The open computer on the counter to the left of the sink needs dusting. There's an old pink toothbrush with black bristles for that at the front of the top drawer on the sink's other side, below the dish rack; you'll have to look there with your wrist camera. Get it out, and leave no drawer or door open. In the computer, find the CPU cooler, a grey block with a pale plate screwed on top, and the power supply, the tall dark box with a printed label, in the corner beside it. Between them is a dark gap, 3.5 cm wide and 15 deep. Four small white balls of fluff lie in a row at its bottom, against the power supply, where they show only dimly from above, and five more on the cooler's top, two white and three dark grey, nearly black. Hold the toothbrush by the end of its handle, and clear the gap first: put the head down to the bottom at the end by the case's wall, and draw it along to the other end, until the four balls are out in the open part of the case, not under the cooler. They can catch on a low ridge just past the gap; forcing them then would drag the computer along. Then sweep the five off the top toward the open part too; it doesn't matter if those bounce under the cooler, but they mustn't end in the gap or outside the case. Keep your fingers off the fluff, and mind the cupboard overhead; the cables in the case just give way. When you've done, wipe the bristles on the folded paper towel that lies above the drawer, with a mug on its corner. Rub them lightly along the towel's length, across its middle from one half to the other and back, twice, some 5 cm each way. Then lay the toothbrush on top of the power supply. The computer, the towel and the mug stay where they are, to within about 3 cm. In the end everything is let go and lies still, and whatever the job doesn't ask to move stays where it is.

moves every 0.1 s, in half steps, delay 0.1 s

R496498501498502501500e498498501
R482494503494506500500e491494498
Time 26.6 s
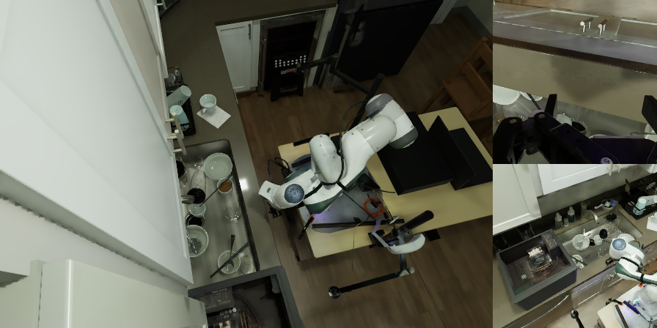C563 R519831366479595525529530409088e630737414

R462486511485514498500e480488497
R433476522475526499500e466480497
R405468538465536500500e451474496
R380460560458546500500e436466494
R359458589454556501500e424462495
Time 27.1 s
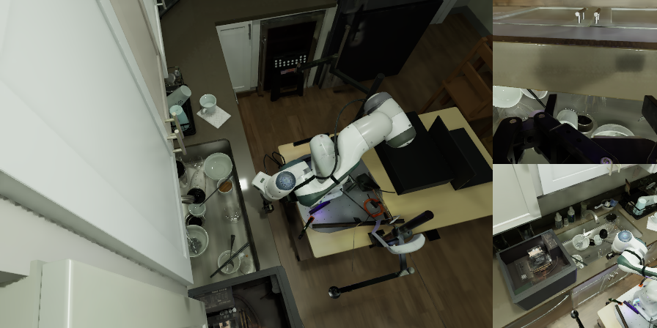C563 R509827372481597513515516402088e626735415

R345458626453566503500e414462498
R339462668454574505500e409462502
R344470714457580509500e407466509
R361478759462586511500e408470514
R406488690475564507500e430478510
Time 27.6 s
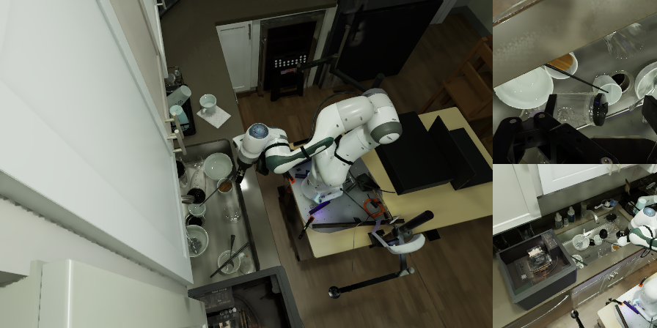C563 R482820406475597493470485406088e616730416

R428496717479566508500e435482513
R450500750482572509500e438486516
R467500699486556508500e450488513
R492506742488564508500e451490517
R520510767492568509500e451492518
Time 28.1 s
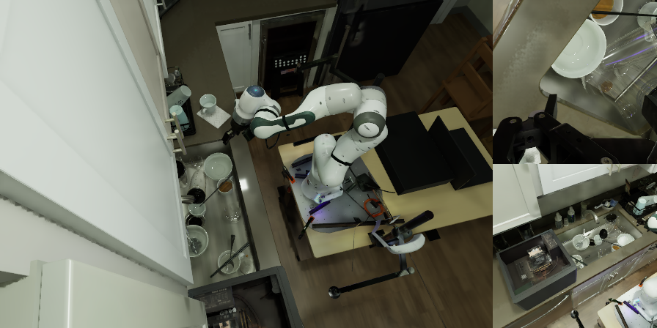C563 R476821449466594494436472428088e608728419

R518506705493554506500e458494514
R545510726495558506500e459494516
R567510728500558506500e461496516
R592512742502562506500e461496518
R604512726501558504500e465496516
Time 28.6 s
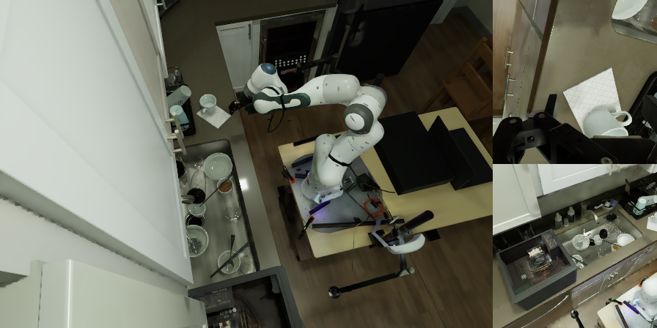C563 R488823493460592506416466458088e604728422

R592508679502548501500e468496513
R560504620502534501500e471496508
R525500566502520499500e473496506
R501498533502510499500
R490498517500506500500
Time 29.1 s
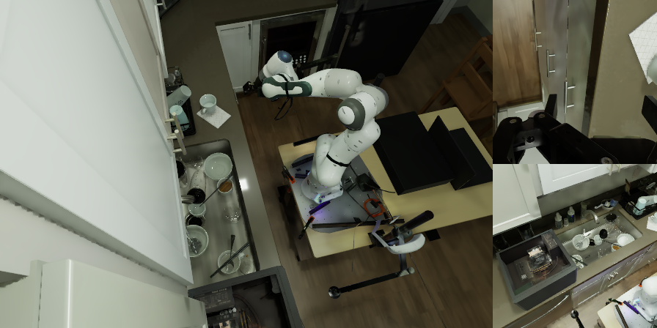C563 R501825515461591515409466475088e602728424

R492496515
R491496513
R491494513
R493496510
R494498508
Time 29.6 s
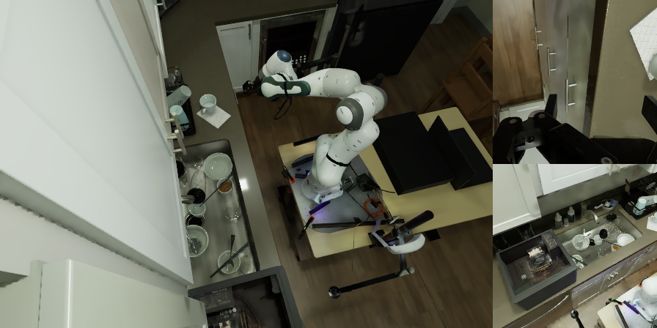C563 R501824517461591515409465477088e601727424

R497500503
hold
hold
hold
hold
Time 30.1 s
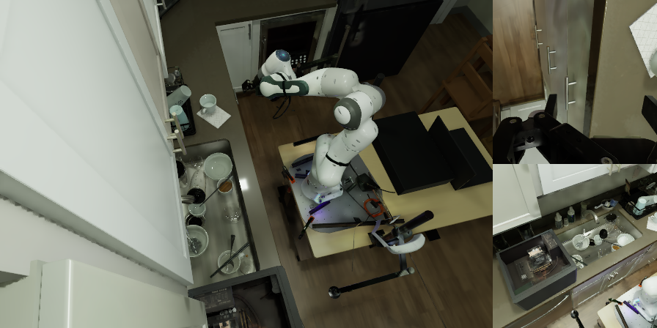C563 R500824517462591515409466477088e598727425

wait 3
R494522516501500504490
R487544535500500506490
R484566553502500508493
R489556547
R489556555509498502491
R494556550506498498491
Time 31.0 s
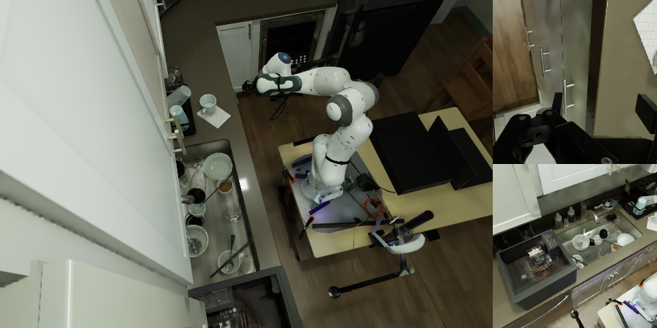C563 R498833522456589513411458481076e589728427

R490544551509498502493
R491548561512498499500
R492534550511496495500
R495554556508496493491
R497574559505496494491
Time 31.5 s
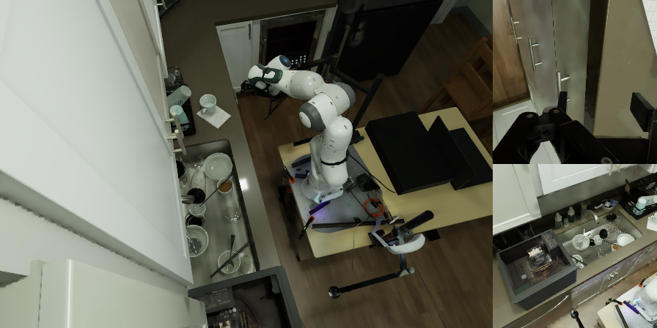C563 R493839530450585517414453480066e566730425

R499588567502498499494
R506574555
R502578558500498500491
R495578560501498504491
R491586567500498508493
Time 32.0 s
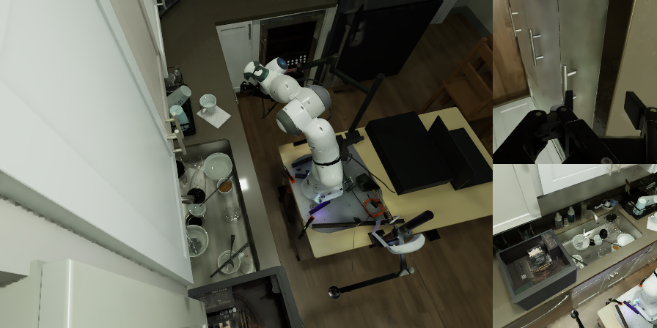C563 R491850538448583518415451480050e547738427

R499572554
R502576556501498504490
R497578559502498506490
R491584567500500508493
R489594570500500508495
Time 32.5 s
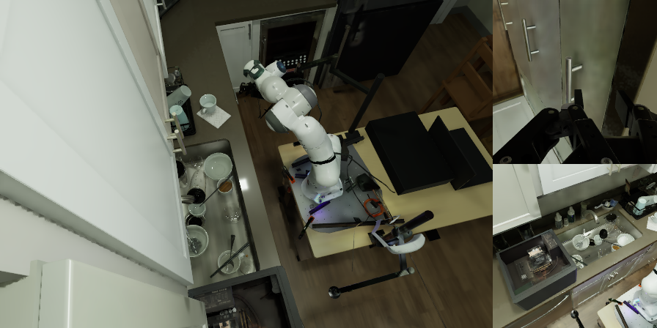C563 R488860547443580518418446480040e538748435

R488600572500500506495
R492586559499500504495
R486584552
R480578545501498504500
R485562536
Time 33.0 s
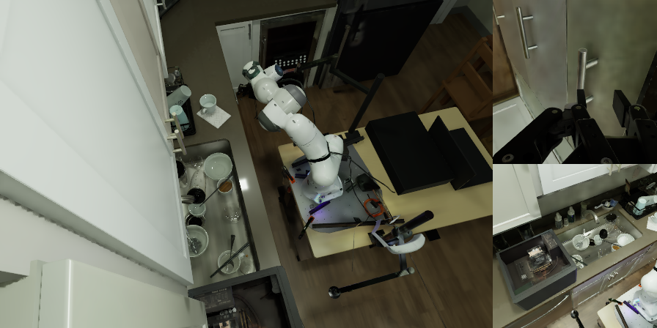C563 R483873555440578519420444480034e531760444

R486560531
R489554528
R491550526
R498540521
R502538520
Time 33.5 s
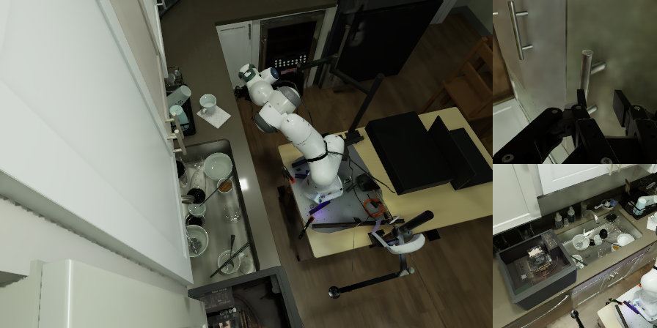C563 R478881558440578518420443479034e528767447

R504536520
R504534520
R506534519
R504532520
R501532518
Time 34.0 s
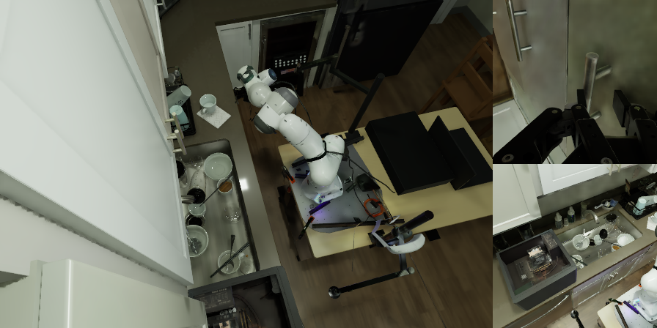C563 R476884559440578518420443479034e527770449

R501530516
R502526514
R504522513
R503518512
R505514511
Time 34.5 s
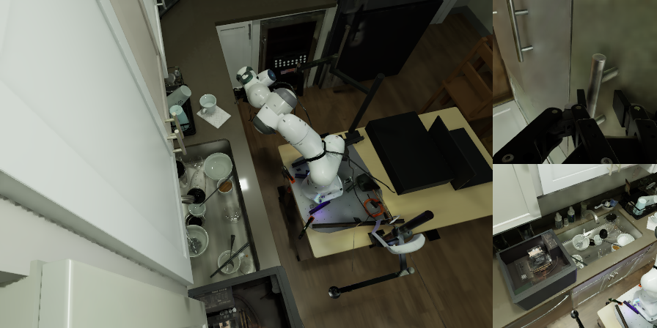C563 R475886559440578518420444478034e526772450

R505514511
R505514511
R505512511
R507510510
R510506507
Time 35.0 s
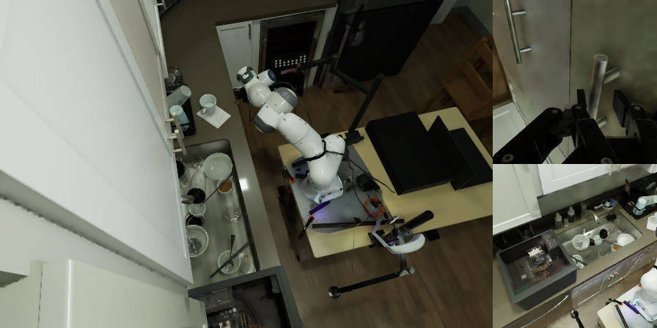C563 R475888560439577517421442480034e527773451

R510504505
R507500502
R504500501
hold
hold
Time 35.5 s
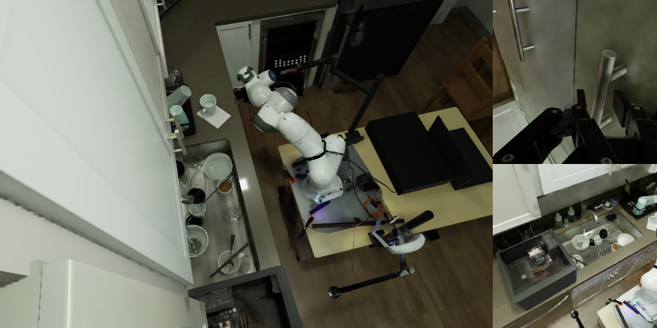C563 R476888561439577518421443480034e527773452

hold
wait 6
R504500499500500500465
R508500498500500500465
R521500502500500500469
R535500504498502501479
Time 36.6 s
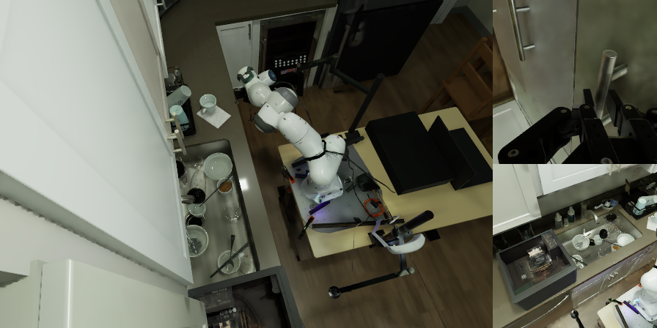C563 R476888561439577518421443479012e527773452

R535500504498502499488
R535500504498502499488
R557500510499502498488
R580500516499502496490
R602500522500502494490
R620500527500502492490
R632500530501502489490
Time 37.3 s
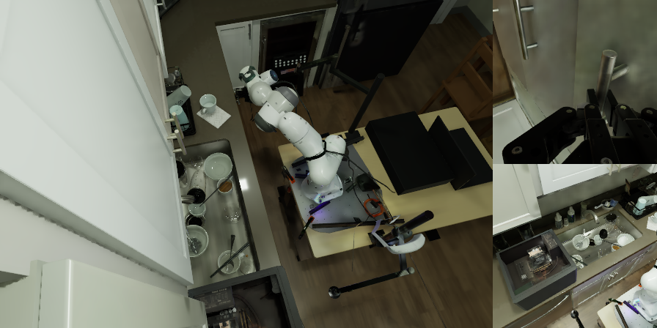C563 R481888562439577519421443479013e529772453

R630500531501500489490
R620500527501500489490
R612500526501500489490
R603498524501500489490
R600498523500498487490
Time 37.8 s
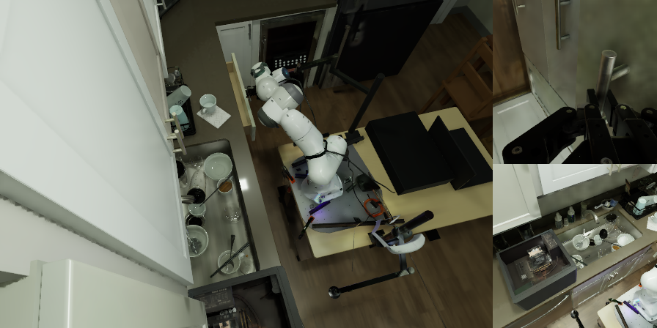C563 R499888567442579520419445480013e533770457

R598498523500498487490
R600498523501498489490
R600498523501498489490
R601498525501498489490
R598498523499498490490
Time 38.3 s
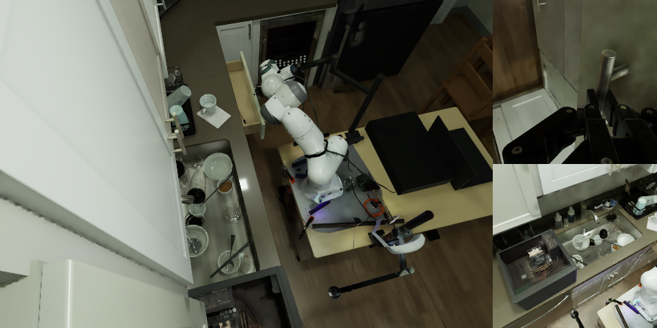C563 R513888570445581521417449479013e536769459

R594498523500498492490
R590498522498498494490
R587498520
R601498525500500494490
R619500530500500492490
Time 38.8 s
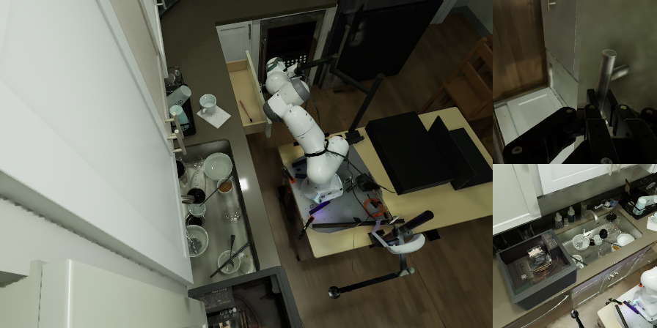C563 R520888572444581520417448478013e539769462

R619500530501502489490
R619500530500502487490
R590500522502504485490
R561500516502504485490
R558500514502504485490
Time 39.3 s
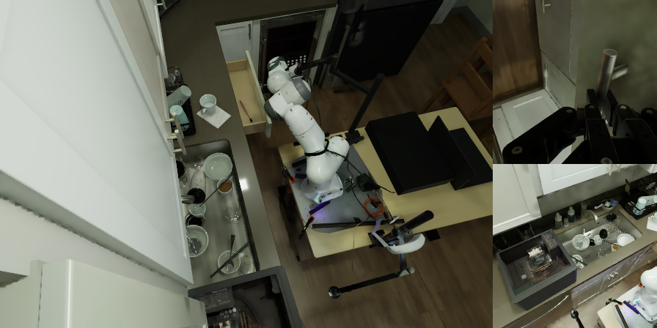C563 R520888572442579518419446478013e540769463

R529500506504504484490
R500500500504504484490
R496500499502504485490
R496500499500504487523
R496498499500504492523
R498498499498502494522
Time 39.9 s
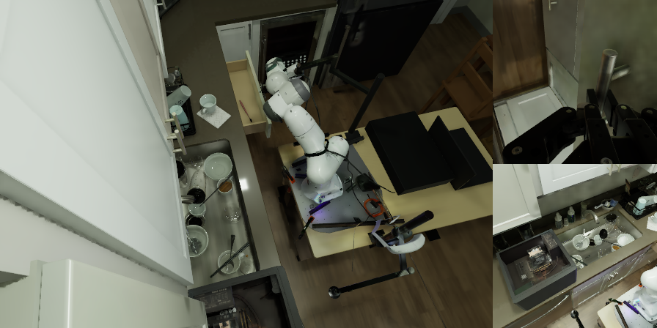C563 R520888572446582521416450477022e539769462

R496500495496502495512
R514474498489498482500
R530450502482494468500
R528428504481492456500
R520416503482492453500
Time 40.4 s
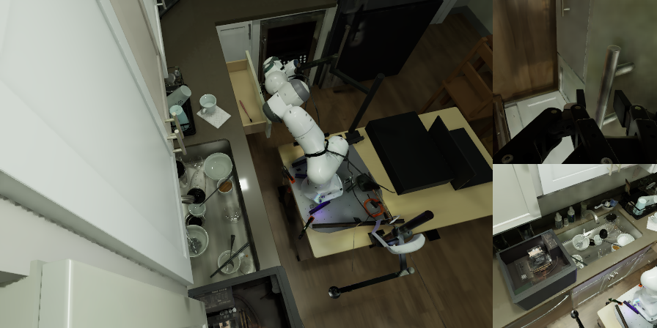C563 R523884573457589516411461476035e537768460

R507418494482492451500
R504426486481492449500
R504420472479494450500
R510414462479494450500
R496430445484496461500
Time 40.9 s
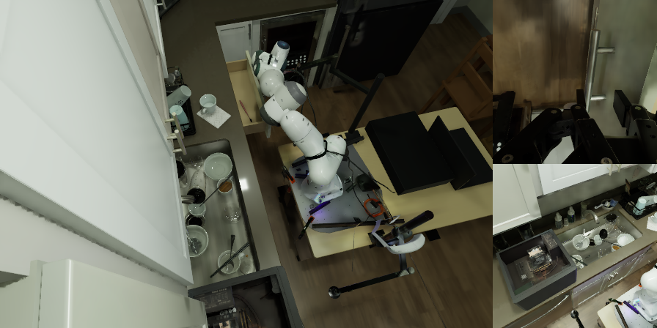C563 R523868571485599506405487471035e533766453

R480450433488496472500
R468468420491496482500
R463478411490496488506
R463482402491498492506
R462482399492498494505
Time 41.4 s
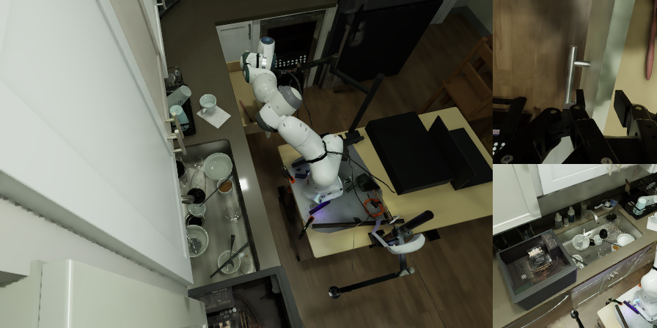C563 R514863561496600503406498466041e529764445

R477482415493500496500
R476482417494500495500
R474482418495498497500
R469484415495498497500
R474484424
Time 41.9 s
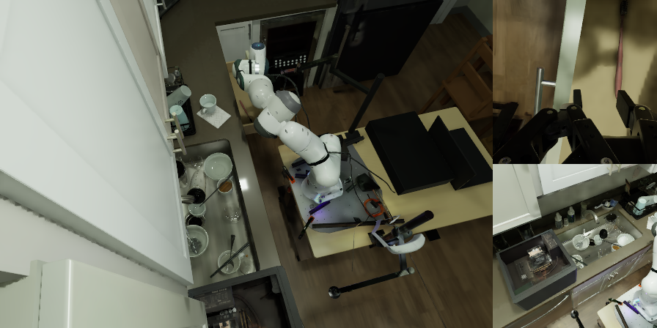C563 R504861549498600502408499462041e527760435

R479486429497500497507
R486486437497500497507
R492486444497502497505
R496486451
R500488456497502497500
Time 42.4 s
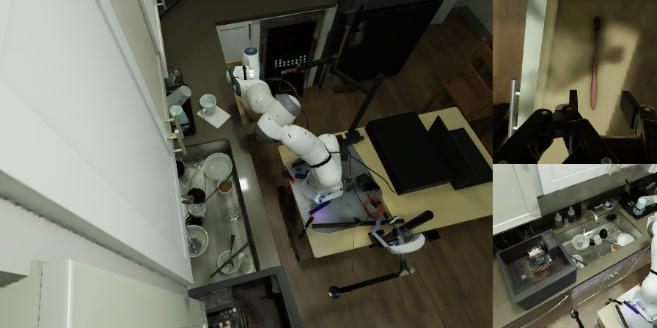C563 R497860540499600502409500459049e527757429

R503488462
R504488465
R505488467
R506488469
R506488469495504497500
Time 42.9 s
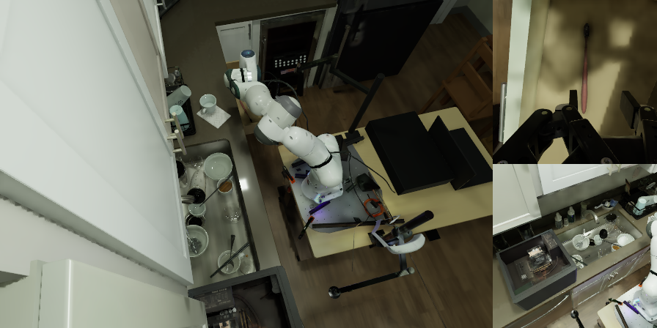C563 R495860536499600502409500458049e527756426

R509490472
R512490476
R515490479
R517490480
R517490480
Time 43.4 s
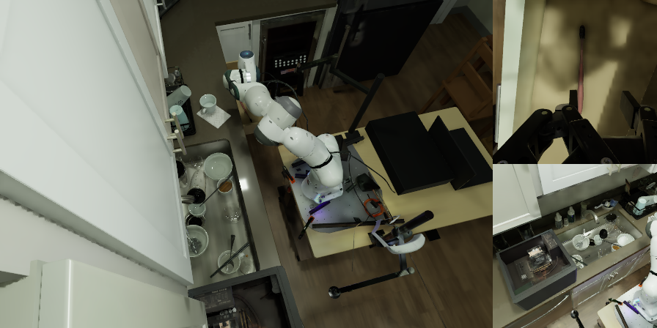C563 R494860535499600502409500458049e527755425

R517490480
R513490482
R508492485
R503496489
R502498493
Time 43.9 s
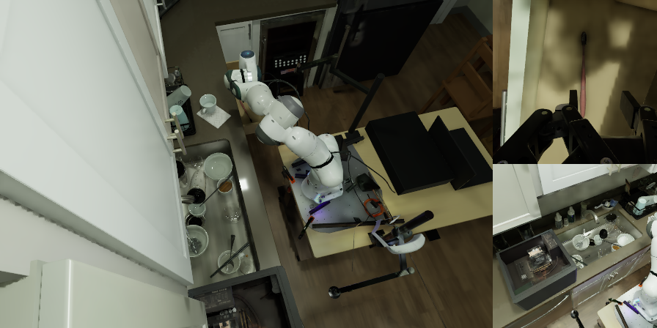C563 R496858533500600500409500459049e528753424

hold
hold
hold
hold
R499502504
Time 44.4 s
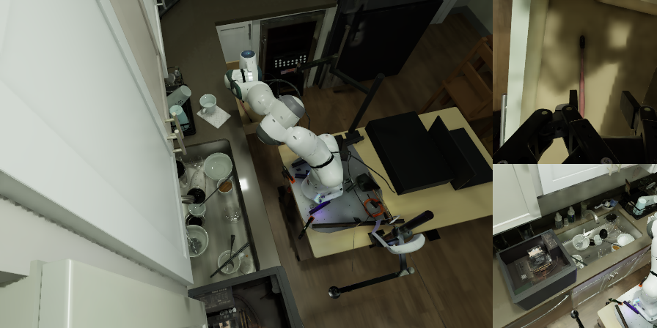C563 R496858532500600499409500460049e529753425

R499502504
R499502504
R499502504
R499502504
R499502504
R499518517502484499495
R498534528502468499495
R497548540502456499491
R494558552502450501495
R494562558502448501492
R491564561505446503500
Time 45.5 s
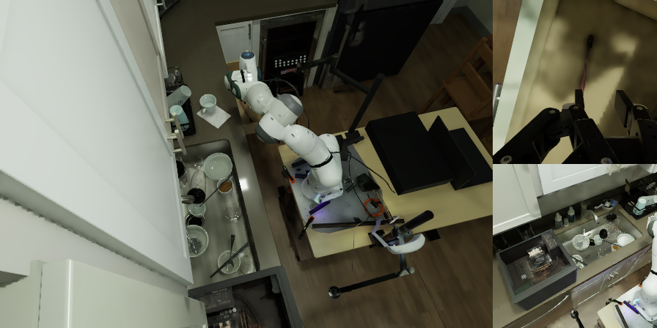C563 R497865535501600498420500441038e527756429

R489572555505452503493
R485576550505458503500
R485562540503470503500
R484558532504480505500
R483552526504488505500
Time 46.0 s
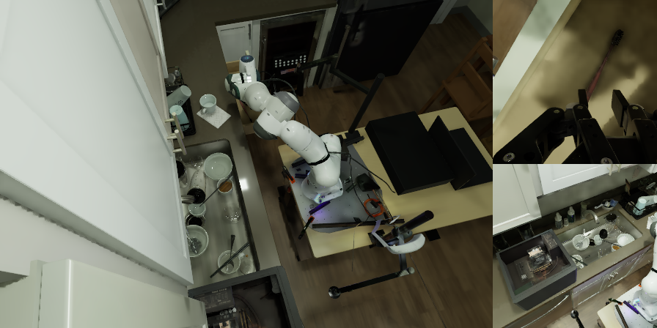C563 R497877540503600498434501424031e526762436

R481548522504492507500
R481544520505494509500
R483540520505496509500
R483534520505496509500
R483530520505496509500
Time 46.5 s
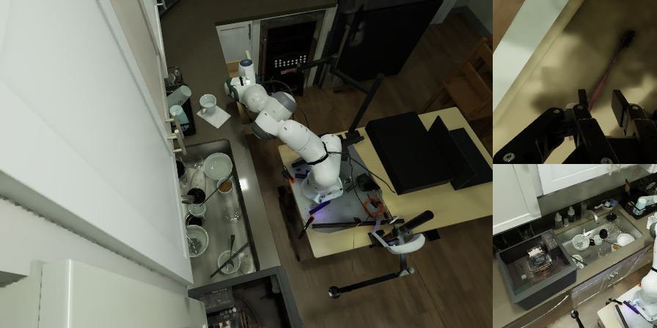C563 R497883541504600498436501423031e524765438

R483528520505496509500
R482528518503496510500
R484528517503496510500
R485522519505496509500
R485516519505496509500
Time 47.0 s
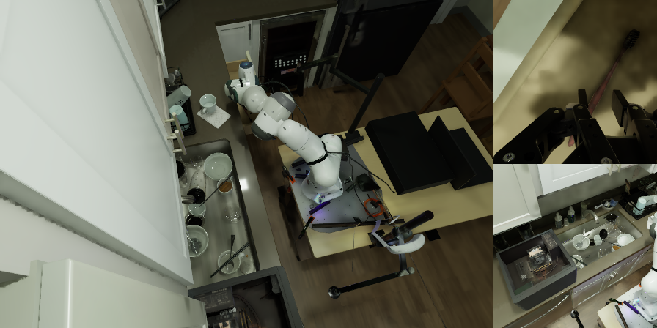C563 R497887541504600498436501423031e523767439

R484512517505496509500
R482510518505496509500
R484510517505498509500
R484510517502498508500
R487508514502498506500
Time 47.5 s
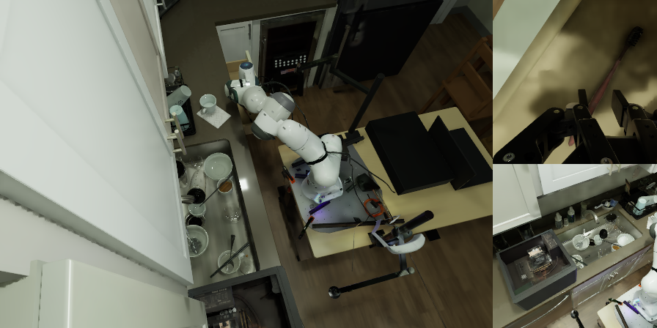C563 R496887542502600499437501423031e523768440

R493506510
R496502507
hold
hold
hold
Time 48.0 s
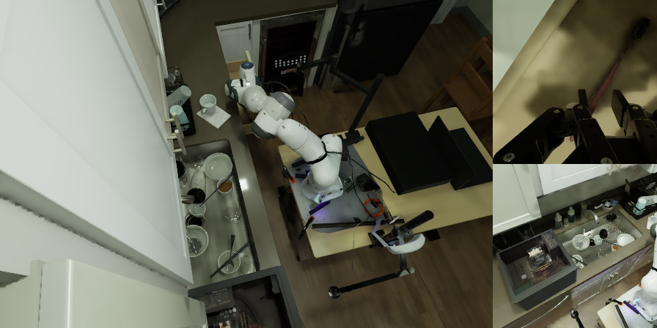C563 R495888543500600500437500422031e523769441

hold
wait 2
R495512497500512500500
R490522495500524500500
R491522496500524500500
R489526499501524498500
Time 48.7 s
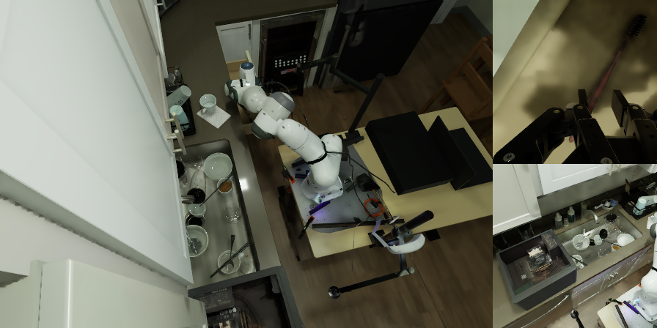C563 R494890543499600499433499426031e523770441

R490526501501522498500
R490524503501522498500
R493518504502516499500
R495516504502512499500
R497516505502508499500
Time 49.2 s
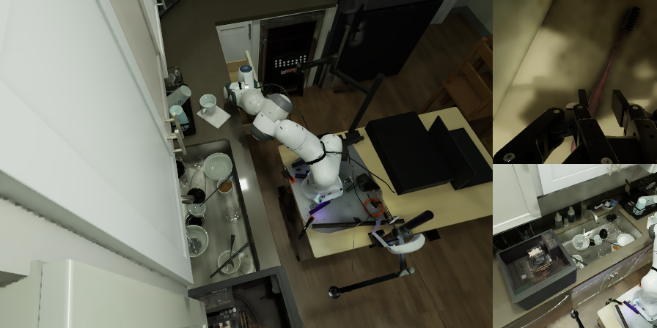C563 R493894542500600499427500432031e521772441

R497518505502508499500
R497518505502506499500
R497516505500506500500
R499510504500506500500
R497504505500506500500
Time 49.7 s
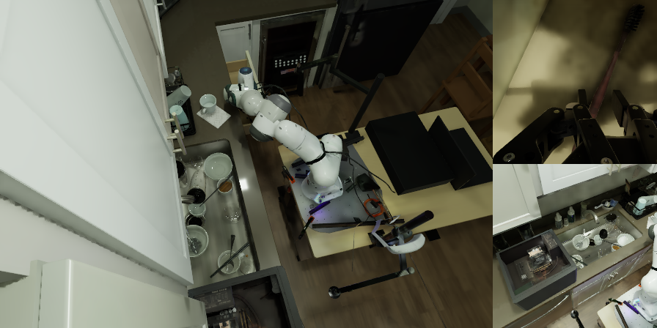C563 R493897542500600500426500432031e521774442

R497502505
R497500503
hold
hold
hold
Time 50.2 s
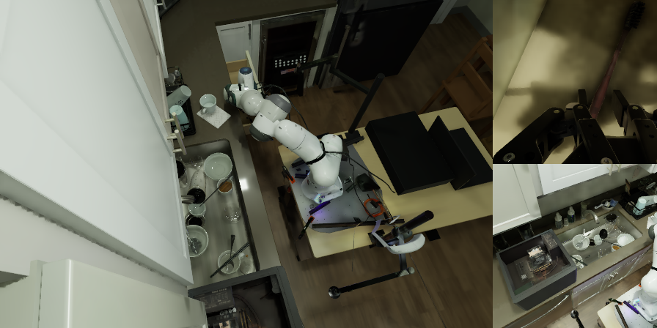C563 R493897543500600500425499434031e521774442

hold
hold
hold
hold
R500498500499500498469
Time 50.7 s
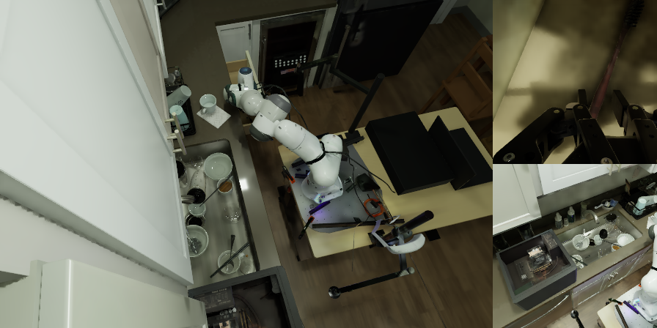C563 R493897543500600500424500434031e521775442

R500498500499500498469
R502500499499500498472
R504500499499498498482
R504500499499498498490
R504500499499498498490
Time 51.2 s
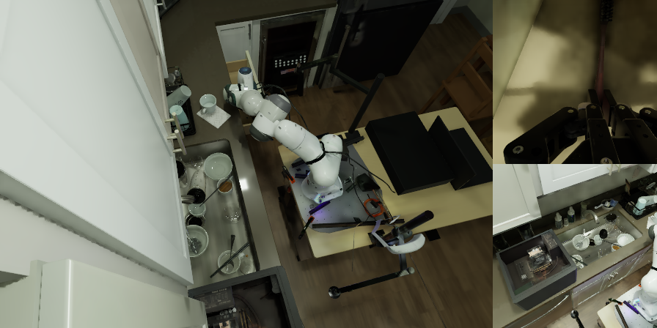C563 R492897543500600500424500435010e521774442

R511474501499486498490
R517446501499472498490
R520422503500476500490
R518402499499488502490
R516392491497510503490
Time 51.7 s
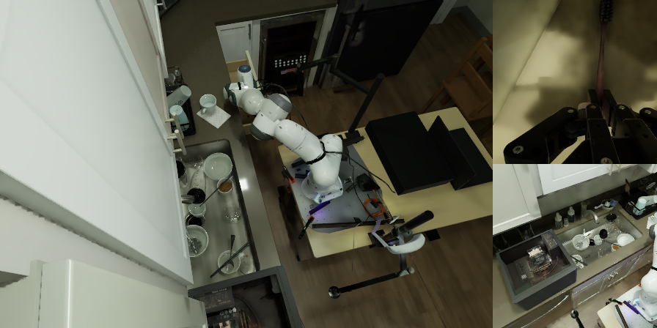C563 R494891546502600502430503429010e522772442

R516390483495528504490
R516394477495542504490
R515398473494550502490
R512406471494552502490
R511414472494554502490
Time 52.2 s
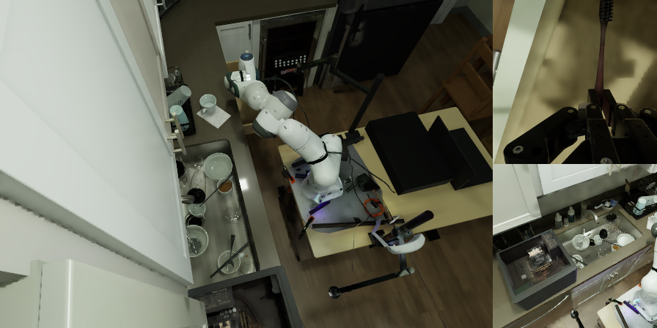C563 R495873549501600503415502447010e525764440

R509420474494554502490
R507424475494556502490
R504426478494556502490
R501426481494554502490
R499426484494554502490
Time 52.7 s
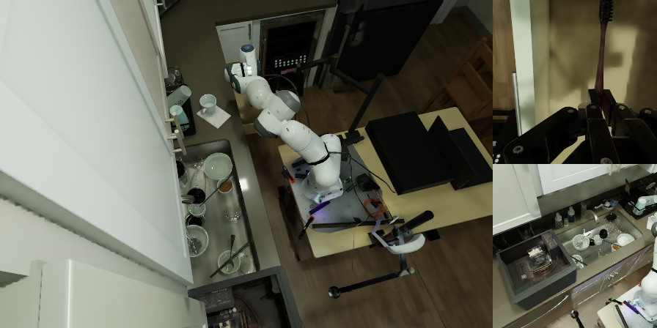C563 R496860549501600502402501480010e527760437

R497428484494554502490
R489436484496554501490
R482442482496554501490
R472456481496554501490
R463466482494554502490
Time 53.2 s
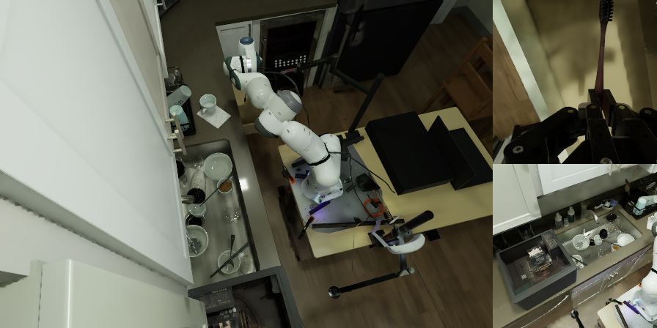C563 R493850549500600502401500515010e527759436

R453478482496554499490
R448486486496554499490
R442494488496554499490
R439498491496554501490
R435500492496554501490
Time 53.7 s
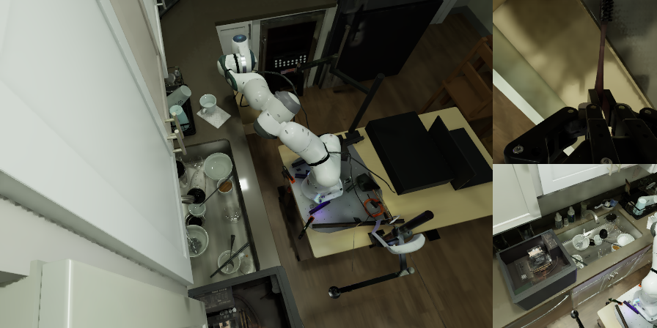C563 R484848548501600501412500548010e526761436

R433500492497554503490
R432498495497556503490
R432498497497556503490
R432498497495556504490
R432496497495554504490
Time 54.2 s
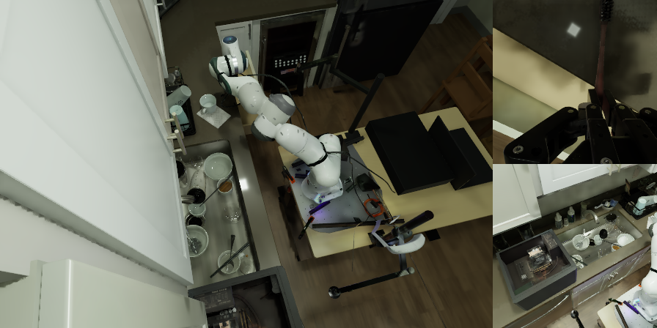C563 R473848547502600502434500575010e523767437

R432498497495554504490
R434498496495550504490
R447498497495536506490
R455504496495528506490
R463508494495522506490
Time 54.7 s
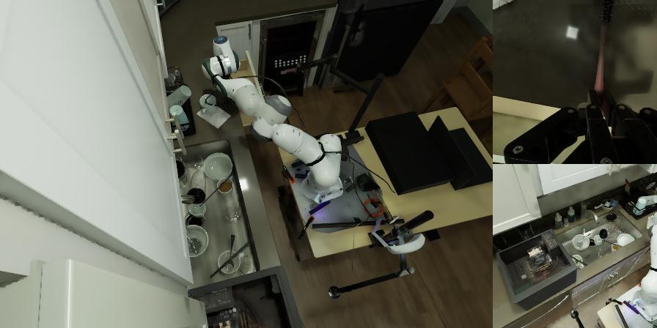C563 R464849548502600502458499591010e521773441

R469508492493518506490
R475510493493512506490
R481510491493506506490
R483510492493504506490
R485510492493502506490
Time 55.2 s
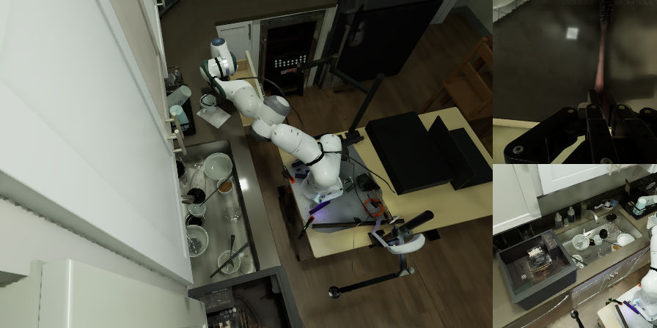C563 R463853548503600502465499594010e520776442

R483510492495502506490
R483504492496500507490
R481500493496500507490
R481498493496500507490
R483498492496500507490
R483498492496500507490
R483498492496500507490
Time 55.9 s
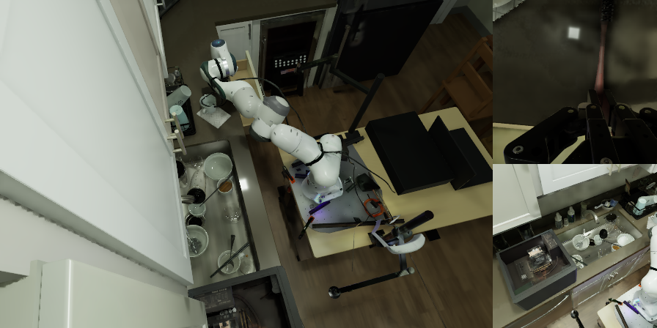C563 R462854547503600501466500594010e520777442

R486496496497500505490
R491496498
R496496499
hold
hold
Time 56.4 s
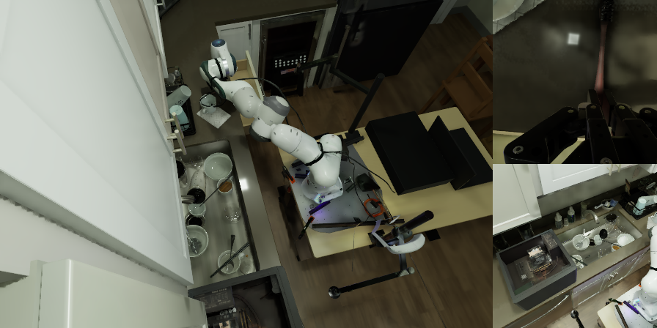C563 R460854547500600500466500594010e520777443

hold
hold
hold
hold
hold
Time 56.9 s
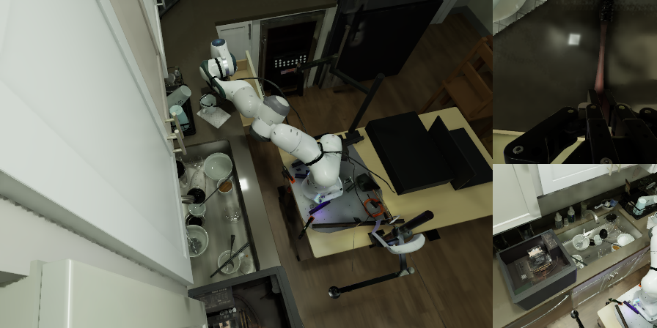C563 R460854547500600500466500594010e520777443

R502500499500500500519
R502498499500500500519
R502496499500500500518
R502492499500500500509
R526478509499500502500
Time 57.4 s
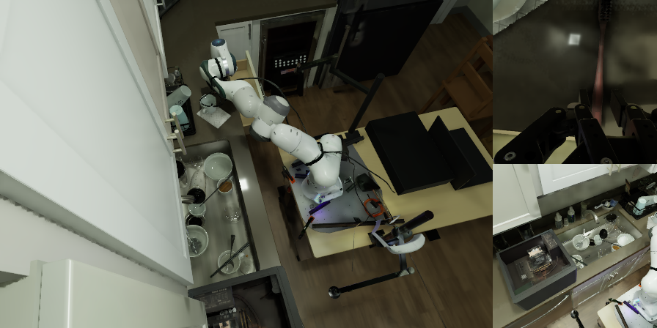C563 R460854547500600500466500594029e520777443

R549464519499502504500
R558458521497502505500
R575470522496500509500
R585486519495500512500
R593502519494500514500
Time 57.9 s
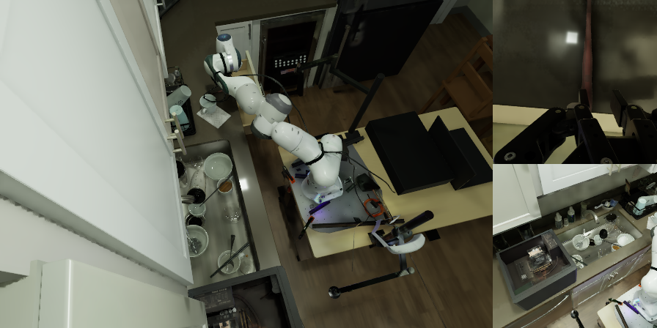C563 R470850553499600500467500595029e522774445

R572506512496500514500
R570510513498500513500
R571512515498500515500
R578514517499500517500
R562512511498500515500
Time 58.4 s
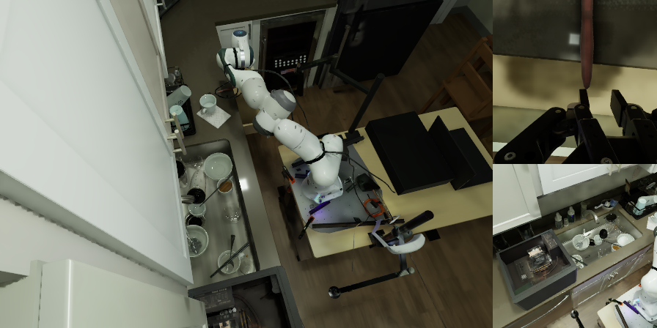C563 R484852559494600497469501595029e526771447

R566510512498500515500
R567512514499500517500
R574514518497502518500
R559512510498500515500
R562512513499500517500
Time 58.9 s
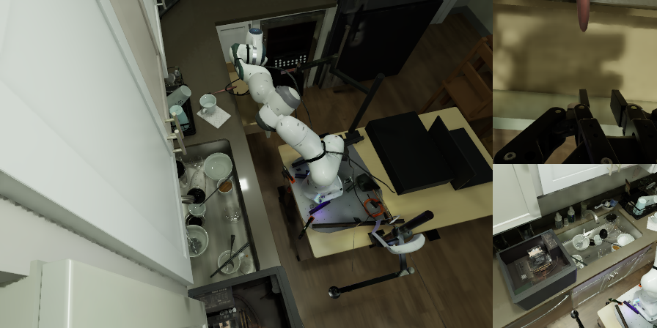C563 R499854565488599495470501596029e530769451

R564512513499500517500
R572514517499502517500
R558512512500500515500
R560514514500500515500
R562516513498500515500
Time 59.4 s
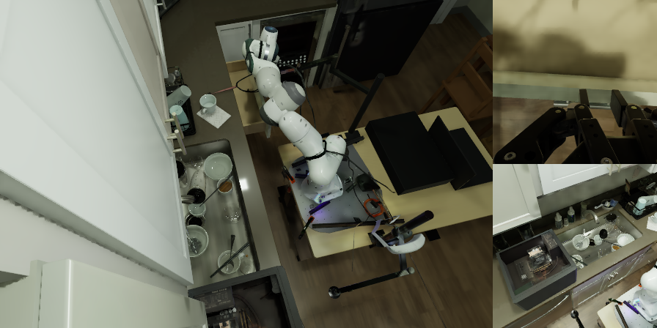C563 R512856570481598493472501596029e535768457

R572520517499502517500
R555516509498500515500
R547534505498500515500
R538550501498500515500
R529556500498500515500
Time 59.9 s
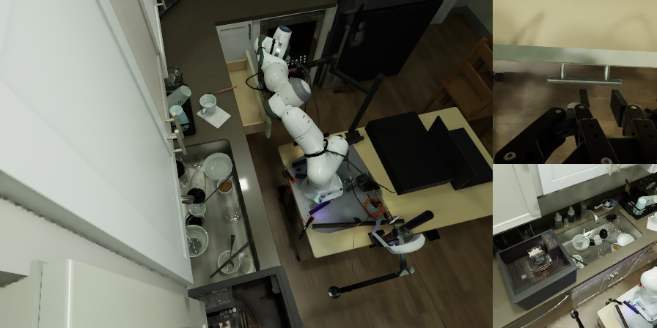C563 R523861575474596492473501596029e540769463

R522574498498502513500
R515590500499502511500
R508604500501502510500
R504586499
R504588499502502506500
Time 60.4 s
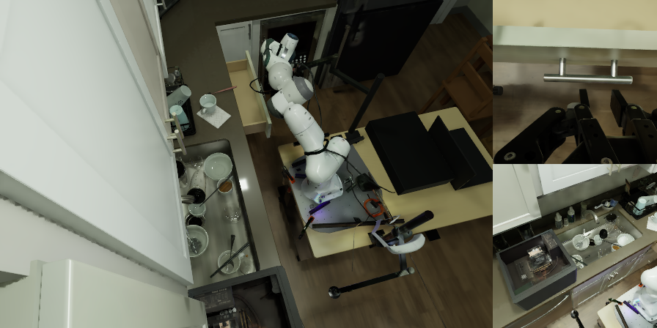C563 R526874576465593489475502597029e544773469

R502588501502502506500
R503596503502502508500
R506580505
R495566504
R480550502504500501500
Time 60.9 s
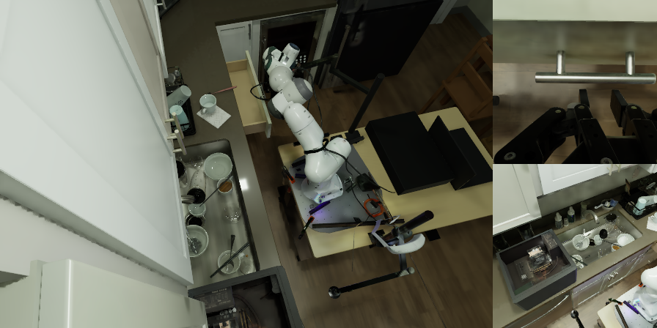C563 R526888575460591488476502597029e544779472

R451532496503498503500
R430522489502498508500
R416516485501500510500
R398510478499500517500
R393506477499502517500
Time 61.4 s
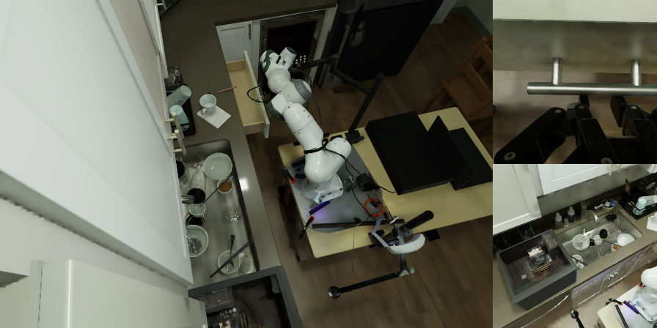C563 R516892573456589487475501597029e544782473

R388504474499502517500
R388504474497502518500
R397504476497504518500
R397504474497504518500
R395504475497504518500
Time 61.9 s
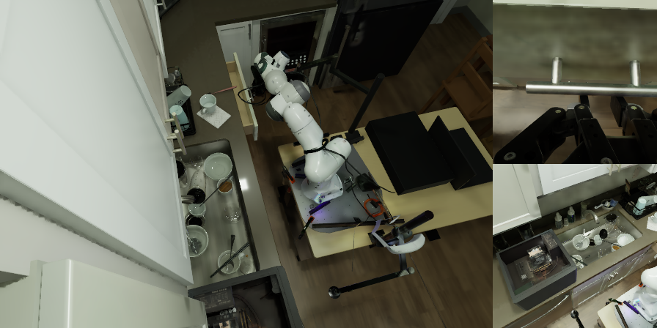C563 R498892569445582485474501597029e542783472

R402504477496504516500
R397504476496504516500
R395504475495504518500
R402504477496504516500
R420504482497504511500
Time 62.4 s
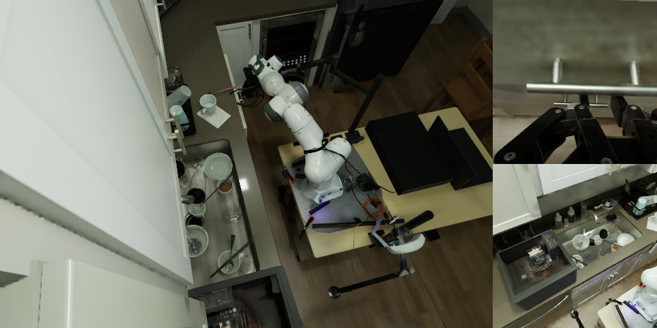C563 R482892565436575483474500597029e541785472

R438504487
R454506491
R455506490
R431504485
R408502477
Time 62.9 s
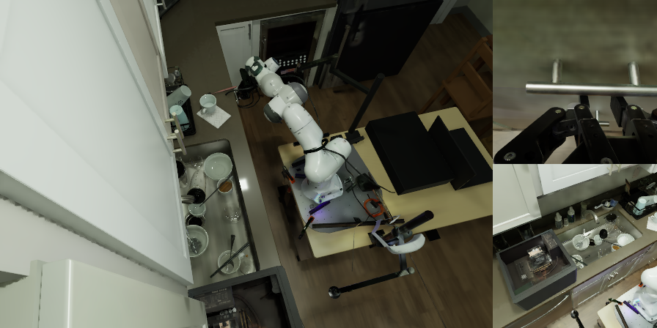C563 R477893564434573483475500597029e540786472

R410500476
R420496477
R456488486
R492482494
R521480500
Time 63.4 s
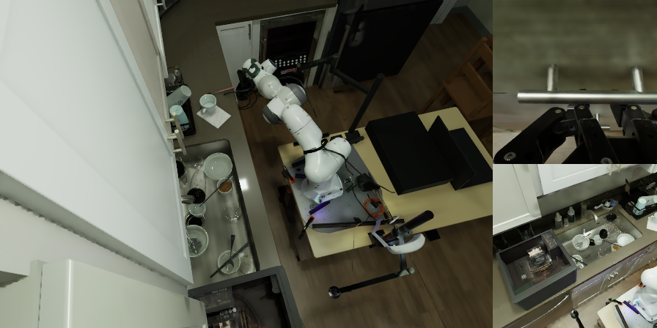C563 R474895564435574484476500597029e540787472

R521480500
R549454496
R569434488
R580408475
R582390461
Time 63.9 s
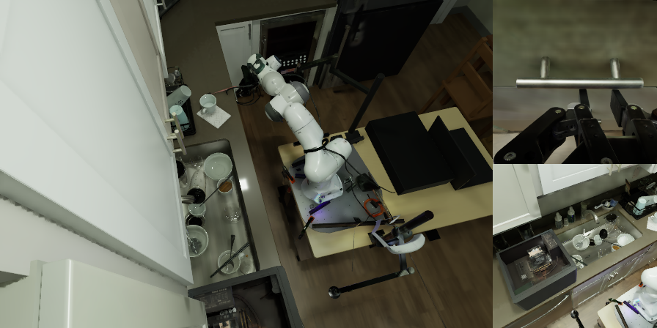C563 R481886568432572485477499597029e543782472

R560374443498496494500
R537368429498496492500
R520370419498496492500
R512376413495498489500
R503404416498494480500
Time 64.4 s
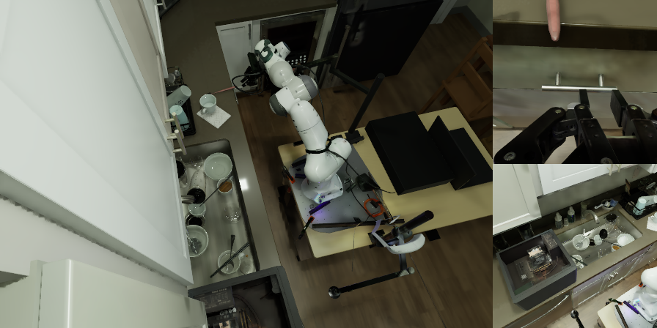C563 R487858566432571485475496597029e547766466

R497428424499490469500
R489456432503486460500
R483472440507484452500
R489494455505490461500
R498506471503496474500
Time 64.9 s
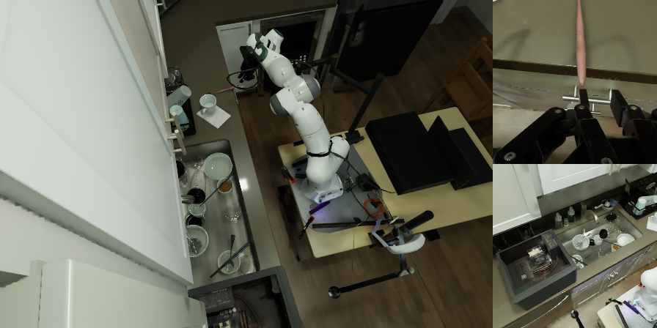C563 R483844557447583482466498594029e546756457

R510516483501500483500
R520520490500502487500
R521520492499502490500
R516520489499502490500
R511518488500502492500
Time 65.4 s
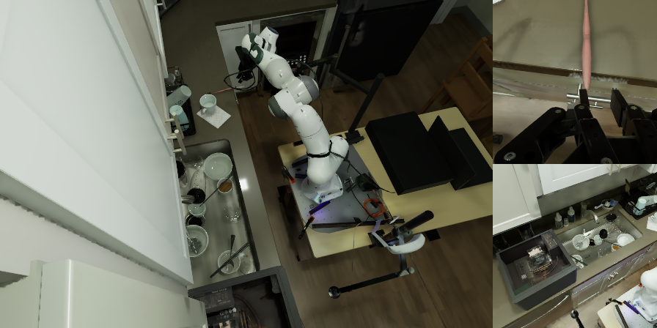C563 R483844557451585482465499594029e544756455

R505516488
R502510491
R499504496
hold
R502496501
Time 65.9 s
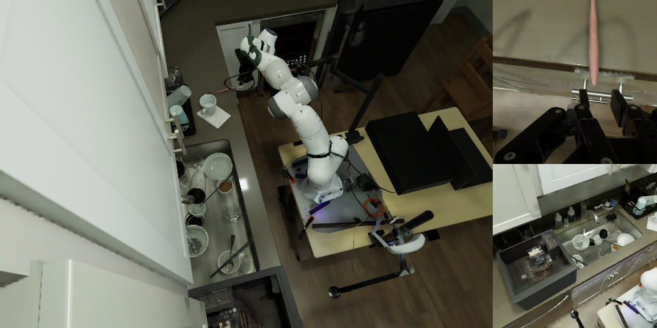C563 R484847555454587483466500594029e543756455

R502494501
R502494499
R499496498
R497496497
R499496496
R499498496
R497498497
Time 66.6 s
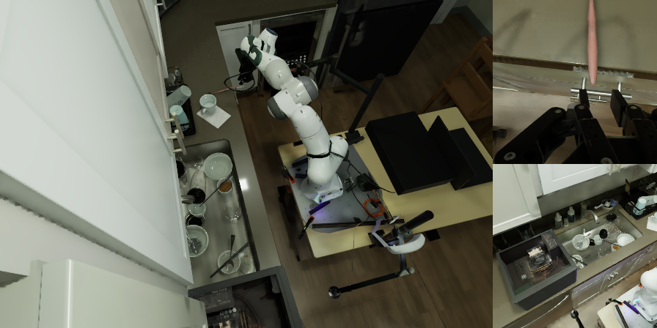C563 R484846556453587483466500594029e543756454

hold
hold
hold
hold
hold
hold
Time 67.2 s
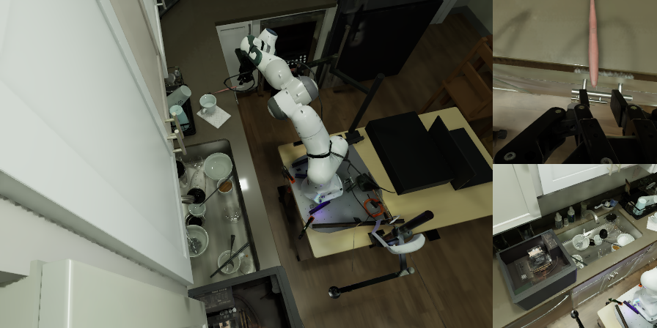C563 R484846555453587483466500594029e543755454

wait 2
R491512498
R479524494
R471532492
R469534492
R472532496
R480526502
R483524505
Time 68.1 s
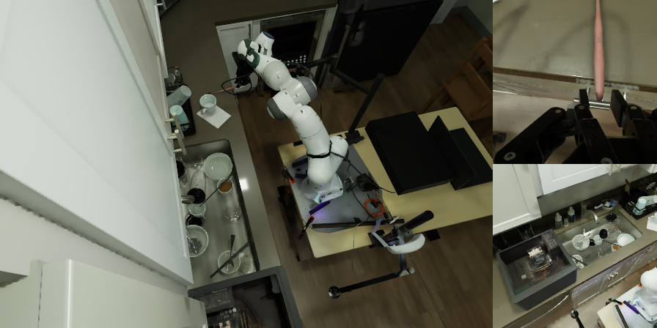C563 R480850552453587482465500594029e542756454

R483522505
R481524506
R481526506
R479526506
R479524506
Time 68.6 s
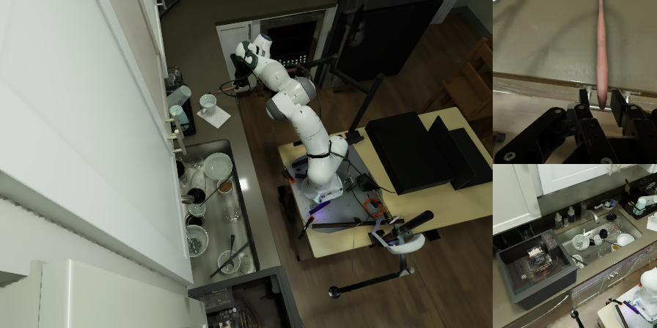C563 R478852551454587482464500593029e541757454

R483520507
R486514510
R489512512
R489510512
R489510512
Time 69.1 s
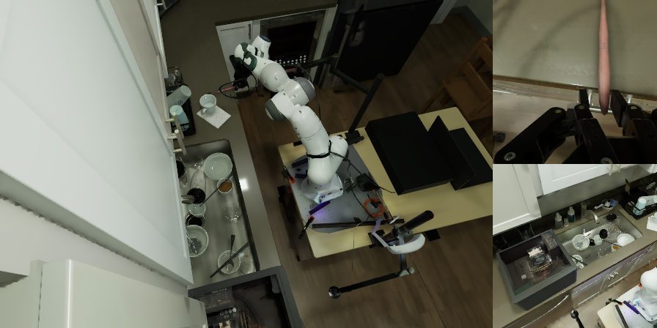C563 R476853551454587482465500594029e541757454

R491510511
R495508510
R496502509
R496498507
R497496505
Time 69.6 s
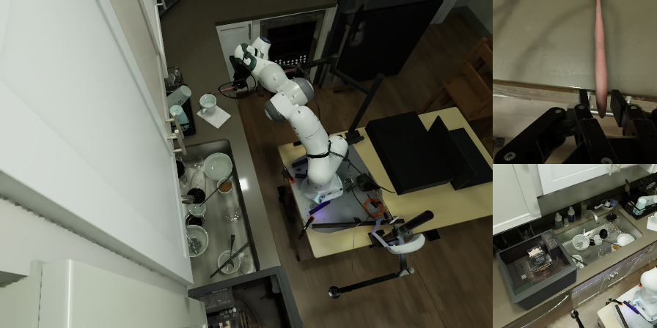C563 R476855552453587483466500594029e540759454

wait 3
R503500497
R503500497
R501500496
R501500496
R501500496
hold
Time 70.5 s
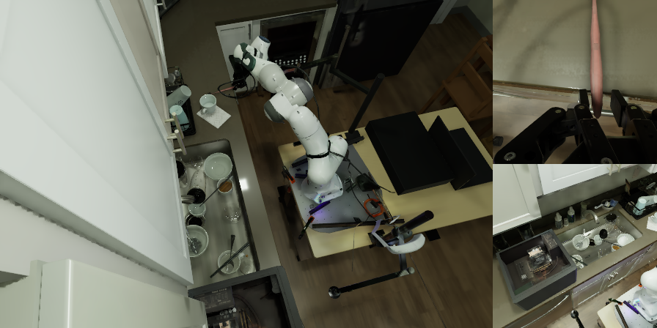C563 R475855552453587483466500594029e539759454

hold
hold
hold
R502498499500500500471
R502498499500500500471
R502498499500500500474
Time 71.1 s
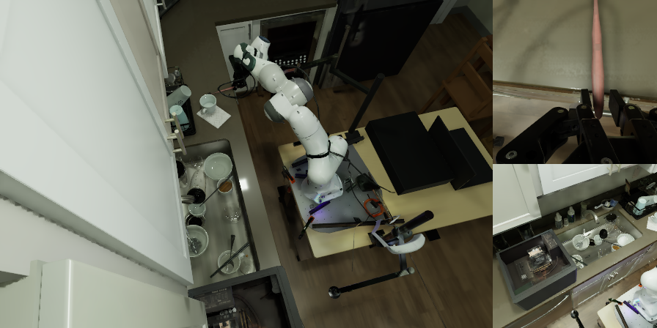C563 R475855552453587483466500594015e539759454

R500498500500500500484
R500500500500500500489
R500500500500500500489
R513452496500494500489
R526406495500488500490
R544368485500476500490
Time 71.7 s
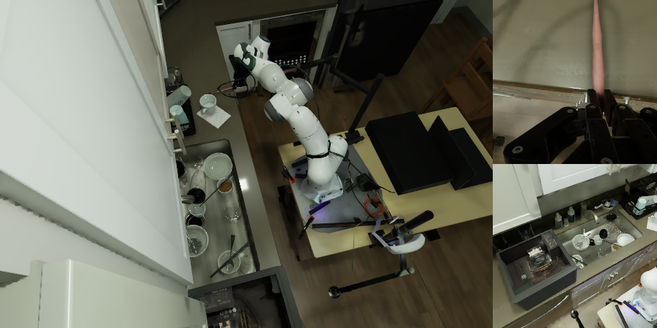C563 R476852552453587482465501594011e541757454

R559348474502464499490
R566354449504456499490
R569370430508452498490
R565392402509450495490
R561410380511450495490
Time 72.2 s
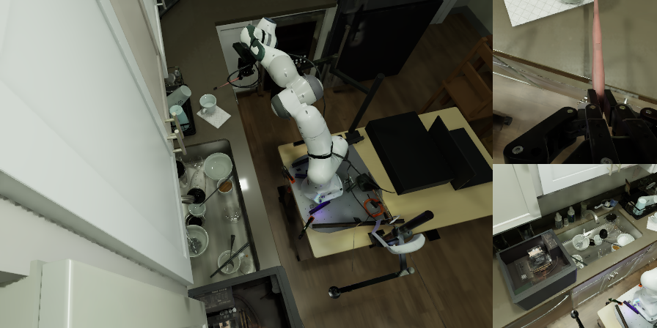C563 R487825545460587473444500583011e549748449

R553430374511456495490
R548444378510460497490
R545452385508462498490
R540468409506470500490
R539470414506472500490
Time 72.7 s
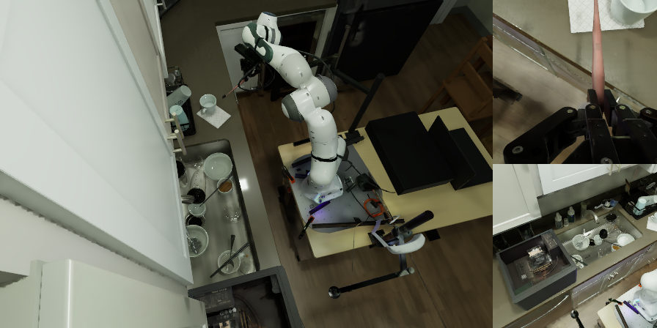C563 R493812528470590470427499569011e558737438

R541470413508470500490
R543464406508466498490
R533470420508472500490
R534466417508470500490
R535464413508470500490
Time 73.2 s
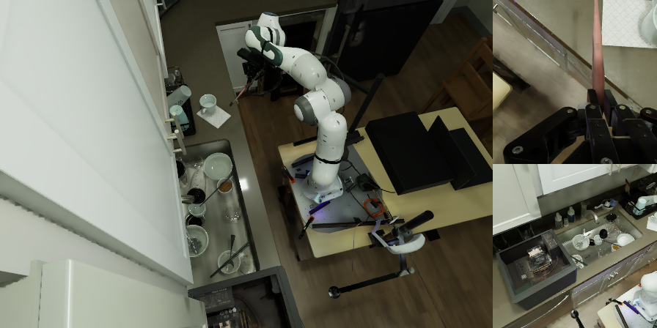C563 R499805516477592469418499558011e569730431

R539462405508466500490
R530468418506470500490
R532466416506470500490
R533466413508468500490
R535462406510466499490
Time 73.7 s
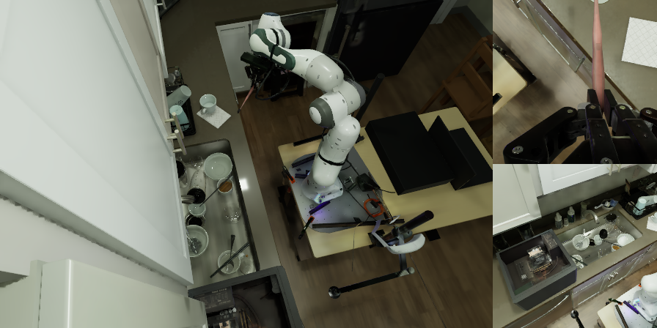C563 R505798504483594469411499545011e582727425

R528468419508470500490
R530466418508470500490
R534466417508470498490
R535466413510468497490
R528472425510472499490
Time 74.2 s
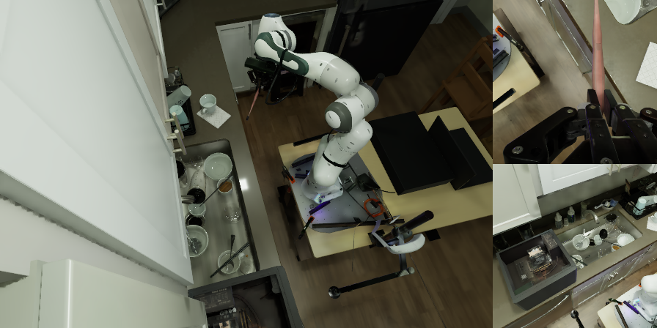C563 R510790491490595469405500530011e593726420

R526474432510474499490
R524480439508478500490
R522484446508480498490
R519488453508482498490
R515492460508484498490
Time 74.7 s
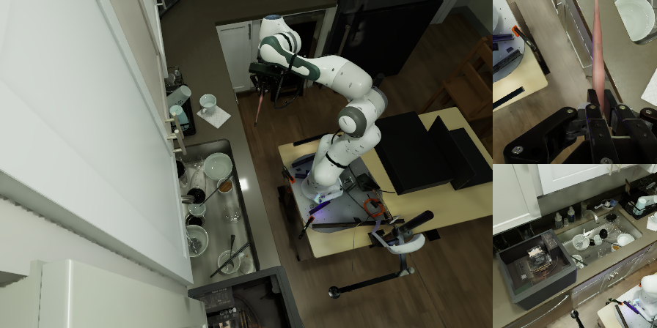C563 R514784481494595471402500520011e602726417

R513494465508484498490
R512496469508486498490
R511496472508486498490
R509498474506488498490
R509498474506488498490
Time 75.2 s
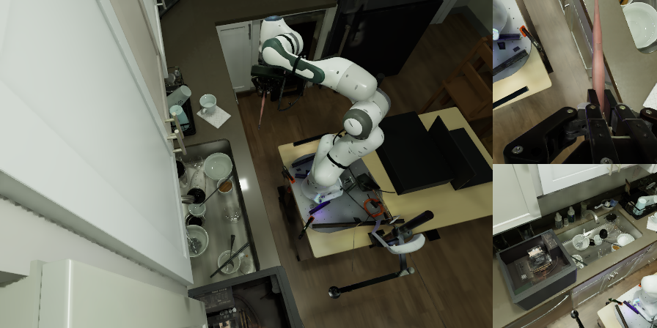C563 R516782477496596472401500515011e605727415

R508500479506488500490
R506502484506490500490
R505504488506490500490
R504506491506492498490
R504506491506492498490
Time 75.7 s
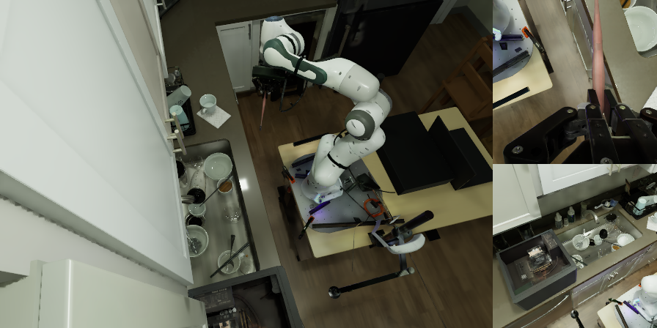C563 R516781475496596472401500514011e607727415

R502508491506492498490
R502506491506492500490
R500504494504496501490
hold
R497500503
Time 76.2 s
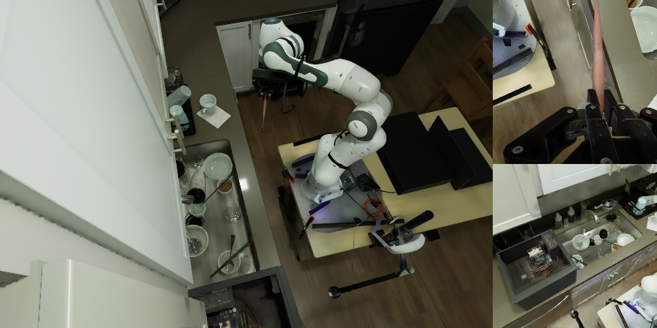C563 R517782473499596474401501510011e608727415

R495502506
R495502506
R495502506
R497502503
hold
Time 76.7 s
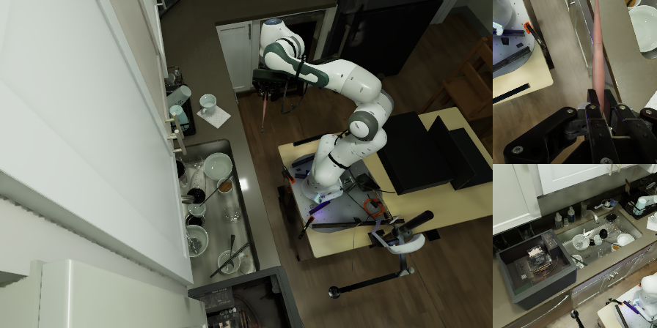C563 R517782474497597475401500510011e609728415

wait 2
R498500501498498501490e496500501
R490500495499494502490e497500503
R479500485497488505490e495500504
R467498472495480510490e495500506
R452498458492470515490e496500507
R439496441489462520490e496500509
R429496427488456524490e495500510
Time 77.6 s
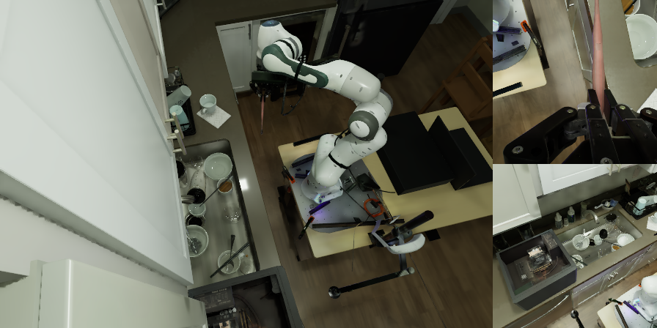C563 R511782469496596473400495498011e608728416

R421494415486450529490e496500509
R418492403485444534490e497500511
R416488389483440536490e497500511
R414486377485436540490e498500513
R415482365483432542490e498502515
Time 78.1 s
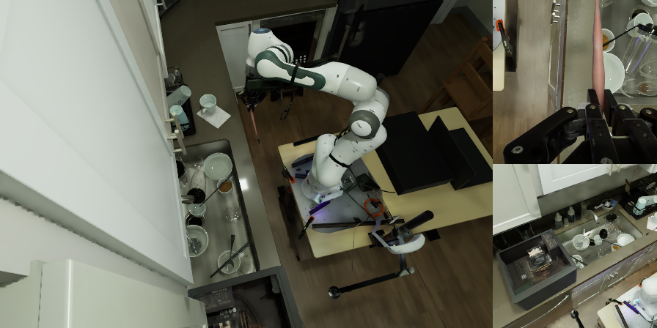C563 R496781452489593464410476465011e607728418

R418478353482428547490e497502518
R423472343479426550490e499502517
R431468335478424552490e499502519
R439464328478424554490e499502519
R448462321478424559490e500504521
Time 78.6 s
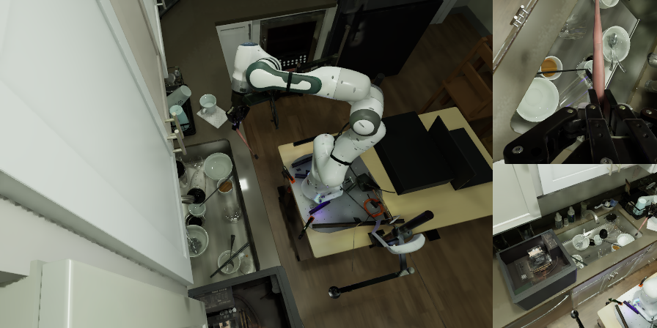C563 R481777423484584448446448433011e605728421

R458458314476424561490e500504521
R468454311474424562490e498504523
R480452310473426564490e497504524
R491450311471430565490e497504524
R501448312469432565490e497504524
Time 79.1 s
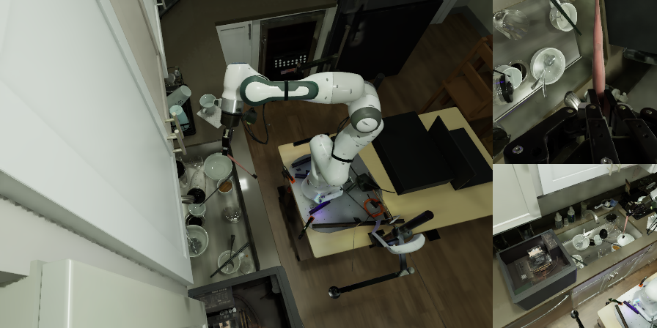C563 R474770388486569429505429430011e603728425

R513446315470436567490e495504524
R522446319468440568490e493504525
R530446325467444566490e492504523
R540446332465448564490e490504524
R547448340464452563490e488504524
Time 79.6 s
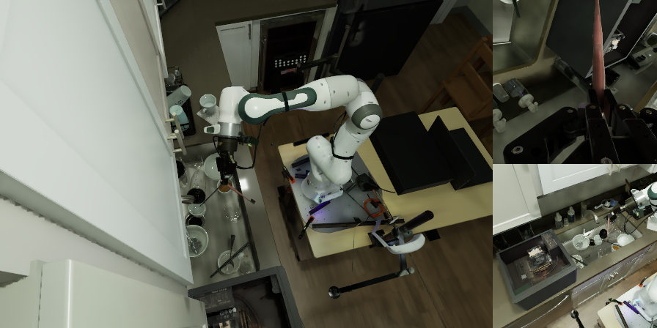C563 R477762353493550414558432456011e600728428

R554450349464456563490e488504522
R560452355465460560490e486504523
R565454364465464558490e486504523
R567456374466468556490e485504521
R570460384465472552490e485504521
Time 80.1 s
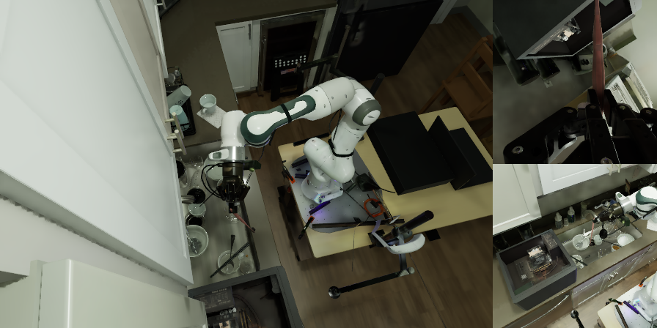C563 R488755324504532405588454488011e596728431

R571464394467476549490e485504519
R571468402468478547490e485504519
R572472410469482544490e484504517
R570474419471484542490e484504517
R568476426473486537490e486504517
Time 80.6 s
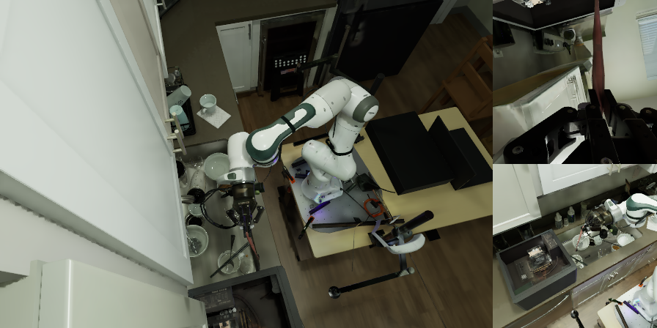C563 R501751304512517402598481509011e592729433

R564478435475490534490e486504515
R560480443475492530490e487504514
R556484450479494527490e489504514
R552486458480494525490e491504513
R546486466483496522490e491504513
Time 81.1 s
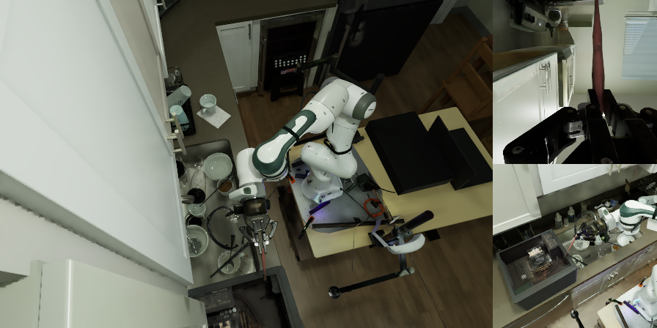C563 R513750292517509402598501518011e589729434

R540486472485498519490e493504512
R533486478486500515490e495504512
R525488484487500512490e496504509
R516488491490500509490e498502509
R510488497491502505490e500502508
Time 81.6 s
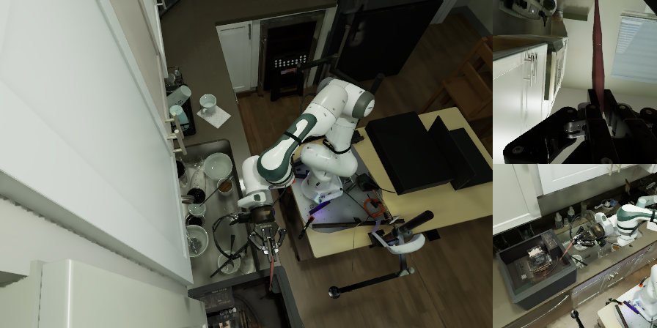C563 R519750288520506402597510520011e588729435

R504486499492502502490
R502486501494504502490
R502488501494502502490
R502488501494502502490
R502488499494502502490
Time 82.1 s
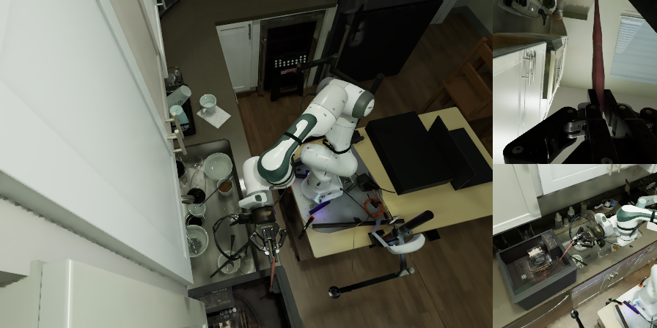C563 R519749287520505402597511520011e588729435

R502490499
R502494499
hold
hold
hold
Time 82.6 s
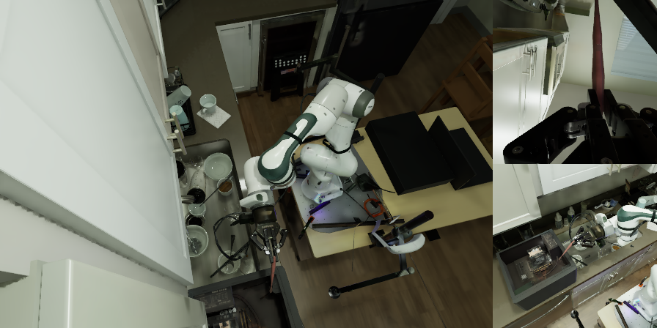C563 R519748288519503402597512519011e587729435

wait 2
R488520479508500500490
R478538459517500501490
R466558439525498501490
R467548445523498502490
R460550435527498500490
R455552430529498500490
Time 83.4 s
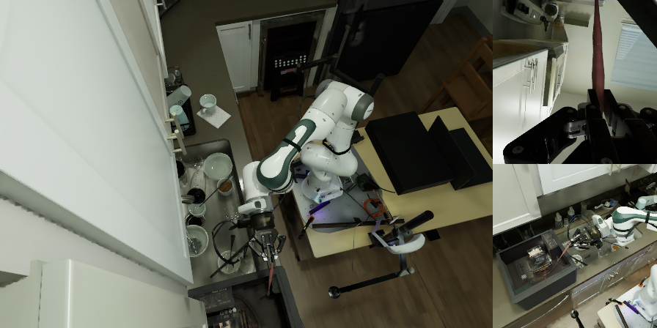C563 R517756282519511402597512520011e585728429

R450558423533498499490
R457546438527498498490
R456550434529498498490
R453554432529498500490
R449562425533498499490
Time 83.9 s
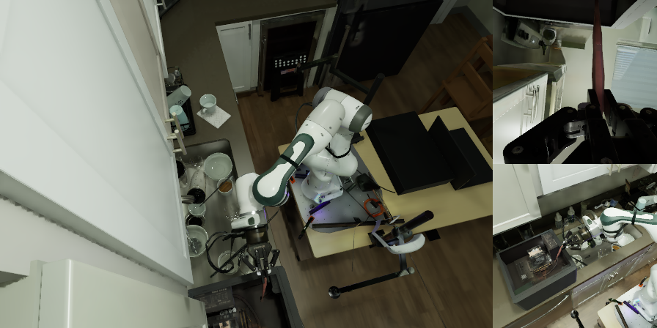C563 R512764272519524405597510522011e581726416

R457548440527498498490
R453554439526498497490
R450560442526498497490
R446564443528498496490
R453554453524498495490
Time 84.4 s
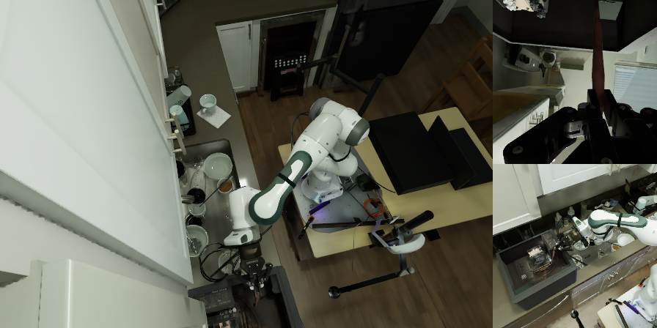C563 R506774263519536409597507523011e577726403

R455550459521496494490
R457544467519496494490
R459540474517496495490
R461538480515496494490
R464534485515496494490
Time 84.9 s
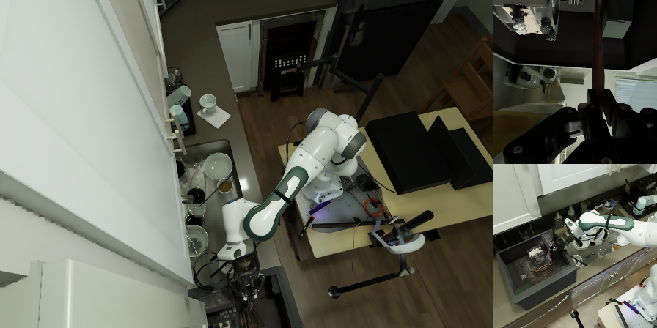C563 R502781256520542411597505524011e573728393

R468530489515498494490
R468526491513498494490
R472522491513496494490
R472524491513496494490
R473524493513496494490
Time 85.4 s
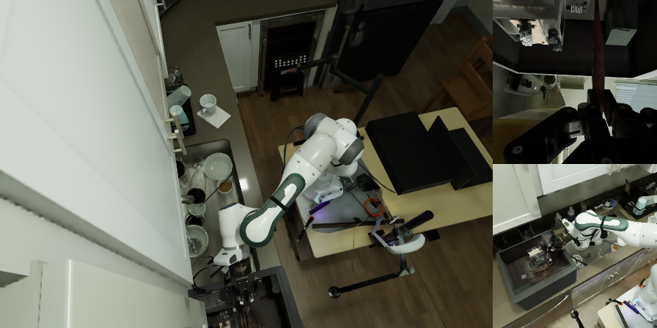C563 R499784254520544413597503524011e572729389

R476520495511498495490
R479516498511498495490
R482512501509498495490
R482510503509498495490
R483510505509498495490
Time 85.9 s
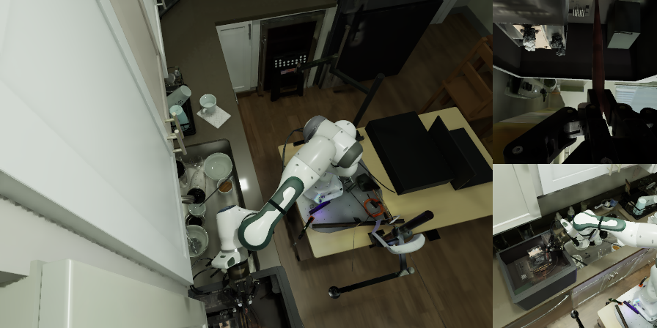C563 R498786253520545413597503524011e571730387

R483510505509498495490
R486510502507498496490
R489508499505498496490
R495506497
hold
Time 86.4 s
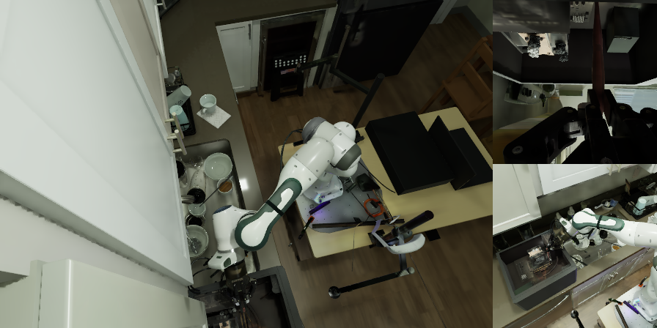C563 R496787254522548415597500525011e569731385

hold
R502496501
R503496503
R503496503
R503498503
R503498503
R503498503
R503498503
R503498503
R475504499501500498490
R446510493502498493490
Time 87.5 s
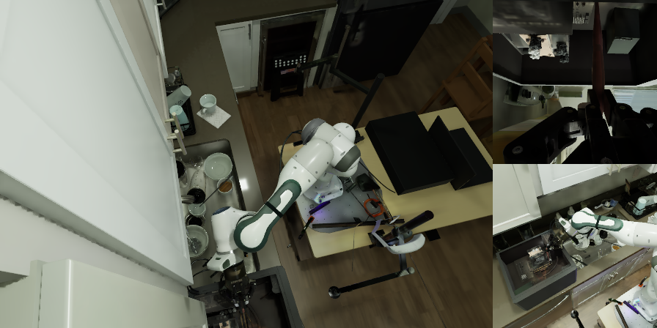C563 R495787253522548415597499525011e568732384

R443510492502500493490
R424518481504500493490
R414522469505500490490
R407520459505500490490
R399518453504500491490
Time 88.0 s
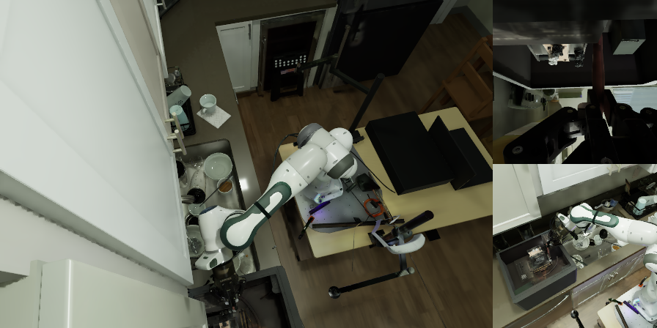C563 R485788254526549417596493526011e562736378

R396516449504500491490
R398512451502500491490
R420508455500500494490
R429510458500500494490
R438510460500500494490
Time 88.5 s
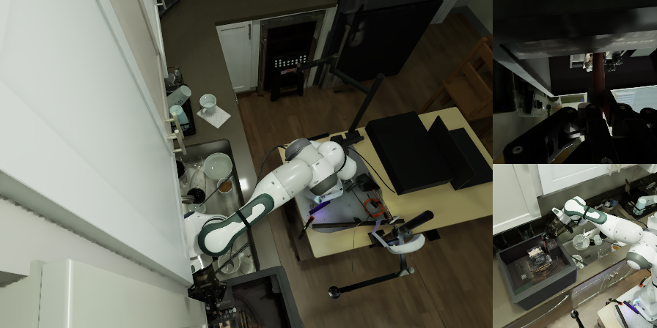C563 R470791250529551419596487526011e552745369

R450508465
R464514471
R479518477498502499490
R488520481
R491514484
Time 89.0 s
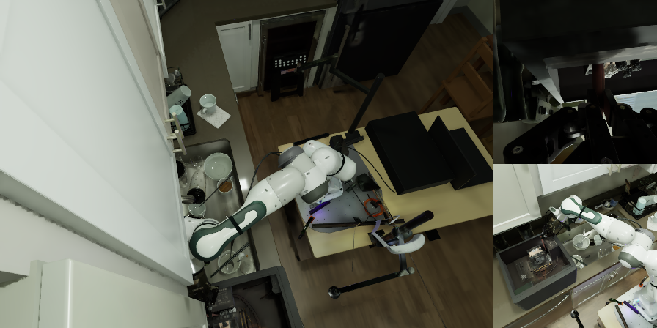C563 R466795249530553421596485526011e547751365

R492512486
R494514485
R494518487
R494522487
R494518487
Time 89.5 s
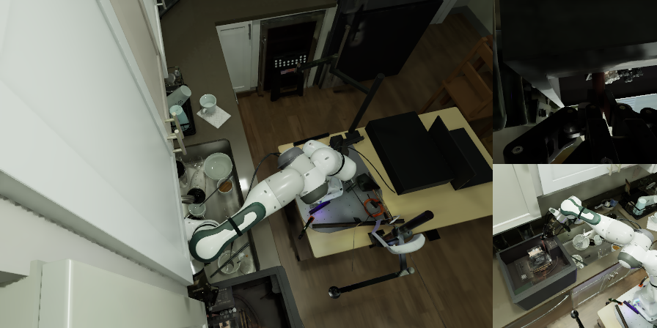C563 R465797248530553421595484526011e547752364

R495514489494502500490
R495512489494502502490
R495512489494502502490
R495512489494502502490
R495512489494502502490
R495510489494502502490
R493504490494502502490
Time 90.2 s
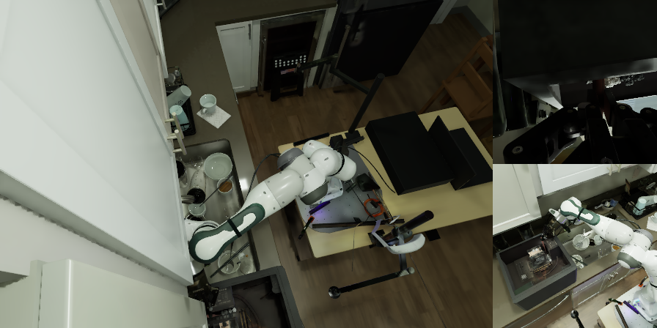C563 R465799248530552420595484526011e547752364

R496498493
R497494497
R499494498
R500494500
R500496500
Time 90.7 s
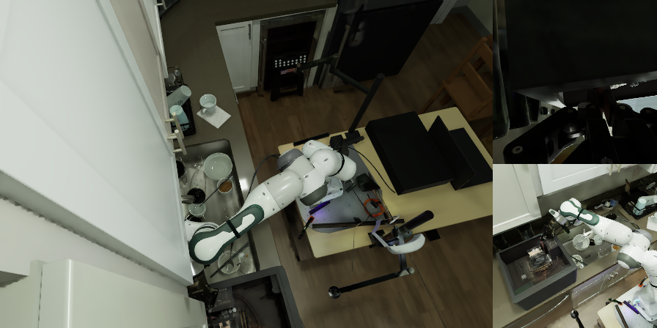C563 R465799247529551419596485525011e546753363

R501496502
R501496502
R501496502
R501496502
R501496502
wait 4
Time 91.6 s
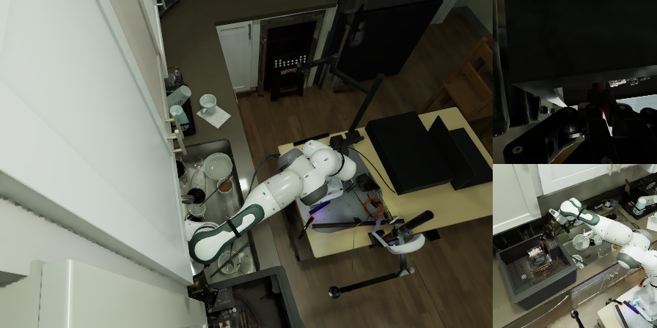C563 R465798247529551419596485525011e547753364

hold
R506500505502498501490
R510500507503498503490
R516500512506498505490
R516502512506498505490
R512506513506498505490
R508510512506500505490
R505512511506500505490
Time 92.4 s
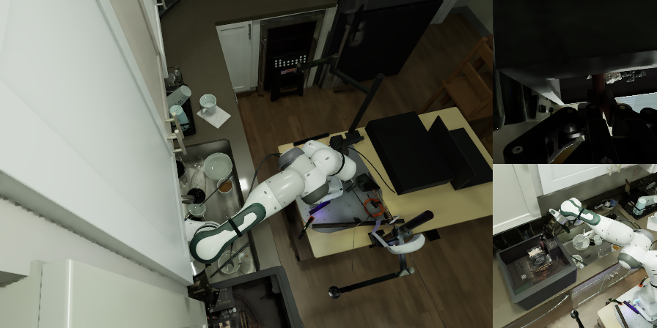C563 R466797247529551419596486526011e548752364

R505512511506500505490
R505512509506498505490
R504508507
R504504505
hold
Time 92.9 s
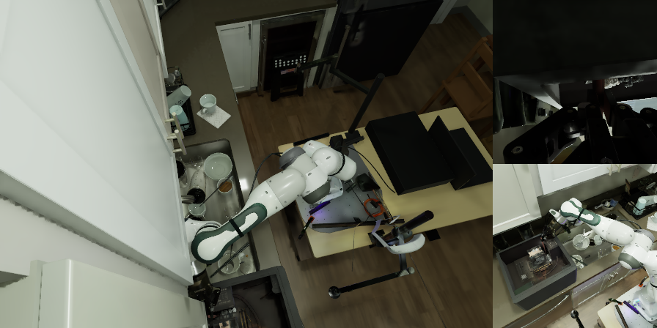C563 R467798248529553420596487526011e548751364

hold
hold
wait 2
R506500500
R515500502
R523500506
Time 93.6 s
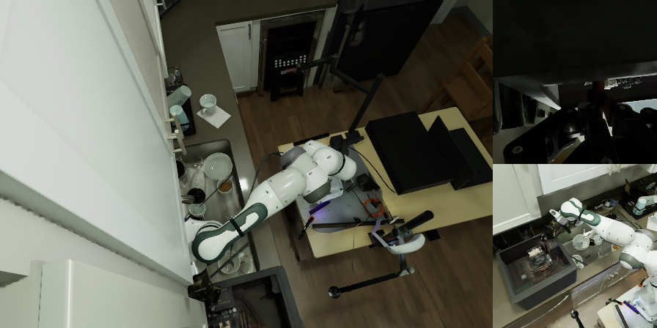C563 R467798248529554421596488526011e549750365

R529500506
R530498510
R530498510
R529498512
R526498511
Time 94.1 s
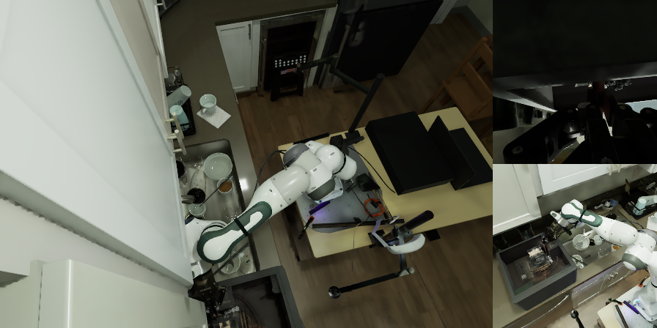C563 R472799249529554421596488526011e552747366

R524498510
R521498508
R521498508
R521498506
R514498506
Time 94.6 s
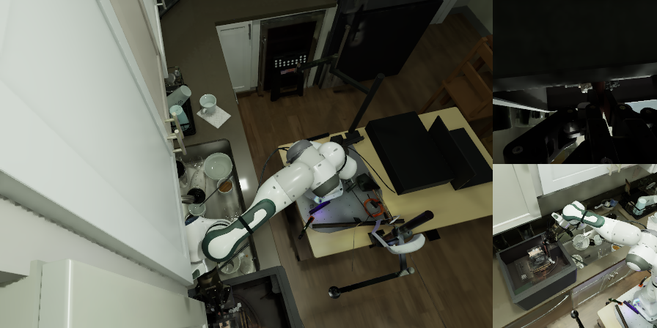C563 R476799250529554421596488526011e555744368

R509498504
R505498503
hold
hold
hold
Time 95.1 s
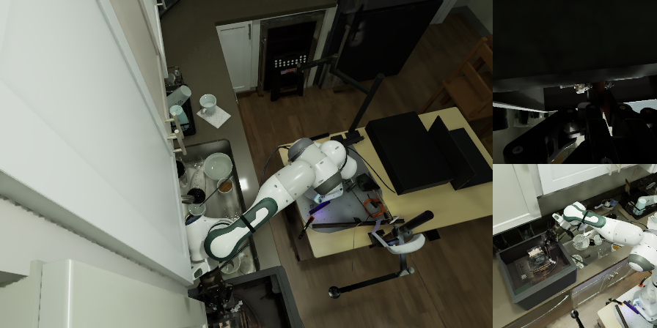C563 R477798251529553420596487526011e557742369

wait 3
R506500500
R516498504
R523498506
R529496508
R530494510
R531492512
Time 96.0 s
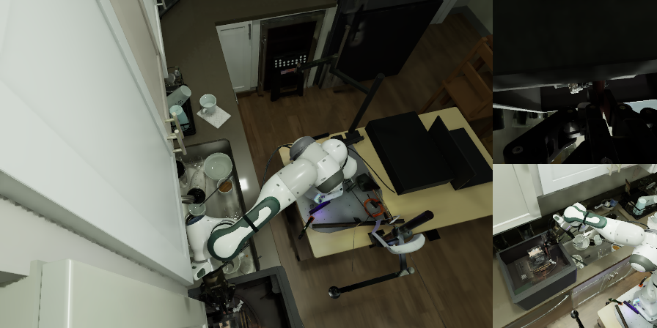C563 R481798251529554421596488526011e558741371

R522494510
R520496511
R518498511
R518498511
R518498511
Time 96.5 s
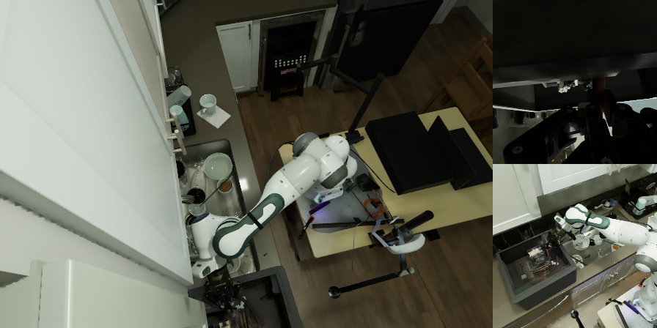C563 R484797253529554421596488526011e561738374

R518498511
R520498511
R515498508
R510498505
R505498503
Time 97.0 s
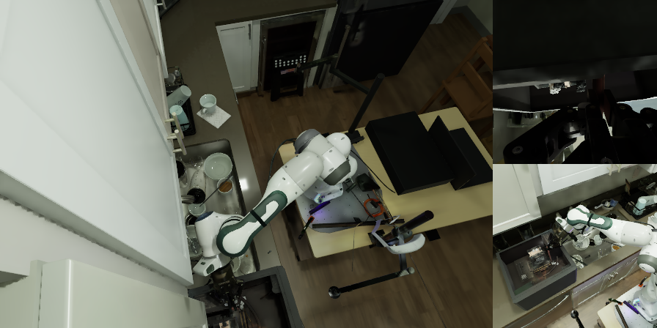C563 R487797254529554421596488526011e562737376

hold
hold
hold
hold
R503470495498502501490
R506442492497504503490
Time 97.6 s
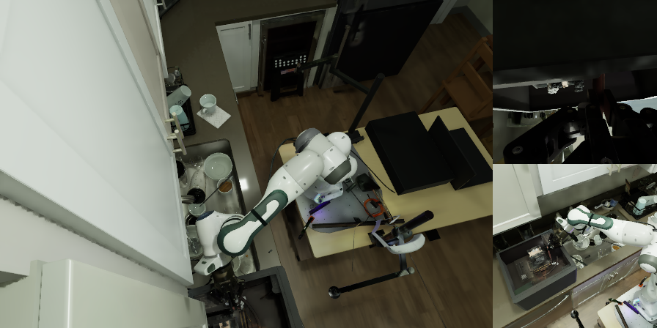C563 R487797255528553420596488526011e564735378

R513402500490516503490
R516374512484526503490
R522360527479534500490
R530356537477536498490
R519378542473538493490
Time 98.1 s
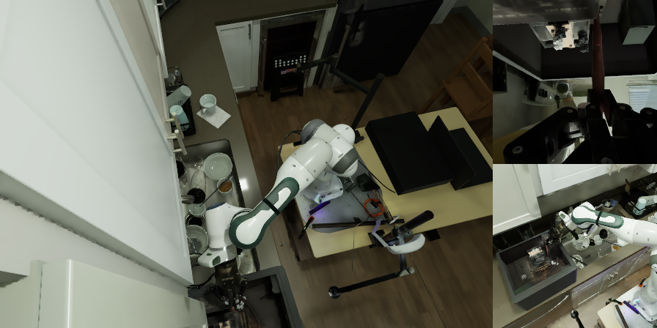C563 R488775255513546412599496512011e569731387

R505400544470538490490
R483430540466536485490
R465450537466536483490
R440474522469532486490
R423488508474528489490
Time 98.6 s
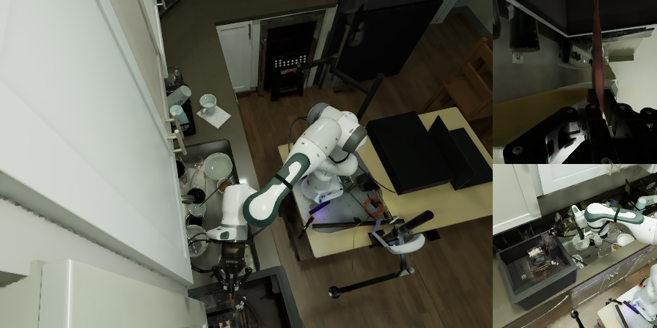C563 R483760263492528404599491489011e575727399

R435496498481518493490
R425508486486516494490
R419512478486514496490
R414512471487512498490
R428506469489508499490
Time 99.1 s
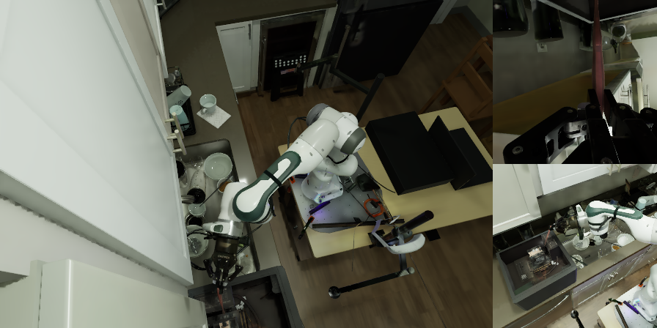C563 R473763265483521404597485480011e574727397

R451510468492504500490
R472512469494500502490
R483514472494500502490
R492504471492498500490
R498498471492498500490
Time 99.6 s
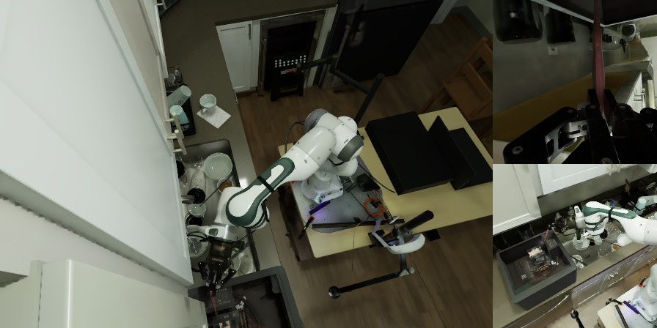C563 R469768264481521404596486477011e572728393

R504492472492498500490
R509490472494498500490
R511492474494498500490
R510492476
R505492480
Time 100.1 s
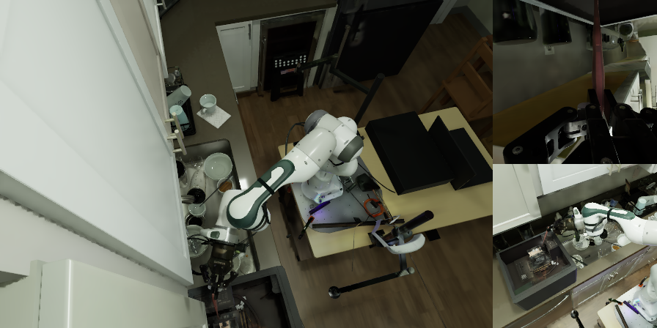C563 R472768261482520404597486479011e572728392

R499492484
R496494487
R497494488
R495494489
R497494488
R495494489
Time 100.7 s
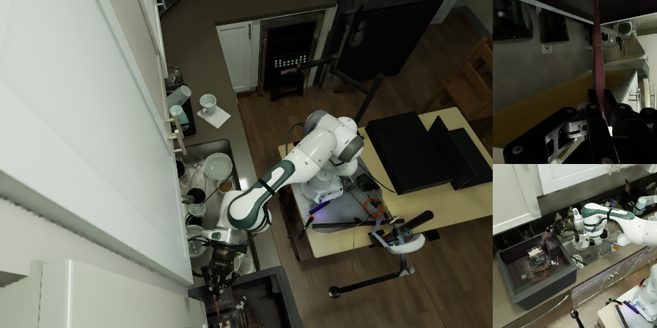C563 R472767260482519403597485479011e572728392

R495496491
R492498494
R492498494
R491498496
R493496496
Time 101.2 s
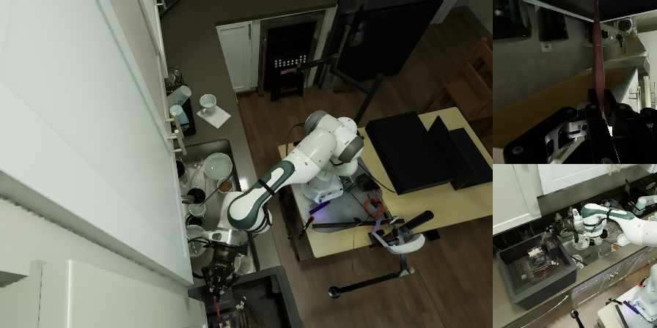C563 R472767260482518403597485479011e572728391

R495496497
R498498499
hold
hold
hold
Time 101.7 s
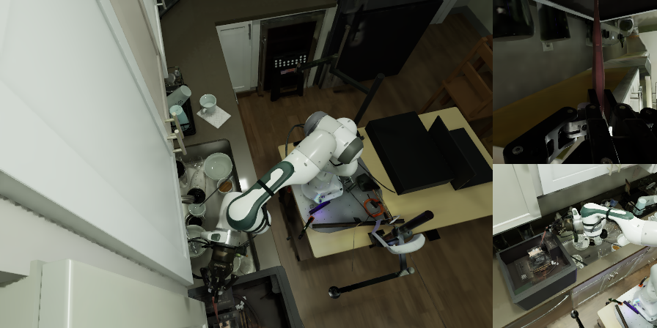C563 R471767259481518403597485479011e572729391

hold
R512490499510510499490
R520480498523522500490
R537480491535526498490
R556476484541524498490
R562486478541516498490
R547496484531510499490
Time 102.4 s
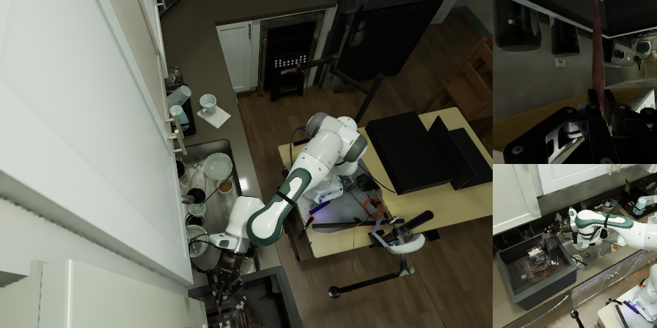C563 R477765255471537412593492465011e574728391

R546514487530508497490
R535522498524506497490
R530546495524506497490
R529568492522506498490
R525564493518504499490
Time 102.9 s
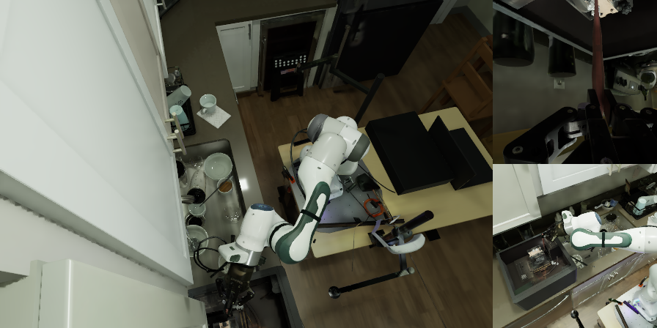C563 R483769252469551420593496462011e575728389

R514574492515504500490
R507580494511504501490
R503582495509504502490
R498578494504502501490
R498570494502500501490
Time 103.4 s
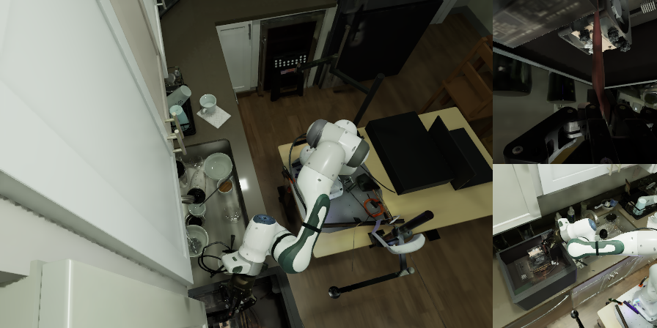C563 R484785249469558424592498461011e575730384

R498546499
R494534500
R494526500
R494524500502500506490
R496514499
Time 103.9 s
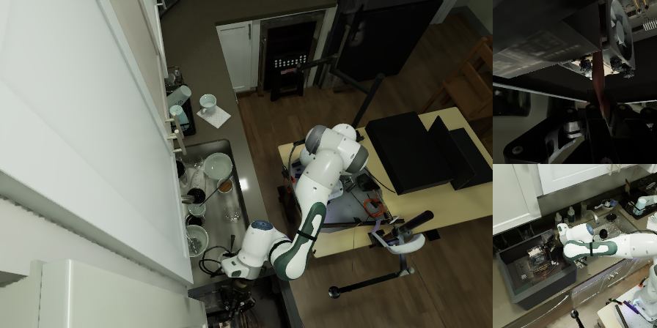C563 R483794249470559425592497461011e574731380

R501510502
R507506502
R508506506
R511508509
R512510513503500503490
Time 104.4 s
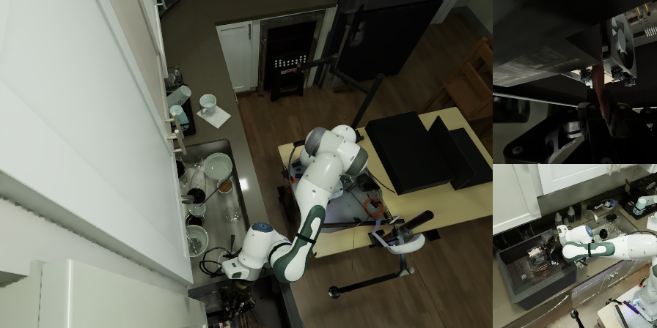C563 R484796248469559425592498461011e573732379

R515512514
R513508515
R512504513
R510500512
R510498512
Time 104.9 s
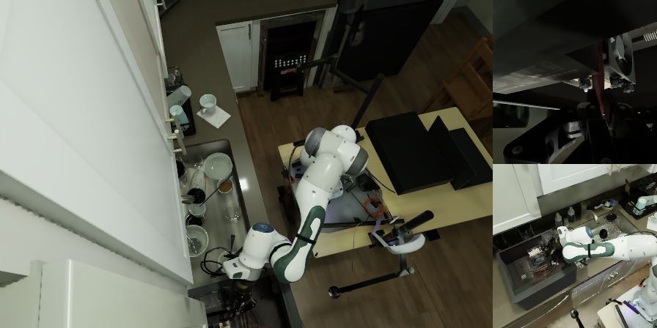C563 R484798249470560426592498461011e574732379

R510496512
R511496509
R511496509
R509494508
R504494507
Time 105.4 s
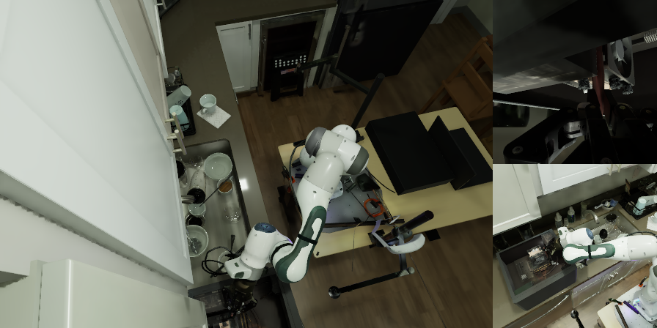C563 R485798249468560426592500461011e574732379

R502496506
hold
hold
R498504499
R497502497
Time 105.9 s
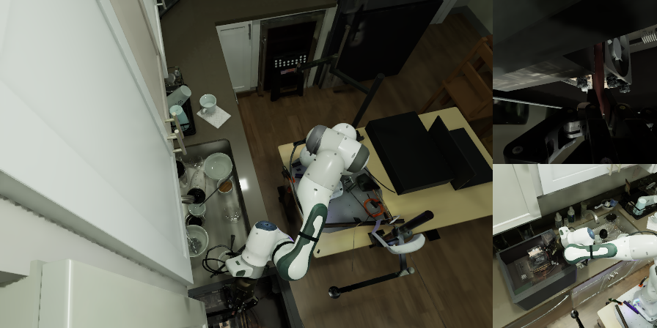C563 R486798251469560426592500461011e574731381

R497502497
R497502497
R497502497
R499502496
R499502496
R504502501
R508500506
R512500511
R515500516
R517498522
R518496526
R515494523
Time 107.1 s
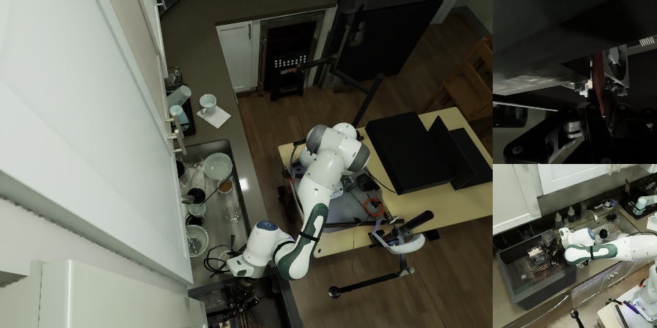C563 R487799251469560426592500461011e575731382

R516494525
R517494524
R514496521
R517496522
R517498522
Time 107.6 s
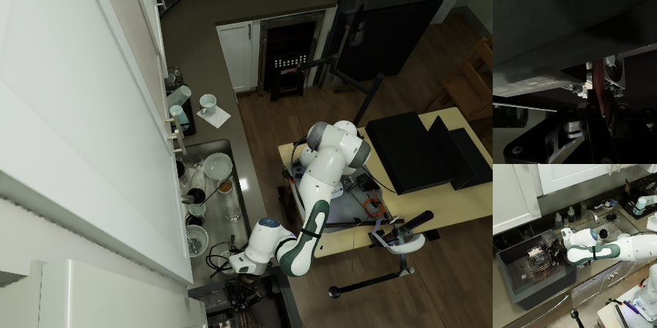C563 R489799254469560426592499461011e576730384

R516498520
R513498517
R512498513
R510498512
R507498510
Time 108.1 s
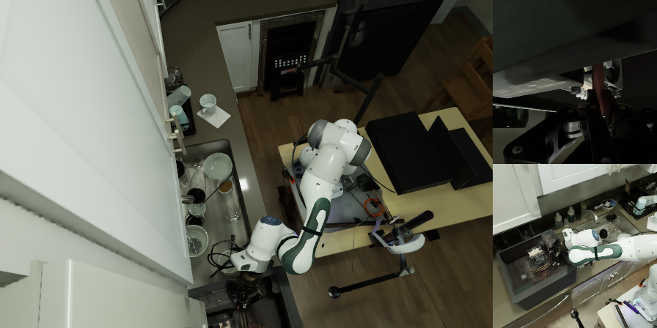C563 R490799255469560426592499461011e576729386

R507498508
R507498508
R506498505
R505498503
hold
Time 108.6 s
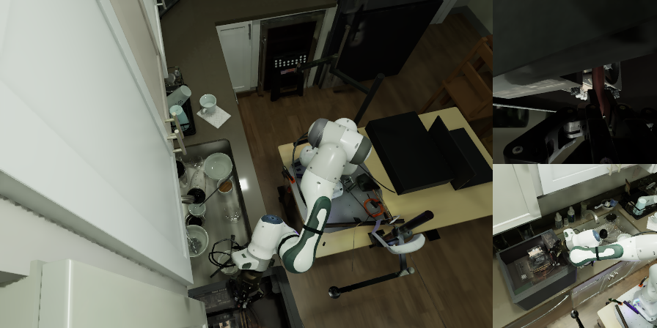C563 R491799257469560426592500460011e576729387

hold
hold
R498498499
R498498499
R498498499
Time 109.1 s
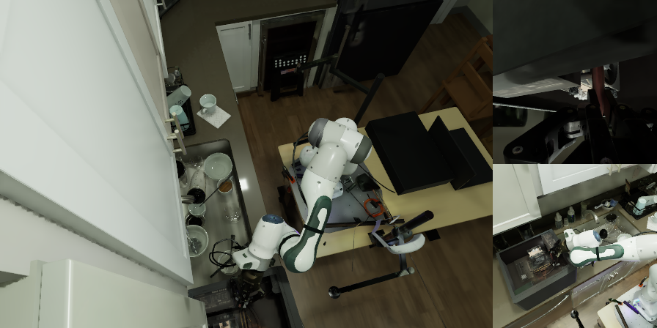C563 R491799257469560426592500461011e577729387

R498498499
R498498499
R498498499
R496470495498500501490
R496442493496500501490
R495402491490500501490
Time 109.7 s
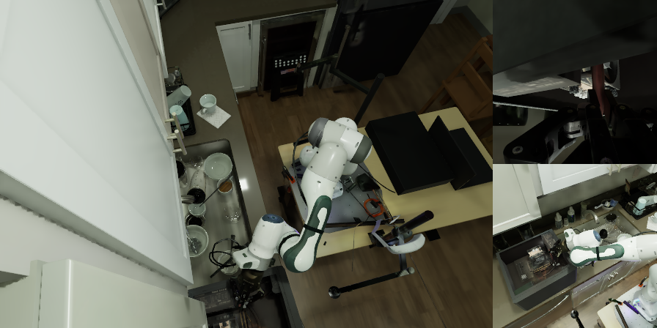C563 R491796256468559426592501461011e577728389

R495374491487500500490
R492362494483500499490
R489362497480500497490
R471390508476498497490
R471432508480498495490
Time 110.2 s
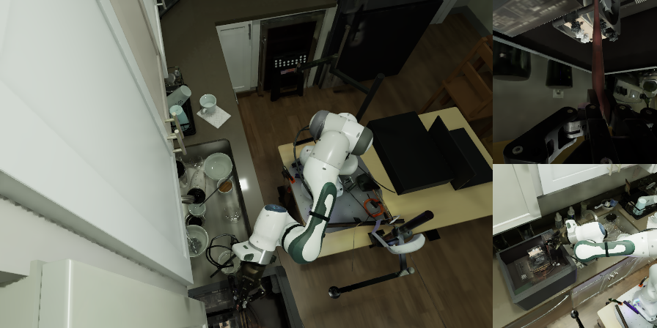C563 R489771256466548419592498460011e578727395

R458450514476496497490
R468468505480494497490
R456466505475490499490
R442460507466488499490
R443464504471488500490
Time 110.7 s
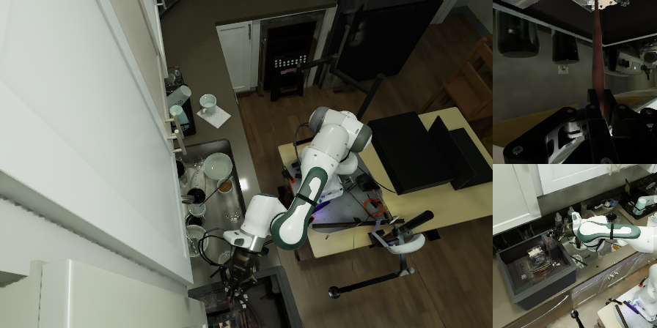C563 R482764261468535412592489463011e577726397

R427474500474482503490
R422490491476478503490
R417502487478478504490
R429510485487484504490
R452526479494490502490
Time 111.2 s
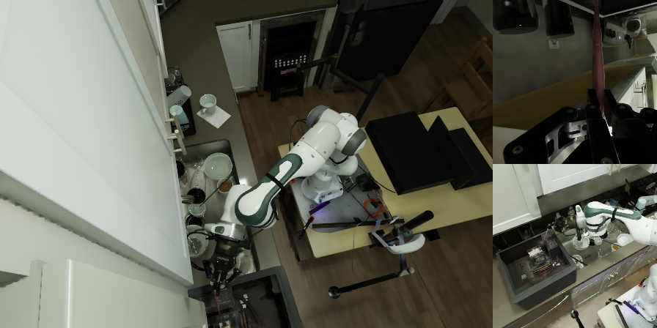C563 R470761265478519404596484475011e573727396

R478534473498494501490
R492536471
R493528477
R500518479
R505510482
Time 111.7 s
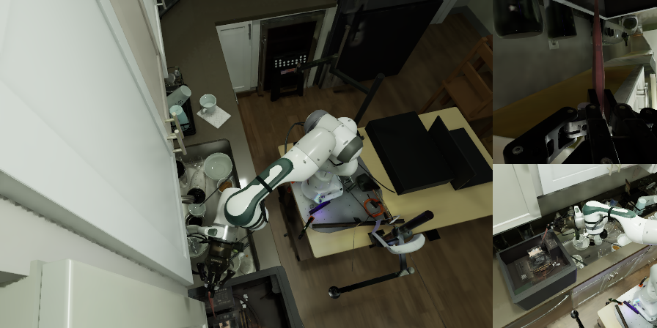C563 R468766263480518404596484477011e571728392

R511506480
R515506481
R517508480
R518508482
R514510485
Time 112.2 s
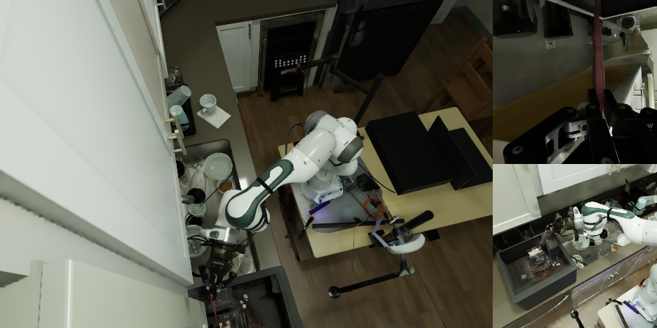C563 R471766260481517403596485478011e572728391

R510510491
R505510494
R501510498
R501510498
R501510498
R501510498
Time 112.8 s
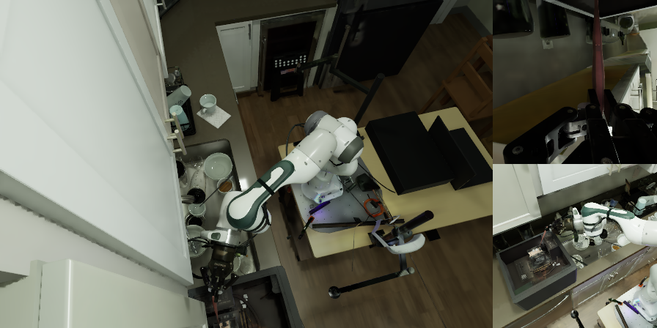C563 R472766260481517403596485478011e572728391

R501508498
R499506498
R496504501
R496502501
hold
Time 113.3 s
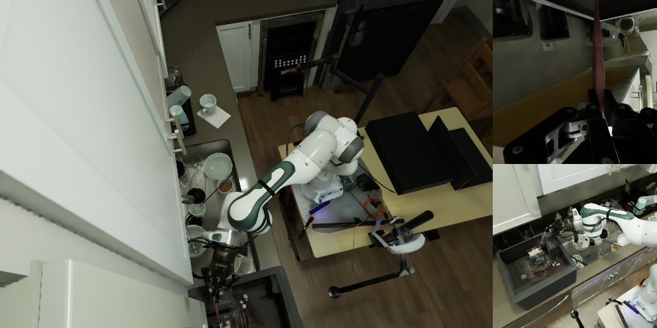C563 R472767259481518403596485478011e572728391

hold
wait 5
R528498488
R555498475
R561498474
R577496471
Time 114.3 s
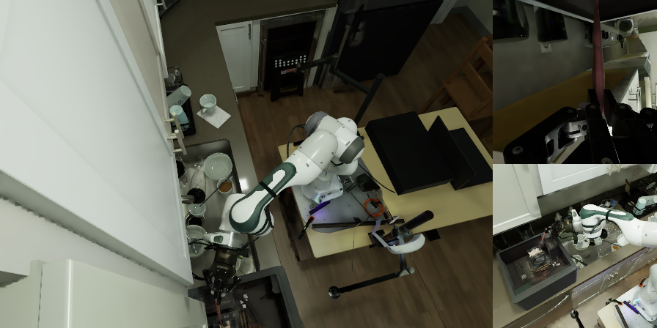C563 R476768256481519404596485478011e573728391

R584494475
R577494484
R574478489
R569464492
R523456506497498503490
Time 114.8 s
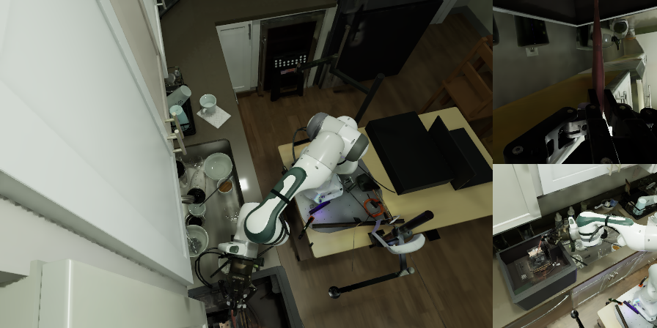C563 R489766249482519404596484478011e575728391

R478454517
R455466524
R431476522
R422486519498494501490
R412496513500494500490
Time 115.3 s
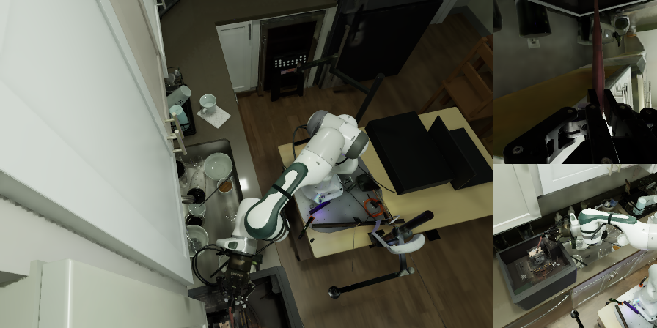C563 R483761253481517403597485479011e574728392

R407504509500494500490
R409510504
R420510498
R441508492502494499490
R469516488
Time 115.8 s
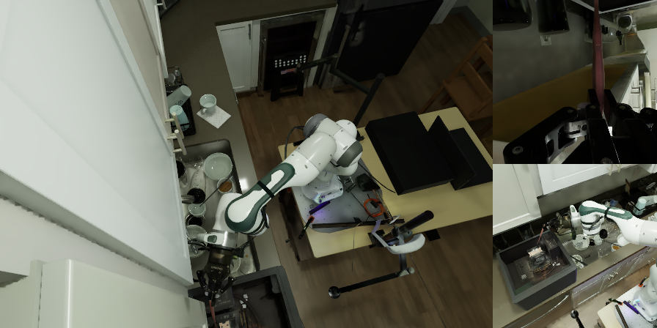C563 R468763257483517403597486480011e571730388

R490520486
R500524487
R507514488
R513506488
R518498489
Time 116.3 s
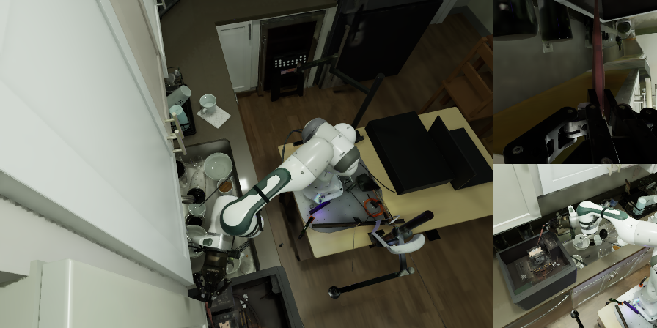C563 R467767255484519403597485481011e569731384

R521496488
R522496489
R521496492
R516496497
R511496501
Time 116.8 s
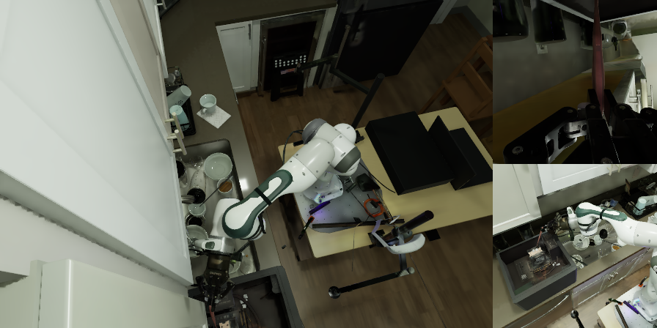C563 R470767253486519403597485483011e569731384

R506496505
R506496505
R506496505
R506498505
R504496507
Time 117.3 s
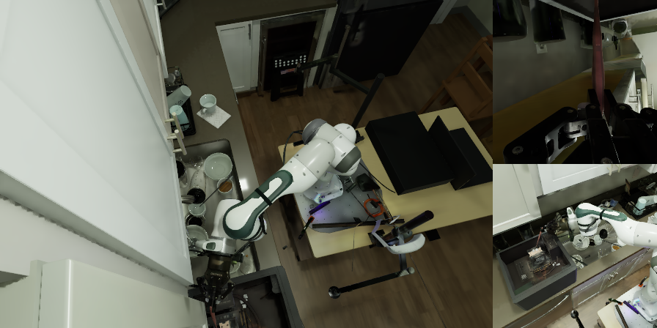C563 R470767252485518403597485482011e570731384

R502496508
R500496506
R499498504
hold
hold
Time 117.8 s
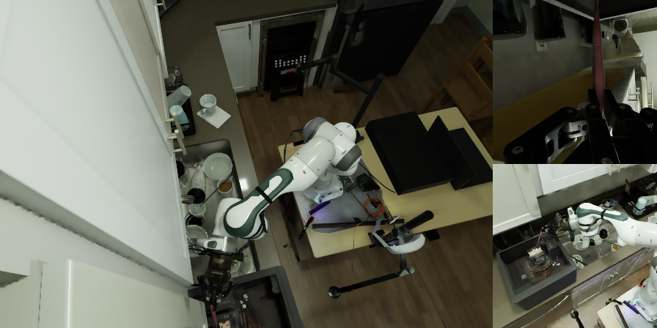C563 R471767254485518403597485482011e570730385

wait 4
R528500488
R556500477
R566500475
R580500473
R586498473
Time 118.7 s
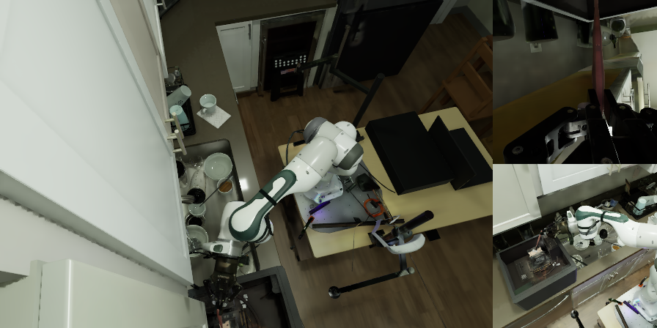C563 R478767249485517403597485483011e572730386

R575498480
R575488480
R575478480
R527464494
R479456506
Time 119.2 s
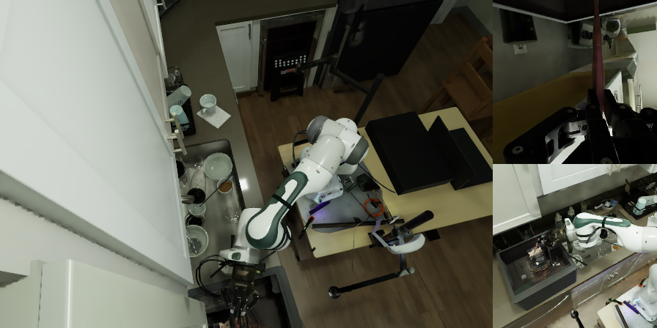C563 R492765244486517403597485483011e574729388

R454464515
R428476517
R416488512
R406498507501496496490
R426504497503496497490
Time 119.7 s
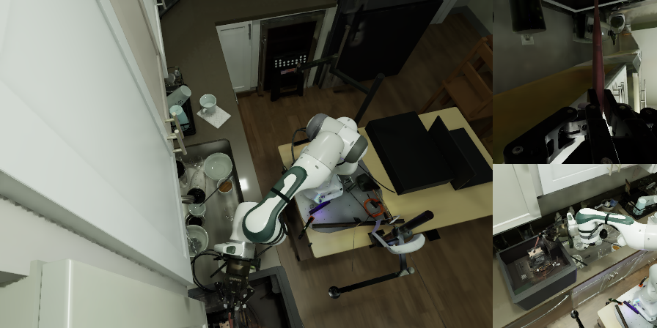C563 R482760249484516403597486481011e573729389

R421510492503496497490
R423510487505494496490
R421510488505494496490
R432508489505496496490
R456522484506496498490
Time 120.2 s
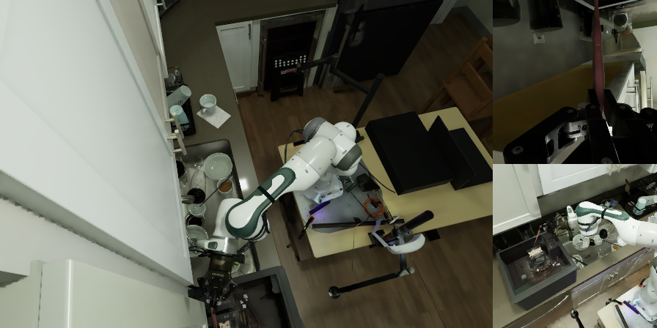C563 R469762252485516402597485482011e570731385

R481530478506496498490
R495534476504496499490
R496522480
R503512480
R509504481
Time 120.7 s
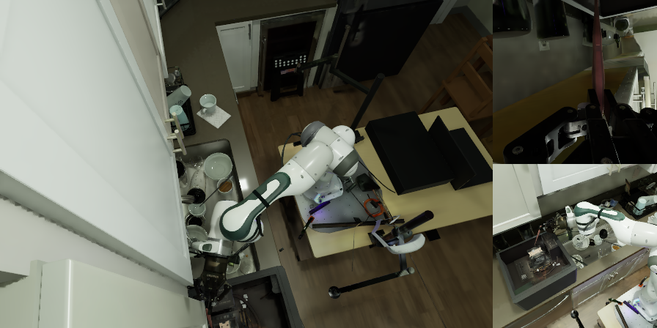C563 R467767251485518403597485482011e568732382

R515500481
R517500480
R520502482
R518502484
R513504488
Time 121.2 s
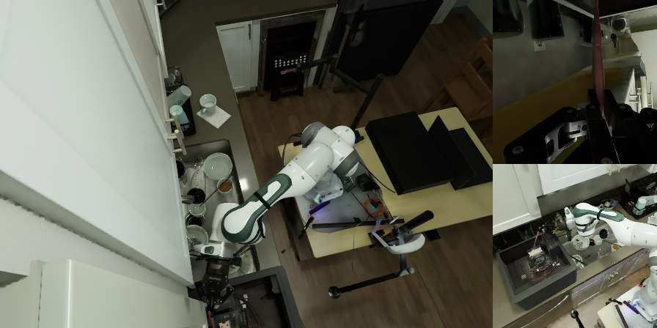C563 R470766248487517402598485484011e568732381

R508504493
R503504497
hold
hold
hold
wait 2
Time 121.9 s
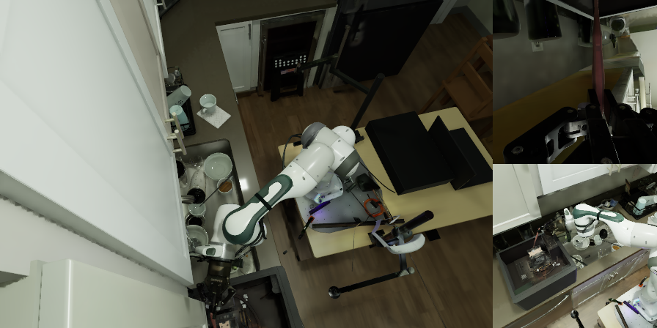C563 R471767248486517402598485484011e569732381

hold
hold
hold
hold
hold
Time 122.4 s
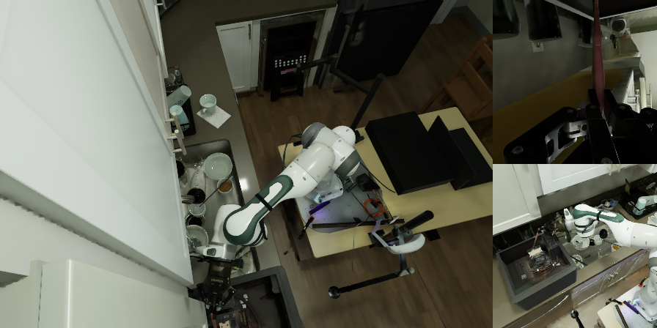C563 R471767248486517403598485483011e569732381

hold
hold
R528500490499506498490
R558500483499514498490
R573498479500516500490
R592496479502508499490
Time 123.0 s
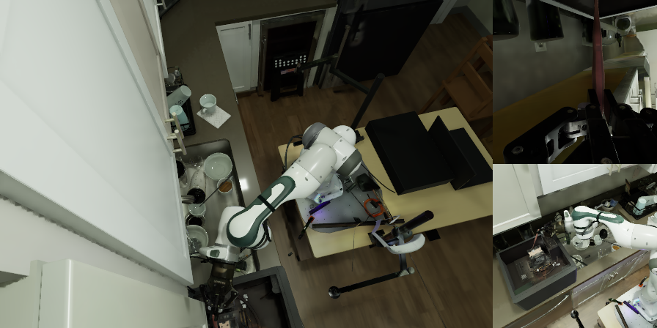C563 R475768245480517403596485478011e571732382

R597494484500500500490
R581492493500496500490
R576480497502494499490
R576466495504492499490
R562464497504494501490
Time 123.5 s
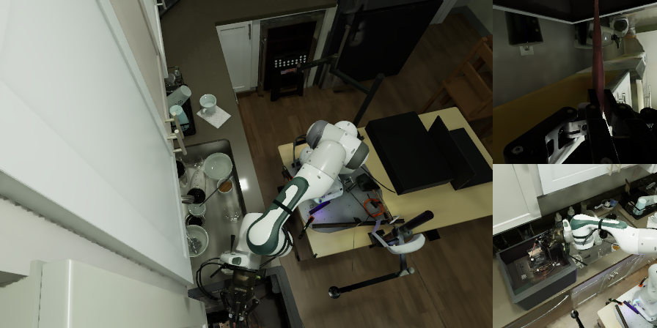C563 R491766241482518403597485479011e575729385

R551452516516492497490
R531462522517494495490
R526450538523492493490
R520458534519494494490
R526464553527494492490
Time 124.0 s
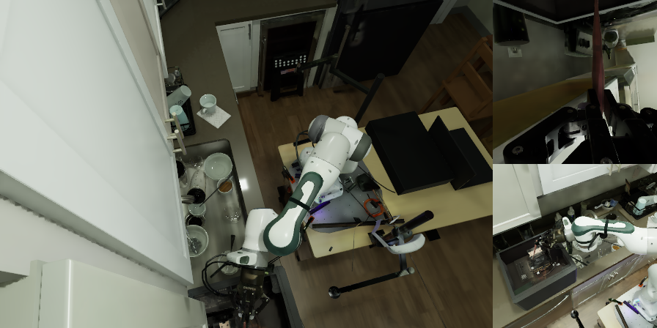C563 R497758244486528405597487482011e577728392

R531470570533492490490
R531476570533492490490
R534476582536490489490
R533478592540490488490
R529482585536492489490
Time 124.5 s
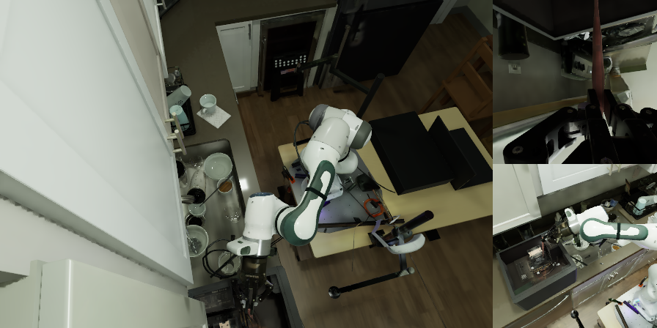C563 R501752255492547412598487485011e578726402

R528480588538492489490
R529484583539494491490
R522484577540494493490
R513484552529498494490
R506486542526500495490
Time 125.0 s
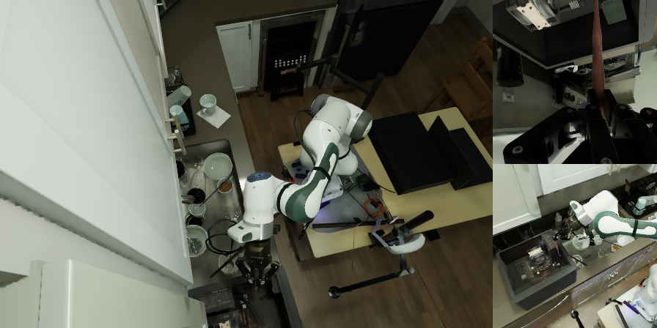C563 R506748269501563422598485489011e580725411

R502490537526502497490
R500492535526502497490
R499490534524502497490
R498490530520502498490
R496492528518504499490
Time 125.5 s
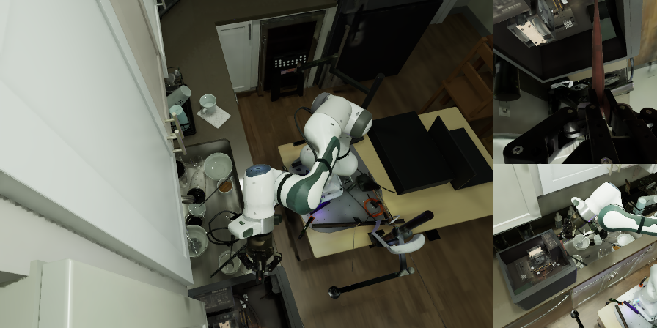C563 R508747275504569428598484491011e580725412

R495492526519504501490
R495492526521504500490
R495492526520504498490
R492494521516506499490
R488496516515506500490
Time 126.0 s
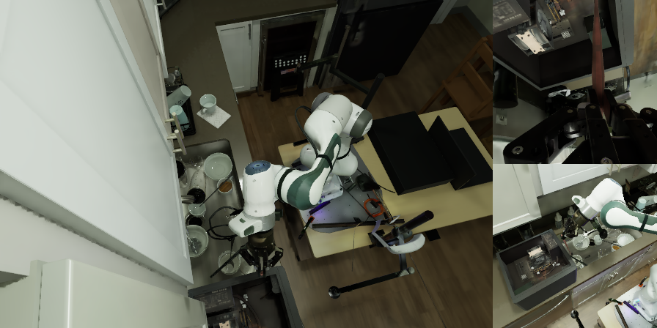C563 R510745278506573432598484492011e580725412

R487500512513508500490
R488500510511508501490
R488502508511508501490
R488500508511508501490
R491500505508506500490
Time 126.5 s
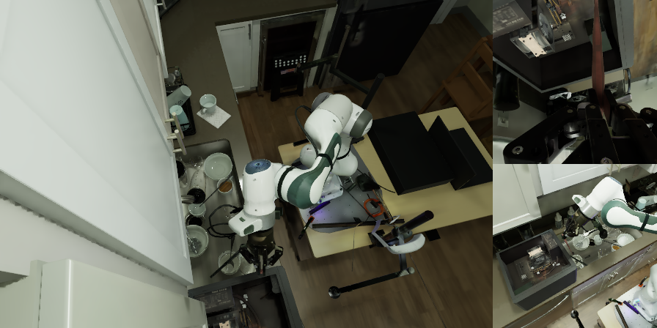C563 R509745279505575434598485490011e580725412

R492498500506504500490
R493500498
R495502497
R497502497
hold
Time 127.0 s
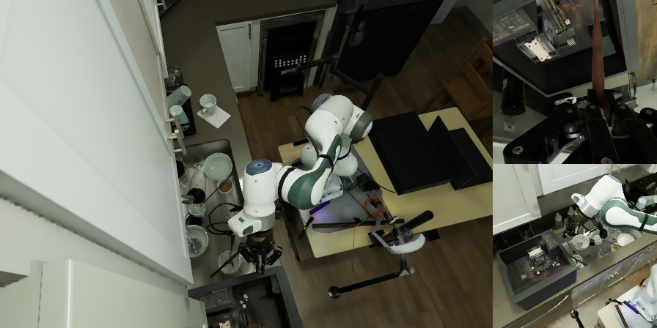C563 R508745279504577436598485488011e580725411

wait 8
R501502504e501500504
R496508509502502499490e501500504
R487518518506508498490e500500506
R477532530511514495490e500500506
R466546541515520494490e500500508
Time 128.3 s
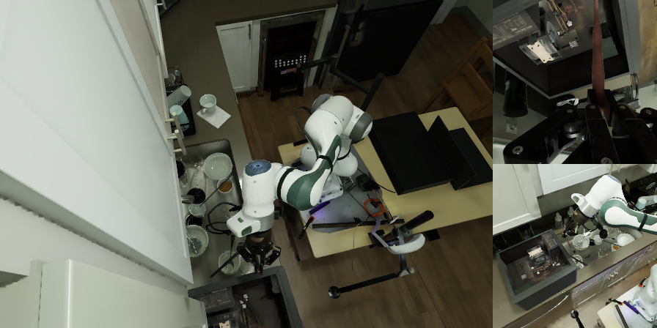C563 R506746281502578438598485485011e580725410

R457560552519526492490e499500511
R448572563522532491490e500500513
R443582575524536491490e500500513
R440588586526542490490e500500515
R437594598531546491490e499500517
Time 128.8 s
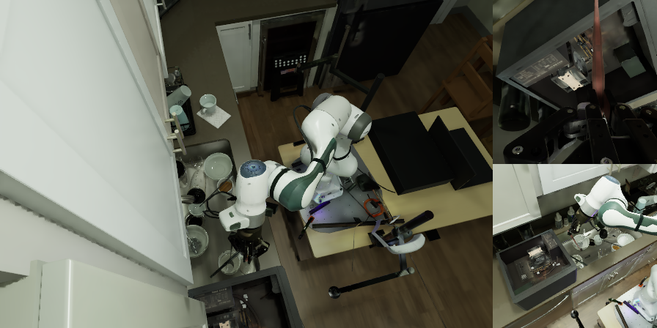C563 R495758293495587451592485463011e580725411

R434598611531552491490e499500519
R435600621533556492490e500502523
R437602633534560494490e501502525
R438600645534562496490e502502527
R444598656533566499490e504502528
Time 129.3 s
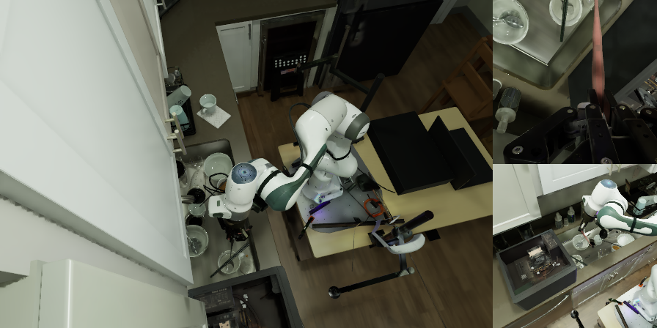C563 R480776316484596477571495430011e579725412

R446596666534568503490e505502532
R452592672535570504490e505502532
R458588677534570509490e506502534
R463584682533570513490e508502533
R470578684532570518490e508502535
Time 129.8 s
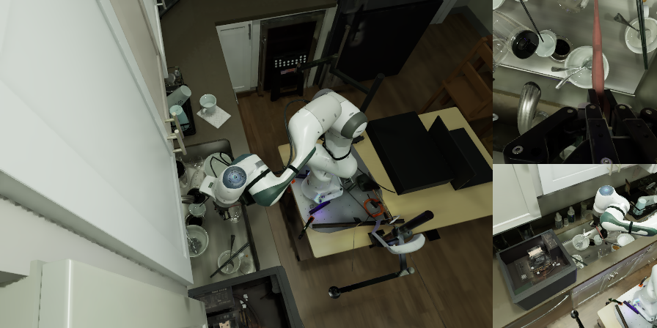C563 R466791351477596512530519407011e578726415

R477572686533568522490e508502535
R483564684533566526490e508502535
R488556681532564530490e508504535
R495550676531560535490e510504535
R499544669530556539490e511504536
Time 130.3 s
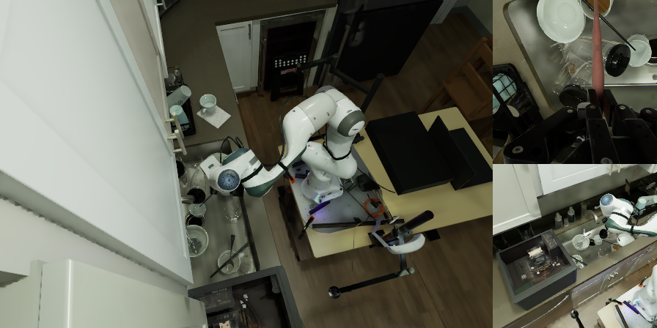C563 R458801389474584548480544412011e578726418

R503538662529552542490e511504536
R509532654527546544490e511504536
R510528643527540544490e513504536
R514524633526534545490e513504536
R514522621524530547490e512504534
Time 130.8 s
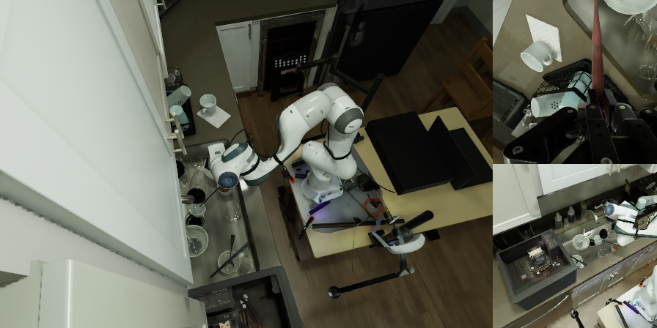C563 R456802423473561574439549438011e579726421

R515520610522524548490e514504533
R517518599520518546490e514506533
R518518589517514545490e514506535
R518518576515508544490e514506535
R517518566512504542490e516506535
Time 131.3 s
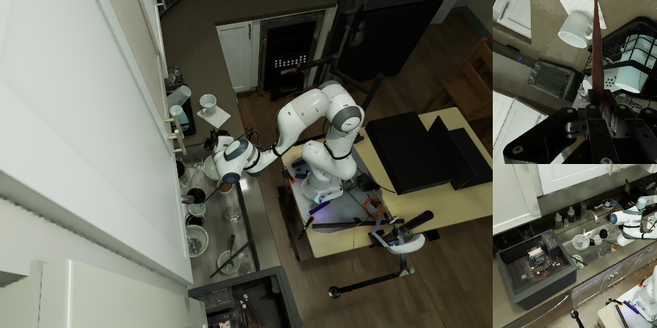C563 R457800446471536589415533458011e580727424

R518520555512500540490e516506533
R517522545509498537490e515506531
R517524537508496533490e513506530
R515524529505494530490e513506530
R514526521503492526490e514506527
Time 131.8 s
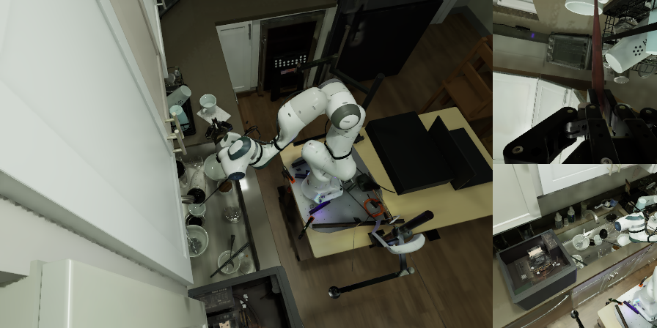C563 R457797458467517593407512464011e580727426

R515528514502490520490e514506527
R513530509501490516490e514506525
R514530504498490513490e514506525
R512532499496490507490e513504523
R513532494495492504490e512504521
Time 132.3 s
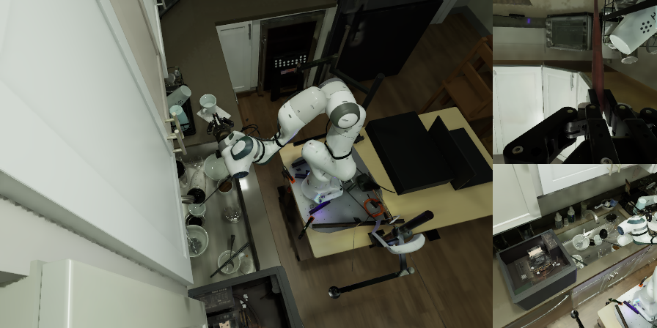C563 R458796463463508593407499463011e581727428

R512534490495492497490e511504522
R511534486494492495490
R511536486494492493490
R510536485494492493490
R511536486494492493490
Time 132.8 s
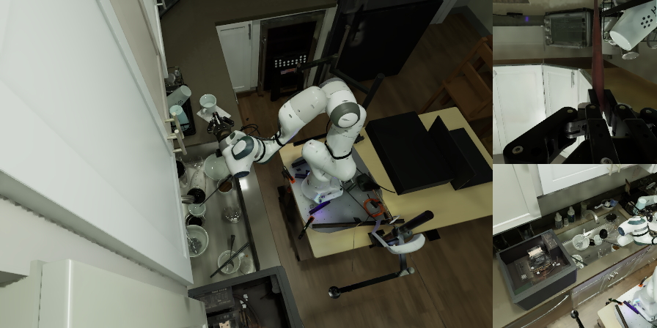C563 R458796463463507593407498463011e582728429

R509532487494494493490
R503524489494494495490
R497514490497496497490
R494506495
R495502497
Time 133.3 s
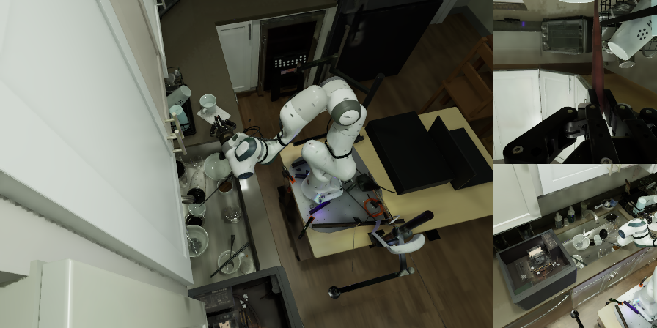C563 R460800462460510591408499460011e583728431

R496500501
R496498501
R496498501
R496496501
R496496501
R496496501
R496496501
R496496501
R496496501
hold
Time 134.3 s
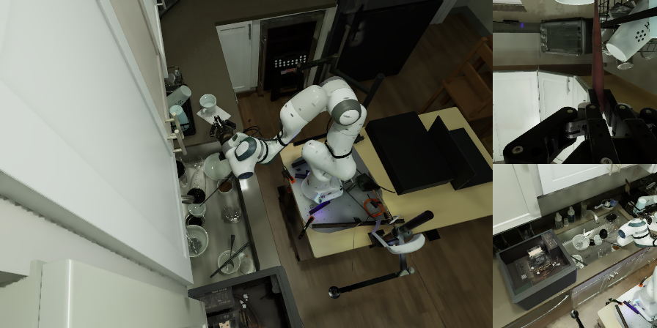C563 R459800462460510591408499460011e583728431

hold
hold
hold
hold
hold
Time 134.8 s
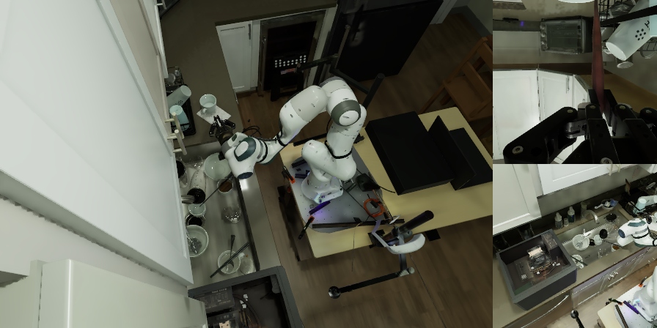C563 R459800462460509591408500460011e581728429

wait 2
R492520521502506501490
R481540541507512504490
R473546550510514505490
R468552553515518508490
R463554550517520510490
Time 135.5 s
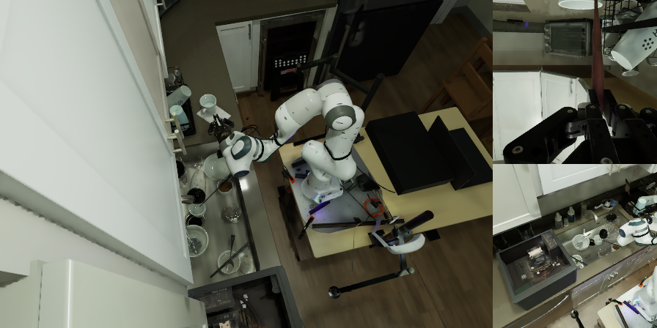C563 R457806469464509593407501464011e574728420

R466544539518518511490
R470540525518514511490
R476542517517510510490
R486548515512508507490
R494550514508506506490
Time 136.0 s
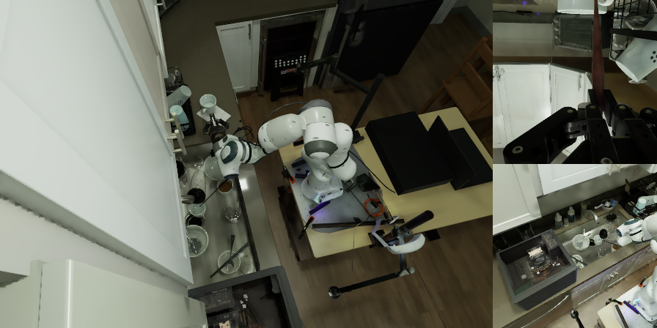C563 R451814474470500595405501470011e559731398

R509546495499506504490
R522542477490504503490
R529540464484504501490
R534538459479504500490
R540542457476504497490
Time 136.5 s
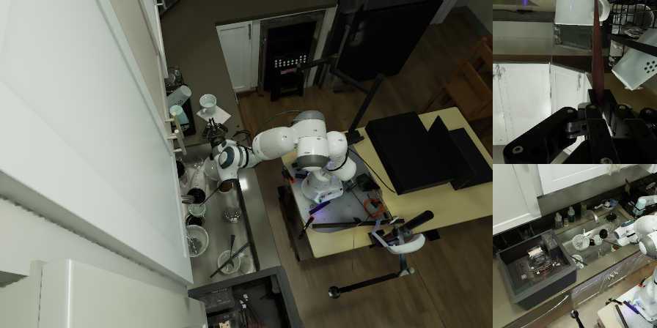C563 R451819470470500595405501470011e554734391

R543546456474504495490
R542542467477504494490
R543542469479504494490
R542544473479504494490
R542544473479504492490
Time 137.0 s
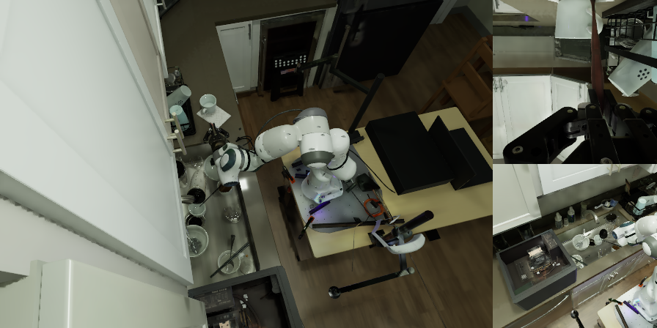C563 R452822465470507595405499470011e557733393

R539540478481504493490
R538538481483504492490
R539540482483504492490
R538542481481504493490
R540542480481504493490
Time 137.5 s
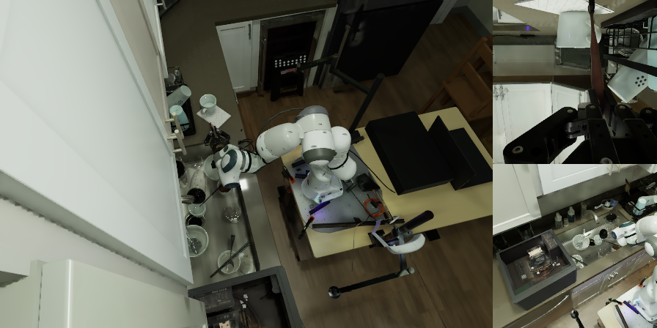C563 R453825462470512595405499470011e558732394

R540542480481504493490
R537538485483504492490
R536534489486504494490
R535530492488504493490
R535528492490504495490
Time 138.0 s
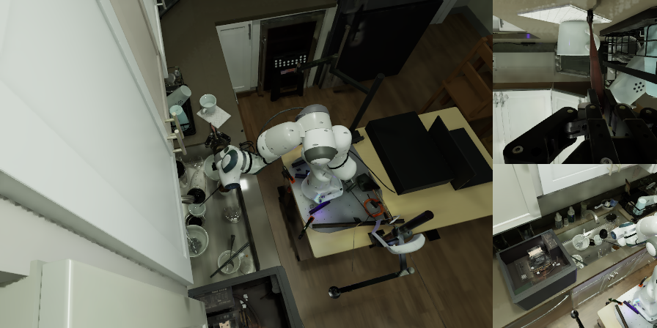C563 R454827461470516594405499470011e559731396

R535528492490504495490
R533528492490504495490
R532524497490504495490
R528518502493504496490
R521512508497504497490
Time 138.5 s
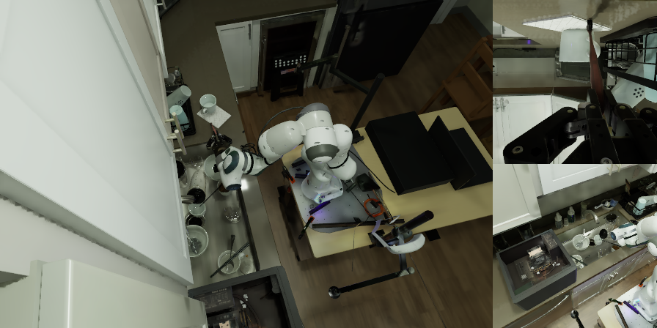C563 R457829459470520593405499470011e560731397

R514506511
R508500512
R503496512
R499494511
R498494507
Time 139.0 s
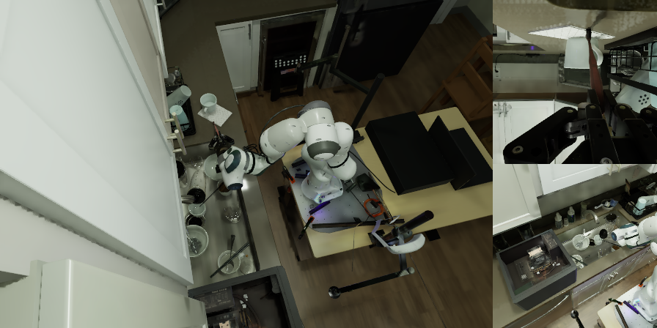C563 R459831459472522593404500471011e561730399

R495494504
R494494502
R494494500
R494494500
R493494498
R493494498
R491494498
R491494498
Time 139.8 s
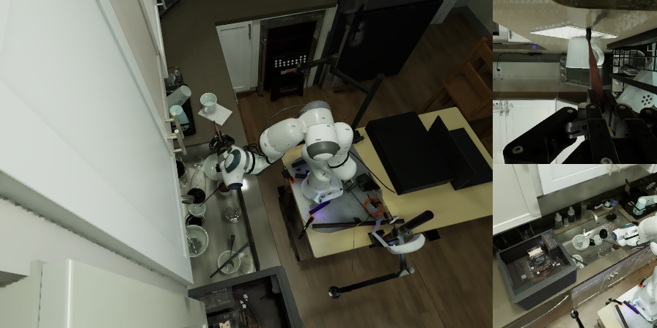C563 R459831460473521594404500472011e561730398

R491494498
R493494498
R490494495
R492496494
R492496494
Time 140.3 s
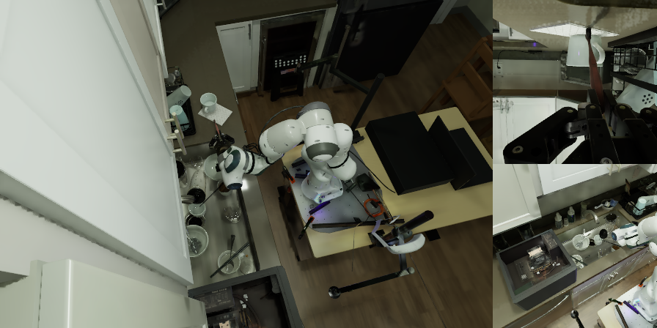C563 R459830461473520594404501472011e560731398

R496498495
R496500495
R498502494
R499502496
hold
hold
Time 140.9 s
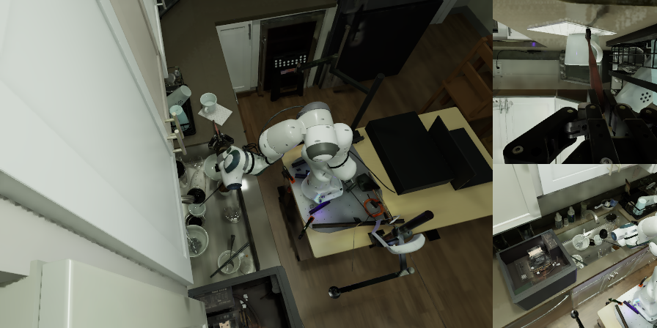C563 R458830460473520594404500472011e562730401

hold
R515472529489498497490
R532444559479494494490
R544442585474492489490
R556458598467492487490
R562478597464490485490
R553494566469490488490
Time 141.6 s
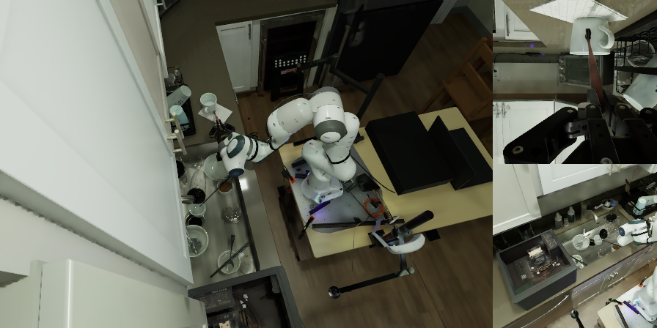C563 R462820475472528592404500471011e573728418

R545498555472488489490
R539500555474486489490
R538498566476484488490
R530500554479486492490
R531500556479486492490
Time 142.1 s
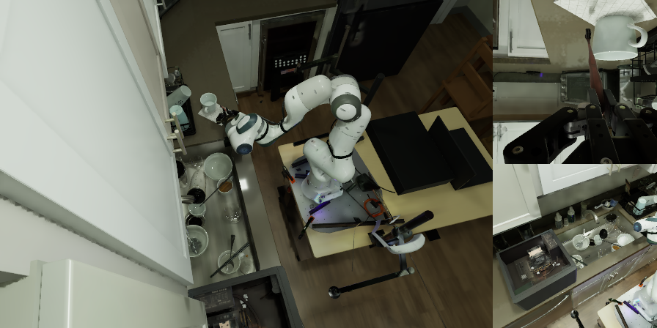C563 R469817489470540587405500468011e591730438

R528500552479486492490
R525500551481486491490
R522498548483486492490
R516496539486486494490
R506506529488488495490
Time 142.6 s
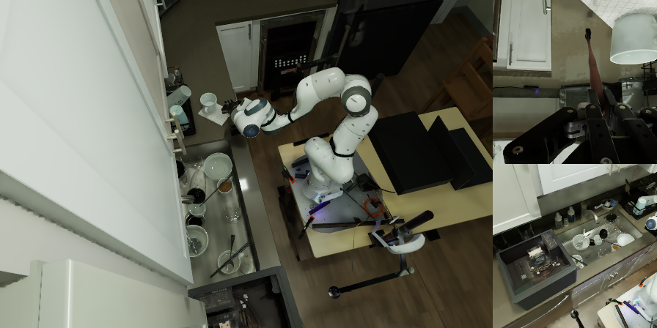C563 R474816499469550581407500464011e602735445

R502514520490488495490
R497516511493490496490
R493518504494492495490
R489518499497492497490
R488520495499492496490
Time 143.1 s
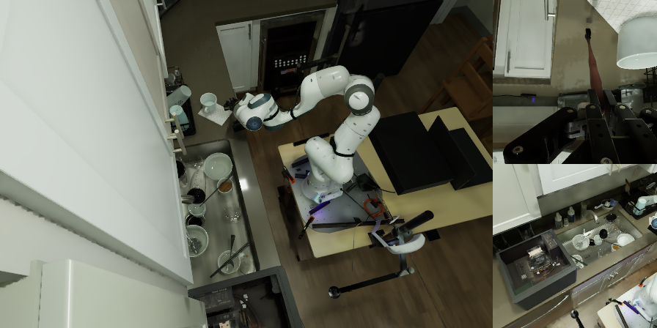C563 R475818502468553578407499463011e606737447

R486524494499492496490
R487524491499494496490
R488520493499494498490
R488516495
R491514498
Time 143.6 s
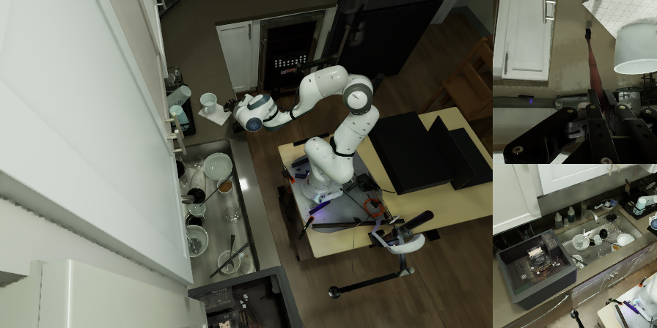C563 R474820501467553578408500461011e605737448

R491512498
R493512498
R493512496
R493510498
R496506499
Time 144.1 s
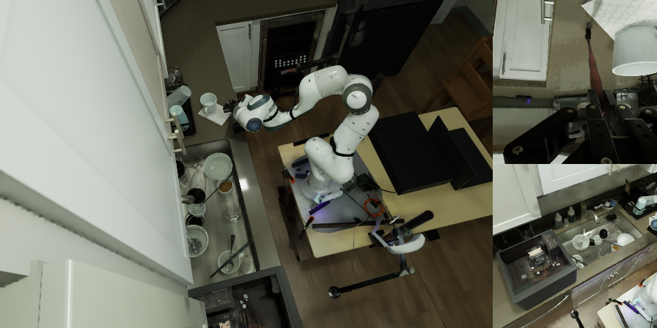C563 R474821501466554577408500460011e604737448

R496502499
hold
hold
hold
R499498502
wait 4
R499500488
R497502476
R494502466
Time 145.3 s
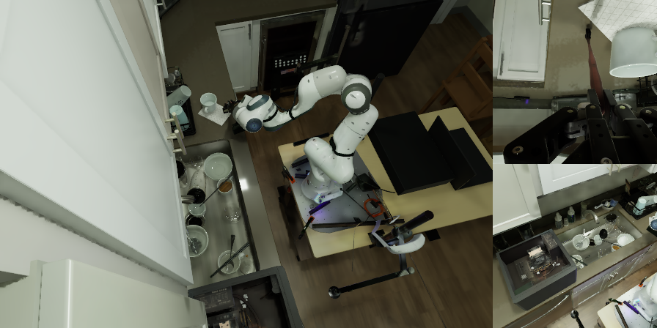C563 R473821500465554577409500459011e603736448

R495502460
R498502457
R502504456
R511486445506508498490
R520466434510512499490
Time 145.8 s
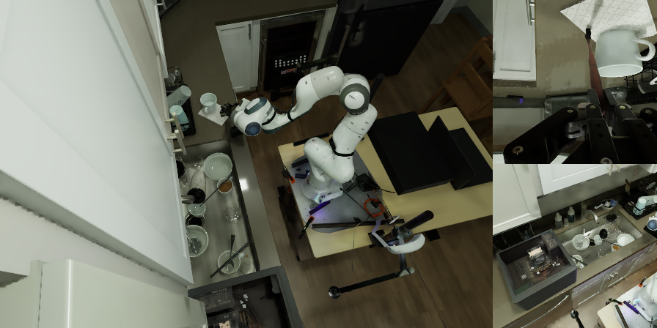C563 R469820494463552577410499457011e600735447

R511480422518514503490
R502502414522516504490
R498524421522518504490
R492534421526520505490
R486534425528520504490
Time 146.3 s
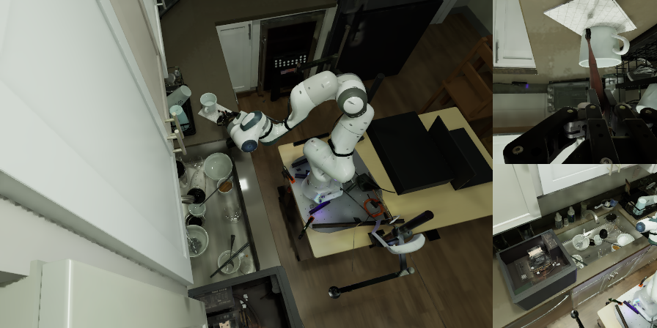C563 R466819478464542583408498462011e591732439

R486530431530520504490
R491516457526518503490
R492510471524516503490
R494510479520516503490
R499512482517516501490
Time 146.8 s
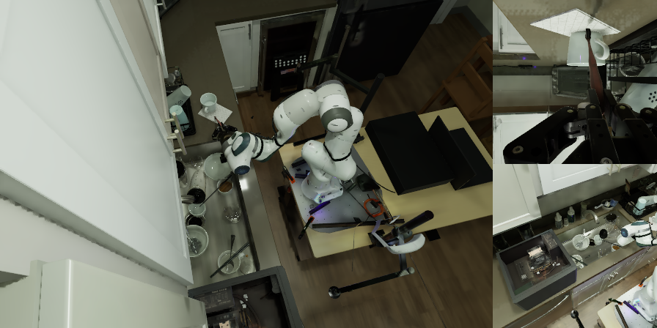C563 R461824467468530590406499466011e574727421

R499514482515514500490
R501514483513512500490
R505512490508510500490
R508516498504508499490
R509522502501508498490
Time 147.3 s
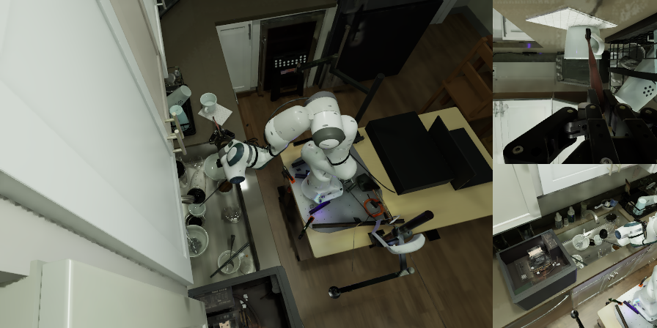C563 R459825463470522593405499469011e566728407

R512526505499508496490
R512528505497508497490
R512526507497508497490
R515520508497508497490
R517516510499508496490
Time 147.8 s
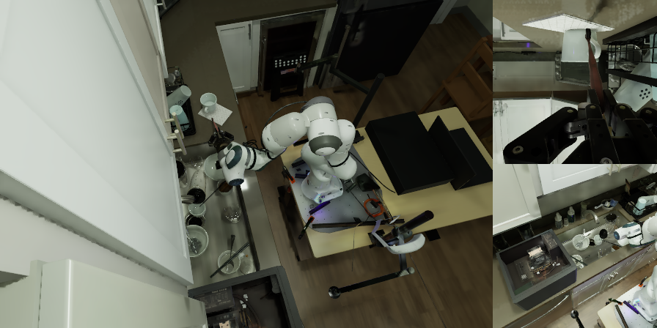C563 R458828463469521593405499469011e563729403

R518514511497508497490
R520514511497508497490
R519512509497508497490
R515510508497508497490
R511508503497504497490
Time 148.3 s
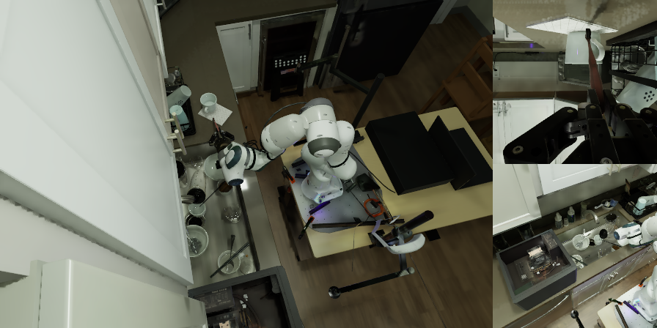C563 R459829464472522594404499472011e562729401

R506504498
hold
hold
hold
hold
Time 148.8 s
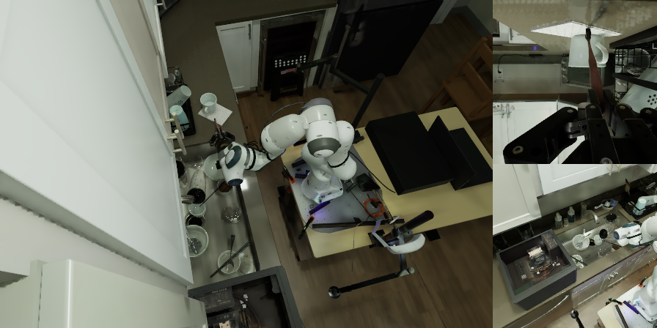C563 R460830464473523594404499472011e562730401

hold
R487502514
R473508529
R455508538
R444508543
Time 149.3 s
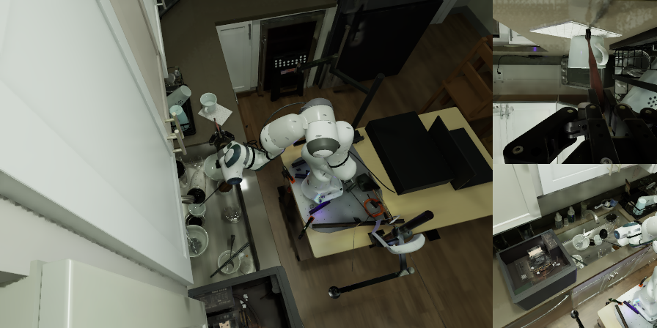C563 R458830466473524593404500473011e561730401

R437506541
R433506536
R469506515
R507508494
R539508476502500499490
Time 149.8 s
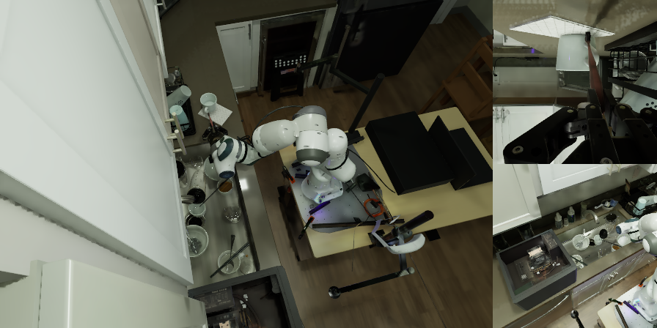C563 R450831472473524593404500472011e555733396

R559506468
R577506463
R587506462
R547504482495500504490
R504504501495498504490
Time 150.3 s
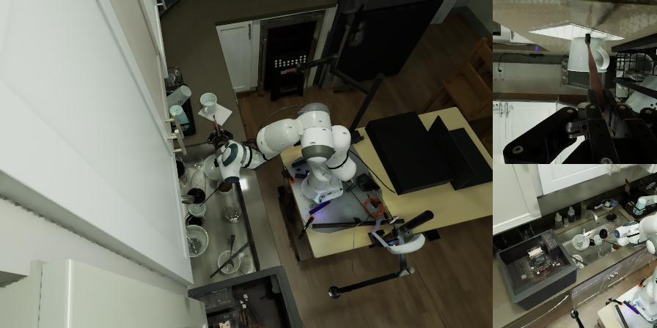C563 R459832467475524594404503474011e558732397

R470502517495498506490
R449502525
R434504530
R426504532
R464506513
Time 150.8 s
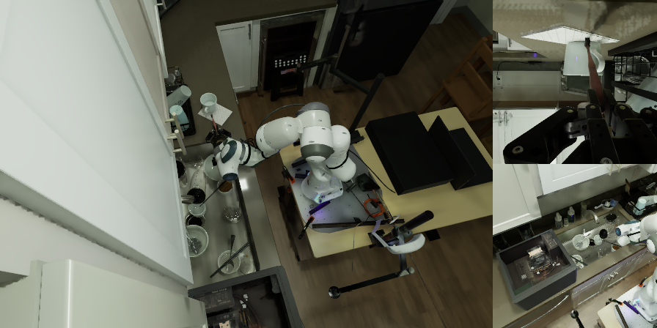C563 R453832470474527593404499473011e557732397

R504508493
R540510474504498499490
R563508467
R579506462498500501490
R587504462
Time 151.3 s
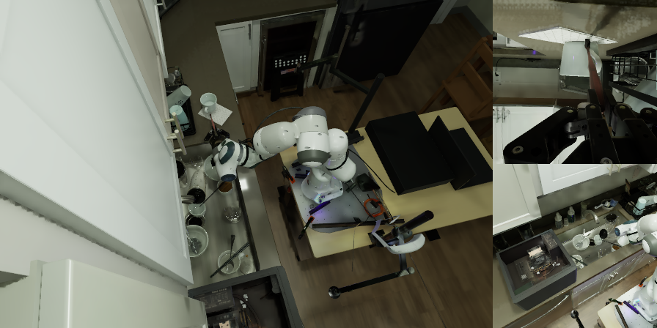C563 R455833468475525594404503473011e557732398

R575468470484498501490
R560430476473496500490
R545410474459490495490
R540406472450488492490
R534434473457488496490
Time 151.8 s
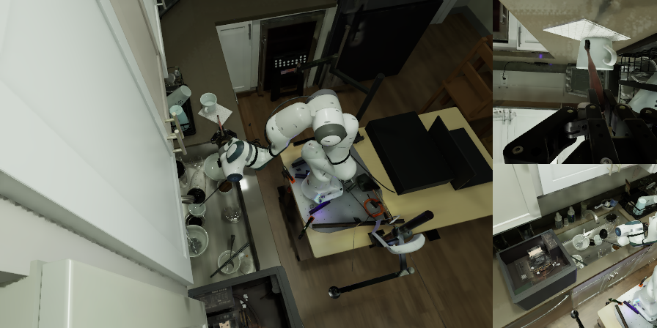C563 R464823463477535591404505473011e572728416

R528460481469490501490
R528490488482494501490
R522506489494496500490
R516508489
R510504493
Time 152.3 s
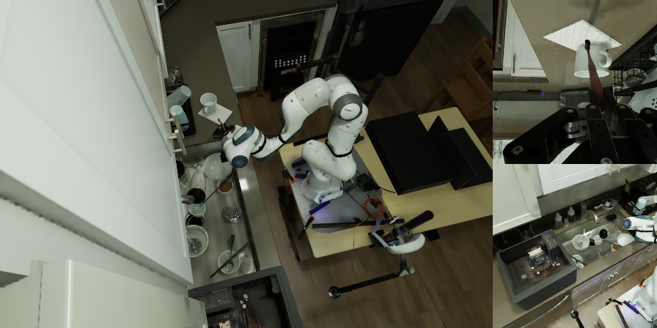C563 R466818461474549583405500470011e586730437

R505502496
hold
hold
hold
hold
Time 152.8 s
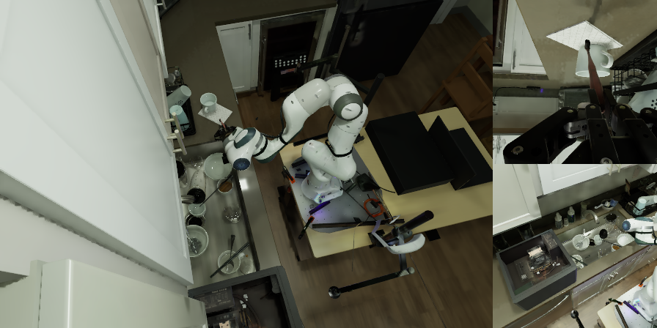C563 R467818461473547584405502469011e586730437

hold
hold
hold
hold
hold
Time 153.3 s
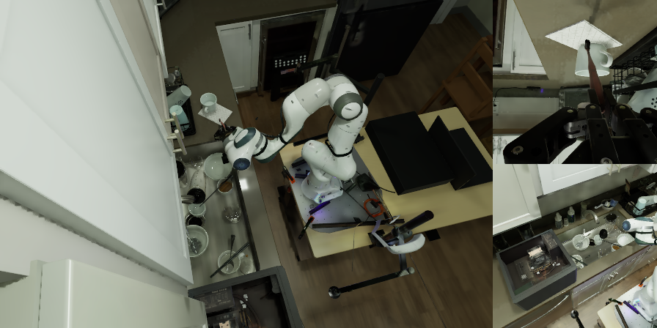C563 R467818461473547584405500469011e586730438

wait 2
R499498498e500500500
R496496495501498498490e499500498
R493490490503494495490e499498496
R487484483506490492490e498498492
R481476476509486487490e497496488
R475470470511482482490e497494482
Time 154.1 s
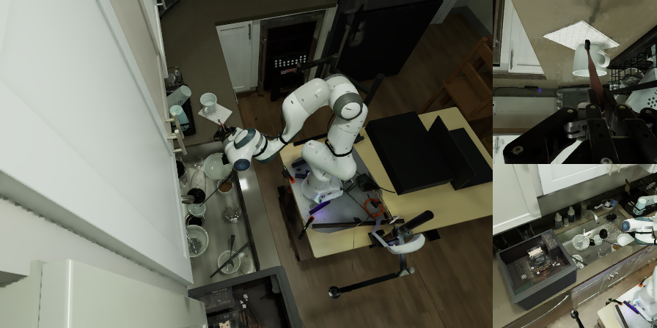C563 R466818459471547583406502466011e586730437

R470462463513478480490e496492478
R464454456516476477490e494490473
R458448450519472474490e490490467
R454446443522470469490e487488462
R452444435523468466490e485486456
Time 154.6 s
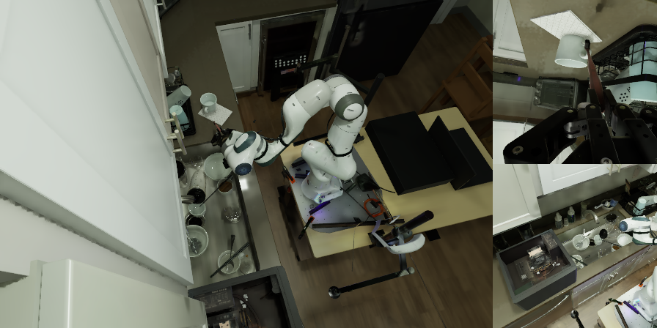C563 R461811450463544582413516453011e586729436

R451444427527466463490e482486451
R451446417529466462490e480484445
R450448406530464460490e479484442
R451450398533462457490e478484438
R453452389535460454490e477486434
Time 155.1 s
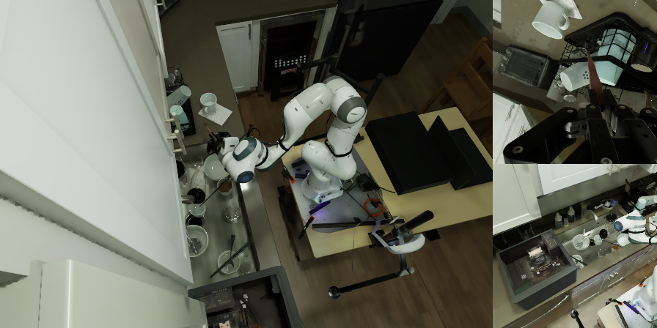C563 R453800435452538579432541439011e585728431

R455454380536460452490e477486434
R456458371538458451490e476488432
R458460362539458449490e475488430
R462464355541456448490e477490428
R466466347546456449490e477490428
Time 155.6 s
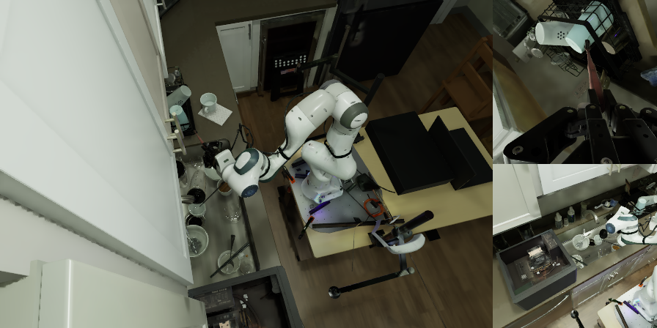C563 R448790413440533573464570439011e583727424

R470470340547454449490e477492428
R475476336549454448490e477494428
R482480330552452449490e479494427
R487484327554452449490e479496427
R495488324556452450490e481498428
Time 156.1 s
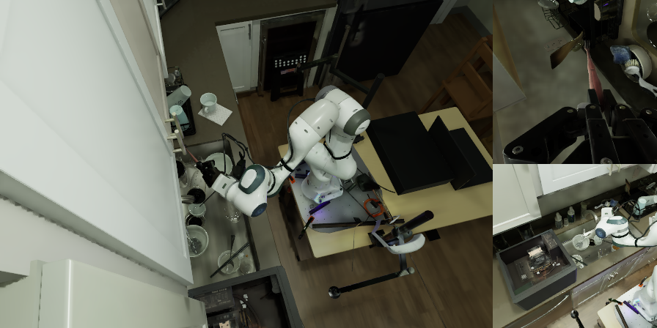C563 R446781384427528562502592461011e582725416

R500492323556454450490e481500428
R507498319557452452490e481500428
R513502317559452453490e481502428
R521508317560452455490e482504430
R529512321560454457490e482504432
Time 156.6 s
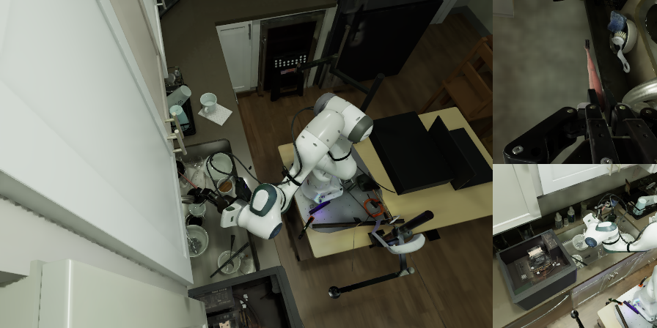C563 R451776352416526548531595502011e581725408

R534518323561454459490e482506432
R540520324561454459490e483506434
R545524326562454461490e483508436
R549526332560454464490e484508438
R554530336559454466490e485510440
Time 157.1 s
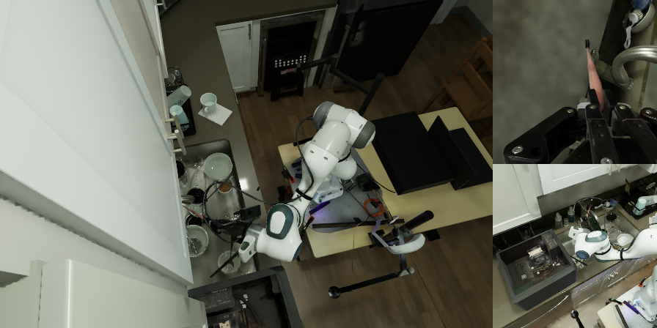C563 R461774323409526533540578548011e581726401

R558534343557456467490e485510442
R562536349558456469490e486510444
R562536357556458471490e484512446
R562538363552460472490e484512446
R564538369551462475490e485512448
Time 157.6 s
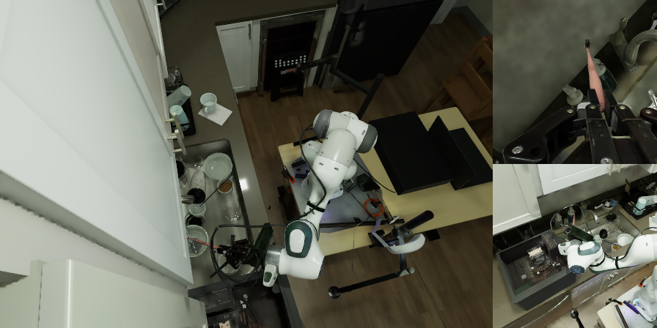C563 R475774298406528517530550581011e581726395

R564540375547462476490e485512450
R563540381546464478490e486512452
R562540390542466479490e487512456
R560540399540468480490e488512458
R556540407536470481490e488512460
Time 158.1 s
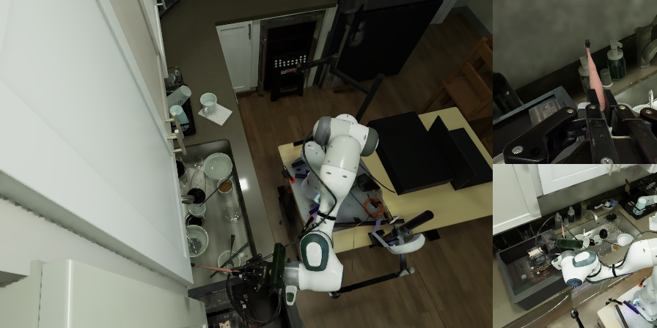C563 R489775281405531505513523596011e582727390

R551540416532474482490e487512462
R545540424528476483490e487512464
R539538432524480483490e486510467
R531538441520482484490e487510468
R520538448516486485490e485510471
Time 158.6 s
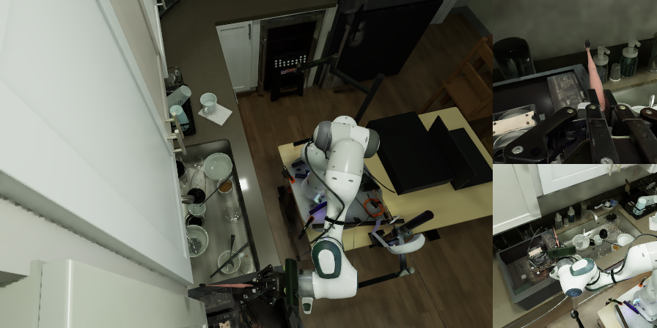C563 R498776271406533498500507600011e582728388

R509538458512490484490e483510472
R503538466508494485490e484510473
R497536470506496486490
R496536472504496486490
R497536474504496486490
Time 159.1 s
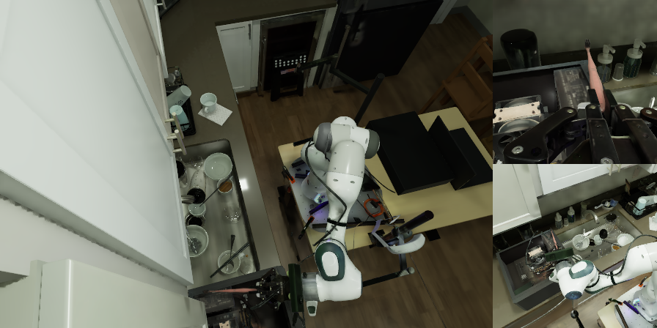C563 R500776269406534496497503600011e582728387

R497536474504496486490
R496530478503498489490
R497520484502500491490
R499510490
R501502496
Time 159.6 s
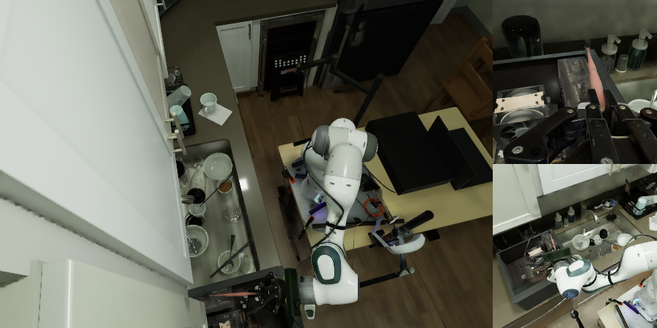C563 R499781266408540496496501600011e580729384

R502496499
R503496503
R502498506
R502498506
R502498506
R502498506
R502498506
R502498506
R502498506
R483522499502498493490
R466546491504498484490
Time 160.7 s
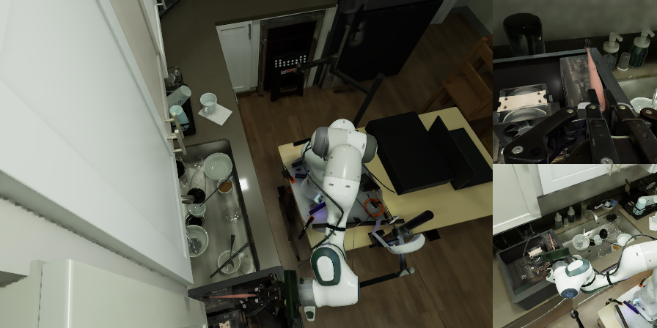C563 R499781265409540496496501600011e579729383

R456558486503498480490
R456568484503498482490
R465568479502498485490
R477560478501498489490
R485552477500498492490
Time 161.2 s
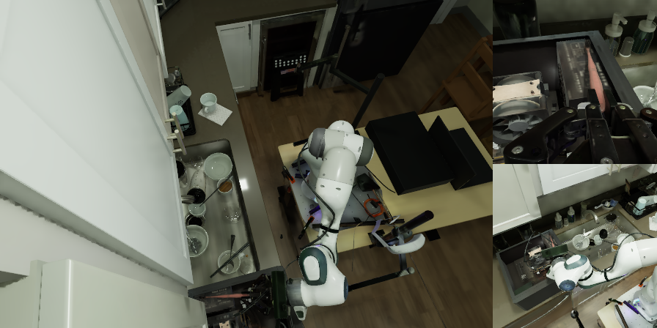C563 R494791266413549496496500600011e577730382

R490544480500498494490
R492542481498498494490
R491538484498498494490
R492538486
R492540488
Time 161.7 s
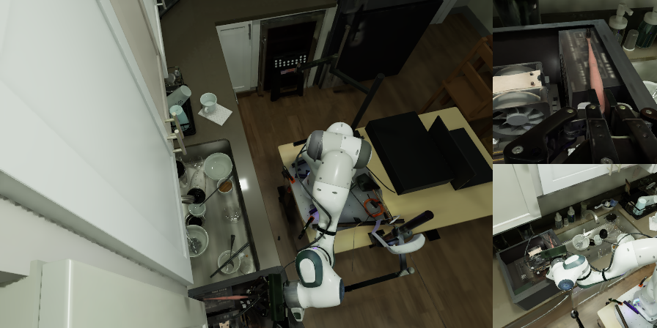C563 R493795265414551496495499600011e575731380

R492540488
R493542490496500495490
R493538490
R493534492
R495530491
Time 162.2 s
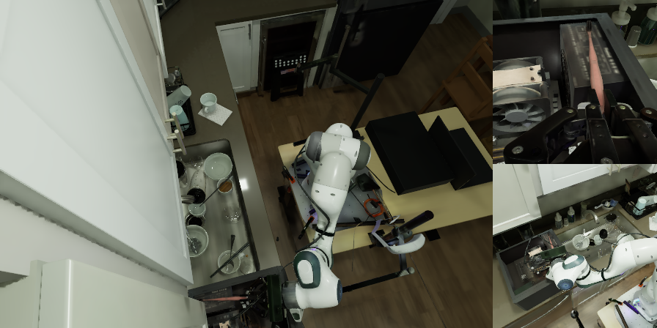C563 R493798264415552496494498600011e575732379

R496526493
R496524493
R496524493
R496522493
R499516496
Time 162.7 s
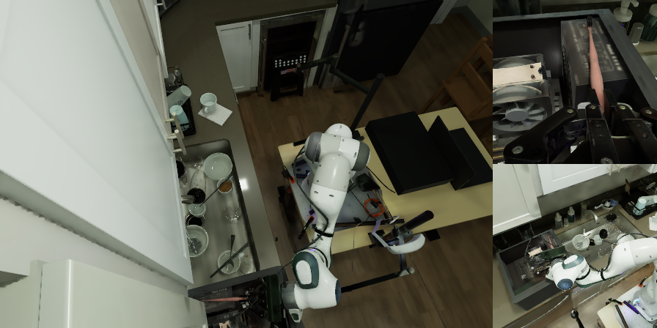C563 R492800263415553495494500600011e574732378

R499508496
hold
R502496499
R502496499
R502496499
R502496499
R502496499
R502496499
R500496500
R500496500
R500496500
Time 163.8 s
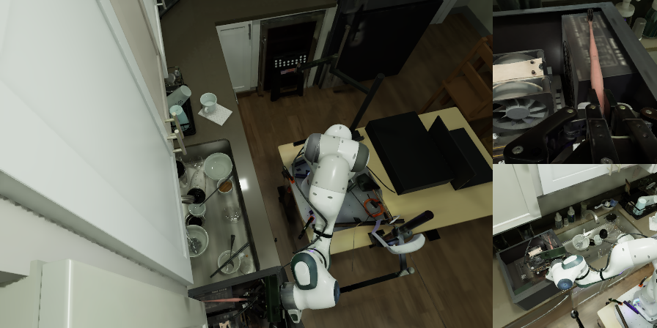C563 R492802263416554495494500600011e574732378

R498496501
R496496501
R496496501
R496496501
R498496501
R500496500
hold
R500496500501500502521
R500496500500500500521
R500498500500500500520
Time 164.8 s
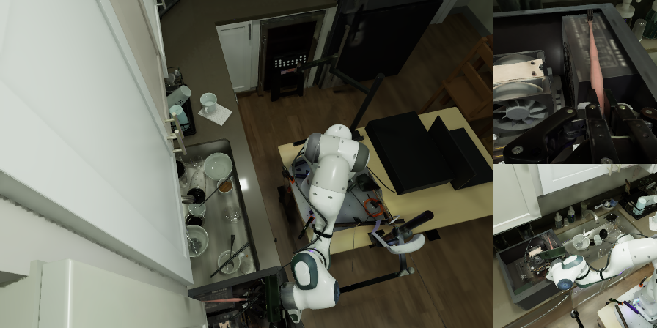C563 R492802263415553495494500600021e574732378

R501498502500502500510
hold
hold
R523472502
R547446503
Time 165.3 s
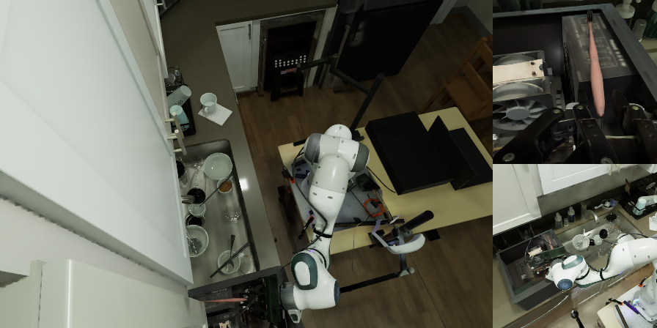C563 R492801263415553495494501600031e575732379

R564420506
R574406512
R573400514505500496500
R567402516507500494500
R544436514507500494500
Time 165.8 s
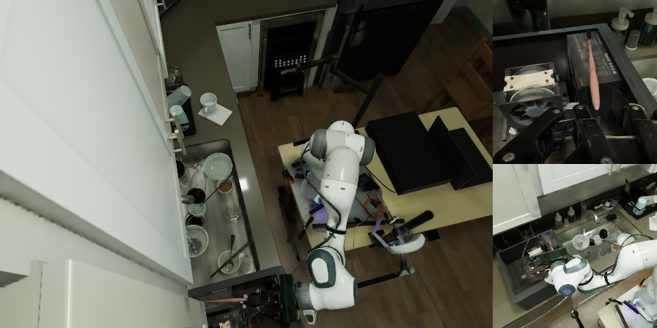C563 R504783262414550494494503600031e579730382

R524470512507500494500
R509498510508500493500
R504512507508502493500
R504514507508502493500
R504514505508500491500
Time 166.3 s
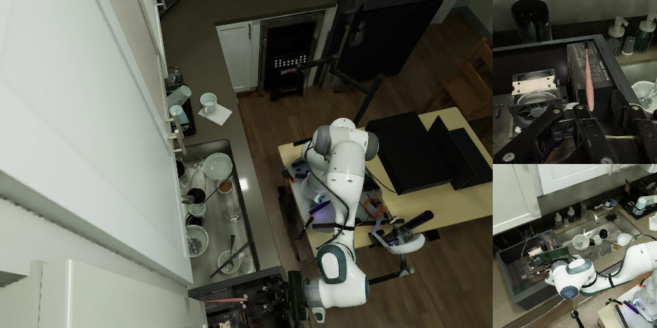C563 R506778264414550494495502600031e581729385

R504512501507500494500
R502506499
hold
hold
hold
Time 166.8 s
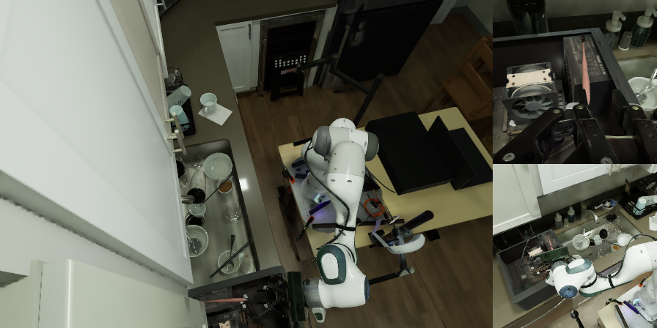C563 R507780264415553496495499600031e581729385

hold
hold
hold
hold
hold
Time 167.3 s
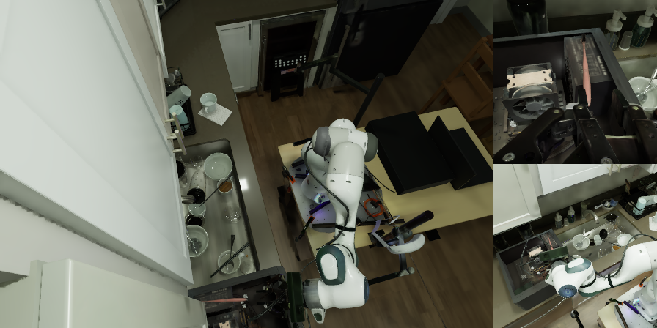C563 R507779264415553496495500600031e581729384

hold
hold
hold
hold
hold
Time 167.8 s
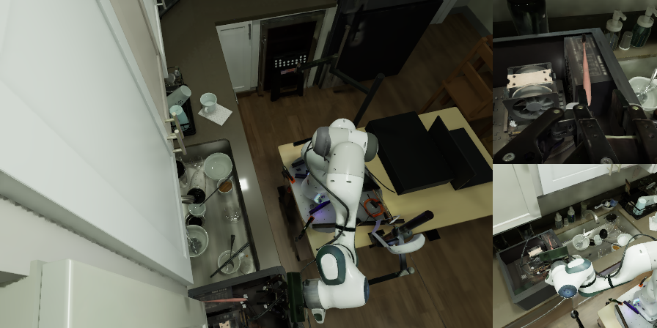C563 R507779264415553496495500600031e581729384

hold
hold
hold
hold
hold
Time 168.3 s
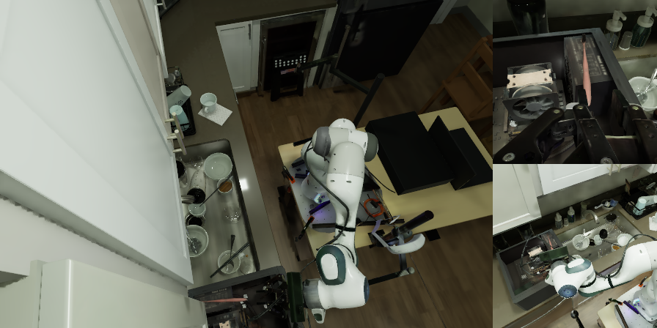C563 R507779264415553496495500600031e581729384

done
